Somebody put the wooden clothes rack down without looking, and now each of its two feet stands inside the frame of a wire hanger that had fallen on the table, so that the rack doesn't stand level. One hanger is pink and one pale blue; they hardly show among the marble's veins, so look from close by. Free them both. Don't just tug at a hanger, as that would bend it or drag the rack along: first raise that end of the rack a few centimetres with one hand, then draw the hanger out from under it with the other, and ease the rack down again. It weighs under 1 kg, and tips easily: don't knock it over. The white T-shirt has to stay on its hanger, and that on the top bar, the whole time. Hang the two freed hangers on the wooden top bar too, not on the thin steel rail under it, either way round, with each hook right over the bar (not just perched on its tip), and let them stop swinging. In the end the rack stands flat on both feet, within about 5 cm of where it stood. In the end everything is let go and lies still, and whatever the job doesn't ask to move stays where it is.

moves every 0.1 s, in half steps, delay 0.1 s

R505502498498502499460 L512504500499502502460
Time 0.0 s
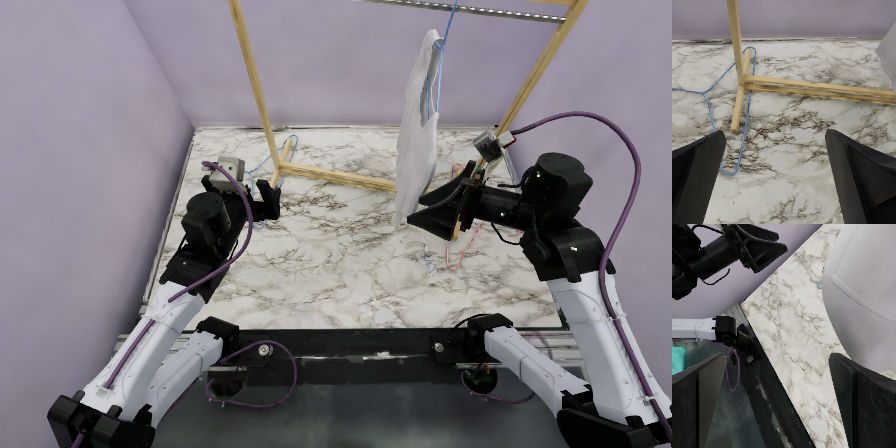C560 R540625328410515541543549575086 L461649358522515596597486480087

R508506498497504496460 L524508498497504501460
R517510494496508495464 L549518495494510503460
R526514494495512493492 L571526492493516505475
R533518494496516491495 L584530490492516507479
R535518487497516489500 L585528488493514505490
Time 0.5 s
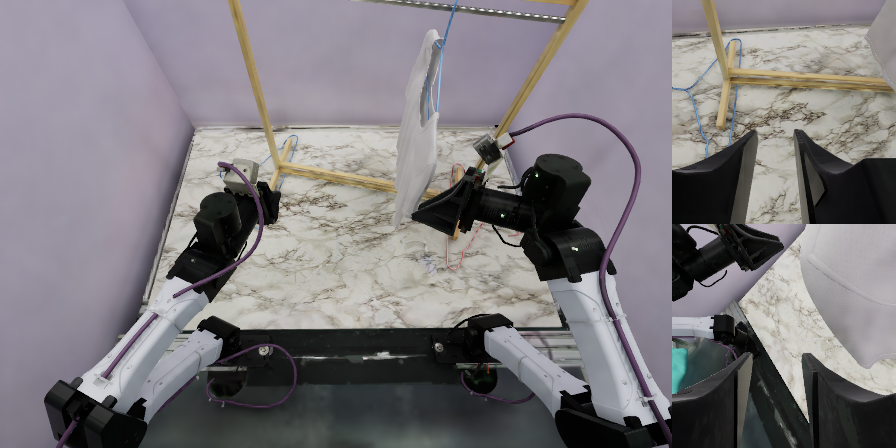C560 R542627328412519544547553571041 L469653357528519594596487474029

R534516485498514487500 L578520489495512504500
R535518487496516486500 L576512488498510503500
R538522494494518485500 L577504486500508500500
R540518495497518485500 L582500484501510498500
R531508494501514487500 L559486492505504496500
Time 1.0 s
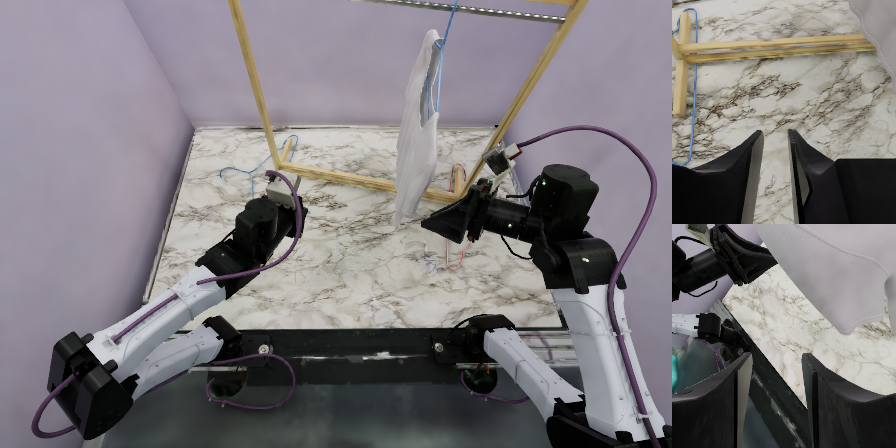C560 R548633327419528551558553562041 L485664353538531587592493463023

R531504497503514486500 L559480494506504494500
R534506501503514486500 L567474492507504492500
R541510505503518483500 L584480485507508492500
R532506504503514486500 L570476489507506492500
R531502506504514484500 L569478488507504492500
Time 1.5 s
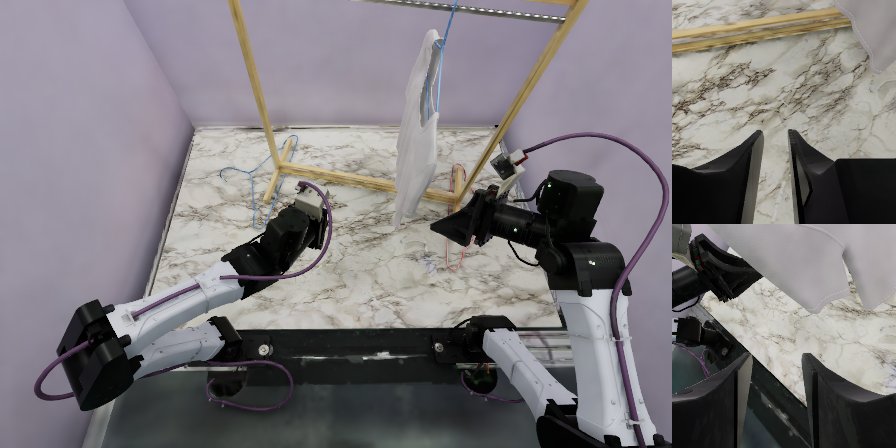C560 R554637328427537558568551553041 L497670348543537582589496455023

R534500510504516484500 L571476487507504492500
R541502516505520482500 L587480480507506492500
R534498512506516485500 L571478485505504491500
R534496512507516483500 L568480485505502491500
R536494513507516483500 L572480483506502490500
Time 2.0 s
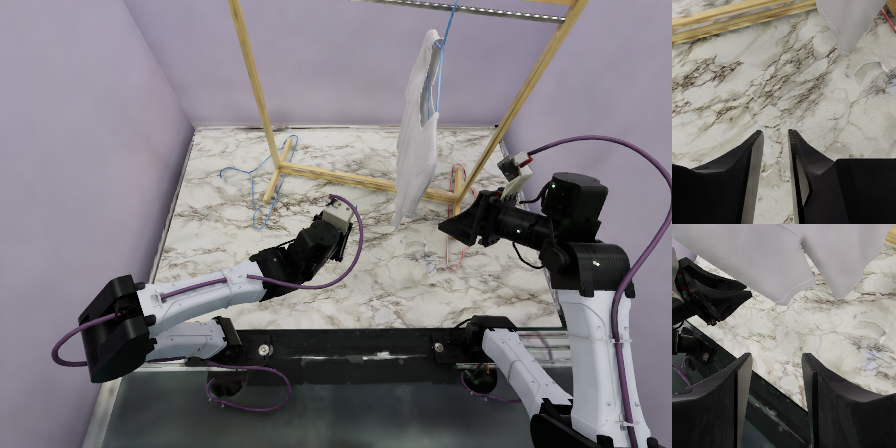C560 R560640329437544564577546544041 L509674343547540579586500449023

R543494517508520482500 L587484476507506492500
R536492513509516484500 L573484481505504491500
R536492518509516484500 L571484480505504491500
R537490521510518483500 L574482479506502490500
R543488526511522481500 L589486472508506491500
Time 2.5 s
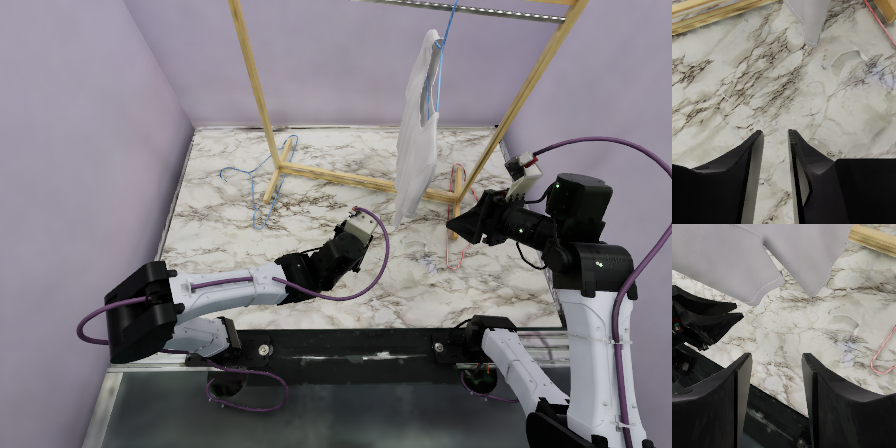C560 R566642331448548570585539536041 L520679337550543576583503444023

R536486522509518484500 L575484478506504490500
R535482527511518485500 L574486479505502491500
R537480532512518484500 L577484481506502490500
R542480540513522482500 L594488472508504491500
R535478536513518485500 L575490476505504491500
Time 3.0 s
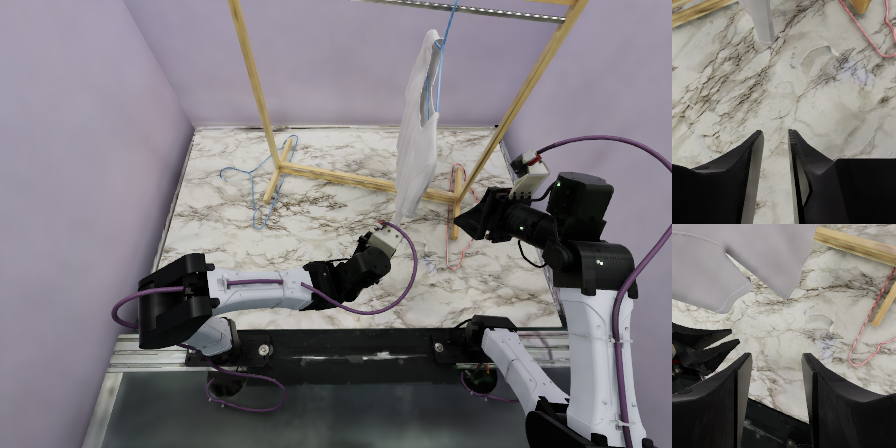C560 R571644334460553575591532526041 L533683331553544573579506439023

R534472542516518484500 L574490479505502491500
R534468546518518485500 L579488482506502490500
R537466553519520483500 L596490480506504490500
R526466544519516487500 L577490481505504491500
R527464545519516487500 L575492485505504491500
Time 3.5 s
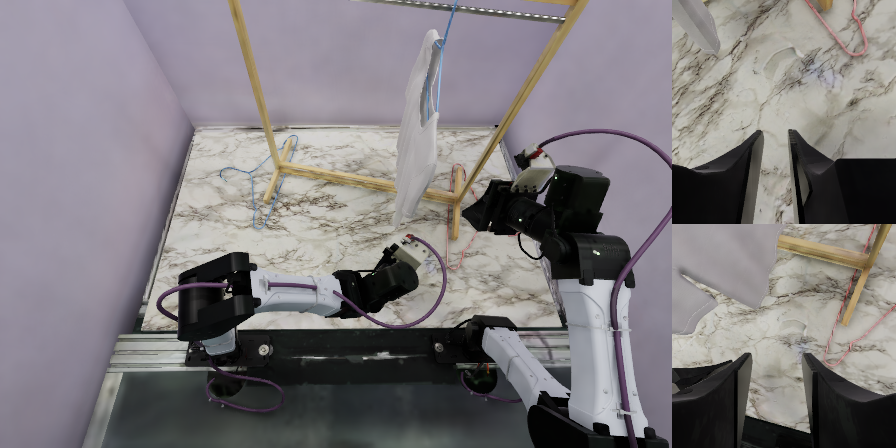C560 R578645340474556579596524515041 L547688326556544570575508435023

R528460548520518488500 L580490488506502490500
R531460554520520488500 L596492488508504491500
R533458560521524487500 L604500490507506492500
R534458563522526485500 L602500498507506492500
R532456557523524488500 L591492505508506491500
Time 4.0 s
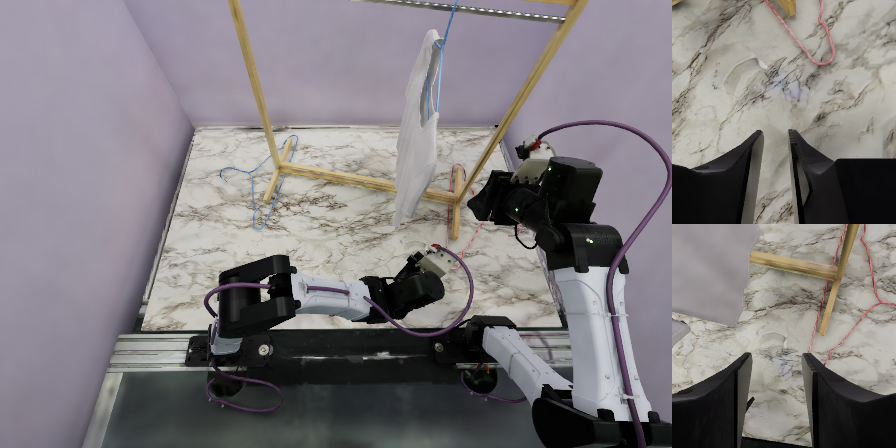C560 R582646345485556582598517507041 L559693324558544568573509432023

R536454559524526486500 L590492519506506490500
R539452561524528486500 L591492526504506489500
R533452555526524487500 L585488529502506488500
R531452554523524488500 L581496536502506488500
R530452549524524490500 L569500541502504488500
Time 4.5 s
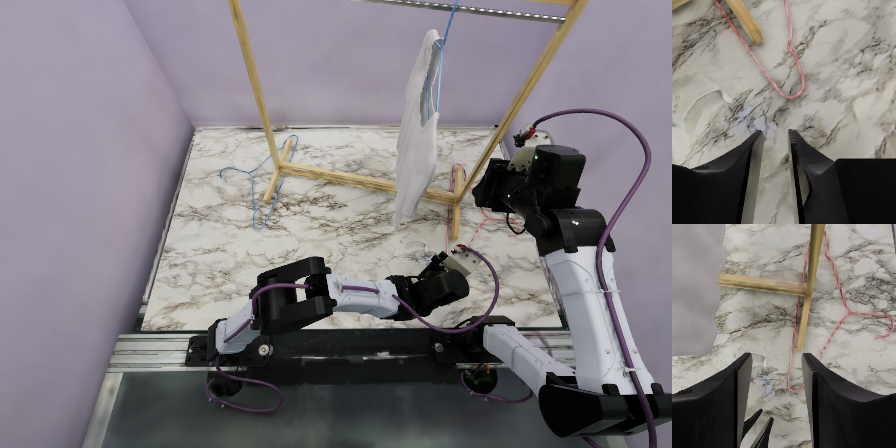C560 R588647355502554584600506493041 L576697327561542567571508430023

R525454546523522492500 L566502542502504488500
R520454539522516494500 L554496530502504488500
R515454534522514494500 L547492522502504488500
R513456530519512495500 L546486517502504488500
R511458529518512496500 L546484517503504486500
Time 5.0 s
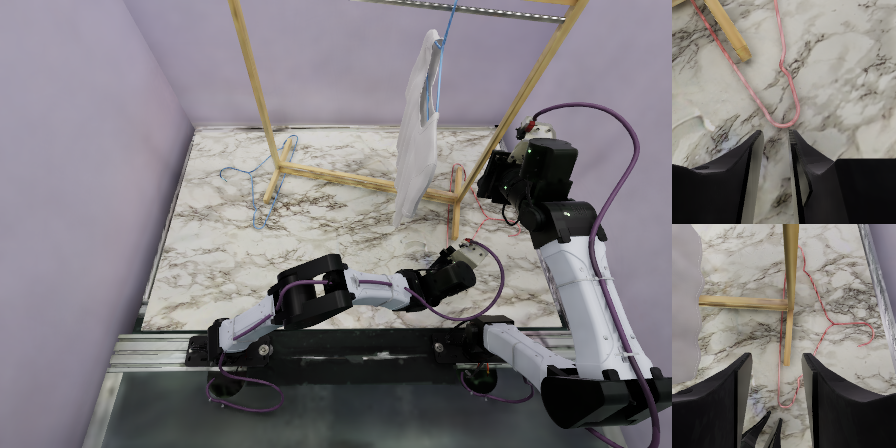C560 R592646359513551585599501484041 L584703332563542566571506429023

R510460526517510498500 L541486516502502488500
R509458525517508498500 L534486517501502489500
R506456522519506499500 L531482515503502490500
R506456522517506498500 L529480514501502489500
R505456524517508498500 L527484513503500490500
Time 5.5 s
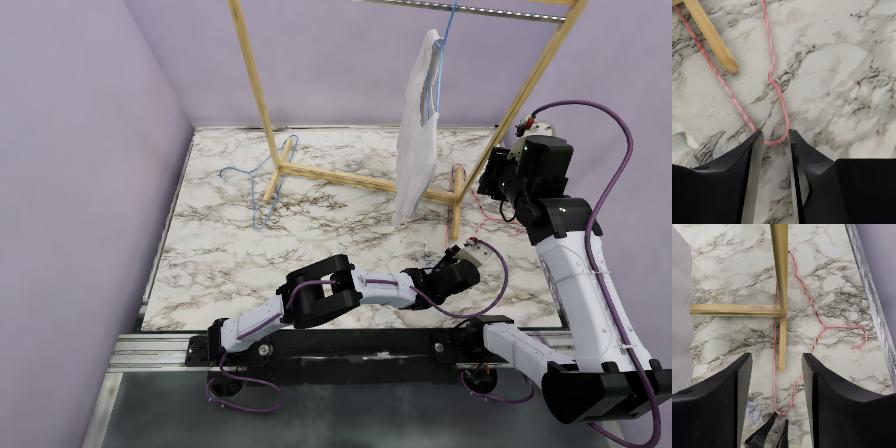C560 R594646361518550585598499480041 L588705334564540565570504429023

R505458524517508498500 L529486514503500490500
R502458522517506498500 L525486512503500490500
R502458517518504501500 L521482512503500490500
R500458516518504501500 L517476510503500490500
R501458514516502500500 L517470510503500490500
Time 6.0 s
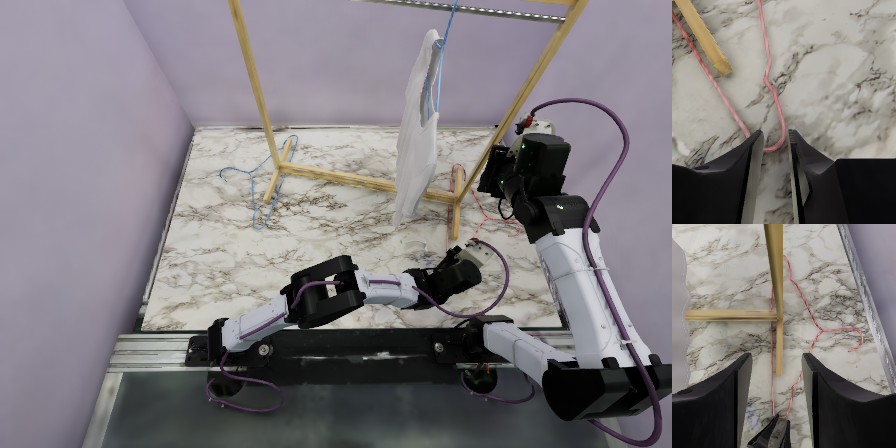C560 R594646363521549585597497478041 L590707334564541565570503428023

R499460513515502502500 L517470510503500490500
R499464513513502501500 L517470510503500490500
R500472509511502501500 L515474511503500490500
R499486506 L508486507501500494500
L503498502
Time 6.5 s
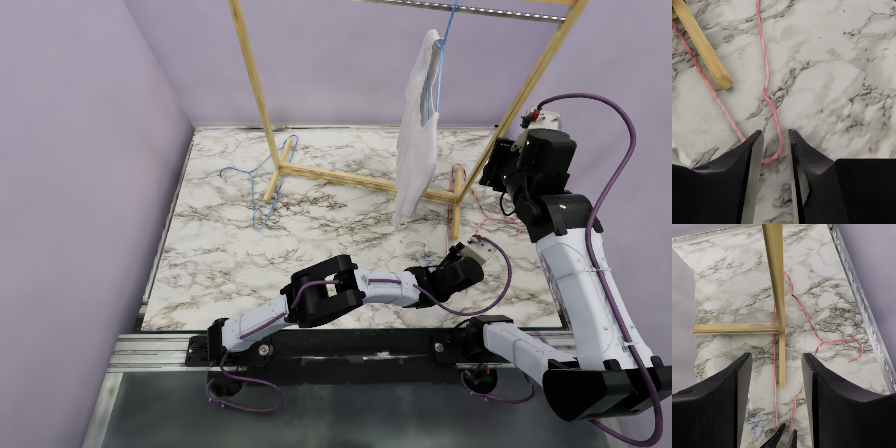C560 R594641364522543588597499477041 L592703335566537565570501429023

hold
hold
R499504497
R499504497
R499504497
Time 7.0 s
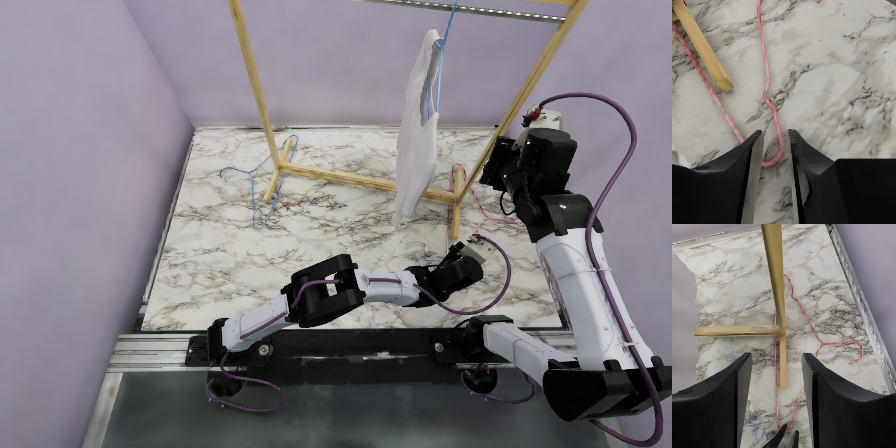C560 R594640365522542588597500476041 L592703336566537565570501429023

R501504498
R501504498
R501504498
R501504498
R501504498
R501504498
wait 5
R500502504503498499500
R501502507505498498500
R502500517511498497500
R503498527519498495500
R506494538525498493500
R510486544533498491500
R512476548537500491500
R514472549540500490500
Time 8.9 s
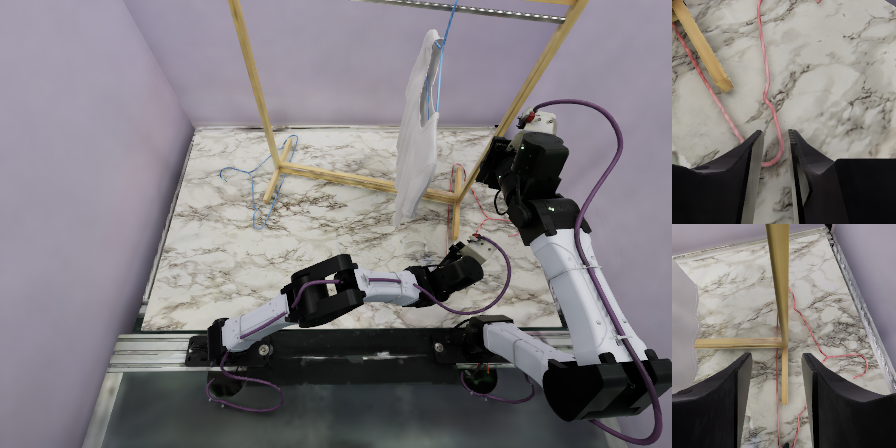C560 R594642369522535591597500477041 L592703336566537565570501429023

R512468548540500490500
R514468549540500490500
R514470549538500489500
R514476549538500489500
R515476552535500490500
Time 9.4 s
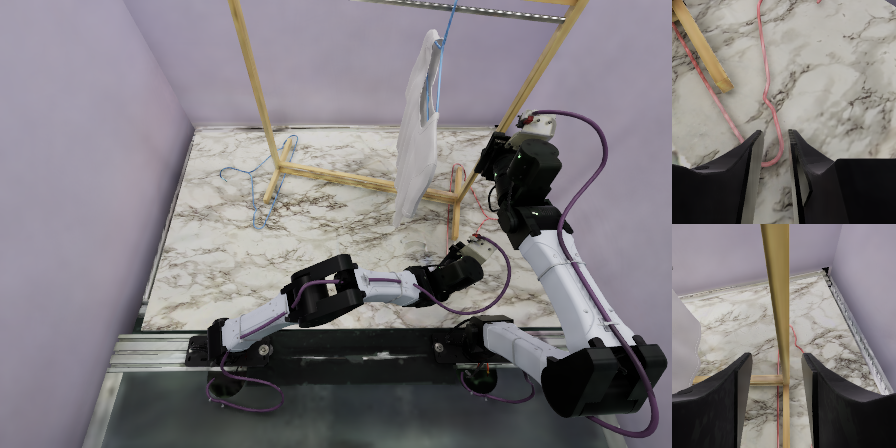C560 R596640377523516596597500477041 L592703336566537565570501429023

R515476554535500490500
R517472564528498491500
R517476572523498492500
R516478562515498494494
R513468551515498494494
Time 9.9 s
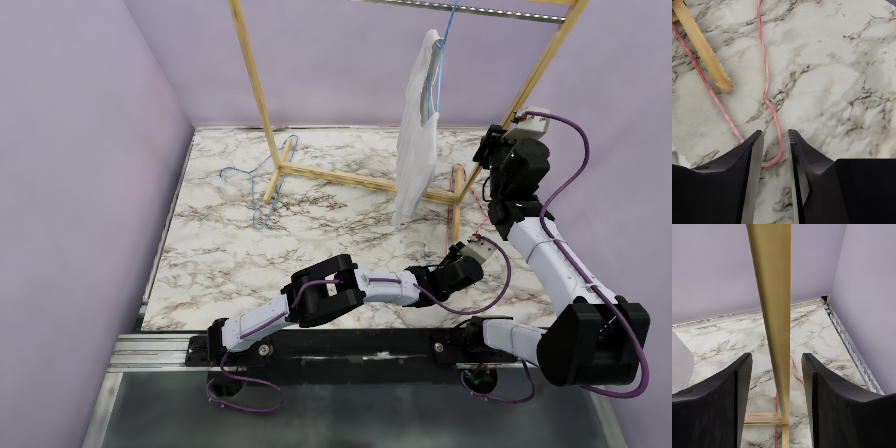C560 R599641388524505597597500476040 L592703336566537565570501429023

R507454529516498495489
R506452515516498495489
R503462506514498496489
R504472505511498497489
R504474505508500498489
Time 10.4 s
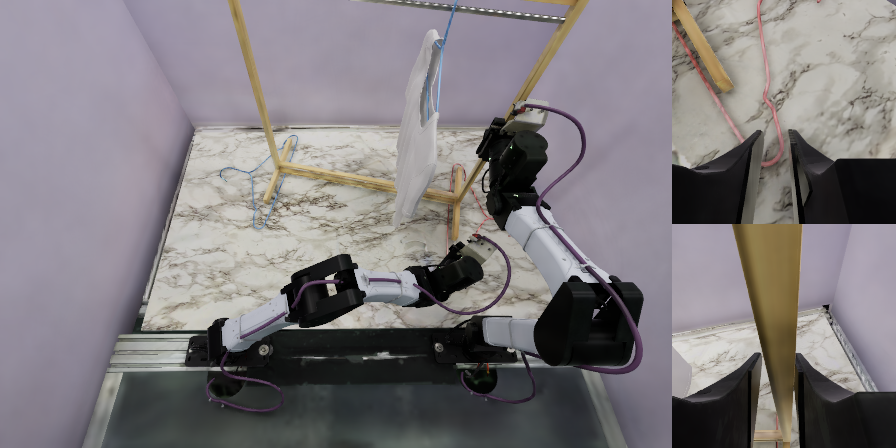C560 R600640393524502597597500476023 L592703336566537565570501429023

R503474504508498498489
R498476503508498498491
R495476504508496498493
R495478504508496498495
R495478504507498499495
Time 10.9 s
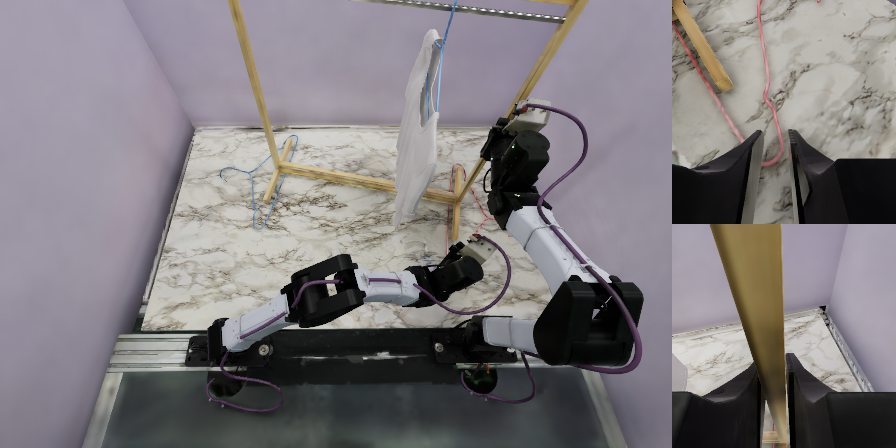C560 R601639393525502597597499475013 L592703336566537565570501429023

R491470504506498497504 L504510505
R486462504506498497500 L510518510
R485452503506498494500 L517542514
R481446501507500492500 L520568518501498503500
R478444499505500491500 L512574516
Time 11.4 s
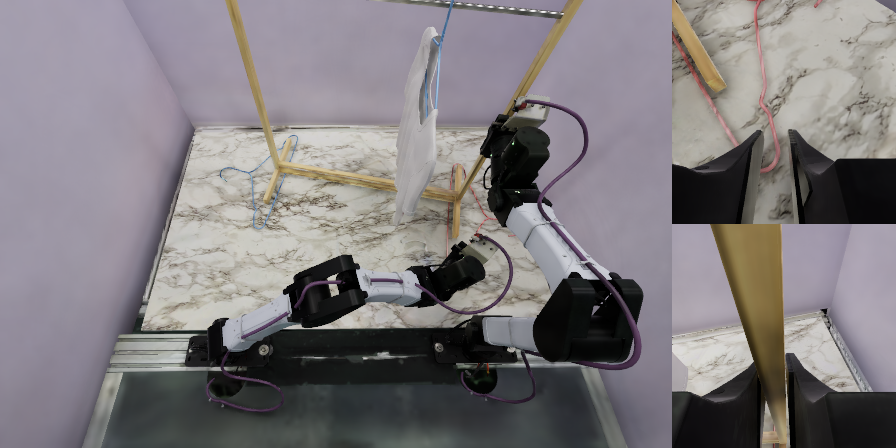C560 R600637394523501597597498477013 L594705336566536565570500429023

R480446498504502493500 L504564514
R480448498504502493500 L501530510
R483452497503504495500 L500518509
R484456496503504495500 L492518509502496501500
R486460497502504497500 L487518511502492501500
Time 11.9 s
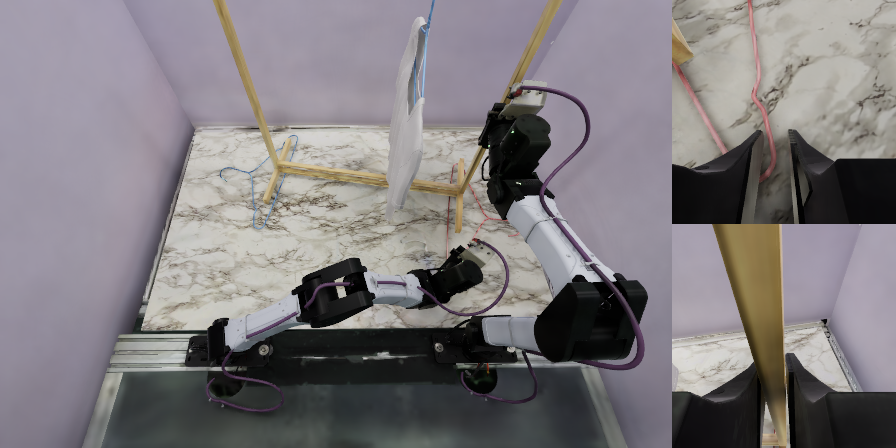C560 R596630395522500598597493478013 L596712337566537566570501429023

R491468495 L481518513502488501500
R496476495 L477518512502484501500
R499482493 L474520513500482500494
R499484493 L471520511500480500494
R499484493504504500500 L470522508499480502489
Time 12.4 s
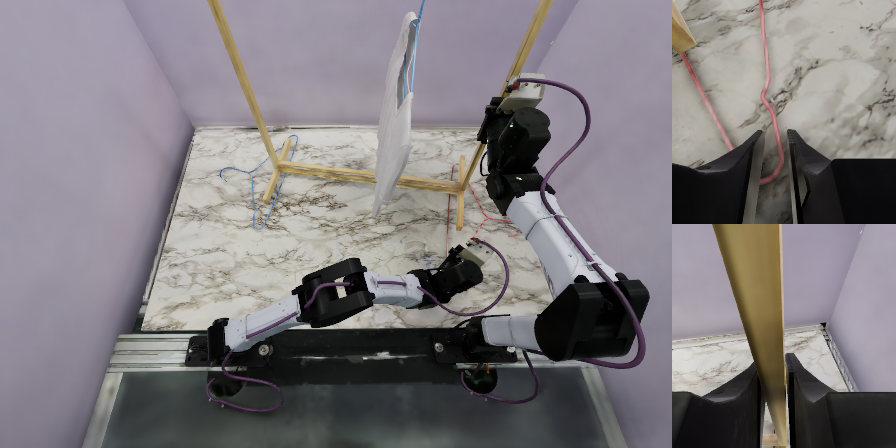C560 R594628396521500598597491479013 L594711339563536569573502432020

R499484493504504500500 L471522507499480502490
R499486493 L474522506497484501491
R501486494 L478522502496488503494
R501486494 L480524498496492503495
R503488495 L483524497498494503500
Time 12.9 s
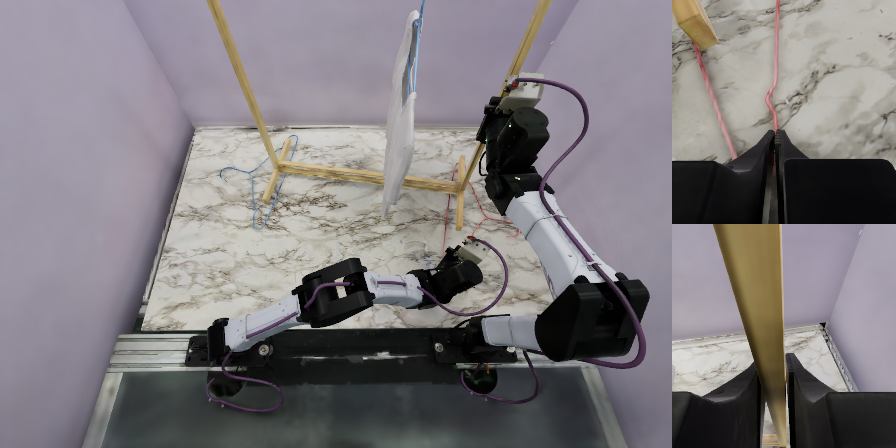C560 R594628396522499598597491478013 L592711341558535574578502438004

R503488495 L484524496498494503500
R503488495 L486520497
R503488495 L487510495498498503504
R503488495 L489502496497500505500
R503490495 L489496496498500508500
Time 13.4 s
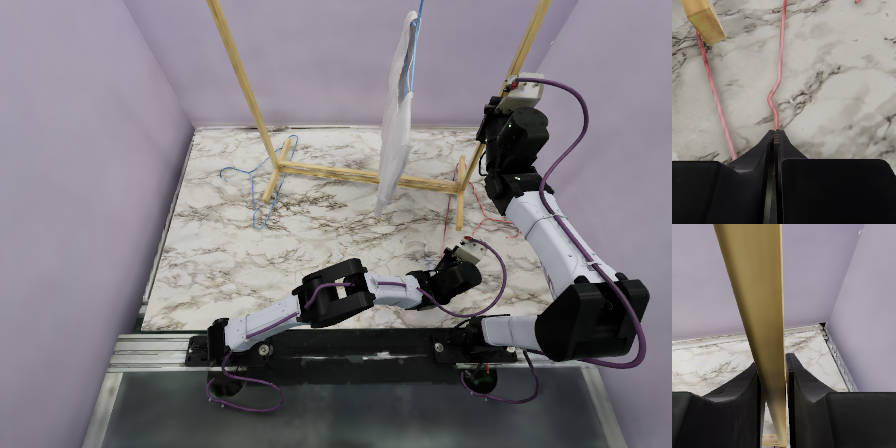C560 R594627396522499597597491478013 L592711341557533575580500440003

R502490497 L491492495498502508500
R502490497 L491486495498502508500
R502490497 L491480495498502508500
R501492498 L493474496498502508500
R503492499 L493470496499502506500
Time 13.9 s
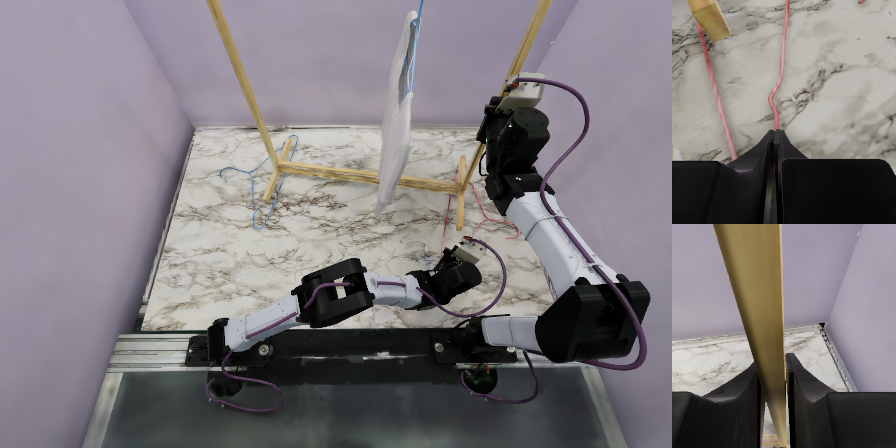C560 R594627395522499597597491478013 L591711341556535575580500440003

R502494501 L496470495
R502496501 L499470497
R502496501 L499470497
R502496501 L501470498
R500496500 L501470498
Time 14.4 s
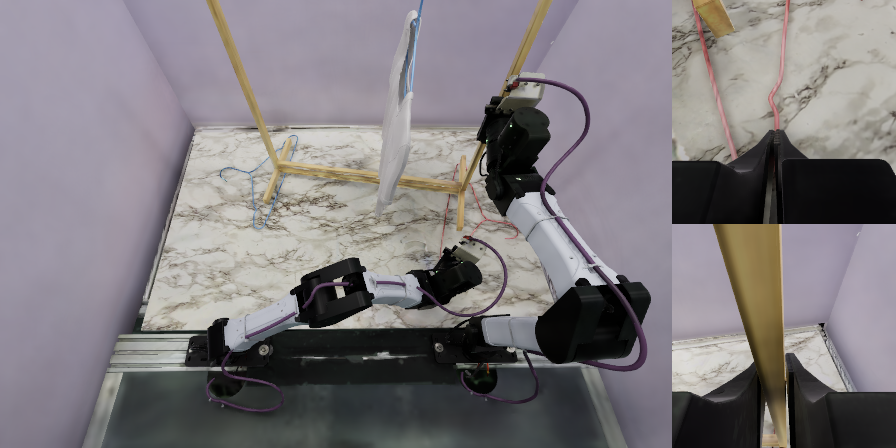C560 R594627395522499597597491478013 L590712341555536575580501441003

R500496500 L501470498
R500496500 L503470499
R500496500 L505470498
R500496500 L507474499
R499496502 L510476499503502495500
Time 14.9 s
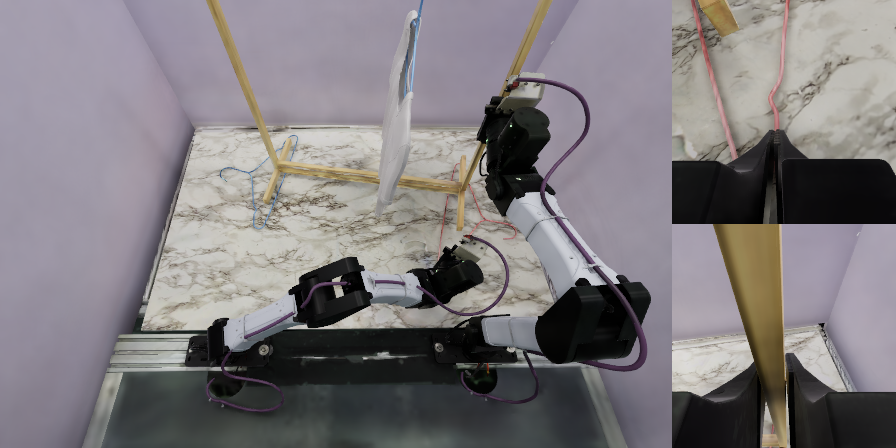C560 R594627395522499597597491478013 L589711340554539575580503441003

R500496500 L512480500503502495500
R497496501 L512482500503502495500
R499496502 L512484500501502494500
L512484500501502494500
L511484501501502494500
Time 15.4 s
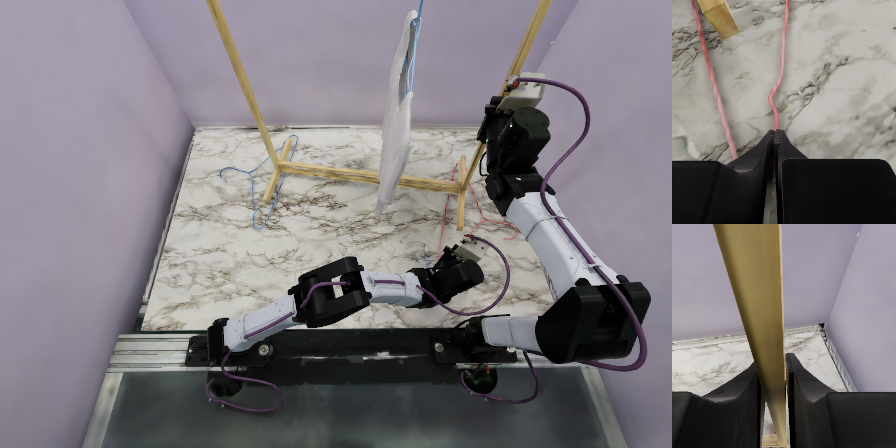C560 R594627395522499597597491478013 L589710340554539575580504440003

L511482501501500494500
L508484502501500494500
L506486501
L504492500
hold
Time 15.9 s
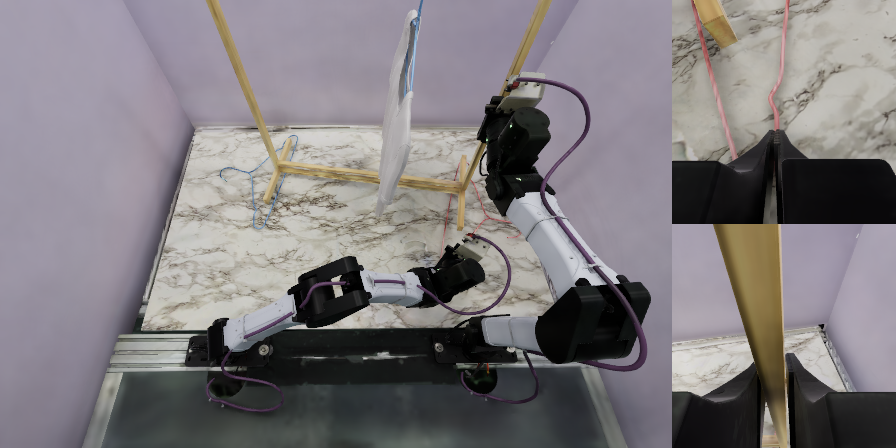C560 R594626395522499597597490478013 L590708340556537574580502439003

hold
L498504499
L498506499
L498506499
L498506499
L491502495
L485500489
L470498481497496501500
L454496472495494502500
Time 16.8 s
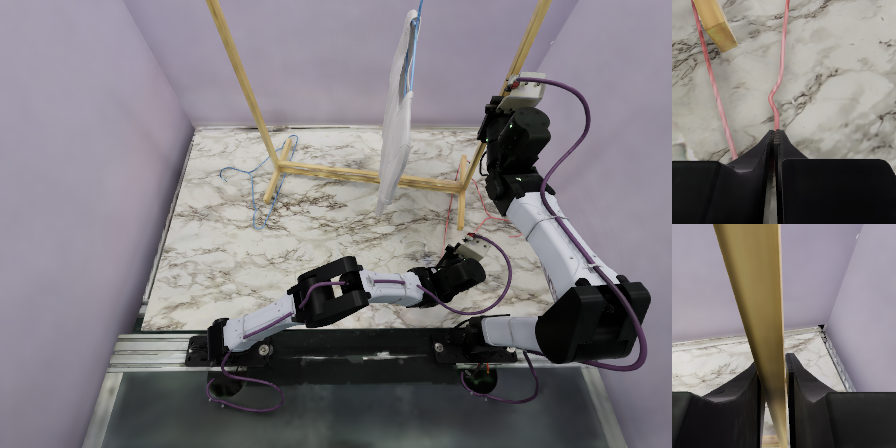C560 R594626395522498597597491478013 L590707340556536574579502439003

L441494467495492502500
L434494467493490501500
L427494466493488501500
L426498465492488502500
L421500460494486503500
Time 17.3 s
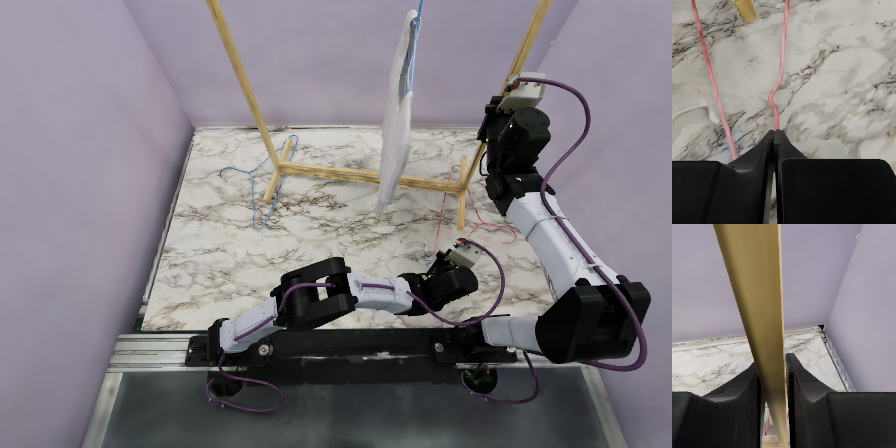C560 R594626395522498597597491478013 L581702333555539574580500440003

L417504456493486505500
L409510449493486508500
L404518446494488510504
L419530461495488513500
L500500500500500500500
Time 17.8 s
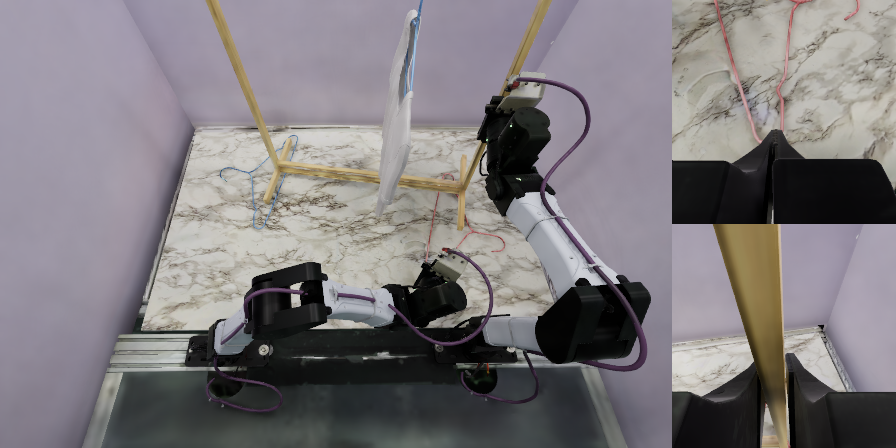C560 R594626395522498597597491478013 L570695322554539574582496442000

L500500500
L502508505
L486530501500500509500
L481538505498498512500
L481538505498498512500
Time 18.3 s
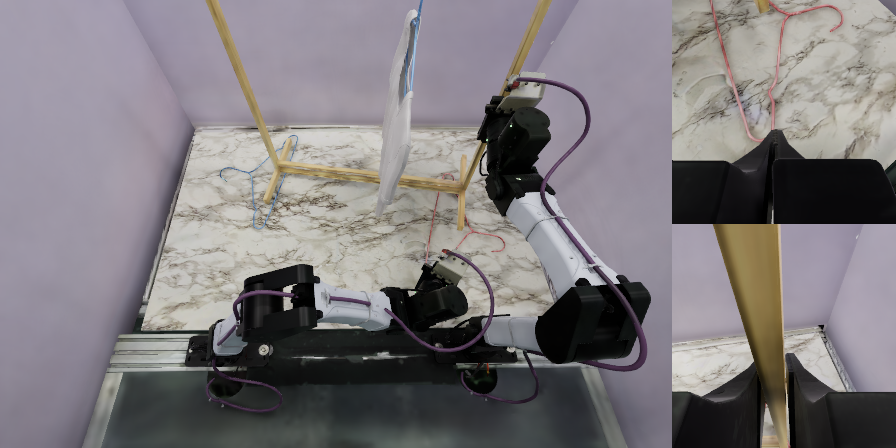C560 R594626395522498597597491478013 L571690320557536574581492442000

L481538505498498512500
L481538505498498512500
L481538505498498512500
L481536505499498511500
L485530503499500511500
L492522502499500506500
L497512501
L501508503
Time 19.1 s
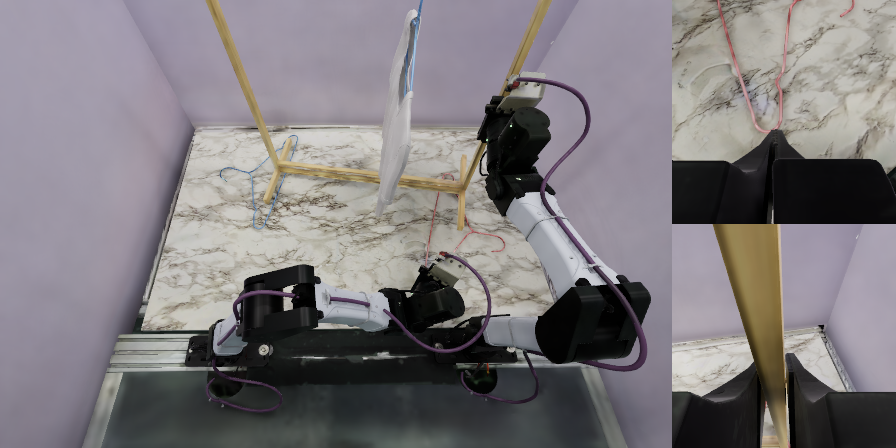C560 R594626395522498597597491478013 L569694320555538574581495442000

L501508503
L507518508502500501523
L514526517505502503523
L527544529509504505519
L539550540511506504500
L551550545513506501500
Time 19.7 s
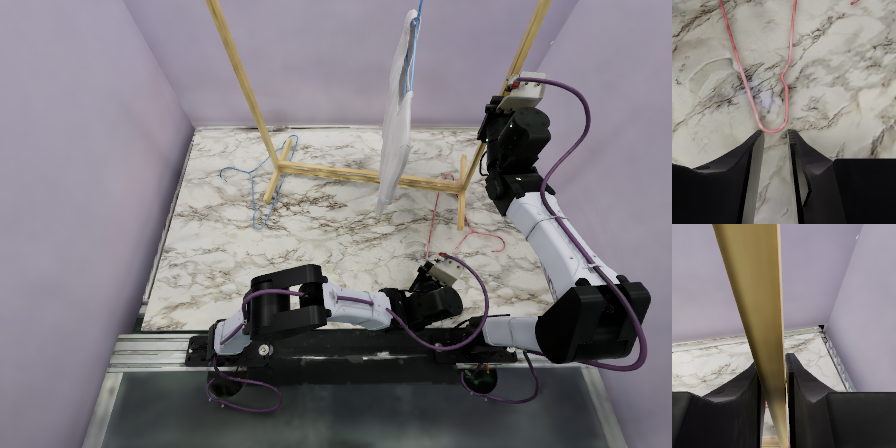C560 R594626395522498597597491478013 L568699322554540574581498442023

L560542545516508495500
L553536532515506490500
L545532518511506488500
L527530508507506492500
L514538503505504498500
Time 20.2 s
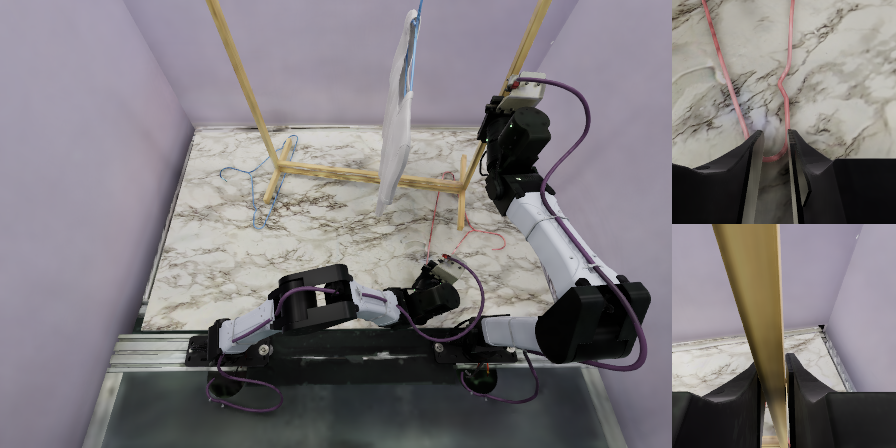C560 R594626395522498597597491478013 L575711329555536576580503441023

L507542504
L502542501502504505500
L498542499500504509500
L494542499499504513494
L494542499499502513494
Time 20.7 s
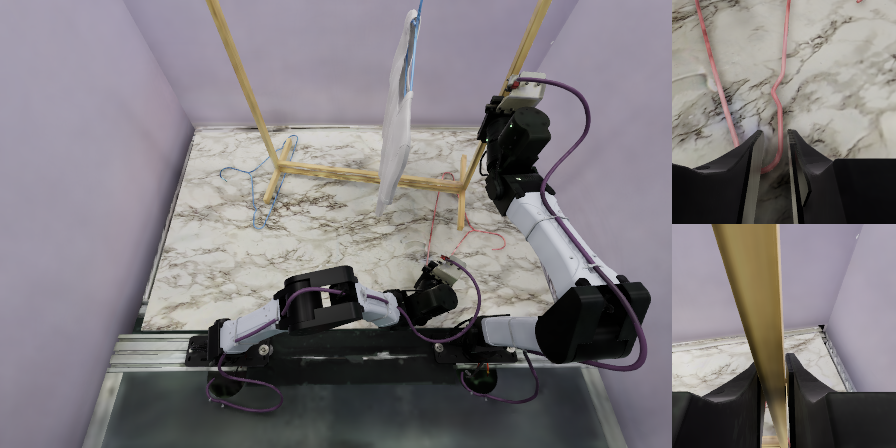C560 R594626395522498597597491478013 L577712330557531576580499441022

L494542499499502513489
L492542498499502513491
L491540495499504513492
L489540496497504514494
L487538495497504514495
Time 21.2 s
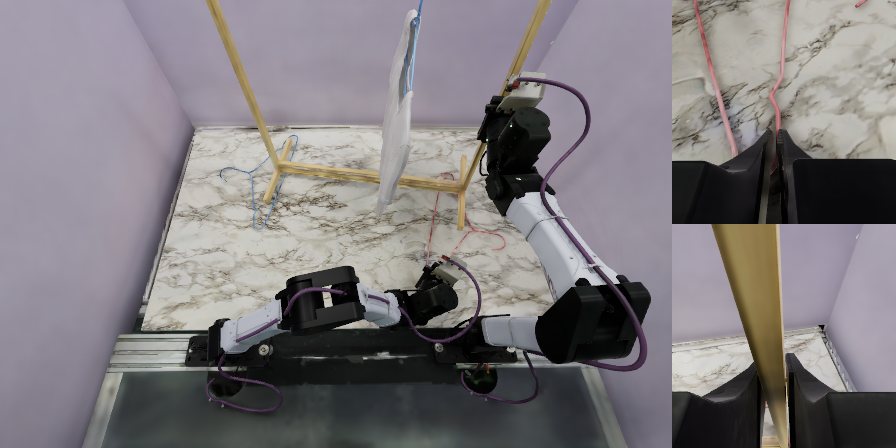C560 R594626395522498597597491478013 L578712330557529577580499441006

L487538495497502514495
L487538495497502514500
L487538495497502514500
L487538495497502514504
L486538497497502514500
L487538495497502514500
L486538497497502514500
L487538495497502514500
L487538495497502514500
L486538497497502514500
L486538497497502514500
L487538495497502514500
L487524495497502514500
L487510495497502514500
L487498495497502514500
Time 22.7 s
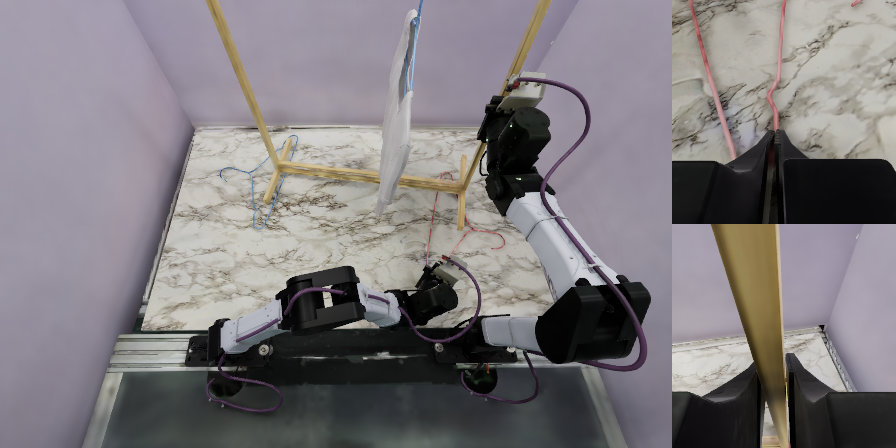C560 R594626395522498597597491478013 L578712330557529577580499440004

L487488495497502514500
L487488495498502512500
L487488495498502512500
L489488496498502508500
L489488496498500508500
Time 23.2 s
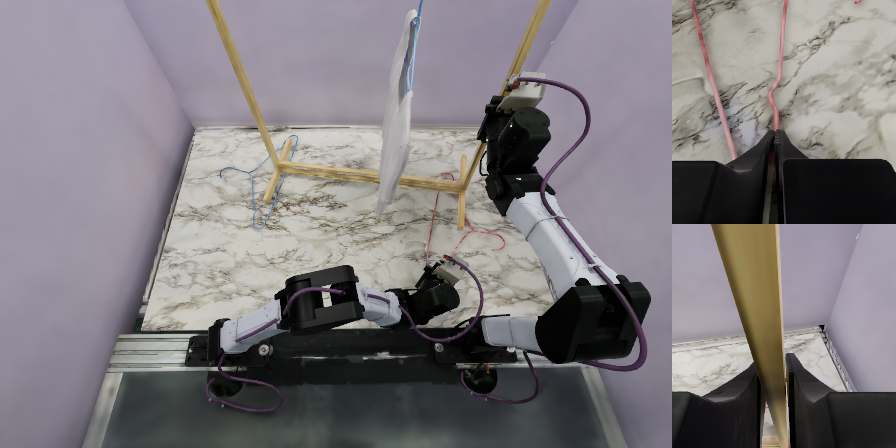C560 R594626395522498597597491478013 L578712330557531576580501440004

L490488497498500508500
L490488497499500506500
L492488498
L495488497
L495490497
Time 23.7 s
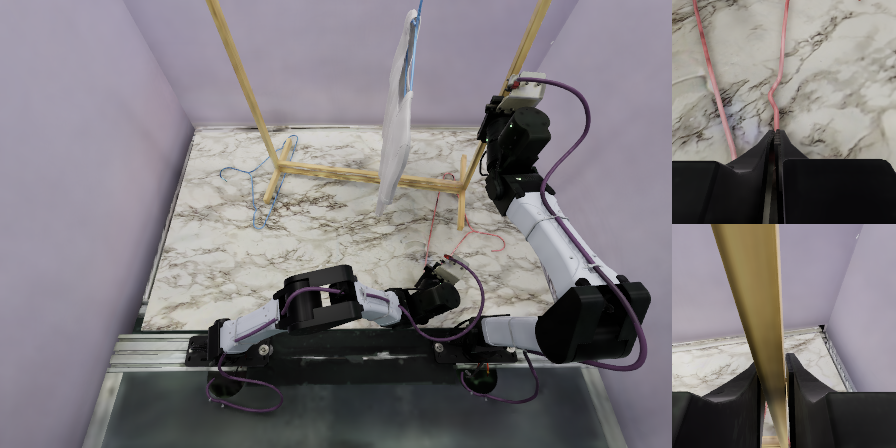C560 R594626395522498597597491478013 L577712330556533576580503440004

L497488498
L498492499
L501492498
L503492499
L503492499
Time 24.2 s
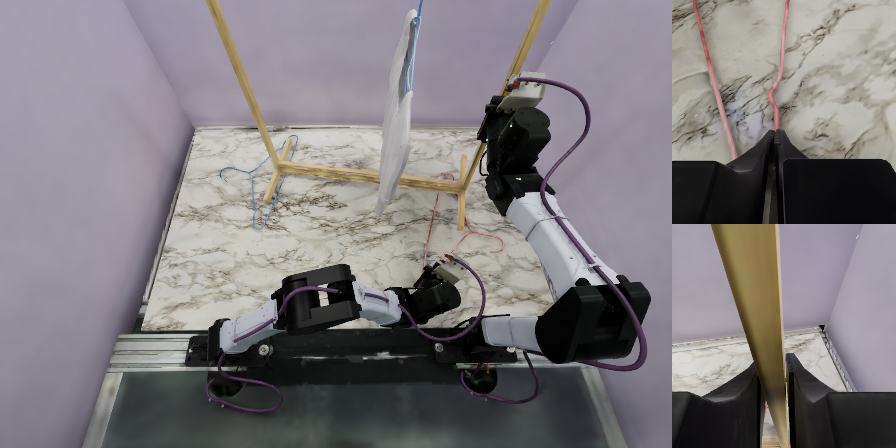C560 R594626395522498597597491478013 L576712330555536575579505439004

L504492500
L504492500
L504492500
L504492500
L505492503
L503492502
L503492502
L504492500
L504492500
L503492502
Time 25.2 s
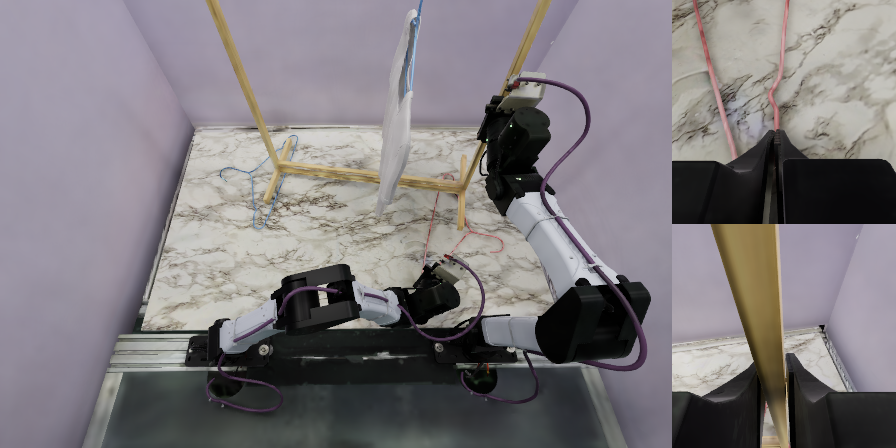C560 R594626395522498597597491478013 L576712329556535575579505439004

L503494502
L493486496
L482480487501498498500
L461474476500494500500
L447470463498492499500
L442466449498492499500
L442464440497492496500
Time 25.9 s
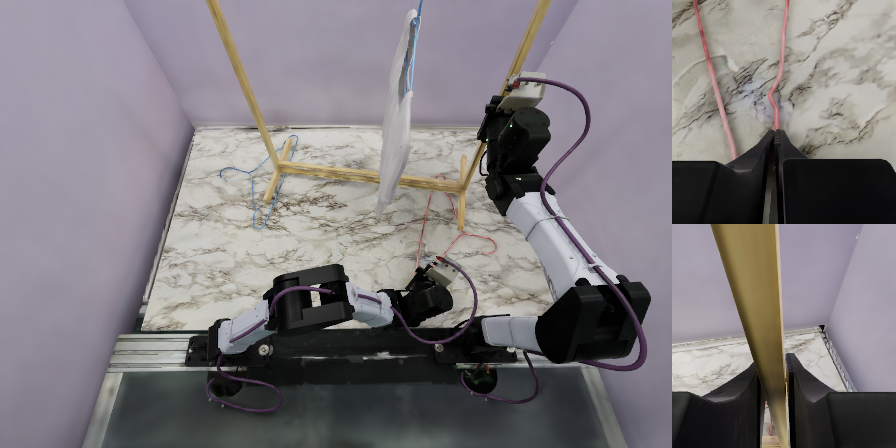C560 R594626395522498597597491478013 L569711327554537576580506440004

L443464438497492496500
L440466439496490495500
L436468443497488496500
L432468446497488496500
L423470452498486499500
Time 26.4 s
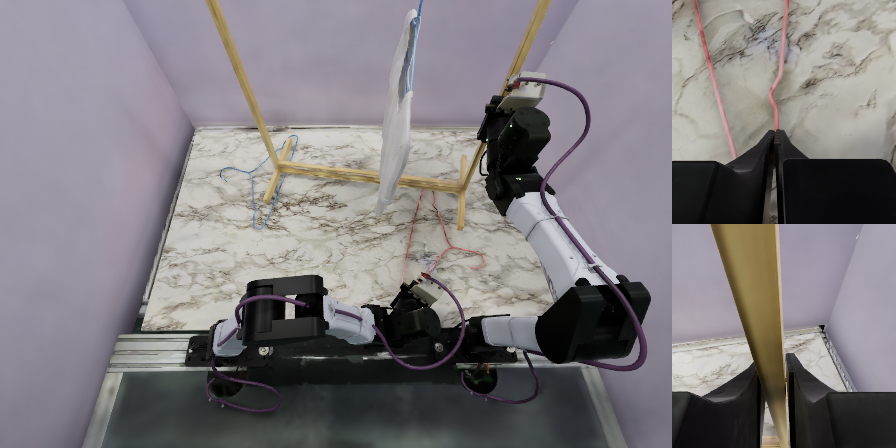C560 R594626395522498597597491478013 L557708314553540575580506441004

L420472459498486499500
L415472468500484500500
L411474475502484501500
L409476483503482504500
L407476489504482505500
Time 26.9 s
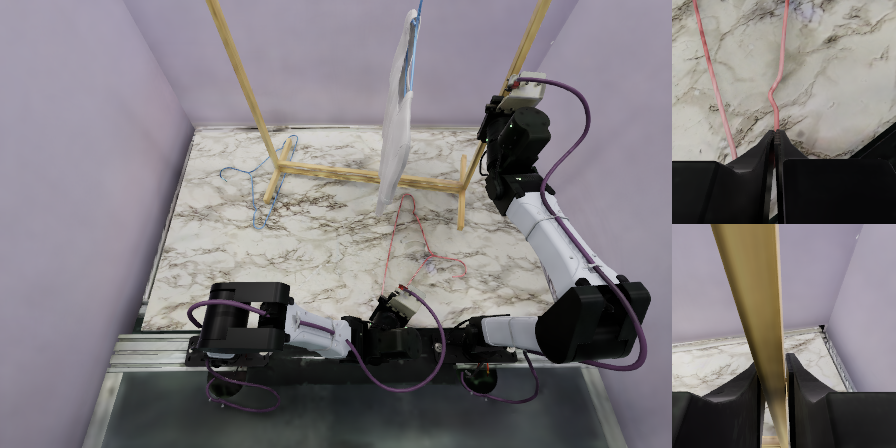C560 R594626395522498597597491478013 L542704306549543576582505444004

L407476498504480505500
L406478504506480506500
R505508498 L400480510505480507500
R511514497501502503500 L397480516506480510500
R511516497 L419486514507482508500
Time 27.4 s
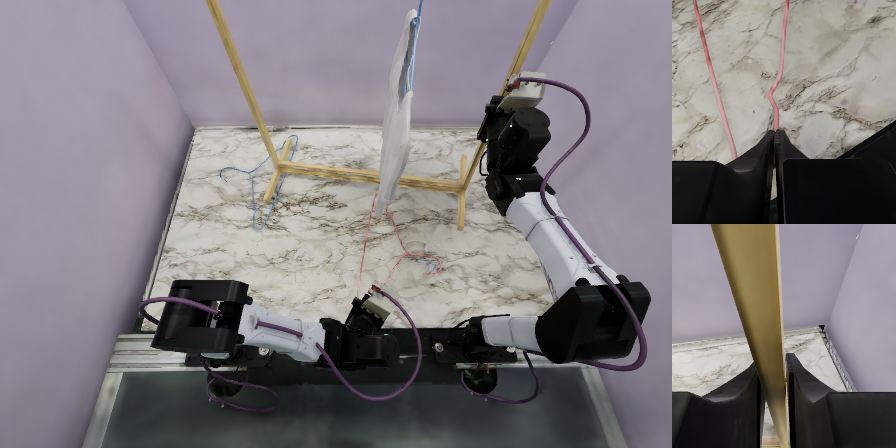C560 R594626395522498597597491478013 L527700305543544579586506449004

R516524495502502505500 L419484517507482508500
R522532494501502507500 L414486518506482510500
R522536494502502508500 L416488519506484510500
R521542491501502510500 L411480528505482507500
R519542490501500510500 L407478535503478506500
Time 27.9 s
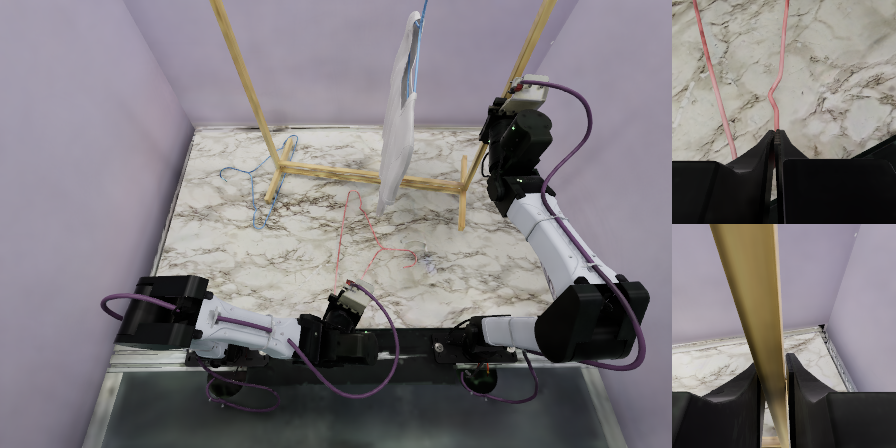C560 R596628395523498597597493477014 L512697307536547581589508456004

R518540489501500507500 L413482536502478508500
R518538489501500507500 L413474541502476505500
R516538488501500507500 L412472542499476506500
R513534489501500507500 L422478537501480507500
R514534487501502507500 L427470537497480501500
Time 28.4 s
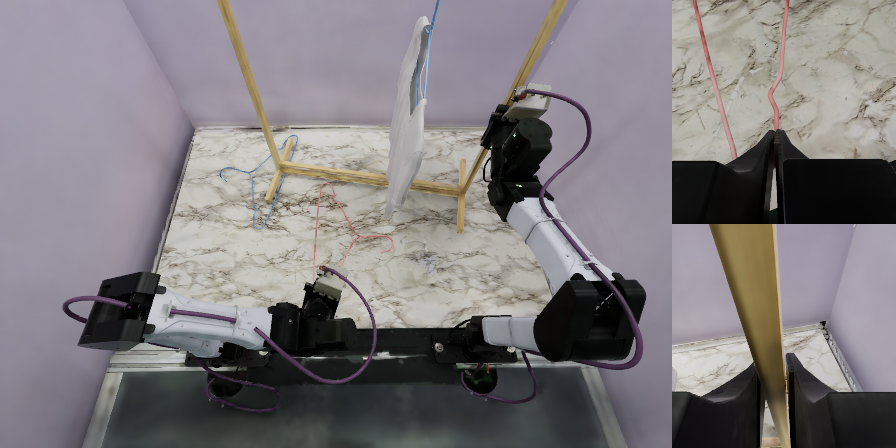C560 R599632395523497597597496477014 L498691312527548584594505466004

R512532486501500507500 L432464535494480499500
R511530488499500506500 L445472529494484499500
R510530487 L456458530493486492500
R510528487 L473444528493490484500
R510530487499500506500 L480438528492492482500
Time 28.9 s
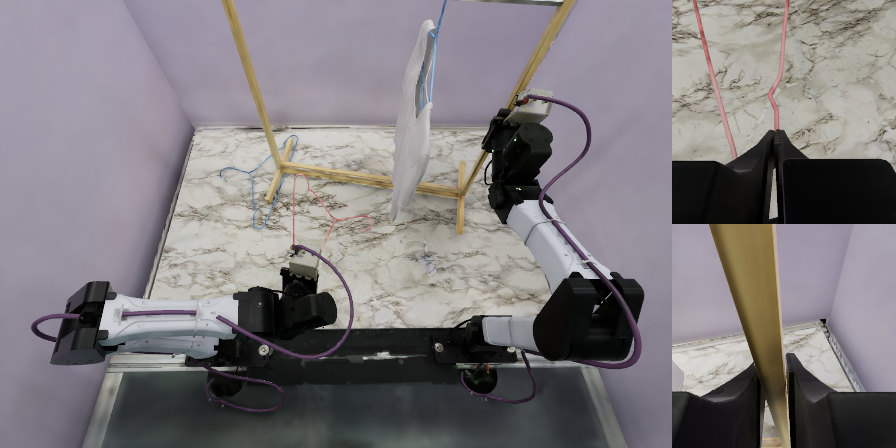C560 R600634395523497597597498477014 L488684319522549585597496478004

R508528486 L488420534494492474500
R507526488 L499412534493496471500
R505524487 L502426529493498475500
R504522489500500504527 L507424532493500471500
R504522489500500504527 L514422533494504467500
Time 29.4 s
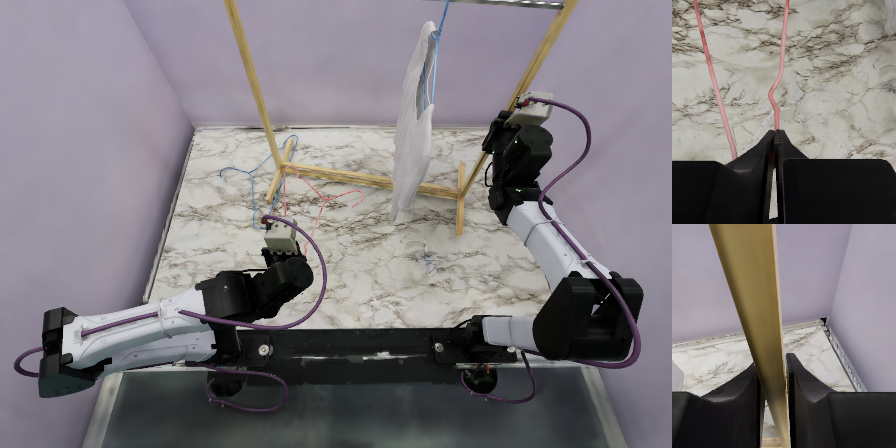C560 R601634395523496597597500477016 L485671326524548584596475487004

R505530487493500501522 L514420540495504460500
R500568491477500496500 L520410546498504455500
R500598496464500494500 L527410542500508454500
R501604498463500493500 L529412542502510455500
R499586493467500493500 L529412542505512455500
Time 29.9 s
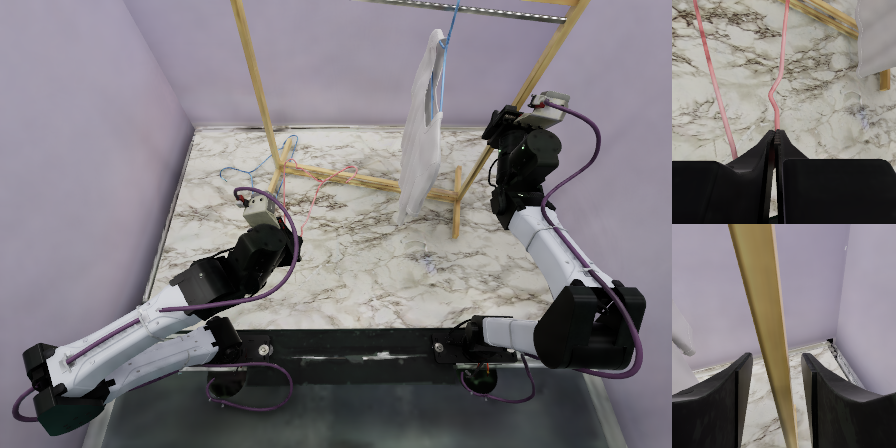C560 R601628393524485596597507477040 L482662333530547583589454494004

R498568487472500493500 L529412542505512455500
R496560479473502494500 L527408542506512453500
R494554474476502493500 L527404542507512451500
R493554468476502493500 L524402543511512449500
R494558467474502492500 L522404542511512449500
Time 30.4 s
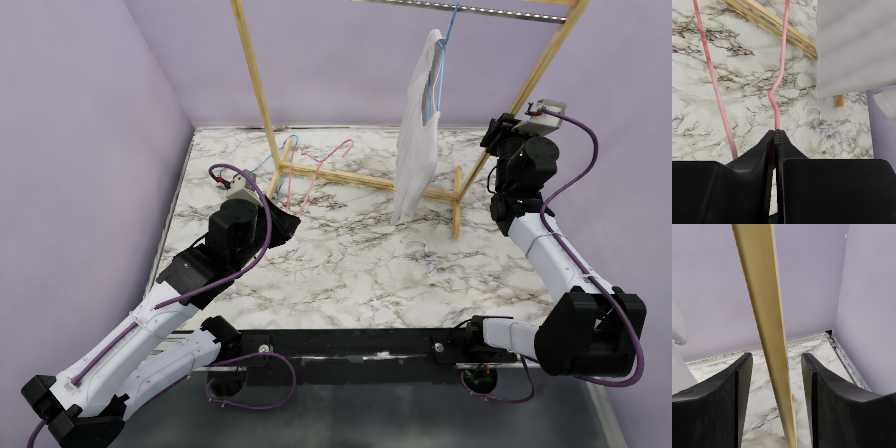C560 R601630390524487596597506477040 L481653341539539583576435495004

R491560467473502494500 L519406543509514448500
R490560469472502493500 L517404544509514448500
R489564466472502493500 L510398543511514449500
R489566466472502493500 L508394539513514448500
R490568465470502492500 L503390536513516448500
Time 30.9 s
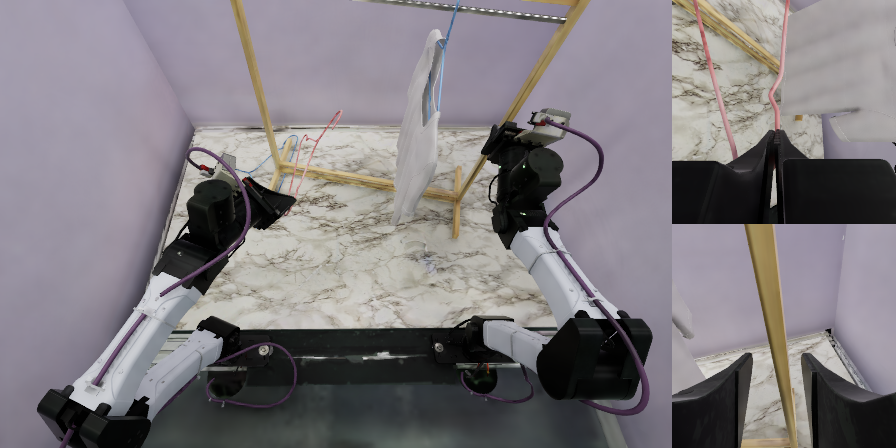C560 R599629384523486596597507478040 L479646349546531583560420497004

R490566465470502492500 L498390536514516446500
R490566465470502492500 L490386534514518446500
R490570465470504492500 L487386532514518446500
R491572467470504492500 L480384528513520448500
R492572470470504492500 L475384525515520449500
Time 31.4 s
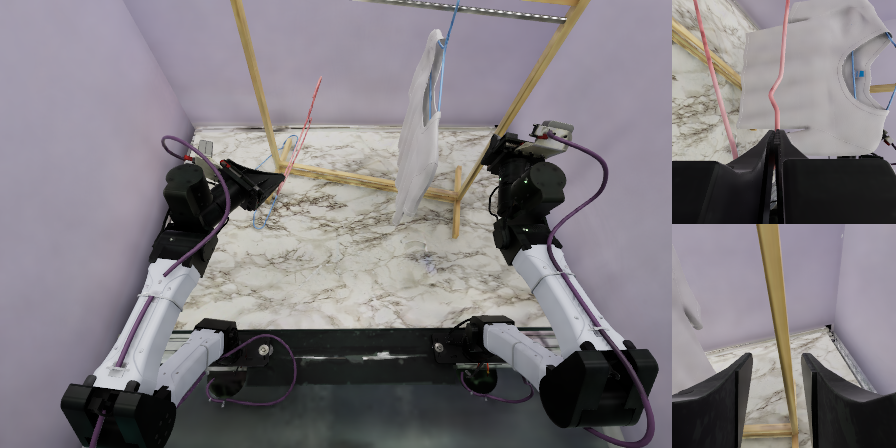C560 R597629377523485596597507478040 L474637357553518583534406498004

R497570480468504491500 L486402513514520462500
R499570486468504491500 L485412510514518467500
R499570490468504491500 L484420507513516473500
R497572489469502490500 L478424511512514475500
R496570491469502490500 L483434509512510484500
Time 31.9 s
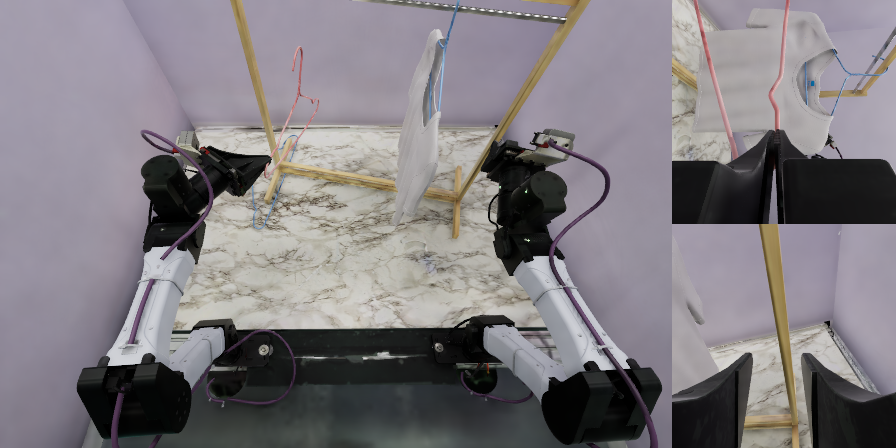C560 R596629372523485596597508478040 L467627362559503581509400498004

R497566494471502491500 L489442508512508486500
R497566496471502491500 L491446504512508491500
R497568496471502491500 L486452508511506492500
R497568496471502491500 L482456511509504491500
R497566496471502491500 L487458511508504493500
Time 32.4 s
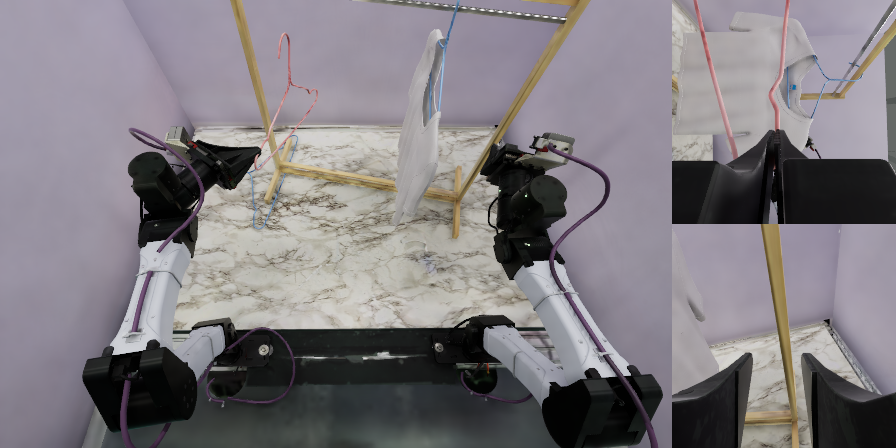C560 R596630370523485596597507478040 L463623363560498580500400497004

R497564496471502491500 L488460509510504494500
R497566496469502490500 L487464511509502496500
R497566498469502490500 L487466511510502499500
R498566499469502490500 L491468509510502499500
R499566502471502491500 L496468507509502500500
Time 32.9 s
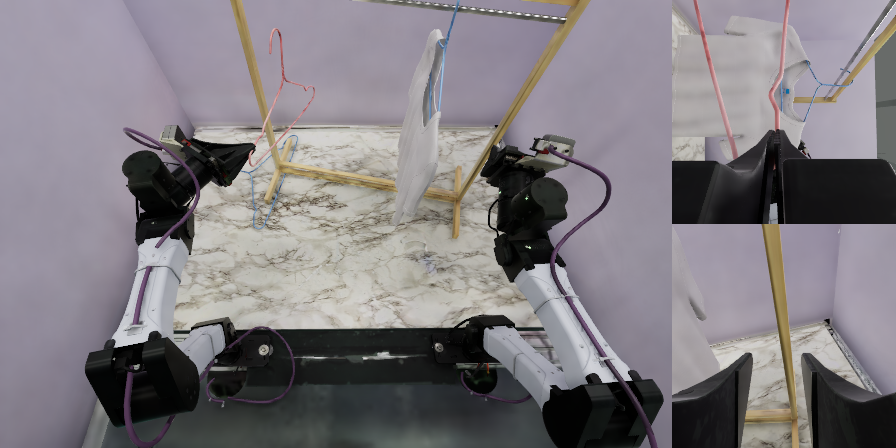C560 R596630369523485596597507478040 L460622365559497580497400498004

R499566502471502491500 L500468504511502501500
R499564502471502491500 L500468504511502501500
R499562502473502492500 L500468504511502501500
R499552502476502493500 L500468504511502501500
R501544503481502496500 L501472503509502500500
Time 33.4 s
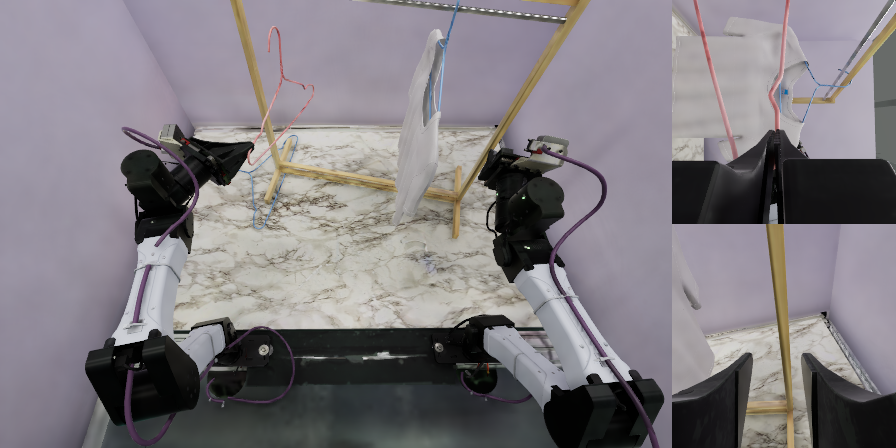C560 R595633369523490597597503477040 L460621365559496580496400497004

R501532503485502498500 L501482503506502501500
R501520503491500500500 L499494502
R500508500
R500496500
R500492500
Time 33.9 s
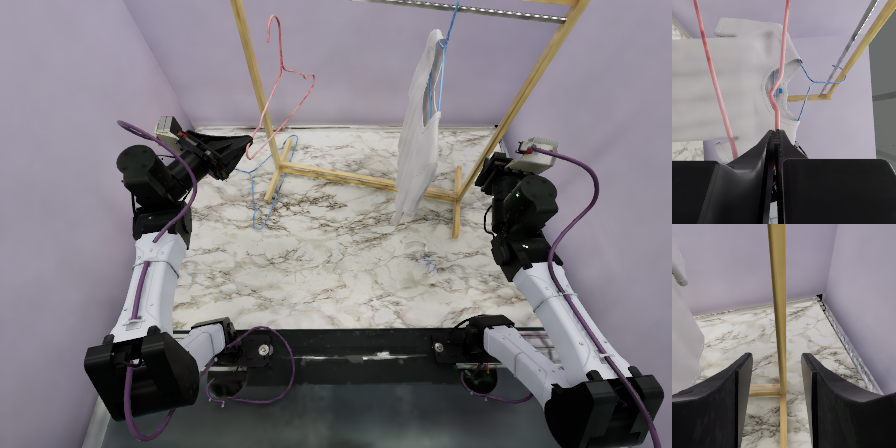C560 R596639369524498597597500476040 L460618365560493579497400493004

R500490500
R500490500
R500492500
R500492500
R500492500
R498492499
R498492499
R498492499
R500492500
R500492500
R500492500
R500494500
R500494500
R500496500
hold
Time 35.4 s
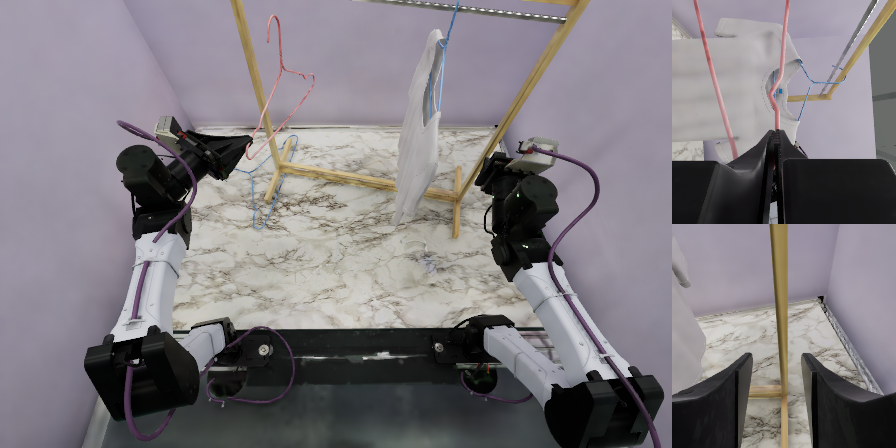C560 R595638369523497597597500477040 L460618365560493579497400493004

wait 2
R497488498502500501494 L510500510499502502500
R495478497502500501494 L518496521500502504500
R489456496506498501489 L528492536501504507500
R483436493506498501489 L537492544503504511500
R474420490509496500491 L539496545505504512500
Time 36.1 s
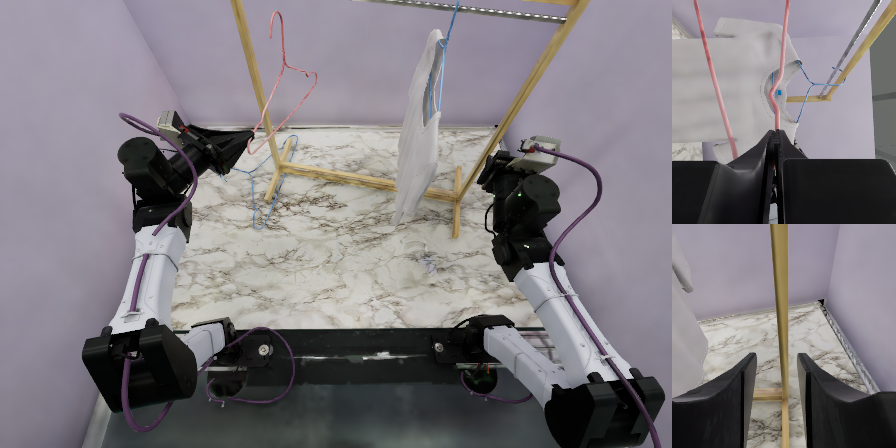C560 R595635369523495597597501477030 L462617368562494578497400494004

R473414487506496501500 L536498546505502512500
R481440489 L524500534506500510500
R482446487500498500500 L520494530504498509500
R479448488498498499500 L518490526505498507500
R477452487498498499500 L517486523505498507500
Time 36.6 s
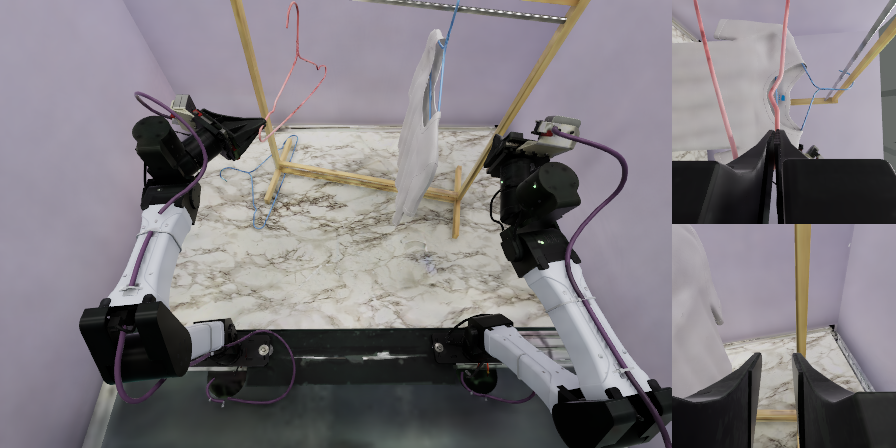C560 R589618367519486597598504482024 L466615375564496577501400494004

R474438485499496497500 L516484525503498506500
R472440489499496497500 L515486527
R474454492496498495500 L514488524
R466456495496496495500 L514488524
R462458495494496494500 L515490522
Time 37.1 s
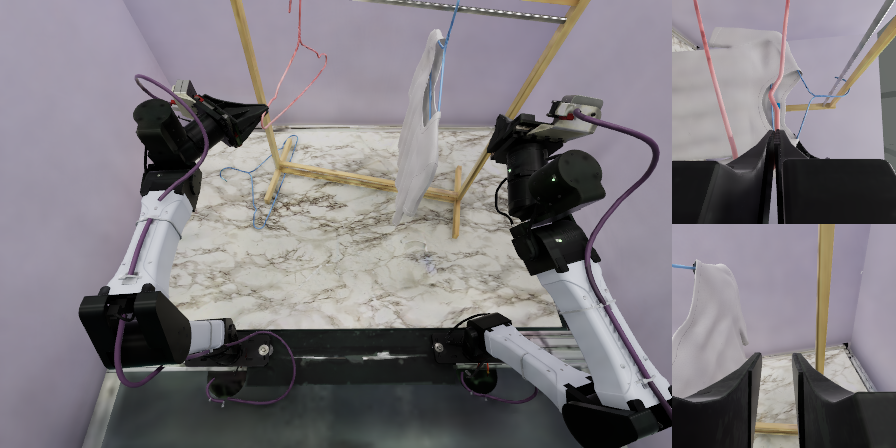C560 R583603364514479597599508488024 L468611380563496578502400493004

R463464497492496493500 L515490522
R455462498492494493500 L517484519
R448466498492494493500 L515482518
R451476502491494492500 L514482512
R440484505490494490500 L512480511
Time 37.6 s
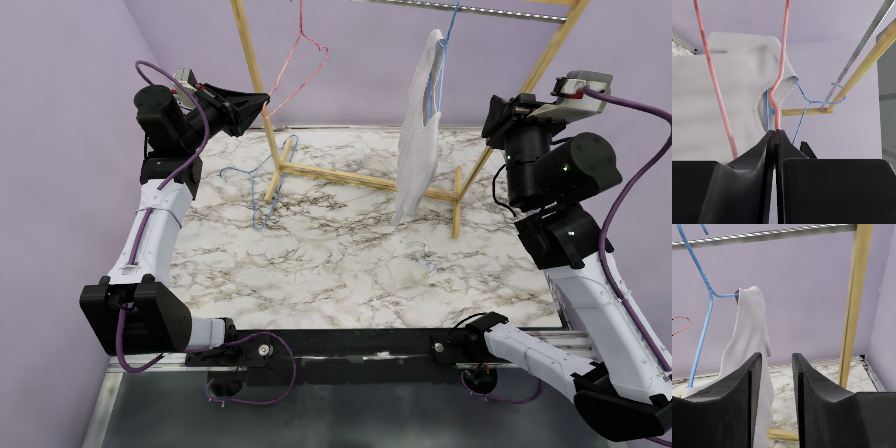C560 R574590362507476597599510495024 L469607383563496578502400493004

R437488506490494490500 L511480509
R439494507490494490500 L513484510
R432500507488494489500 L514482508
R429506508488494489500 L514484508
R432508507488494489500 L511486509
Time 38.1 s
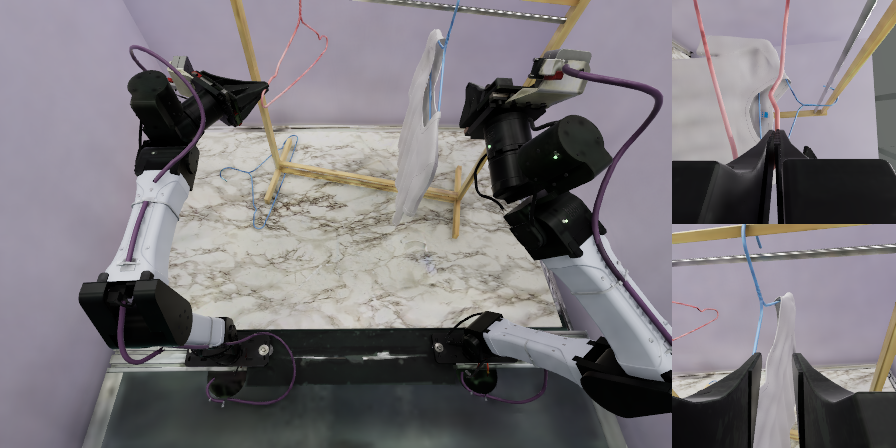C560 R560585362499476597599510504024 L469602385563496578502400493004

R426516509488494489500 L511484509
R423520510488496489500 L512482507
R429520508488496489500 L512486507
R423526510488496489500 L511484504
R425532511487496490500 L511484504
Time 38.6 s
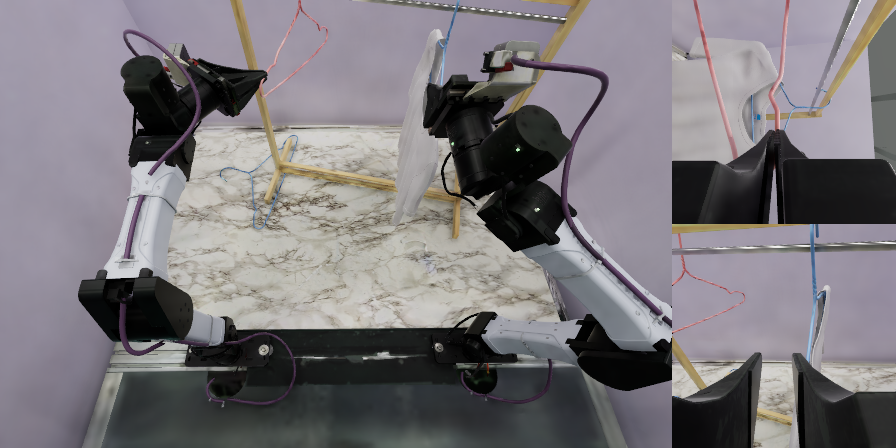C560 R545586362491481598599508511024 L469597386563496578502400493004

R433530508489496491500 L511486504
R430540511489496491500 L510484503
R430548511489498491500 L511484501
R435542509490498494500 L511486501
R432550510489498496500 L510484499
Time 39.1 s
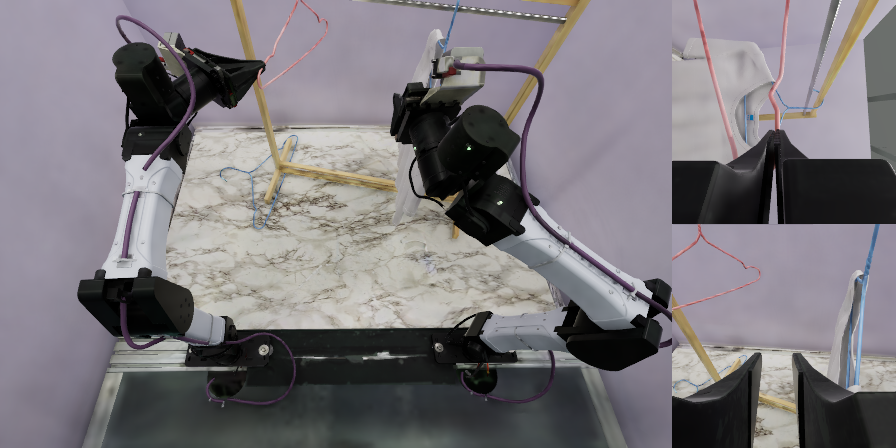C560 R531592363486487598599504515024 L469592386563496578502400493004

R434554511490498497500 L507484495
R442546509491500500500 L507486495
R439556511489498499500 L502486488
R436568512489498496500 L501486482
R443566512489498496500 L500490479
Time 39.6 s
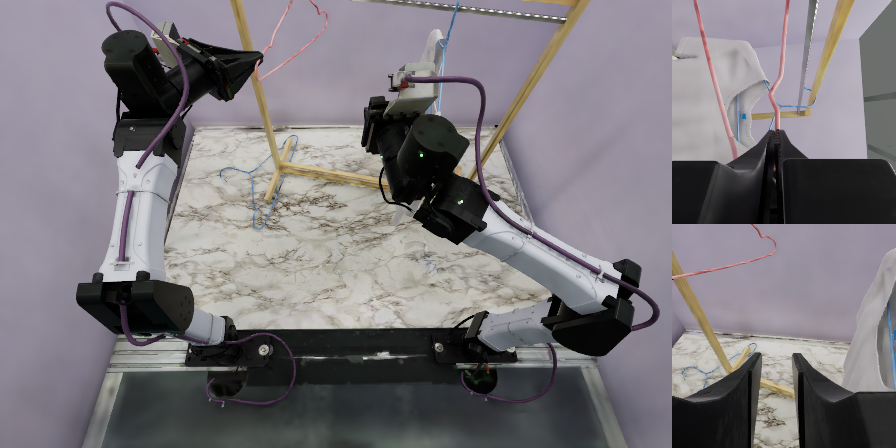C560 R520600365483492598598504517024 L469587384563496578502400493004

R440576510487498495500 L499490469
R440584510487498495500 L494492462504502505500
R442582509488500493500 L494490458507502504500
R441594508486500492500 L494494458507502504500
R441598508486500492500 L500506463505504503500
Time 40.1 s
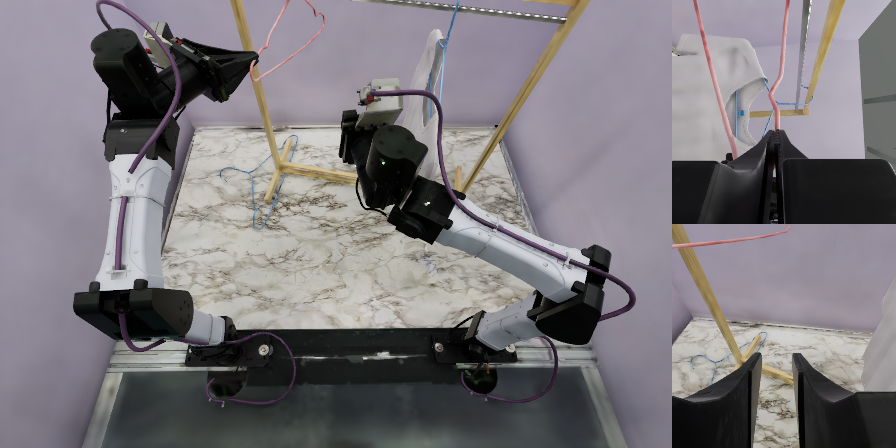C560 R510610367481497598598504520024 L468585381562497578502400494004

R450590507488500493500 L500514475
R448594507486500492500 L500520484
R446596506486498492500 L501516487505502503500
R451588505488500493500 L502512485508502502500
R450596504488498493500 L503506483510502503500
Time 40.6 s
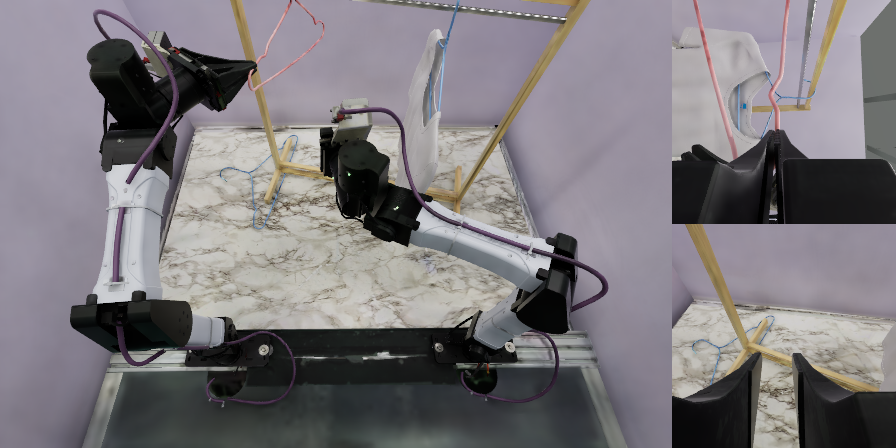C560 R501623369479504598598503521024 L467588378562498578502400495004

R451600502488498493500 L501504482512502502500
R455592502488500493500 L501502482511502501500
R452598500489498491500 L500504484511502501500
R450600499489498491500 L502504485511502501500
R457590499491498492500 L502504485511502501500
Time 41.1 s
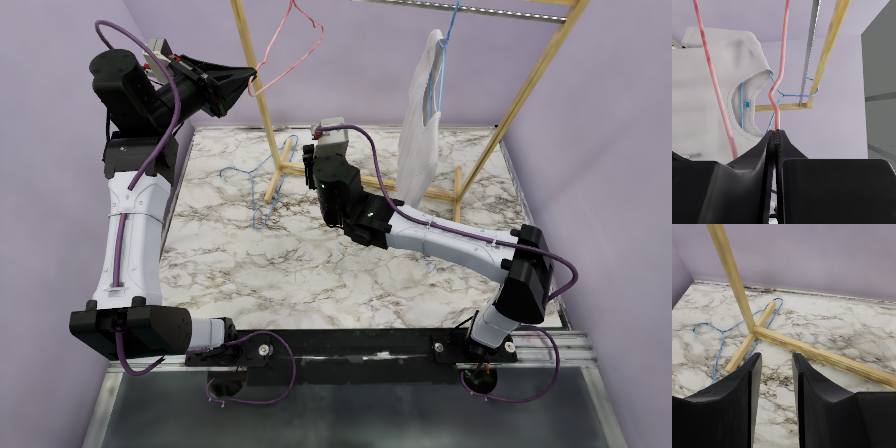C560 R492636370477509597597503522024 L467590376562497578502400494004

R454596500488498493500 L502506485509502500500
R453600499488498493500 L502506485509502500500
R455592498490498494500 L502506485509502500500
R451594498491496492500 L503506486509502500500
R449590497490496494500 L502508488509502500500
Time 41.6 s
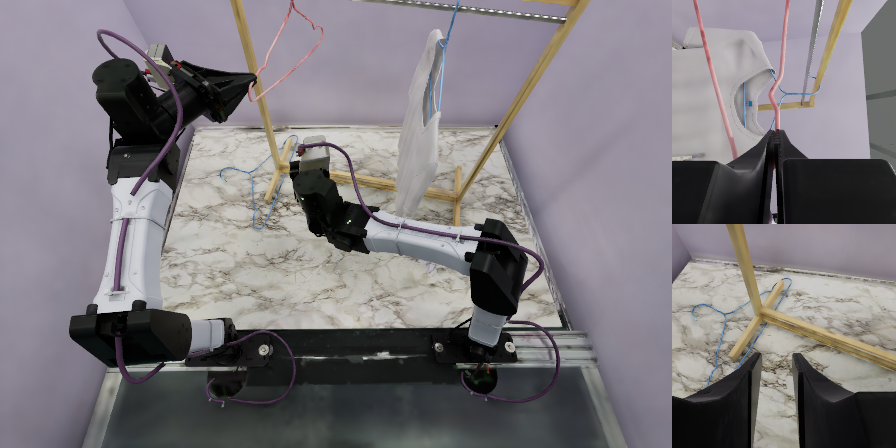C560 R485651370477515596597501524024 L467592375562495578503400492004

R454576497491496495500 L502506488509502500500
R446576497492496498500 L502508488509502500500
R442572497492494498500 L502508488509502500500
R444560498495494502500 L502508488509502500500
R439566498494494499500 L503508490509502500500
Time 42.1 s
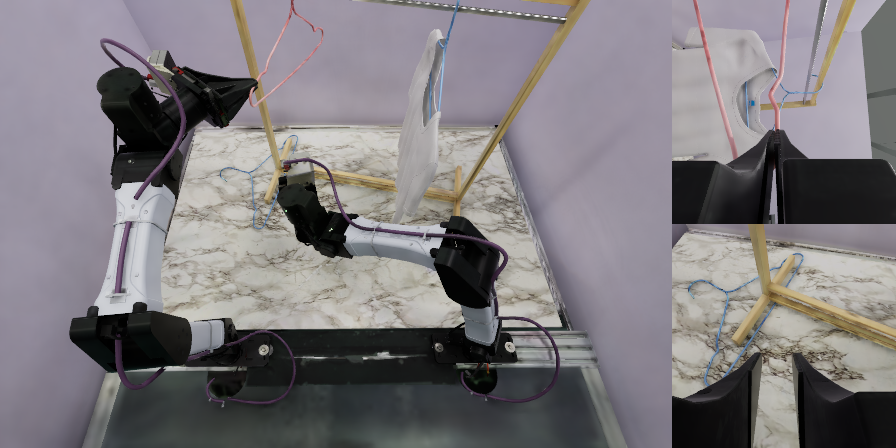C560 R477666371475521595597500526024 L467594375562494578502400491004

R437570497494492499500 L503508490509502500500
R441560499494494499500 L503508490507502499500
R437566497495492497500 L501510489507502499500
R435568498495492497500 L502508488509502500500
R437560497496492495500 L502508488509502500500
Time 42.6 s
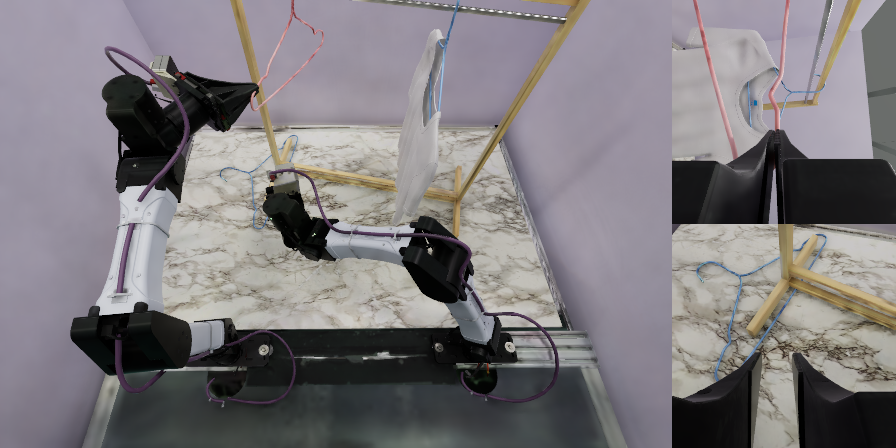C560 R467678372472524593596500529024 L467596375562493578502401490004

R436566496494490494500 L504508489509502500500
R434570495494490494500 L503508490509502500500
R443558495496490495500 L503508490509502500500
R442568493495490493500 L503508490509502500500
R446570490494490490500 L503508490509500500500
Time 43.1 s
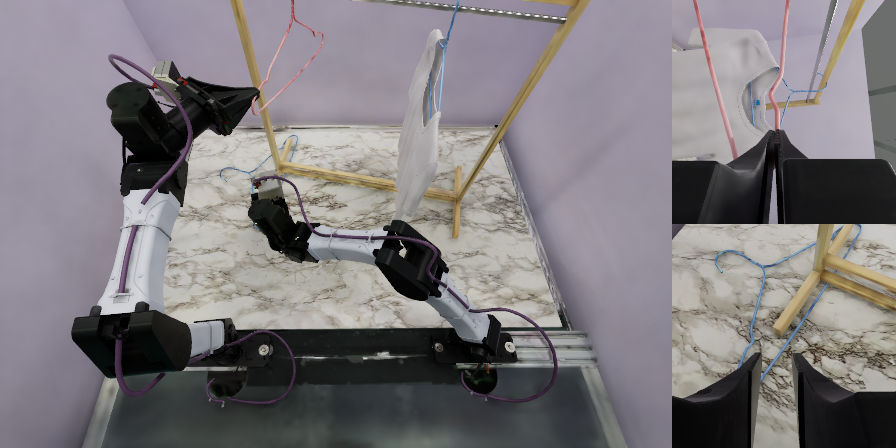C560 R456686373467525591594501534024 L467598375563492578502401489004

R449560492496492491500 L503506490507500499500
R458560490494492490500 L505506491507500499500
R467558489495492488500 L505508491506502501500
R469552490495492488500 L505508491506502501500
R476548489497494489500 L505508491506502501500
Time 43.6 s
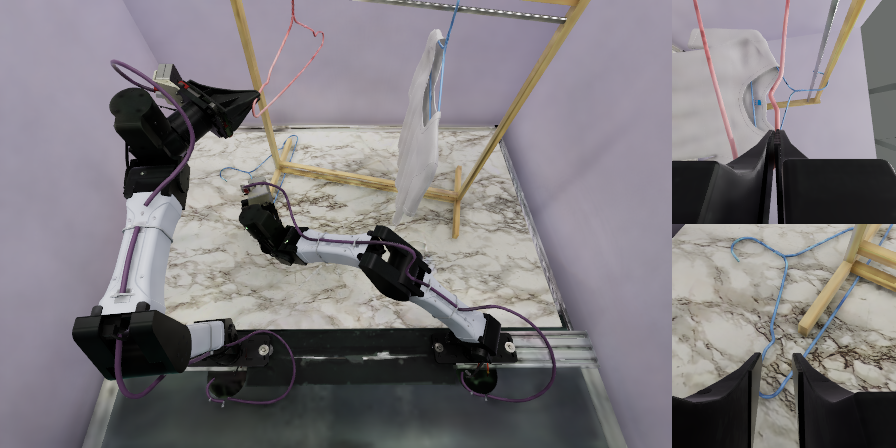C560 R447694374463526589592502538024 L467599375563491577501401487004

R479546488495494488500 L505508491
R485544487495494488500 L506510494
R484540488497494489500 L506510494
R486540488497494489500 L506512494
R488540489498496487500 L504510493
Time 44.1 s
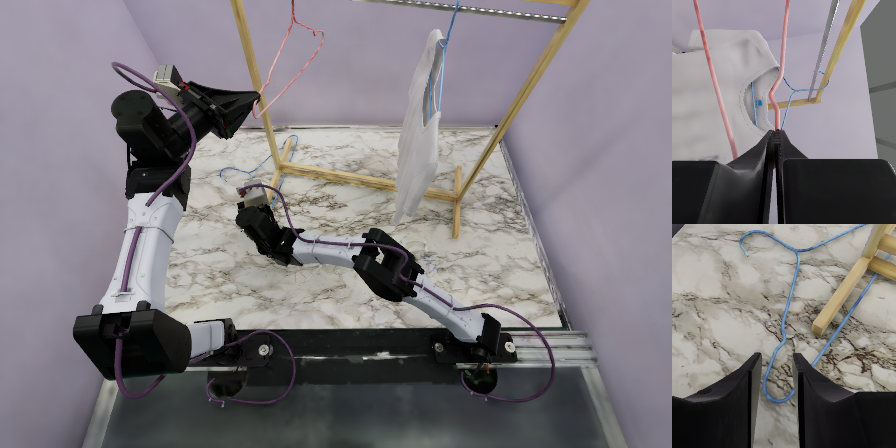C560 R444698374461527588591503540024 L467600375563490577502401486004

R488538489498496487500 L504512493504502500500
R488538489498496487500 L506514494
R492536486498496487500 L506514494
R496534486498496487500 L507512492
R498532487498498487500 L505510491
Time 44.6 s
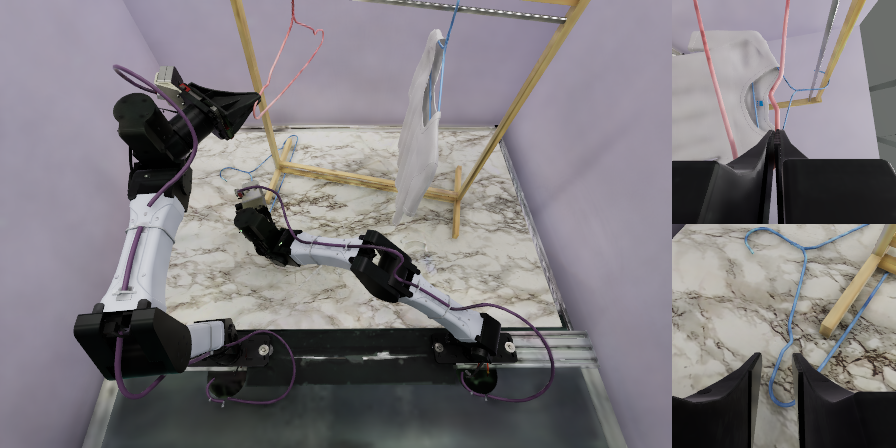C560 R442700374459526587591503541024 L467601375563489577502401484004

R500530488498498487500 L507510492
R500530488498498487500 L504510493
R500530488498498487500 L506510494
R500528488498498487500 L503508495
R502520492499498490500 L502504497
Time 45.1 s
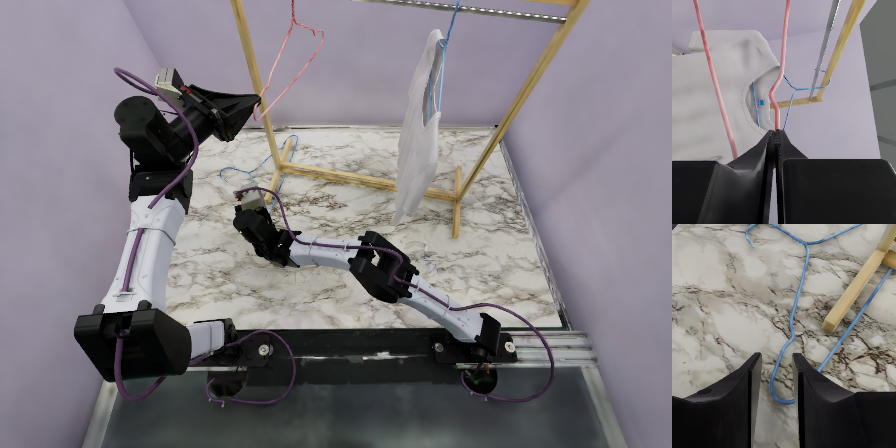C560 R441702373459528587591501542024 L467601374563488577502401484004

R504508497
R503496504
R502494505
R502492505
R502492505
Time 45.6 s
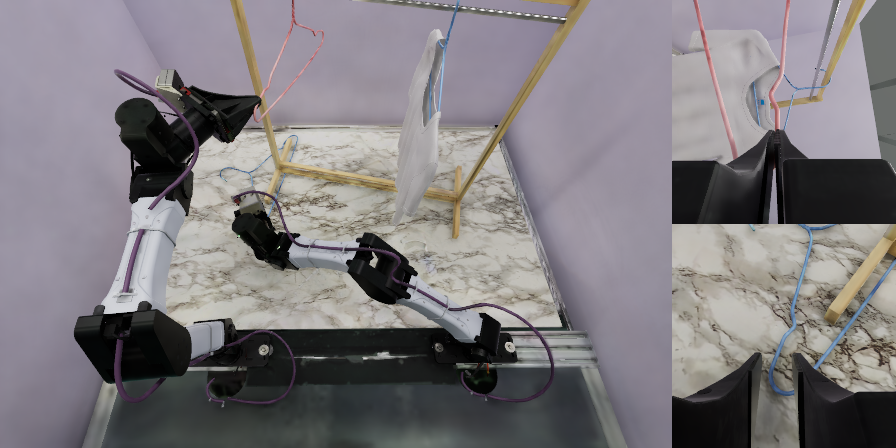C560 R441704372460530586590497543024 L467602374563488577502401483004

R500492504
R502494505
R502494505
R501494503
R499494502
R499494502
R499494502
R499494502
R498494499
R500496500
R500494500
R499496502
R500496500 L502502501500500500520
R500494500 L502502501500500500520
R500496500 L500500500501500498516
R500496500 L500500500
hold
L501494498
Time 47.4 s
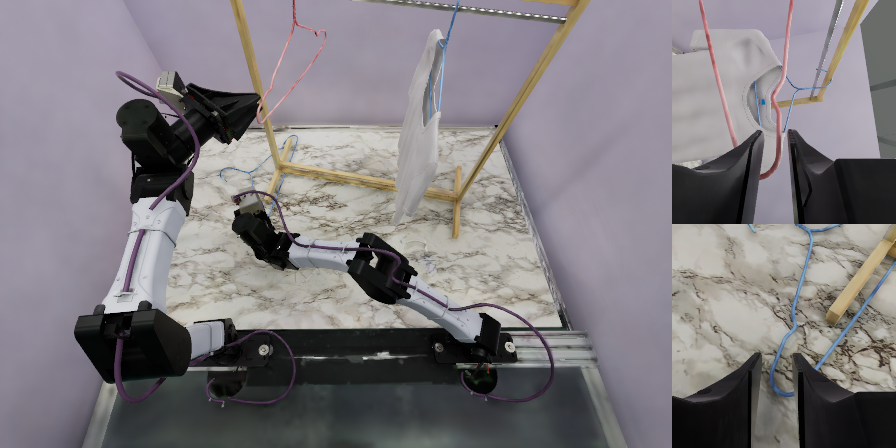C560 R441704372459530586590498543024 L467603374563489577501401484023

L501494498
L490496497
L479498493
L463502488
L450504483
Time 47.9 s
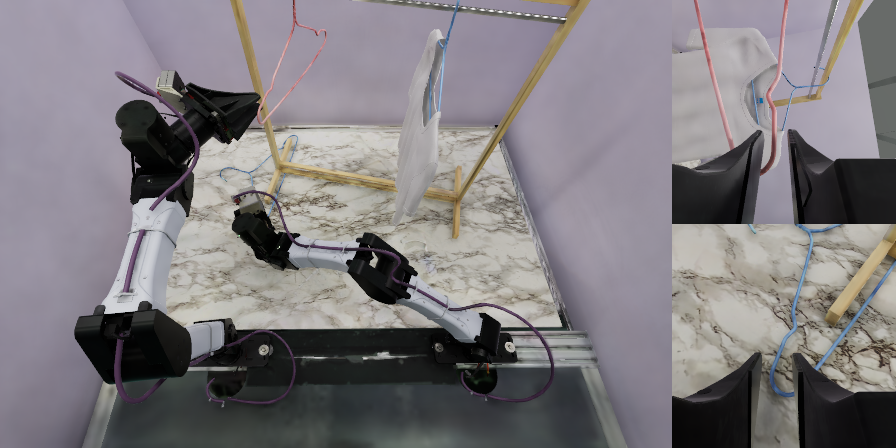C560 R441704372459530586590498543024 L467602374563487576501401483023

L441508478500498504500
L442508472502498508500
L459514484505496519500
L475518495508494527500
L489530515510492535517
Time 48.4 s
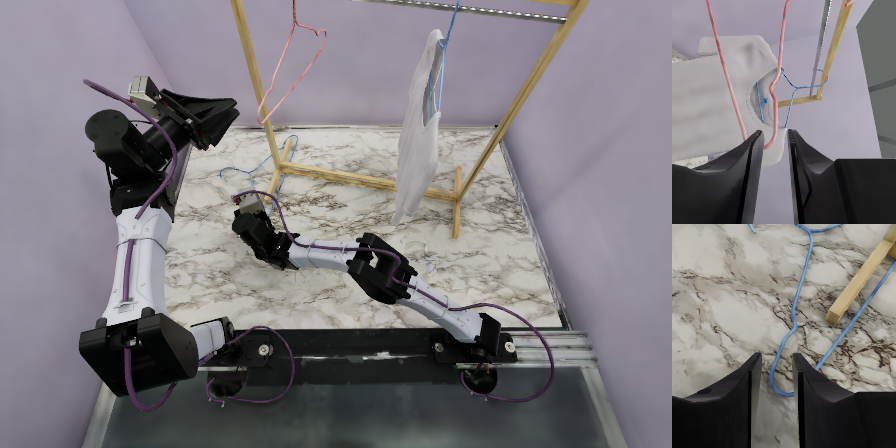C560 R441704372459530586590498543024 L456602370561487578505402481023

L489538528510488540517
L488538537510486543513
L489544544509486546500
L488554553506484547500
L488560555505484549500
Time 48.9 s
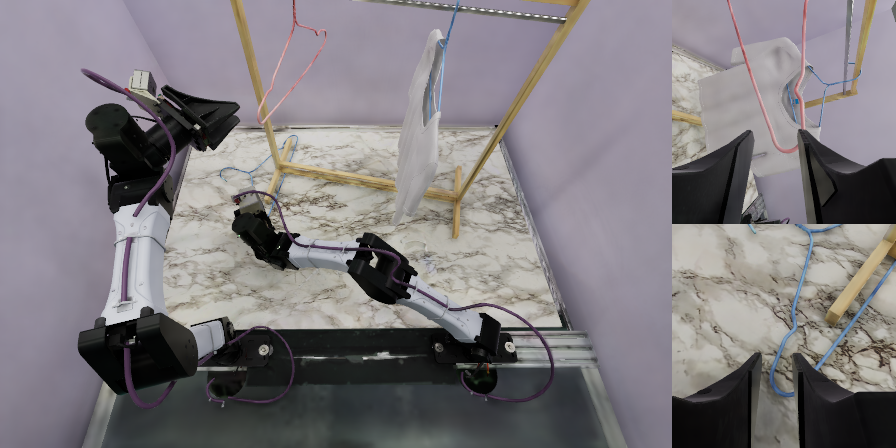C560 R441704372459530586590498543024 L456606372560493580524406474040

L488564555504484550500
L486564554504484550500
L487562552505484553500
L485562551505484556500
L483562550503486559500
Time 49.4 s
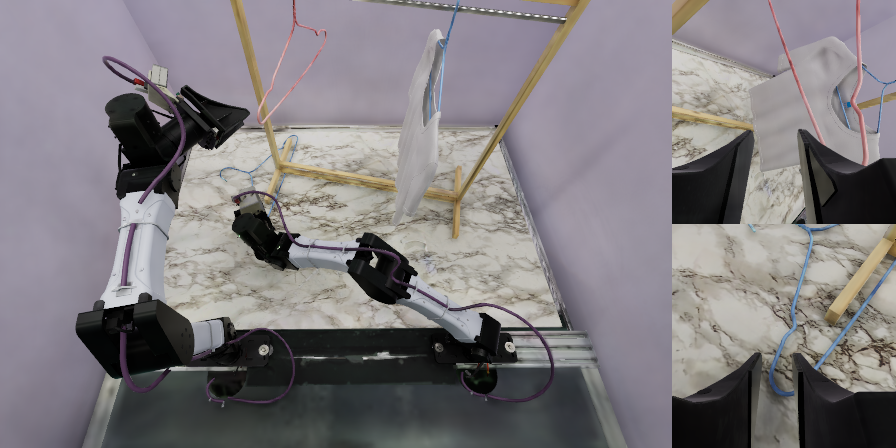C560 R441704372459530586590498543024 L456617380555507584551418473040

L481562551502486561500
L479564550501486563500
L478566547500488564500
L475564545500488564500
L473560544499490566500
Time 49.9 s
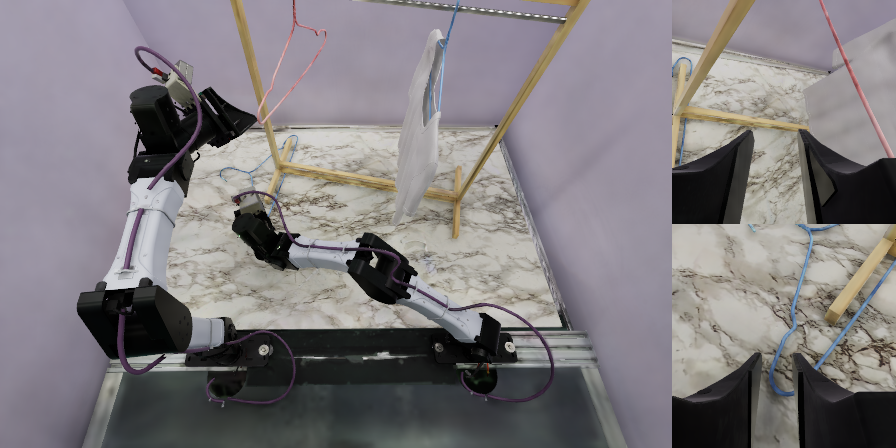C560 R441704372459530586590498543024 L455627388545520587576440475040

L472558542499490566500
L474552538499492564500
L474542529498494549500
L475536525497494546500
L476530523497494542500
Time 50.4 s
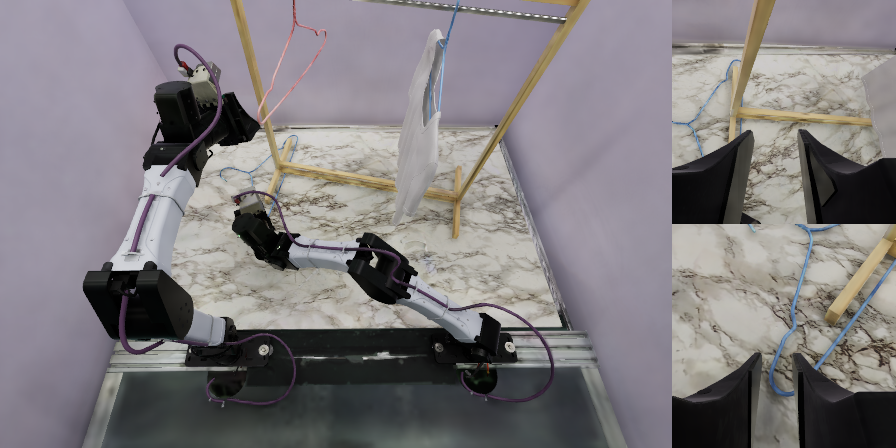C560 R441704372459530586590498543024 L453635394534533588592467477040

L483524522498496540500
L485522519498498533500
L483522518497498530500
L486520517497498530500
L487518518497498530500
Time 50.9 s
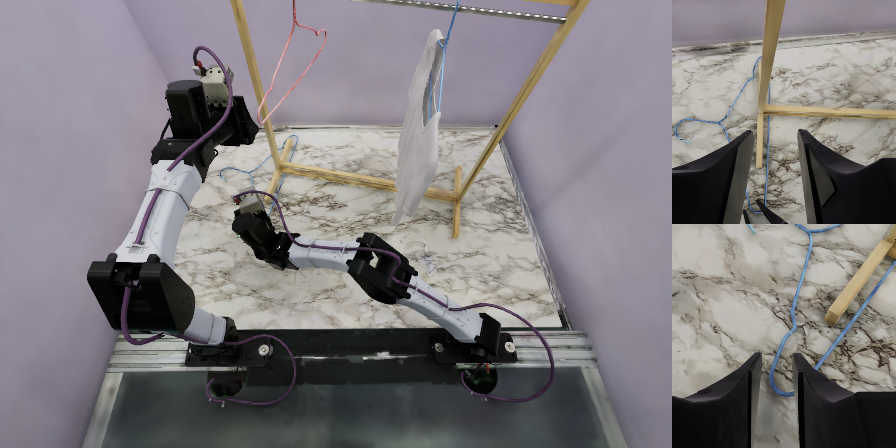C560 R441704372459530586590498543024 L451639396526538589596484479040

L491516516496498528500
L489516515495498525500
L490512510496498519500
L491508509497498514500
L492506507497500510500
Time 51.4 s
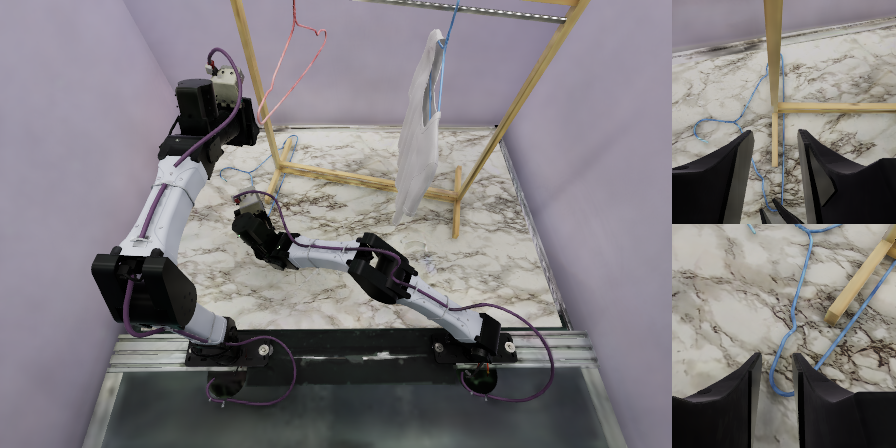C560 R441704372459530586590498543024 L451641398522541588598495478040

L494504506496500507500
L494504506496500507500
L494504506496500507500
L494504506
L496506503
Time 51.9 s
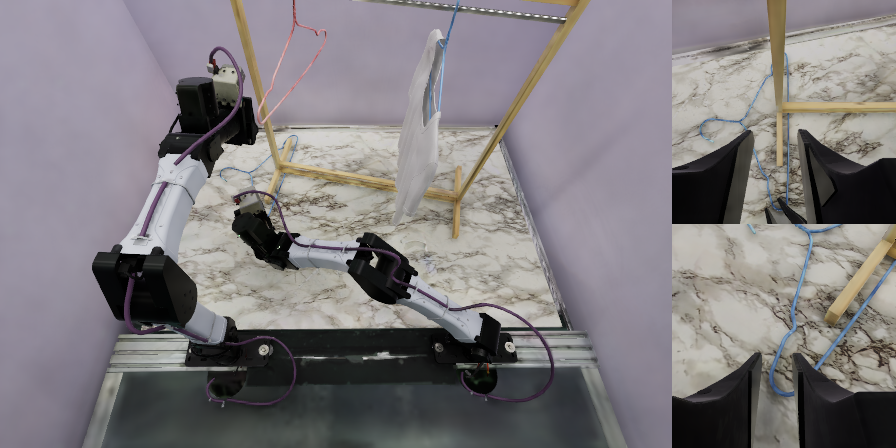C560 R441704372459530586590498543024 L451641398520542588598498479040

L500504500
hold
hold
hold
hold
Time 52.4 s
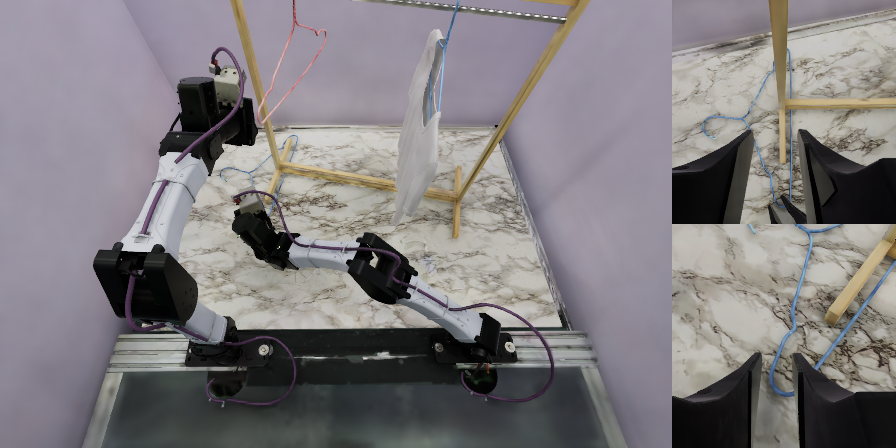C560 R441704372459530586590498543024 L450642399520544588598499478040

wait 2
L502498505504500497500
L501496510506500497500
L504494518514500496500
L506492526521498496500
L507494536527498492500
L510496540530498492500
L510488543534498489500
L511482545536498488500
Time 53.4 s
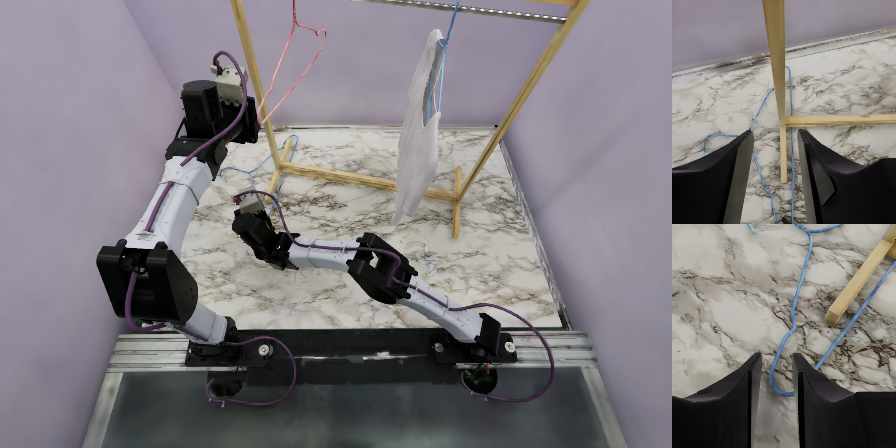C560 R441704372459530586590498543024 L452641403521534592597501478040

L511482545536498488500
L511484545536498488500
L510484544537498487500
L510484544537498487500
L512482553537498487500
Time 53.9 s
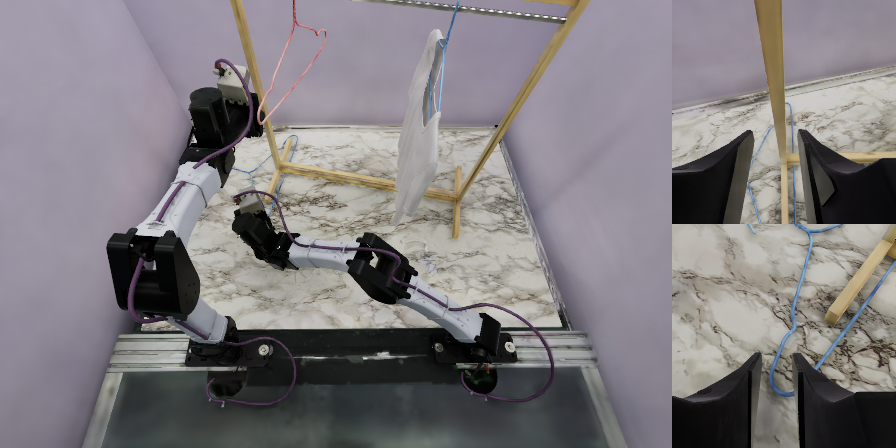C560 R441704372459530586590498543024 L454640411522515596598501478040

L513480562535498487500
L516480566527498488500
L516478566519500490500
L510462552517498491494
L507456536516498493494
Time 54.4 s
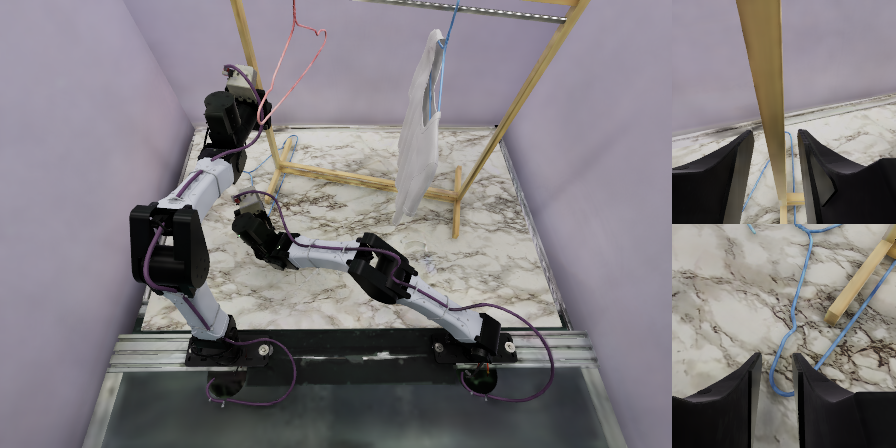C560 R441704372459530586590498543024 L456642423522503598598501478039

L502466517511498492489
L501480507508500493489
L500490504506500494489
L499492502506500494489
L499492502503500495489
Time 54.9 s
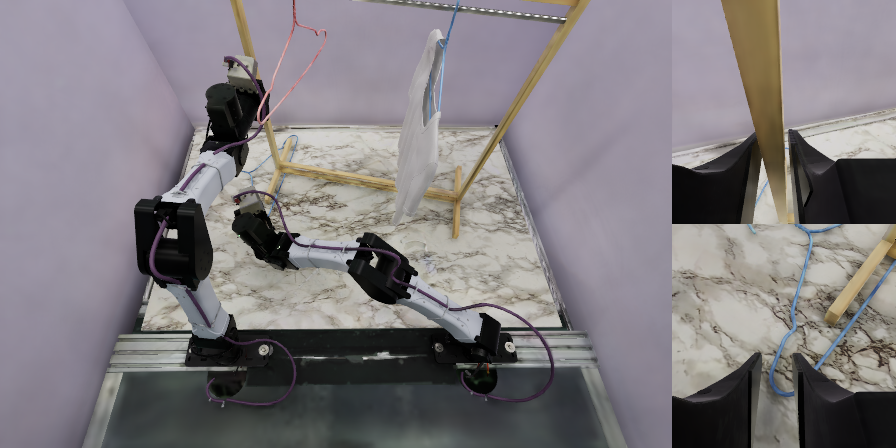C560 R441704372459530586590498543024 L457638426521499598598501479022

L499494502503500495489
L499496502503500495491
L499496502502500497492
R498504503 L497496501503500499495
R496510507 L497496501503500499495
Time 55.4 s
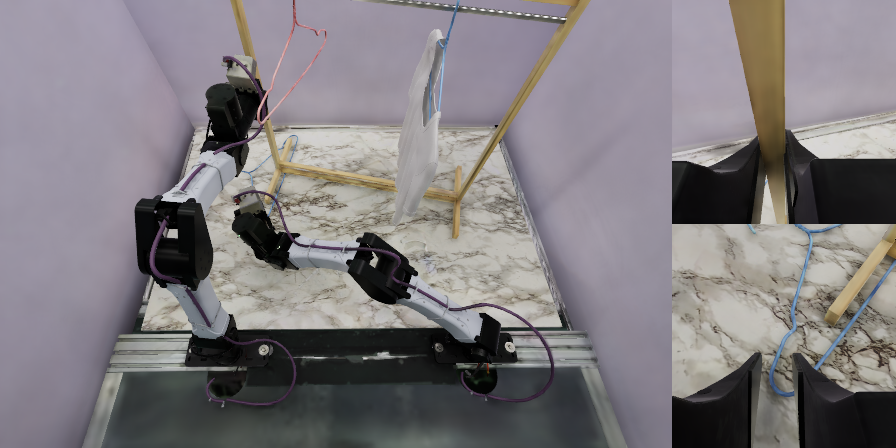C560 R441704372459530586590498543024 L457637426521498598598500479014

R492518514500502500500 L503488499502500501504
R487528518 L505480498
R486546522 L511470497503500504500
R490580522 L516460495503500506500
R499606518494502490500 L522452494505500507500
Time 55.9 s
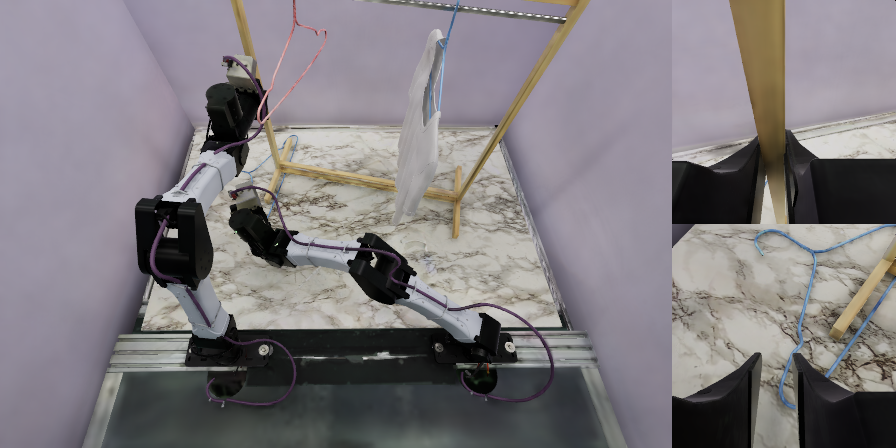C560 R438699373458526587590501543024 L457637427521498598598500479014

R504606514494502490500 L525442491504500509500
R504580509495502493500 L529436489507502508500
R502552508 L532428488509502509500
R505538507499504497500 L530430487510502510500
R509538505499508497500 L528430486510502510500
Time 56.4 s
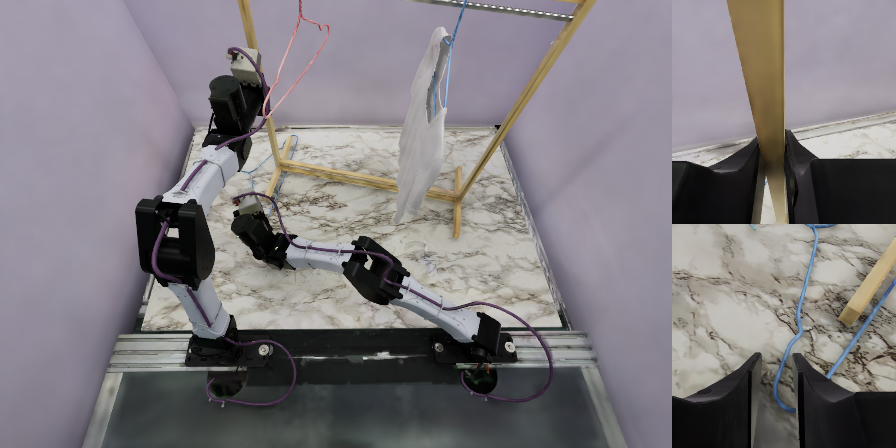C560 R439708374460529587591499542024 L459634427520500598598502480014

R516540504497512496500 L523440488509502508500
R518542501497514496500 L517446486509502508500
R519542499497516498500 L514452487509502505500
R522544498496516495500 L513454489509504505500
R524544498496516495500 L513452489510504506500
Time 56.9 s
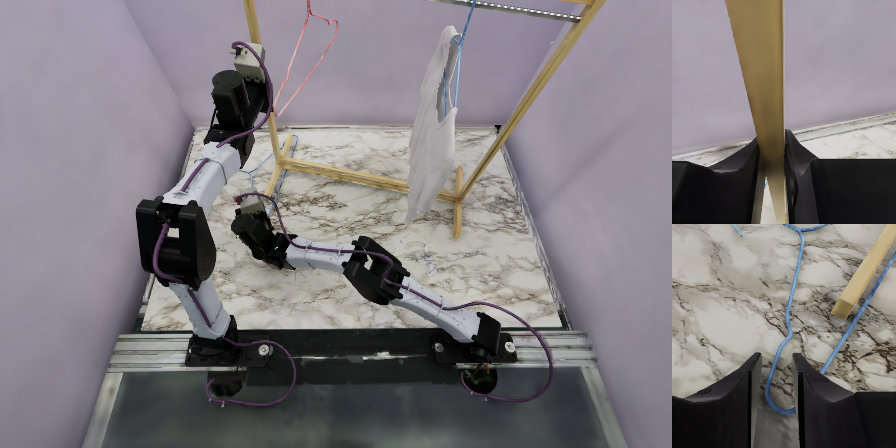C560 R441708376465527590593499536024 L461632427519501598598503481014

R524544495496516495500 L514452487510504506500
R523542492496516495494 L511454488510504506500
R523544488497516494494 L509460489509504505500
R521542487495516493489 L504468489507502504500
R518542485495514493490 L501474489505502503500
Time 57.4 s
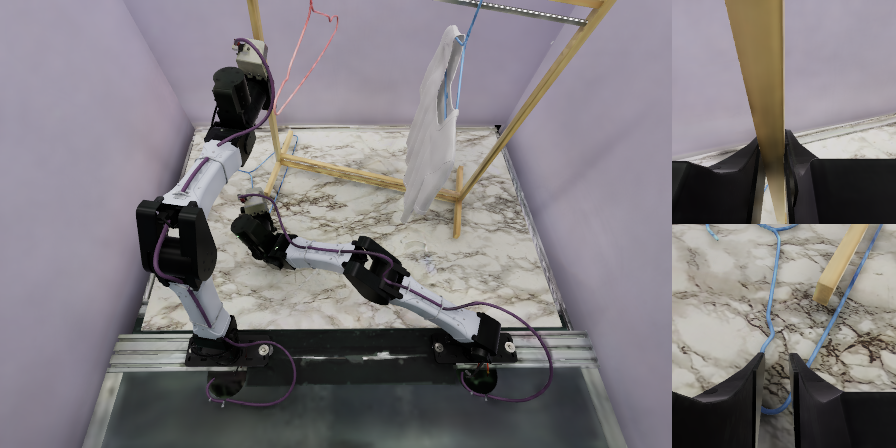C560 R445708377474527593596500527018 L463629427520499598598505480014

R513540485495508493491 L499478490
R505536487496506495494 L498480492
R502532488497502496495 L497484494
R500532488 L495488497
R500532488 L493492501
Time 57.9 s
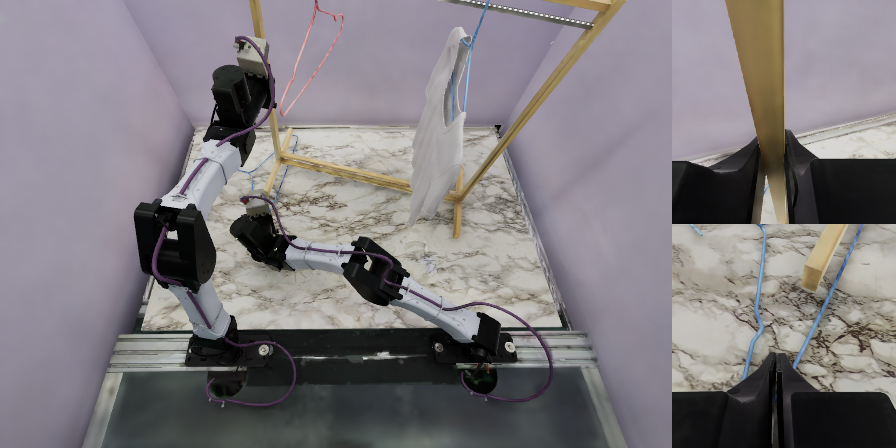C560 R447709376478528594597499523000 L464627425522499598597507478014

R500532488 L493494501
R500522491 L492494502
R503512495 L494496503
R505506498 L494496503
R504500500 L495496502
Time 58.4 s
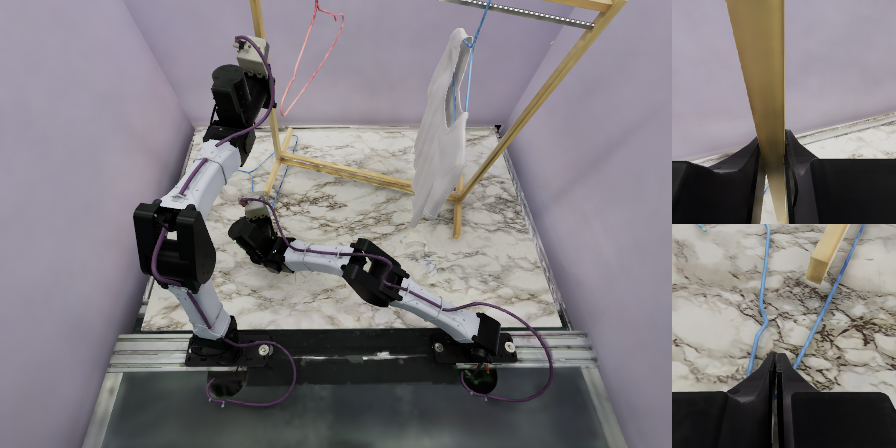C560 R446710374478528593597499523000 L464627425522498598597507478014

R503492502 L497496501
R501484503 L499496502
R501476503 L499496502
R498470503 L499496502
R497468505 L499496502
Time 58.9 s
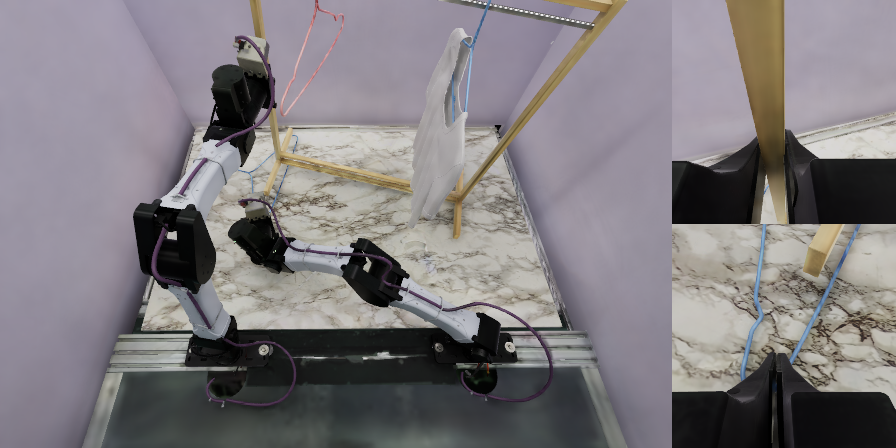C560 R447711374479530593597496523000 L464627425522498598597507478014

R495466504 L499496502
R494464506 L499496502
R494464506 L499496502
R494464506 L499496502
R494466506 L499496502
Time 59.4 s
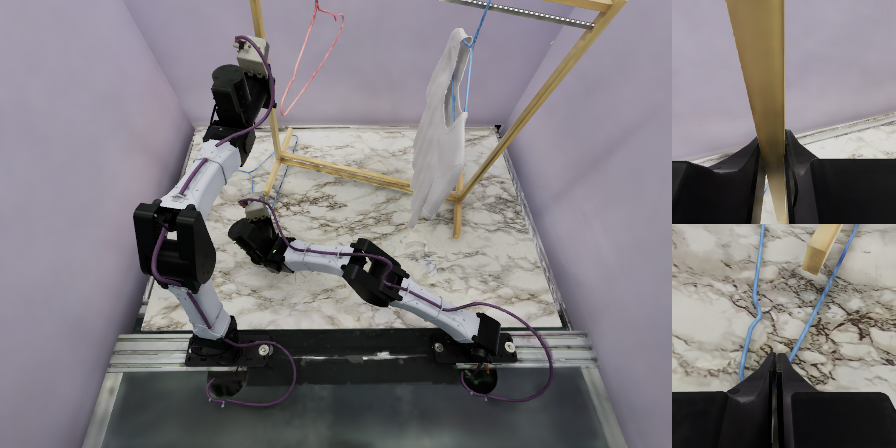C560 R447711374479531593597496523000 L464627425522498598597507478014

R495470504 L499496502
R498476503 L499496502
R499480502
R499480502
R499482502
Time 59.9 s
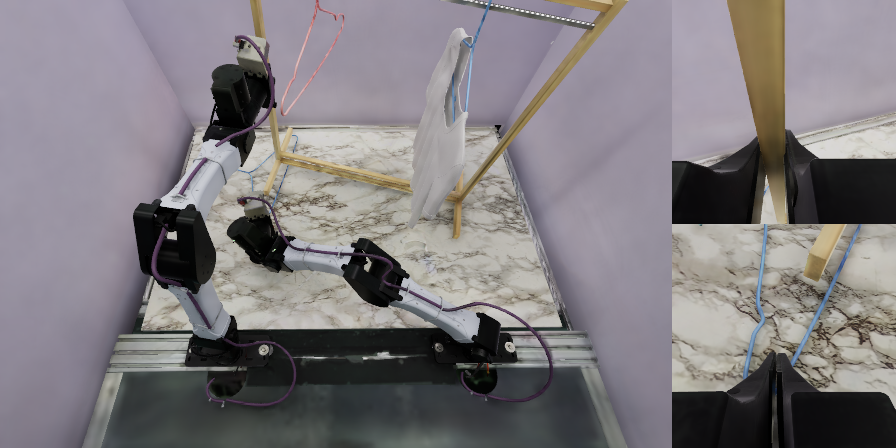C560 R447709374479530593597497523000 L464627425522498597597507478014

R501486503
R502496501
R502504501
R502510501
R502510501
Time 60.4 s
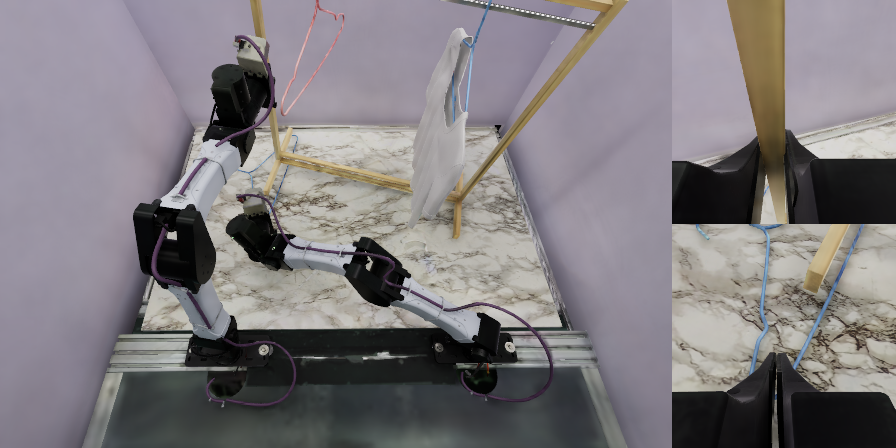C560 R446706374479529593597499523000 L464627425522498597597507478014

R502510501
R502510501
R502510501
R502510501
R502510501
R502510501
R502510501
R502508501
R502508501
R496508500499496497523
R488510500499490497523
R478508502499480497520
R467508502499472497500
R459512504498466499500
R459518507498464499500
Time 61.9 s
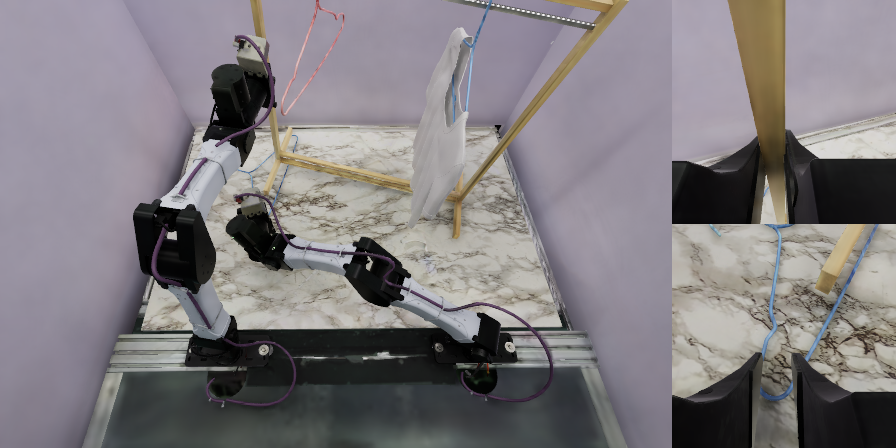C560 R444706374474529592596498528023 L464626425522498597597507478014

R470532508500472500500
R478544506500480500500
R485556503500488500500
R490572497499490497500
R495580497498492495500
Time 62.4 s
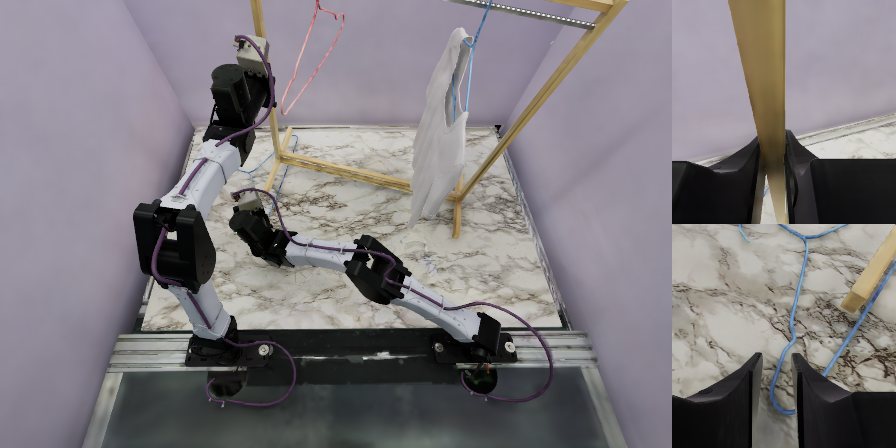C560 R440706375462529588592499540023 L464626425522498597597507478014

R497576498497494496500
R498562499497494496500
R498552499497494496500
R498542499
R498538499
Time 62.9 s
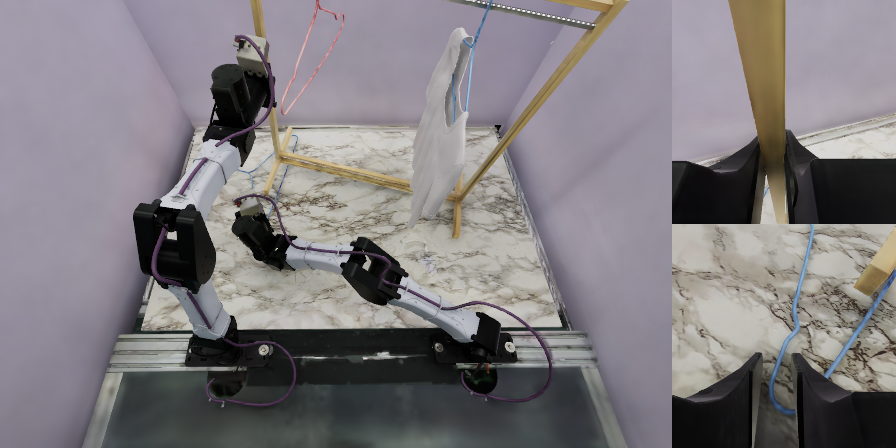C560 R439711375462529588591498541023 L464626425522498597597507478014

R504538497499500497500
R508538498499502497500
R515538497499508497500
R521534496497512496500
R524534495497514496500
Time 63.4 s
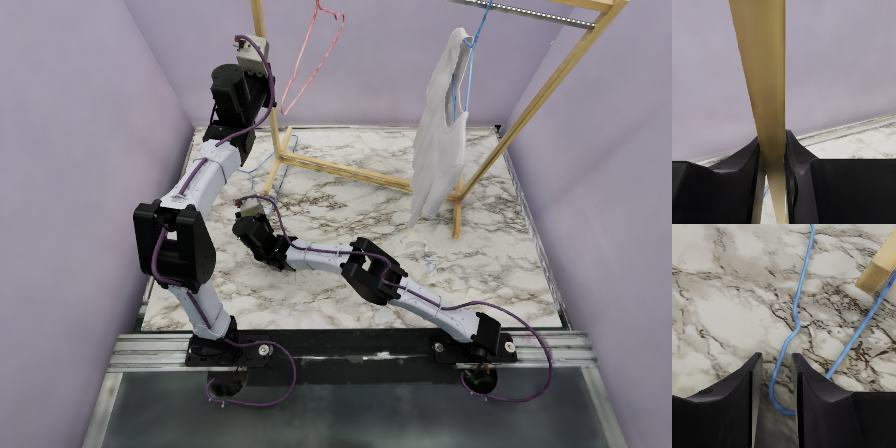C560 R440712375462528588592499540023 L464626425522498597597507478014

R528534495497516496500
R529532493496518495500
R530532492497518494500
R530532487495518493494
R529532484496516491494
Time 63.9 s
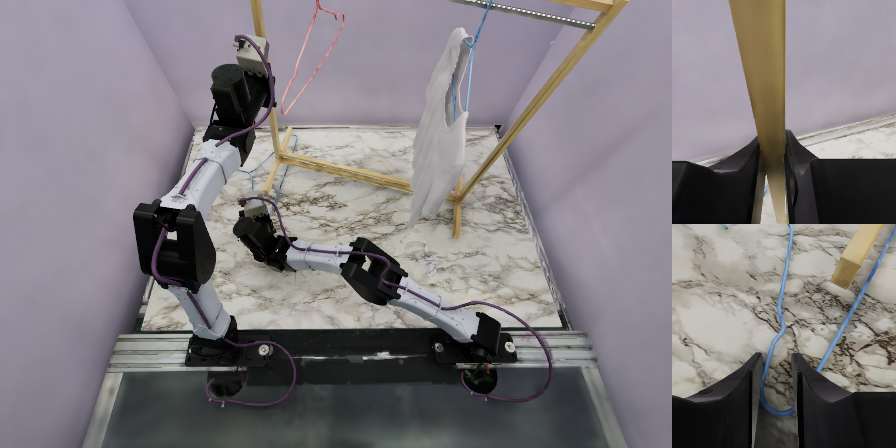C560 R443712376469527591595500532023 L464626425522497597597507478014

R528532483494516490489
R527532481494514490491
R521532482494510490492
R515532481494506490494
R513532480492502489495
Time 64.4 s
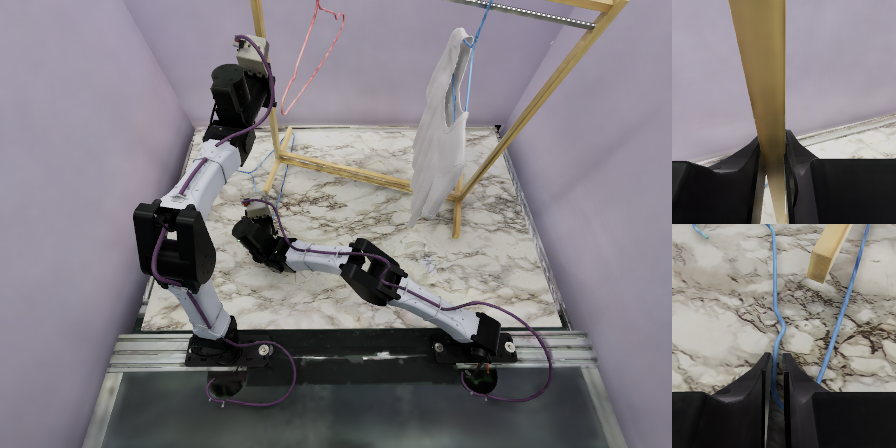C560 R446712377477526594597501523006 L464626425522497597597507478014

R509532480492500489500
R507532479492498489500
R507532479492498489500
R506516481492498489500
R504500484494498490504
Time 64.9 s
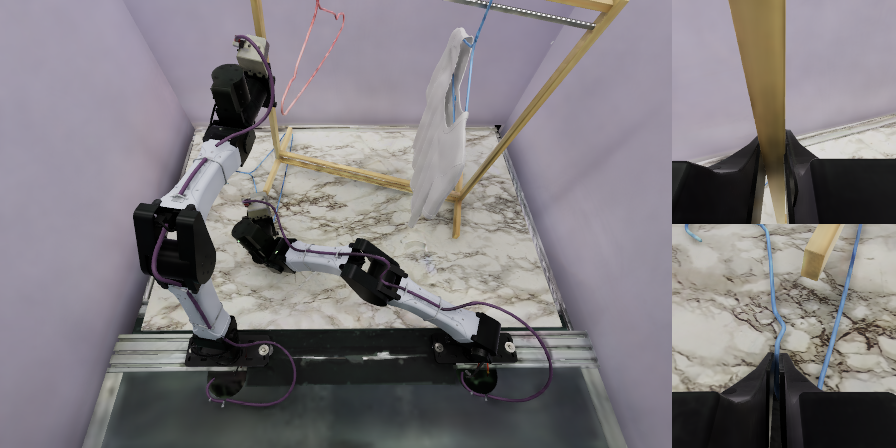C560 R446712376479526594598502522003 L464626425522497597597507478014

R503486486494496490500
R504474489496496491500
R502478492496496491500
R500478496498496495500
R498478499
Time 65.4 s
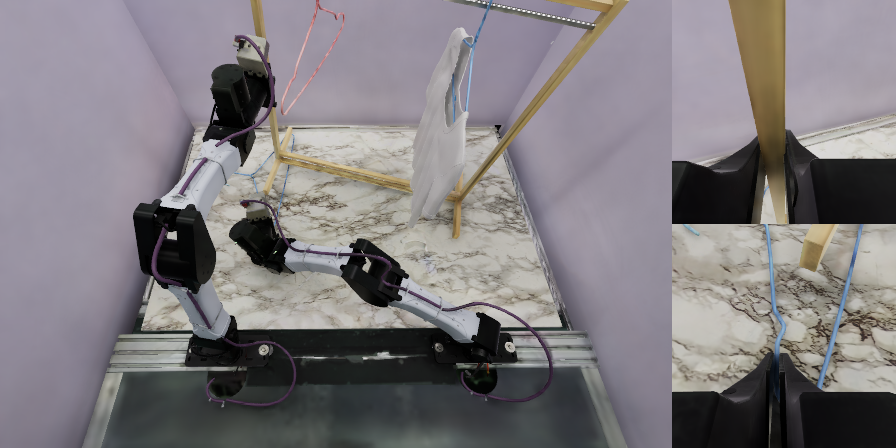C560 R447712374480529594598498522003 L464626425522497597597507478014

R496478500
R497478501
R497478501
R496478500
R495478502
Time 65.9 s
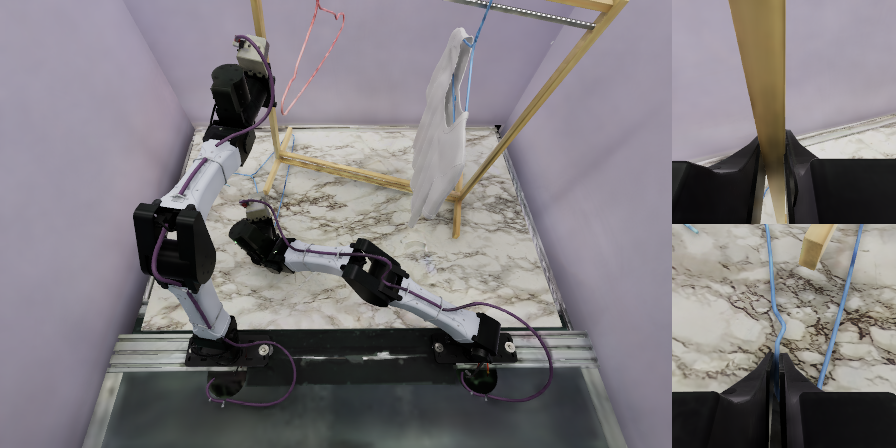C560 R448712374480530593598497522003 L464626425522497597597507478014

R495478502
R494480503
R495480504
R495480504503500506500
R495482504503502506500
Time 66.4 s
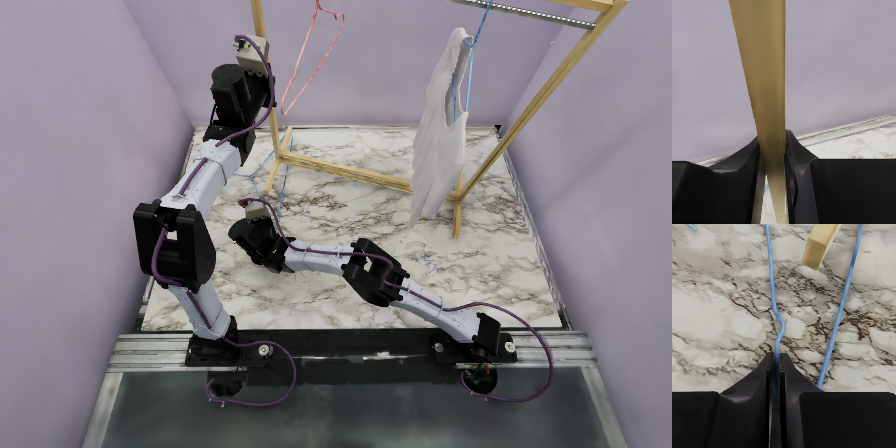C560 R448711374479531593597495524003 L464626425522497597597507478014

R495482504503502506500
R495484504502502508500
R495486504503502506500
R495486504503502506500
R495486504503502506500
R498488503
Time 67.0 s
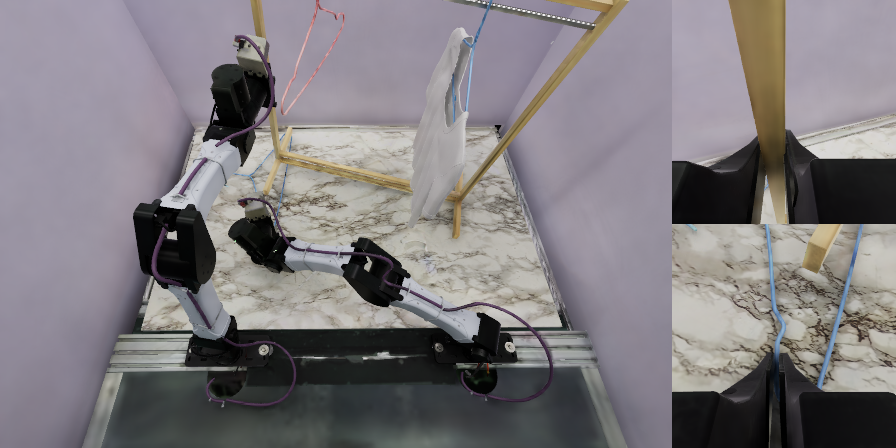C560 R447711374479531593597495524003 L464626425522497597597507478014

R498490503
R501492503
R501496503
hold
hold
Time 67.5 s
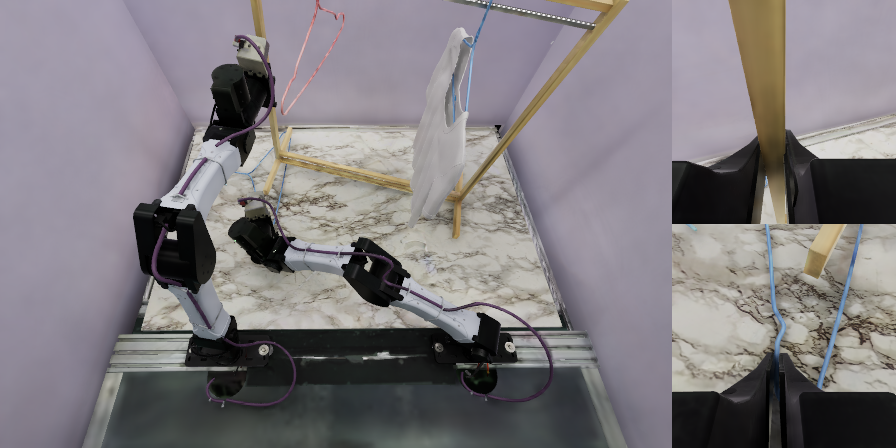C560 R447710374478530593597497524003 L464626425522497597597507478014

hold
hold
hold
hold
hold
hold
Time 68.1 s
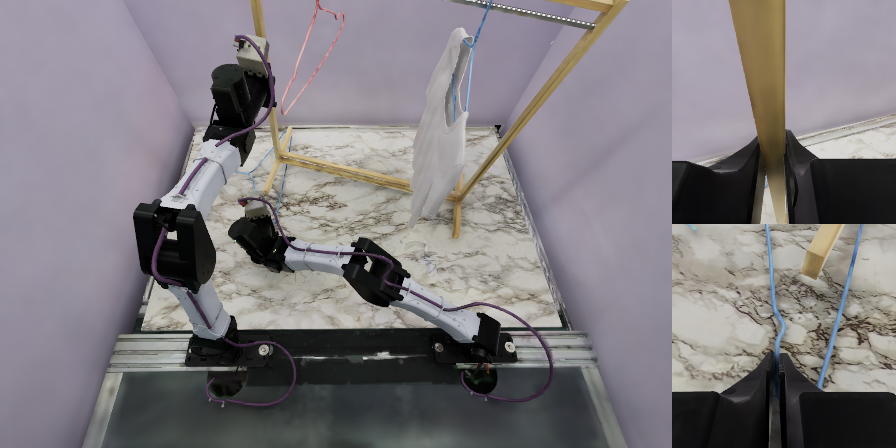C560 R447709374479529593597497523003 L464626425522497597597507478014

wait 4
R504504493
R508502486498500499500
R514502476497500498500
R519504462
R519502453496500500500
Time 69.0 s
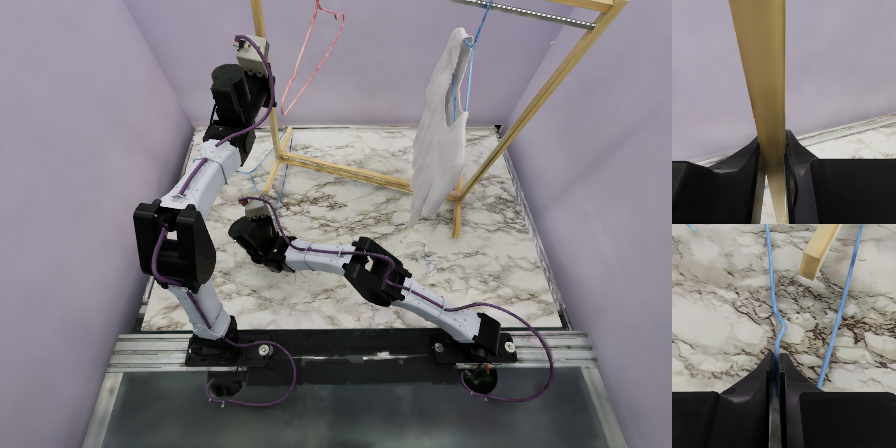C560 R448708373479530593597496523003 L464626425522497597597507478014

R518502448
R519504446
R522506448496500503500
R525508447
R527508448497500501500
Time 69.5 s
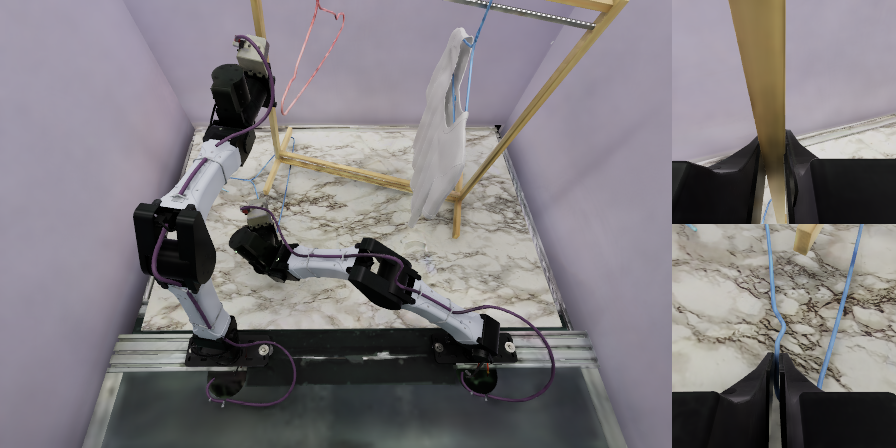C560 R451706365478531592597497524003 L464626425522497597597507478014

R528508447497498501500
R527508444
R531510441
R531510441497498501500
R533514438
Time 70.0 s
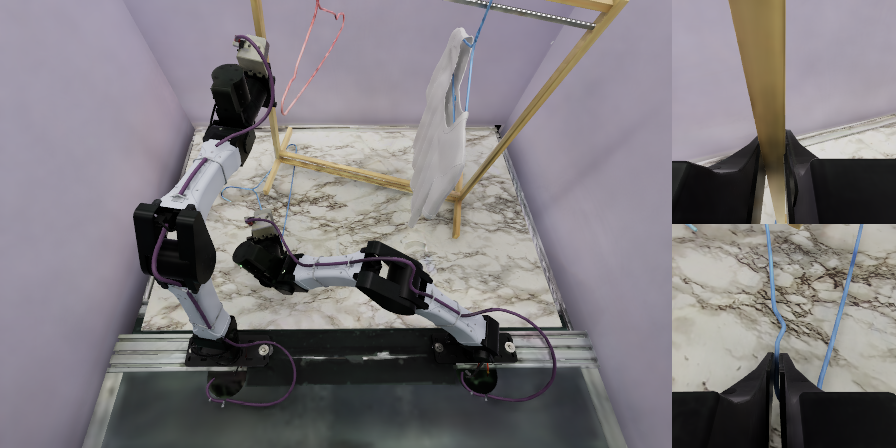C560 R455705355476532592596497526003 L464626425522497597597507478014

R534514439500498500500
R535516437499498502500
R537518434
R535516433500498504500
R535514433501498507500
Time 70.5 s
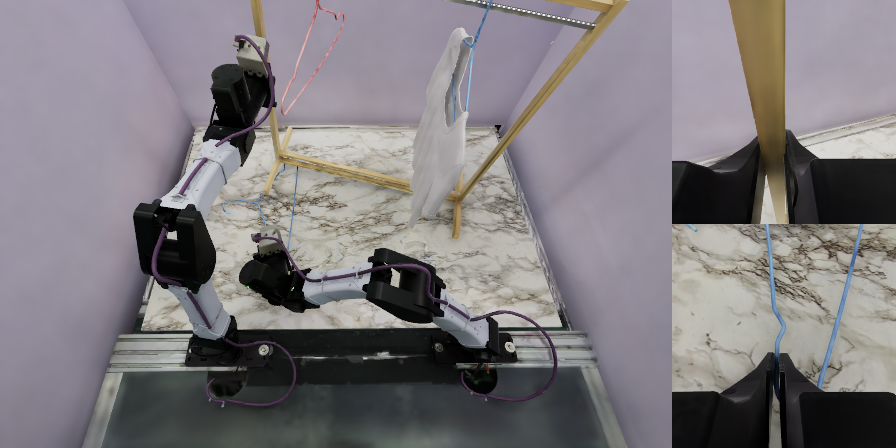C560 R460704343473533591596498529003 L464626425522497597597507478014

R536512431500496509500
R535510433500498512500
R536504435498498515500
R536500435499498518500
R539494439500500521500
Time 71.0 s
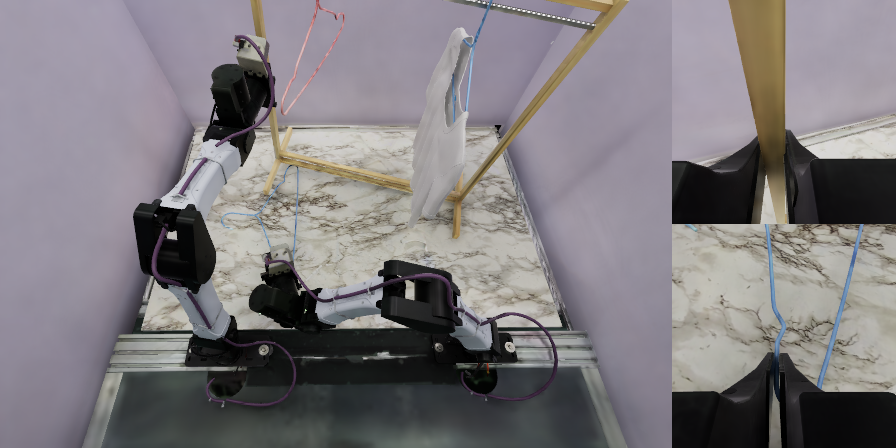C560 R464702330467530589594505533003 L464626425522497597597507478014

R540486442502502524500
R544476447502504529500 L493512501499500497500
R548466451505506532500 L487522502500500496500
R552454460504510537500 L480536503499500493500
R553442468504512541500 L474548506499500490500
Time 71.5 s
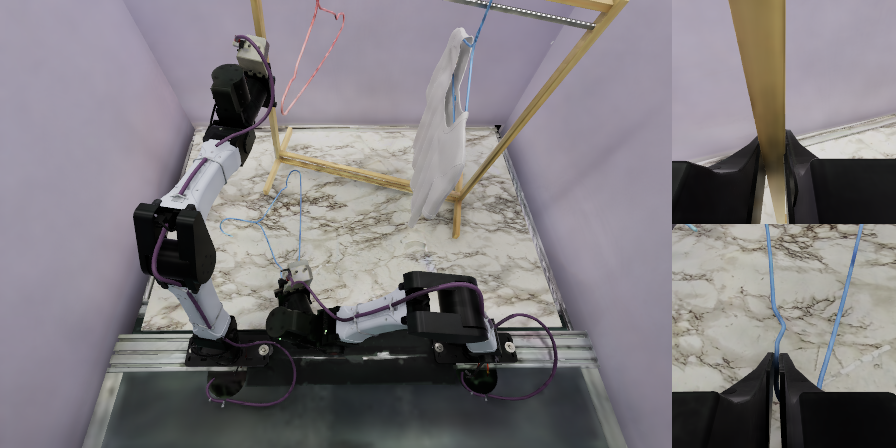C560 R470694319461523589592520534003 L464627425522497597597507478014

R541462480502510529500 L477542503498500492500
R546464491501512531500 L479542504498500492500
R548466500499512530500 L480540503499500493500
R561468509498514531500 L480540503500502491500
R561460514498516536500 L478542502500500491500
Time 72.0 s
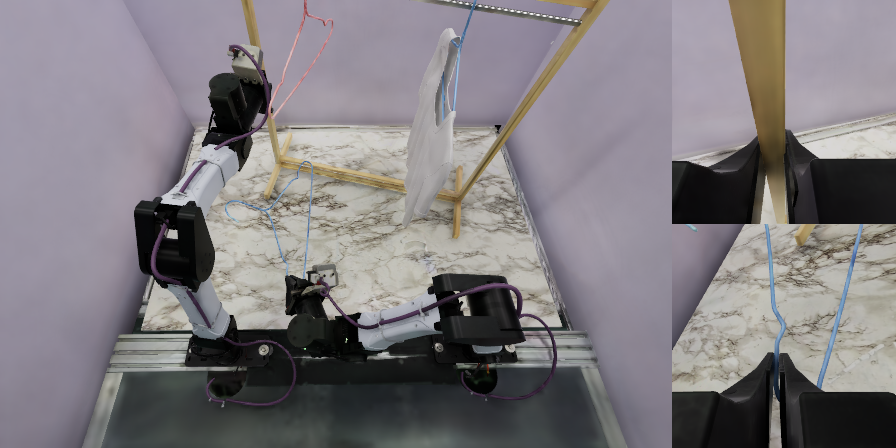C560 R477680316463512592586542529003 L460632426522498598598503478014

R559460526497518537500 L480540503499500493500
R558468535498520536500 L484536500499500493500
R557476546498520533500 L488526500
R556480555498522533500 L492520498
R554478560498520533500 L493516496500502496526
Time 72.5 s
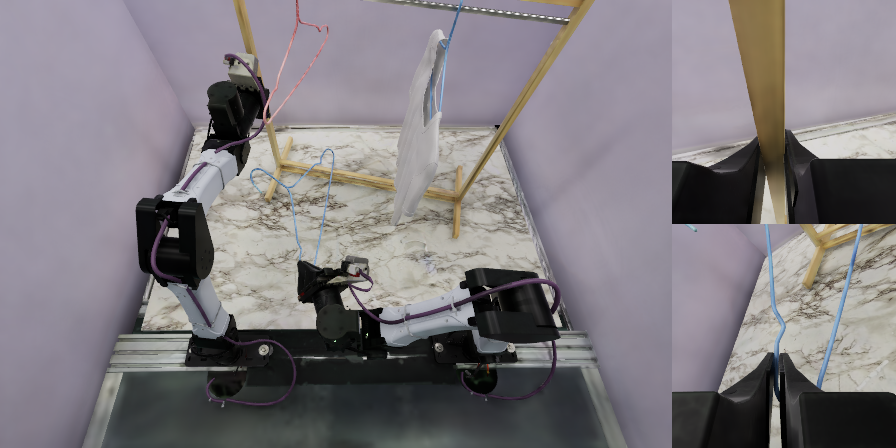C560 R486666320472503596573565520003 L458637427521497598598500479014

R547476559498518533500 L493516496499502497526
R537474560498514533500 L493524496497502498522
R530472561498512531500 L501550494486502501500
R517492544499506518500 L504560493480504503500
R503488543502504517500 L502560488480502503500
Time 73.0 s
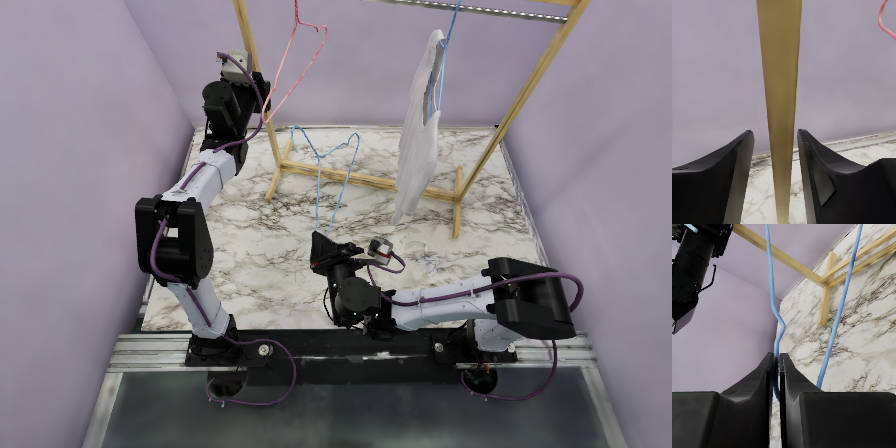C560 R495654332486498599555583510003 L456632427520489597598499480039

R490476542503500520500 L501548482485502503500
R485474542503500520500 L500532479487502502500
R478464547504498521500 L498512471493502501500
R473462549507494520500 L496500463
R470464550508492518500 L495502460
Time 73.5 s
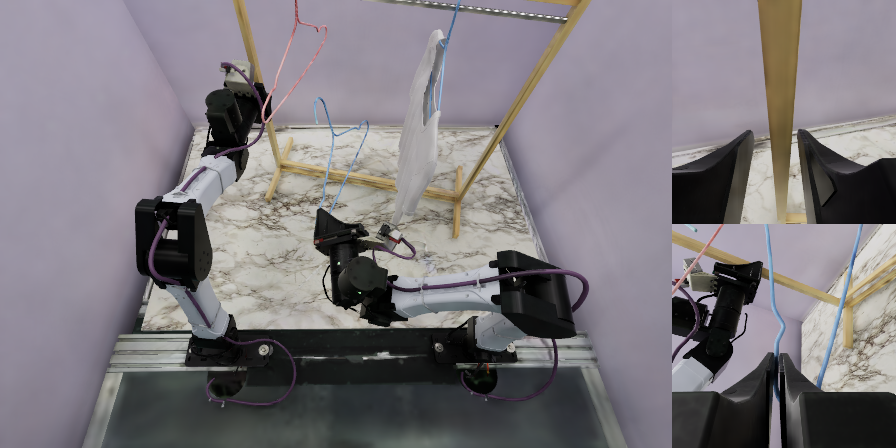C560 R498644340494494600540592508003 L456638425520495598598498480039

R465462554510492519500 L494504458
R461466554509492517500 L493504455
R454474552508490514500 L495504456
R452484553508490511500 L493500450
R451496550508490507500 L493496450
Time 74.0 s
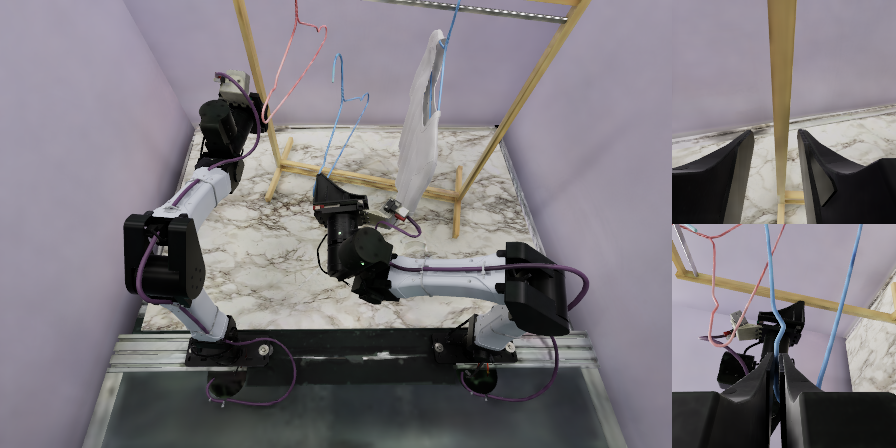C560 R498628350500488599518598512003 L454639417520497598598498480039

R449506545506490501500 L492498452
R450518536506490494500 L495498465
R453524531504490493500 L496500470
R454528529505490491500 L498504471
R456528530505490491500 L498508471
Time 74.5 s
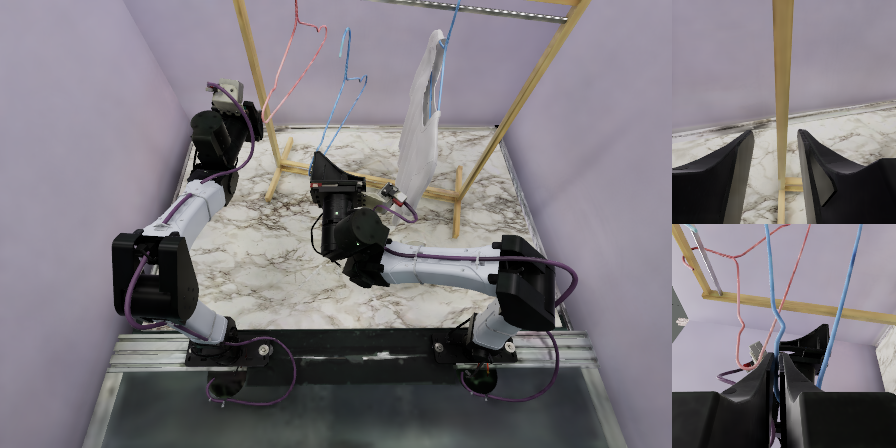C560 R497621356503484599508598516003 L453638409520496598598498480039

R457532528504490489500 L497504473
R456532526504488489500 L497502477
R456536521502488488500 L500504484
R456538521502488488500 L500506484
R455540523501490487500 L500508484
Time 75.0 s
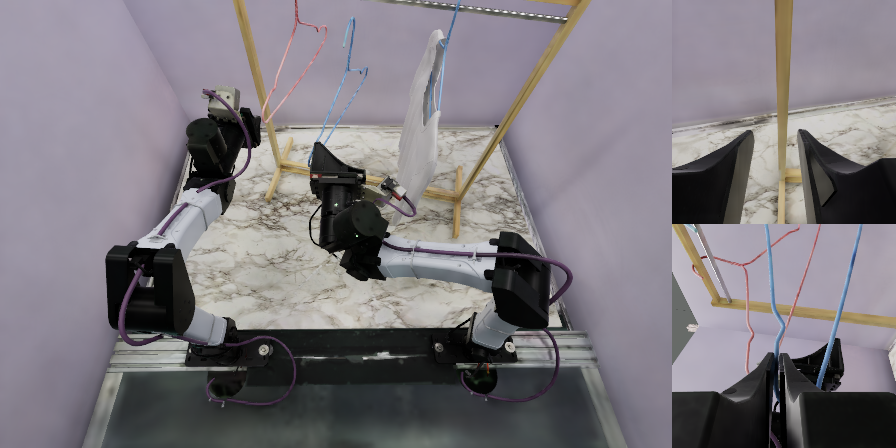C560 R497618359505482598504598518003 L452638404520496598598498480039

R454542525502490485500 L501506482
R453544522501490482500 L501504487
R453550519501490482500 L502504492
R454550516499488481500 L502506497
R454550516499488481500 L501510498
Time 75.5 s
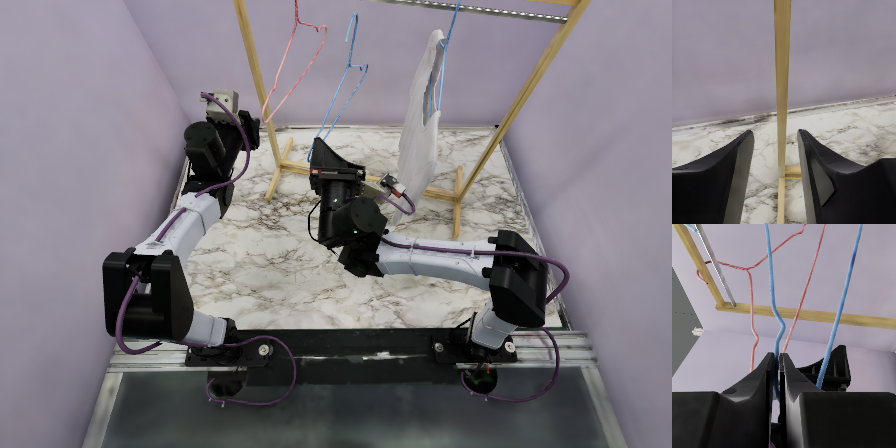C560 R497616361506481598502598518003 L451638402520495598598498480039

R455548514499488481500 L501510498
R455550514500488479500 L503510499
R459546511499490481500 L503508499
R468536507500492484500 L503506499
R483518502500494491500 L503504499
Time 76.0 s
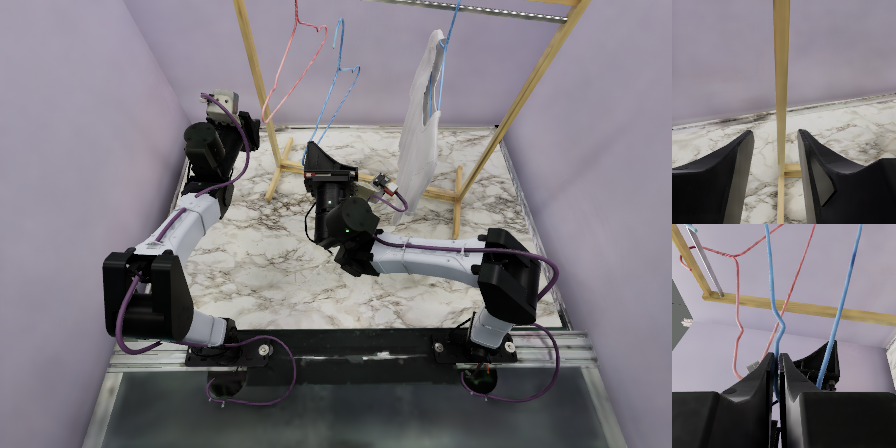C560 R494620362502481598505598518003 L451639402520496598598498479039

R496502500 L500504500
R503498499
R505498498
R507500499
R507500499
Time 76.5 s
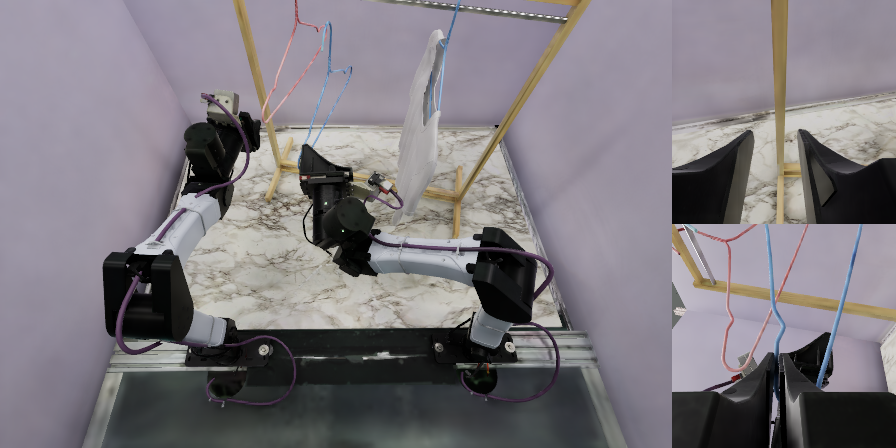C560 R491623363498481598509598519003 L452639402521496598598498479039

R507500499
R505500498
R505500498
R505500498
R505500498
R505498498
R505496498
R505494498
R505494498
R503496499
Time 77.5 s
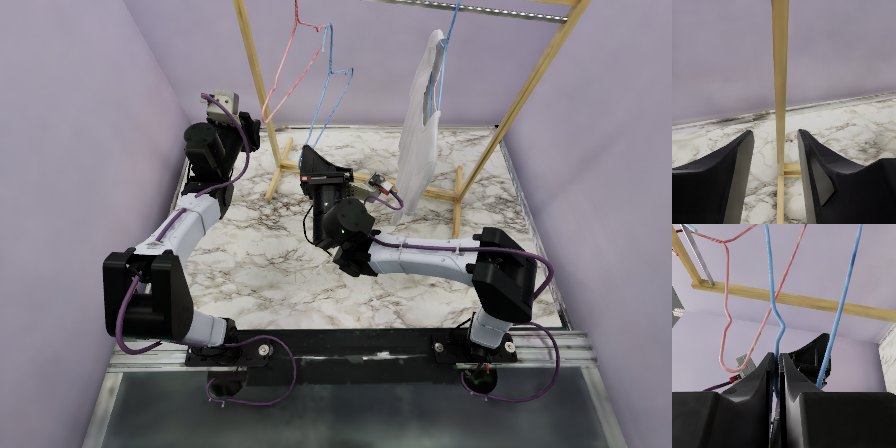C560 R491623363499481598509598519003 L452639402521496598598498479039

R503496499
R501496498
R501496498
R504494514
R508490527
R511486545
R511482559
R504472562
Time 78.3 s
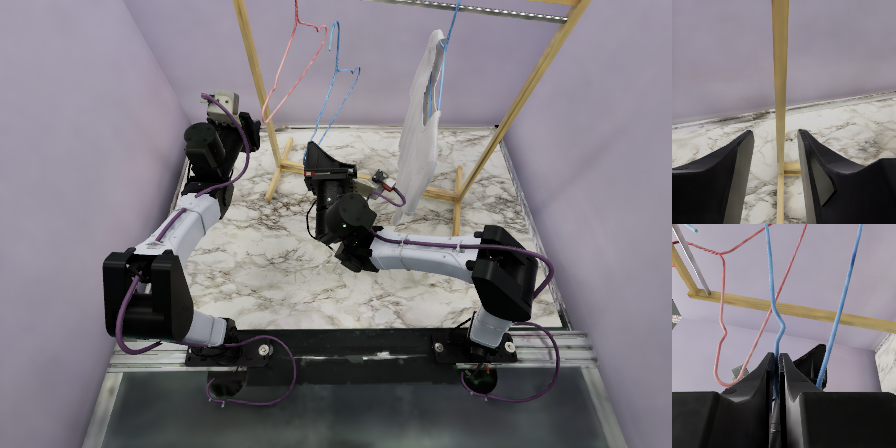C560 R494624367502482598511598518003 L452639402521497598598498479039

R500464562503492504500
R494460552503492504500
R491460545501490503500
R488462542500490500500
R488464542500490500500
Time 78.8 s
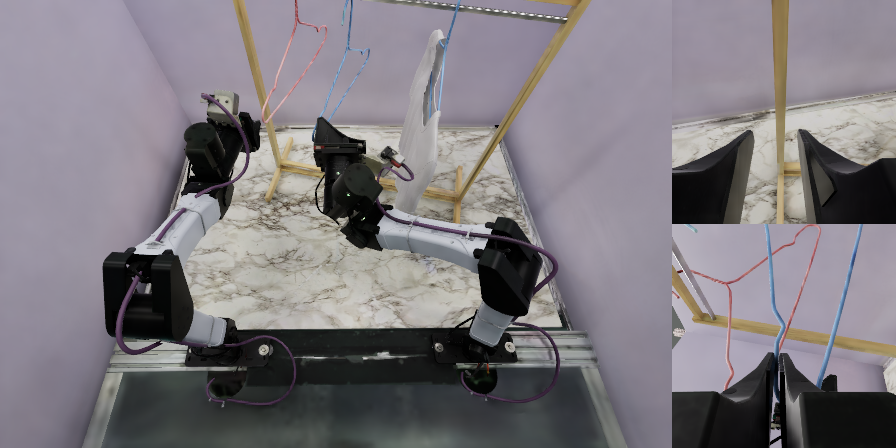C560 R498617377504481598509598519003 L452639402521497598598498479039

R488462537498492499500
R487460532498492499500
R482460524498492499500
R481460521498492499500
R480464519497492496500
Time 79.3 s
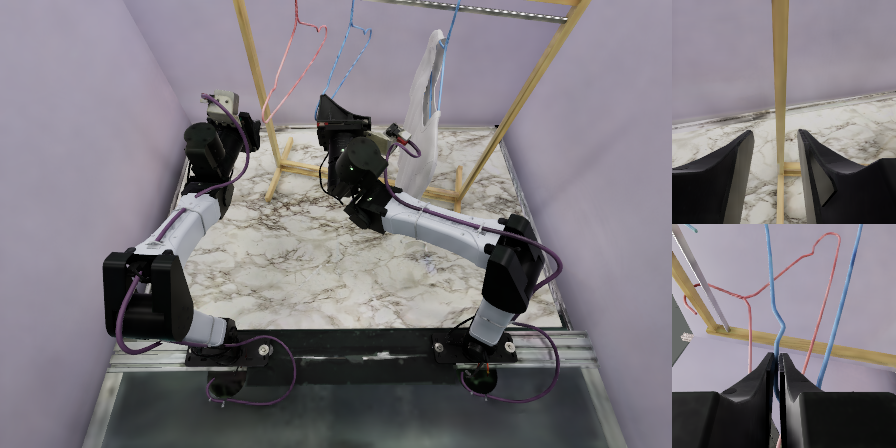C560 R500608383503480598508598520003 L452639402521497598598498479039

R482464520497494496500
R481468517496494495500
R481470514496494495500
R477474512496494495500
R475478511496494495500
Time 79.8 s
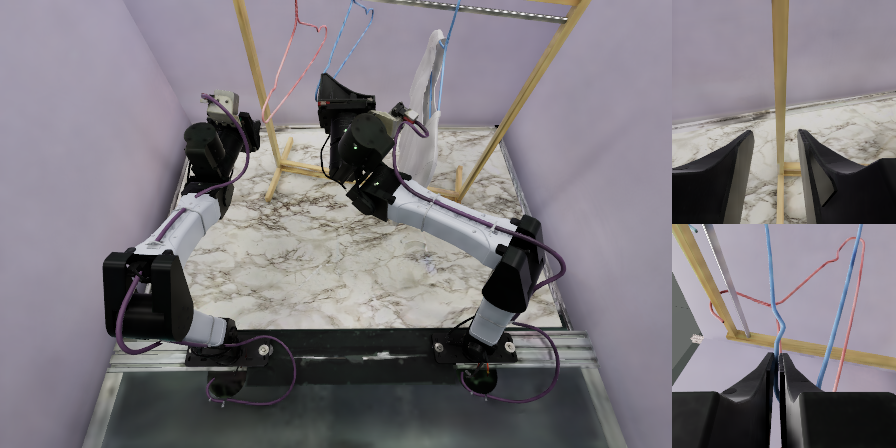C560 R501597384503479598507598520003 L452639402521497598598498479039

R471480507496494495500
R469482503496494495500
R464488491496494495500
R461492480494494494500
R457504467494496494500
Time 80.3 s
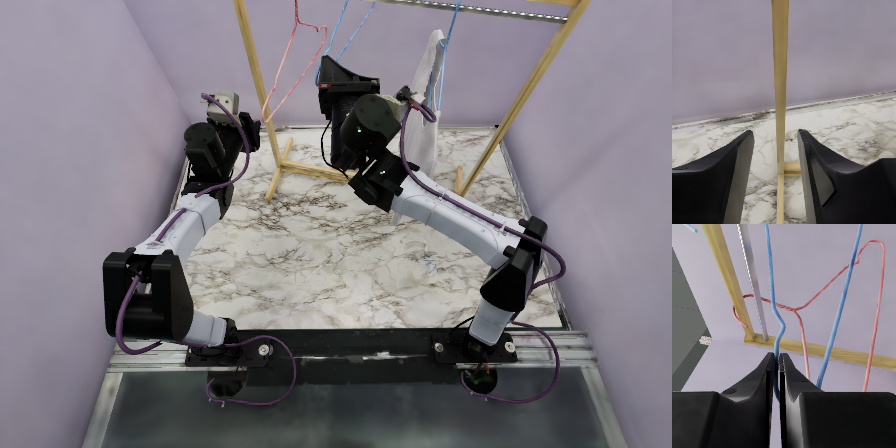C560 R501589383503479598506598521003 L452639402521497598598498479039

R455512458494496494500
R462522462496498495500
R472526468
R479530477
R485526478
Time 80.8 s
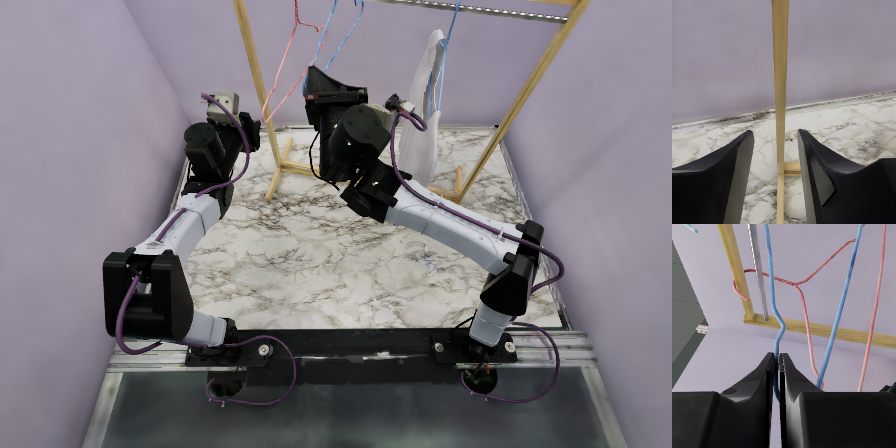C560 R495591376500481598509598519003 L452639402521497598598498479039

R490516476
R495512476
R497510477
R497506480
R499506481503500506500
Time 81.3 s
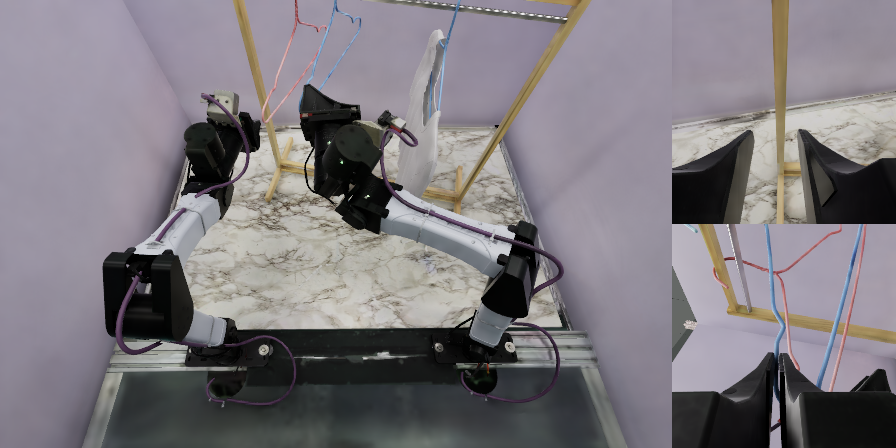C560 R493597374500482598511598518003 L452639402521497598598498479039

R498508483
R499504486
R498502487
R498500487
R498502487
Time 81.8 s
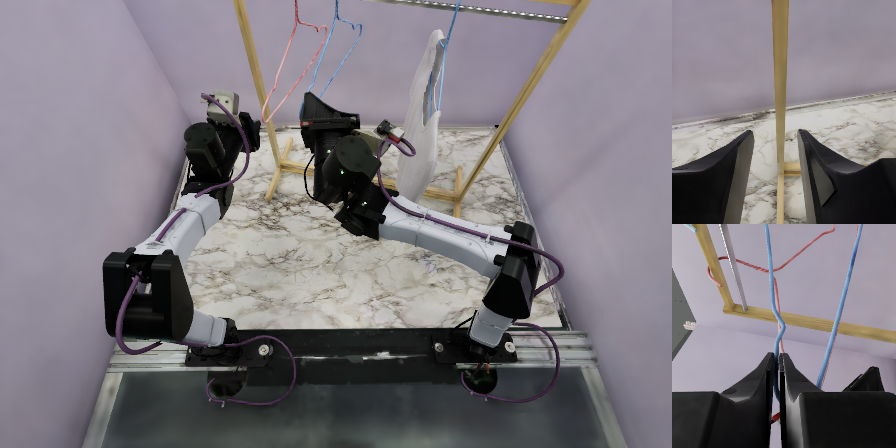C560 R493600373501482598510598518003 L452639402521497598598498479039

R497506489
R495508488
R495502488
R495498488
R494496490
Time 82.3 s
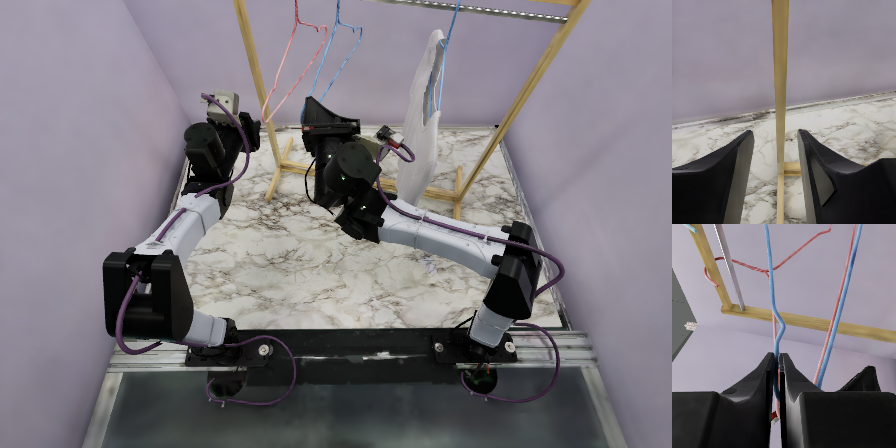C560 R494602373501481598509598519003 L452639402521497598598498479039

R494496490
R494496490
R494496490
R496496491
R498496495
hold
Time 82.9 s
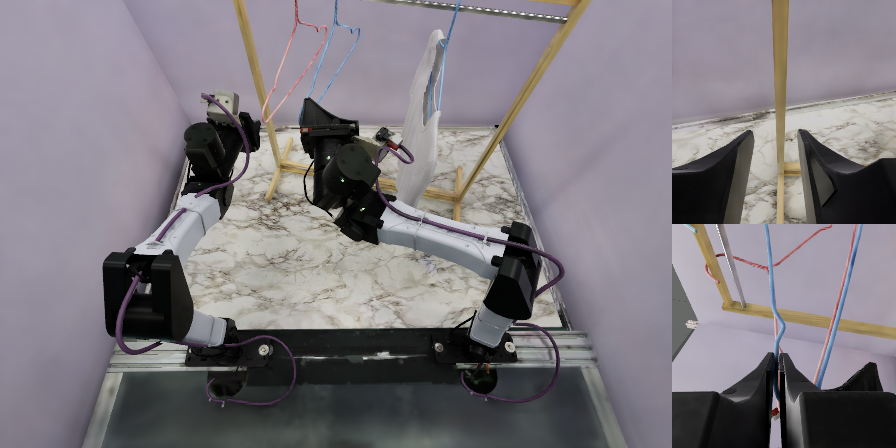C560 R493602372500481598509598519003 L452639402521497598598498479039

hold
hold
hold
hold
R499502502500500500521
R499502502500500500521
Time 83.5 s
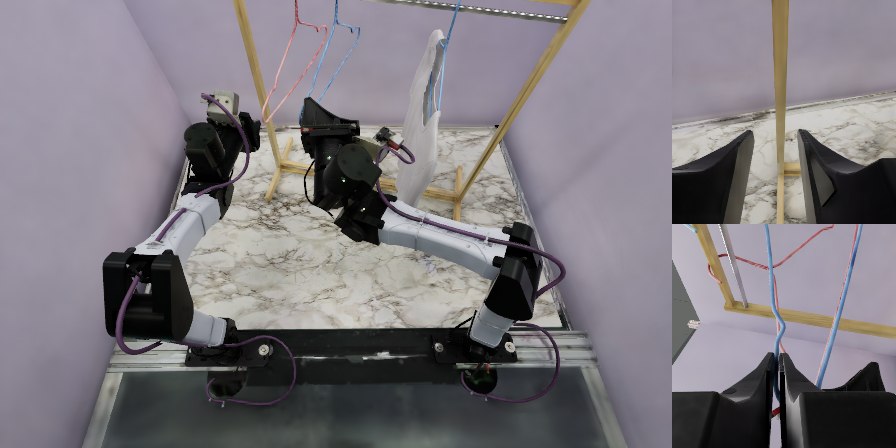C560 R493602371500481598508598519003 L452639402521497598598498479039

R499502502498500499517
hold
R499504502
hold
hold
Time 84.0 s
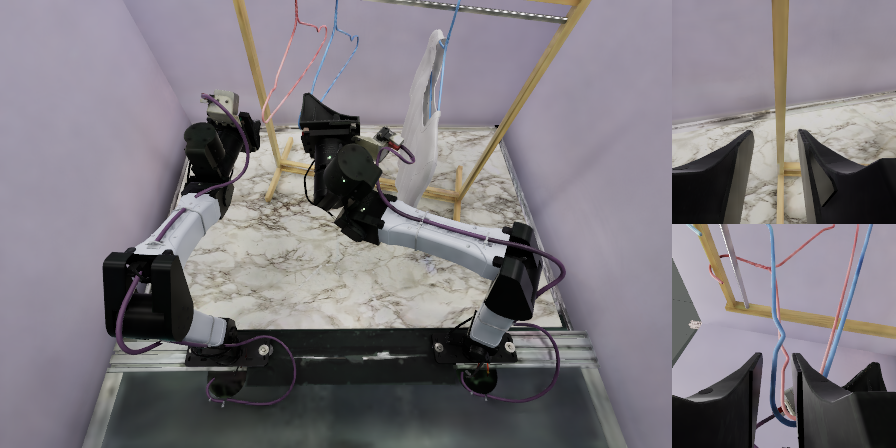C560 R493602371501481598508598519023 L452639402521497598598498479039

R504504493
R510504487
R518504476
R522506469
R522508457
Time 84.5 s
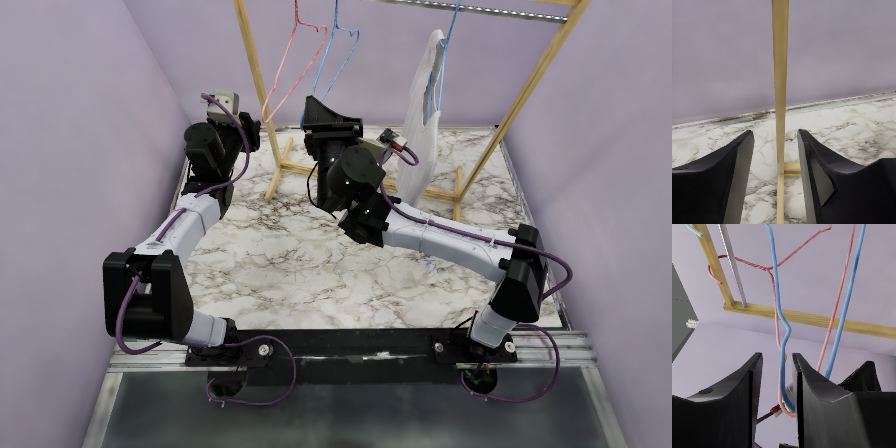C560 R495602369500482598509598518023 L452639402521497598598498479039

R521506450
R515506437
R507504430503504502500
R500502431503506502500
R496502438503506499500
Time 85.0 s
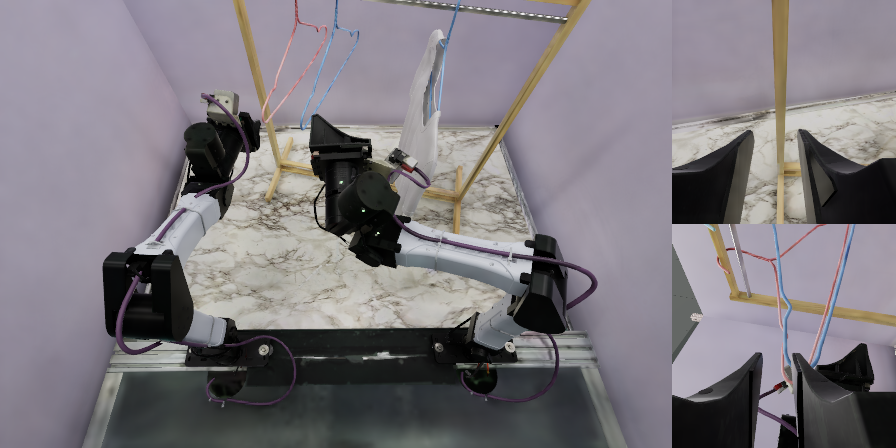C560 R497603358498482598508598519023 L452639402521497598598498479039

R496502450503506499500
R500504468501506498500
R499508474
R496512479
R491516479
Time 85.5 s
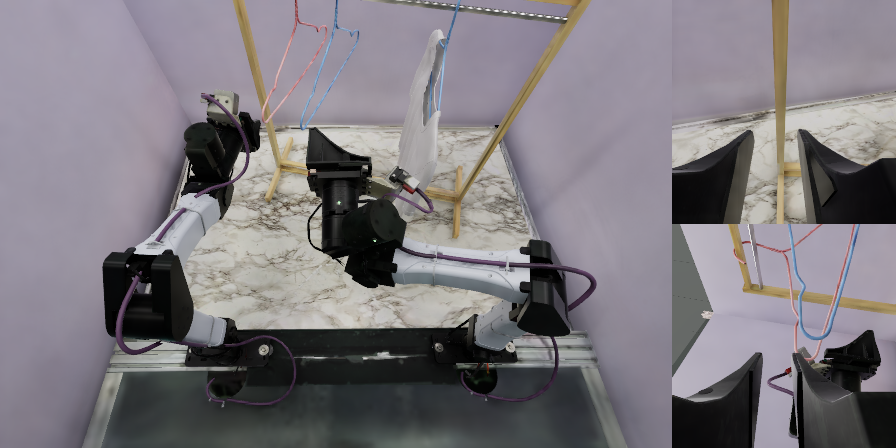C560 R497601349500480598506598520023 L452639402521496598598498479039

R487520481498502495500
R486522483499502493500
R484526484498500492500
R481528485498500492500
R479528488499500490500
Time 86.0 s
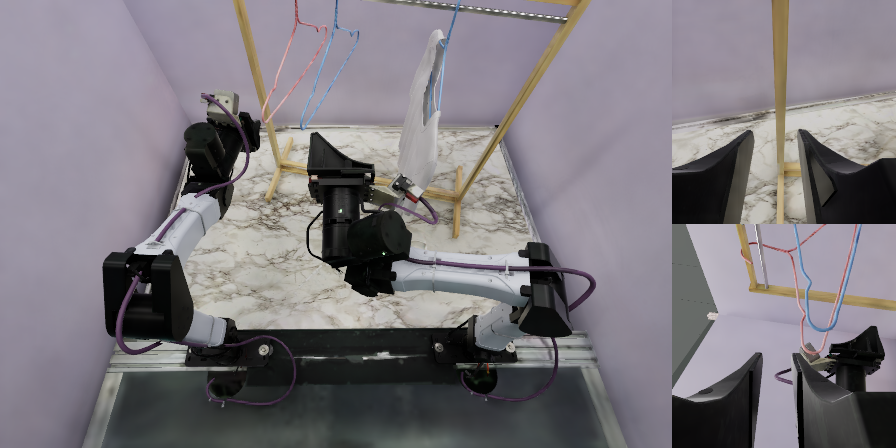C560 R497600345501480598504598520023 L452639402521496598598498479039

R481526494499500490500
R482526499499500490500
R481528501499500490500
R478528502499500490500
R478528502499500490500
R479526500499500490500
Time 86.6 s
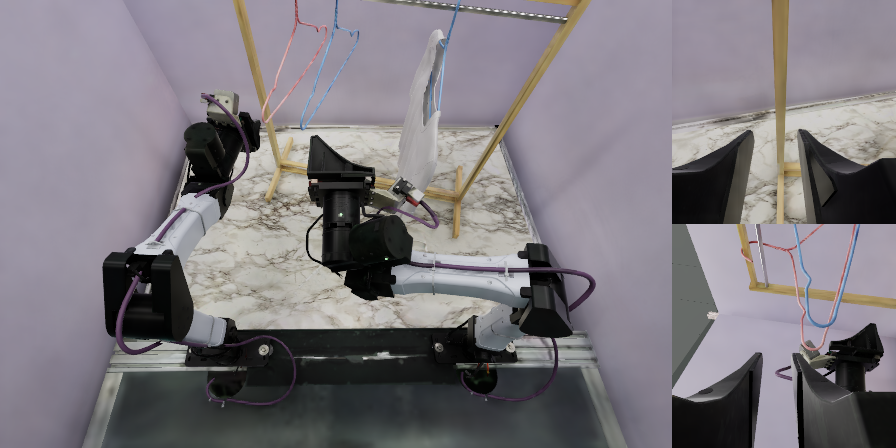C560 R497600343501480598504598520023 L452639402521496598598498479039

R481524501499500490500
R490514501
R497504501
hold
R502496501
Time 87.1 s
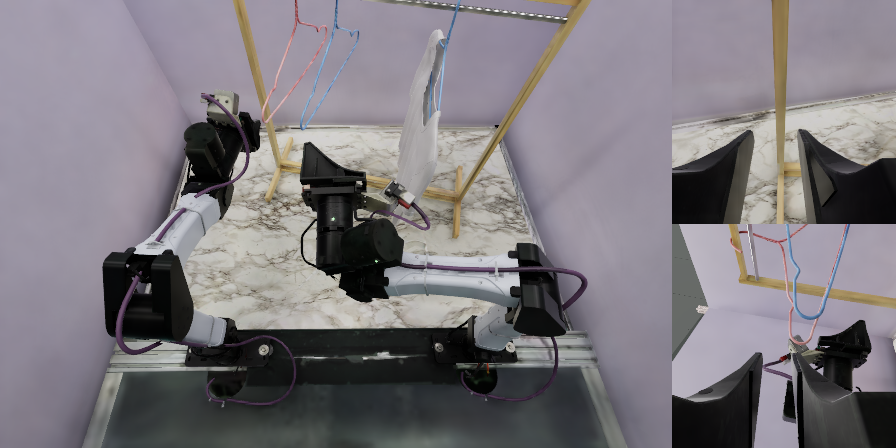C560 R495604343500481598509598519023 L452639402521496598598498479039

hold
hold
hold
hold
hold
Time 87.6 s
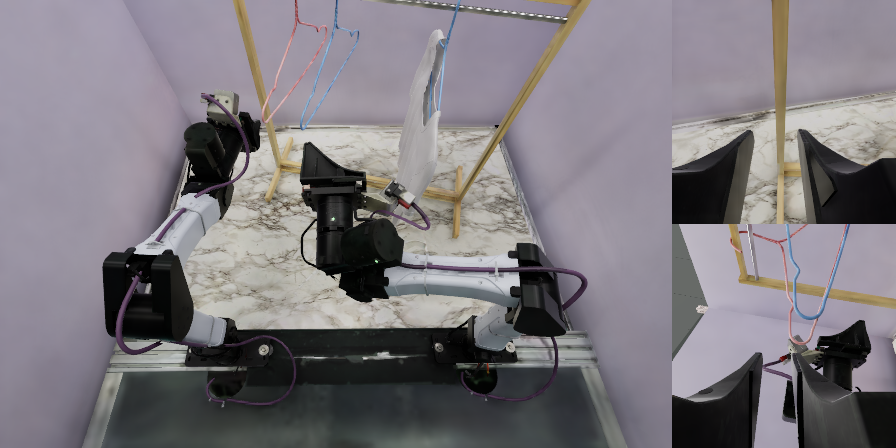C560 R495604343500481598509598519023 L452639402521496598598498479040

hold
hold
hold
hold
hold
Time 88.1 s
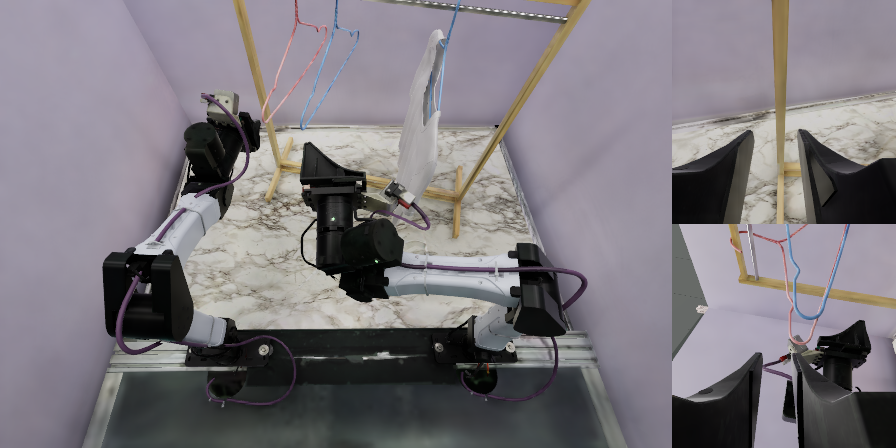C560 R495604343500481598509598519023 L451639402521496598598498479040

hold
hold
hold
hold
hold
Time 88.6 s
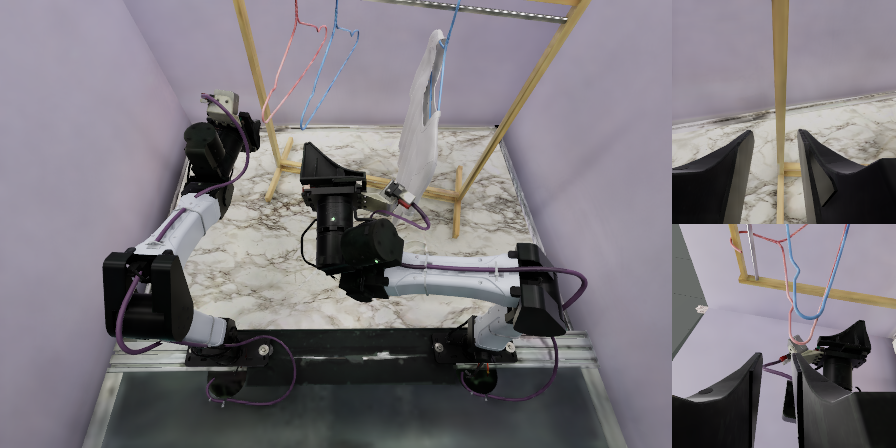C560 R495604343500481598509598519023 L451639402521496598598498479040

done
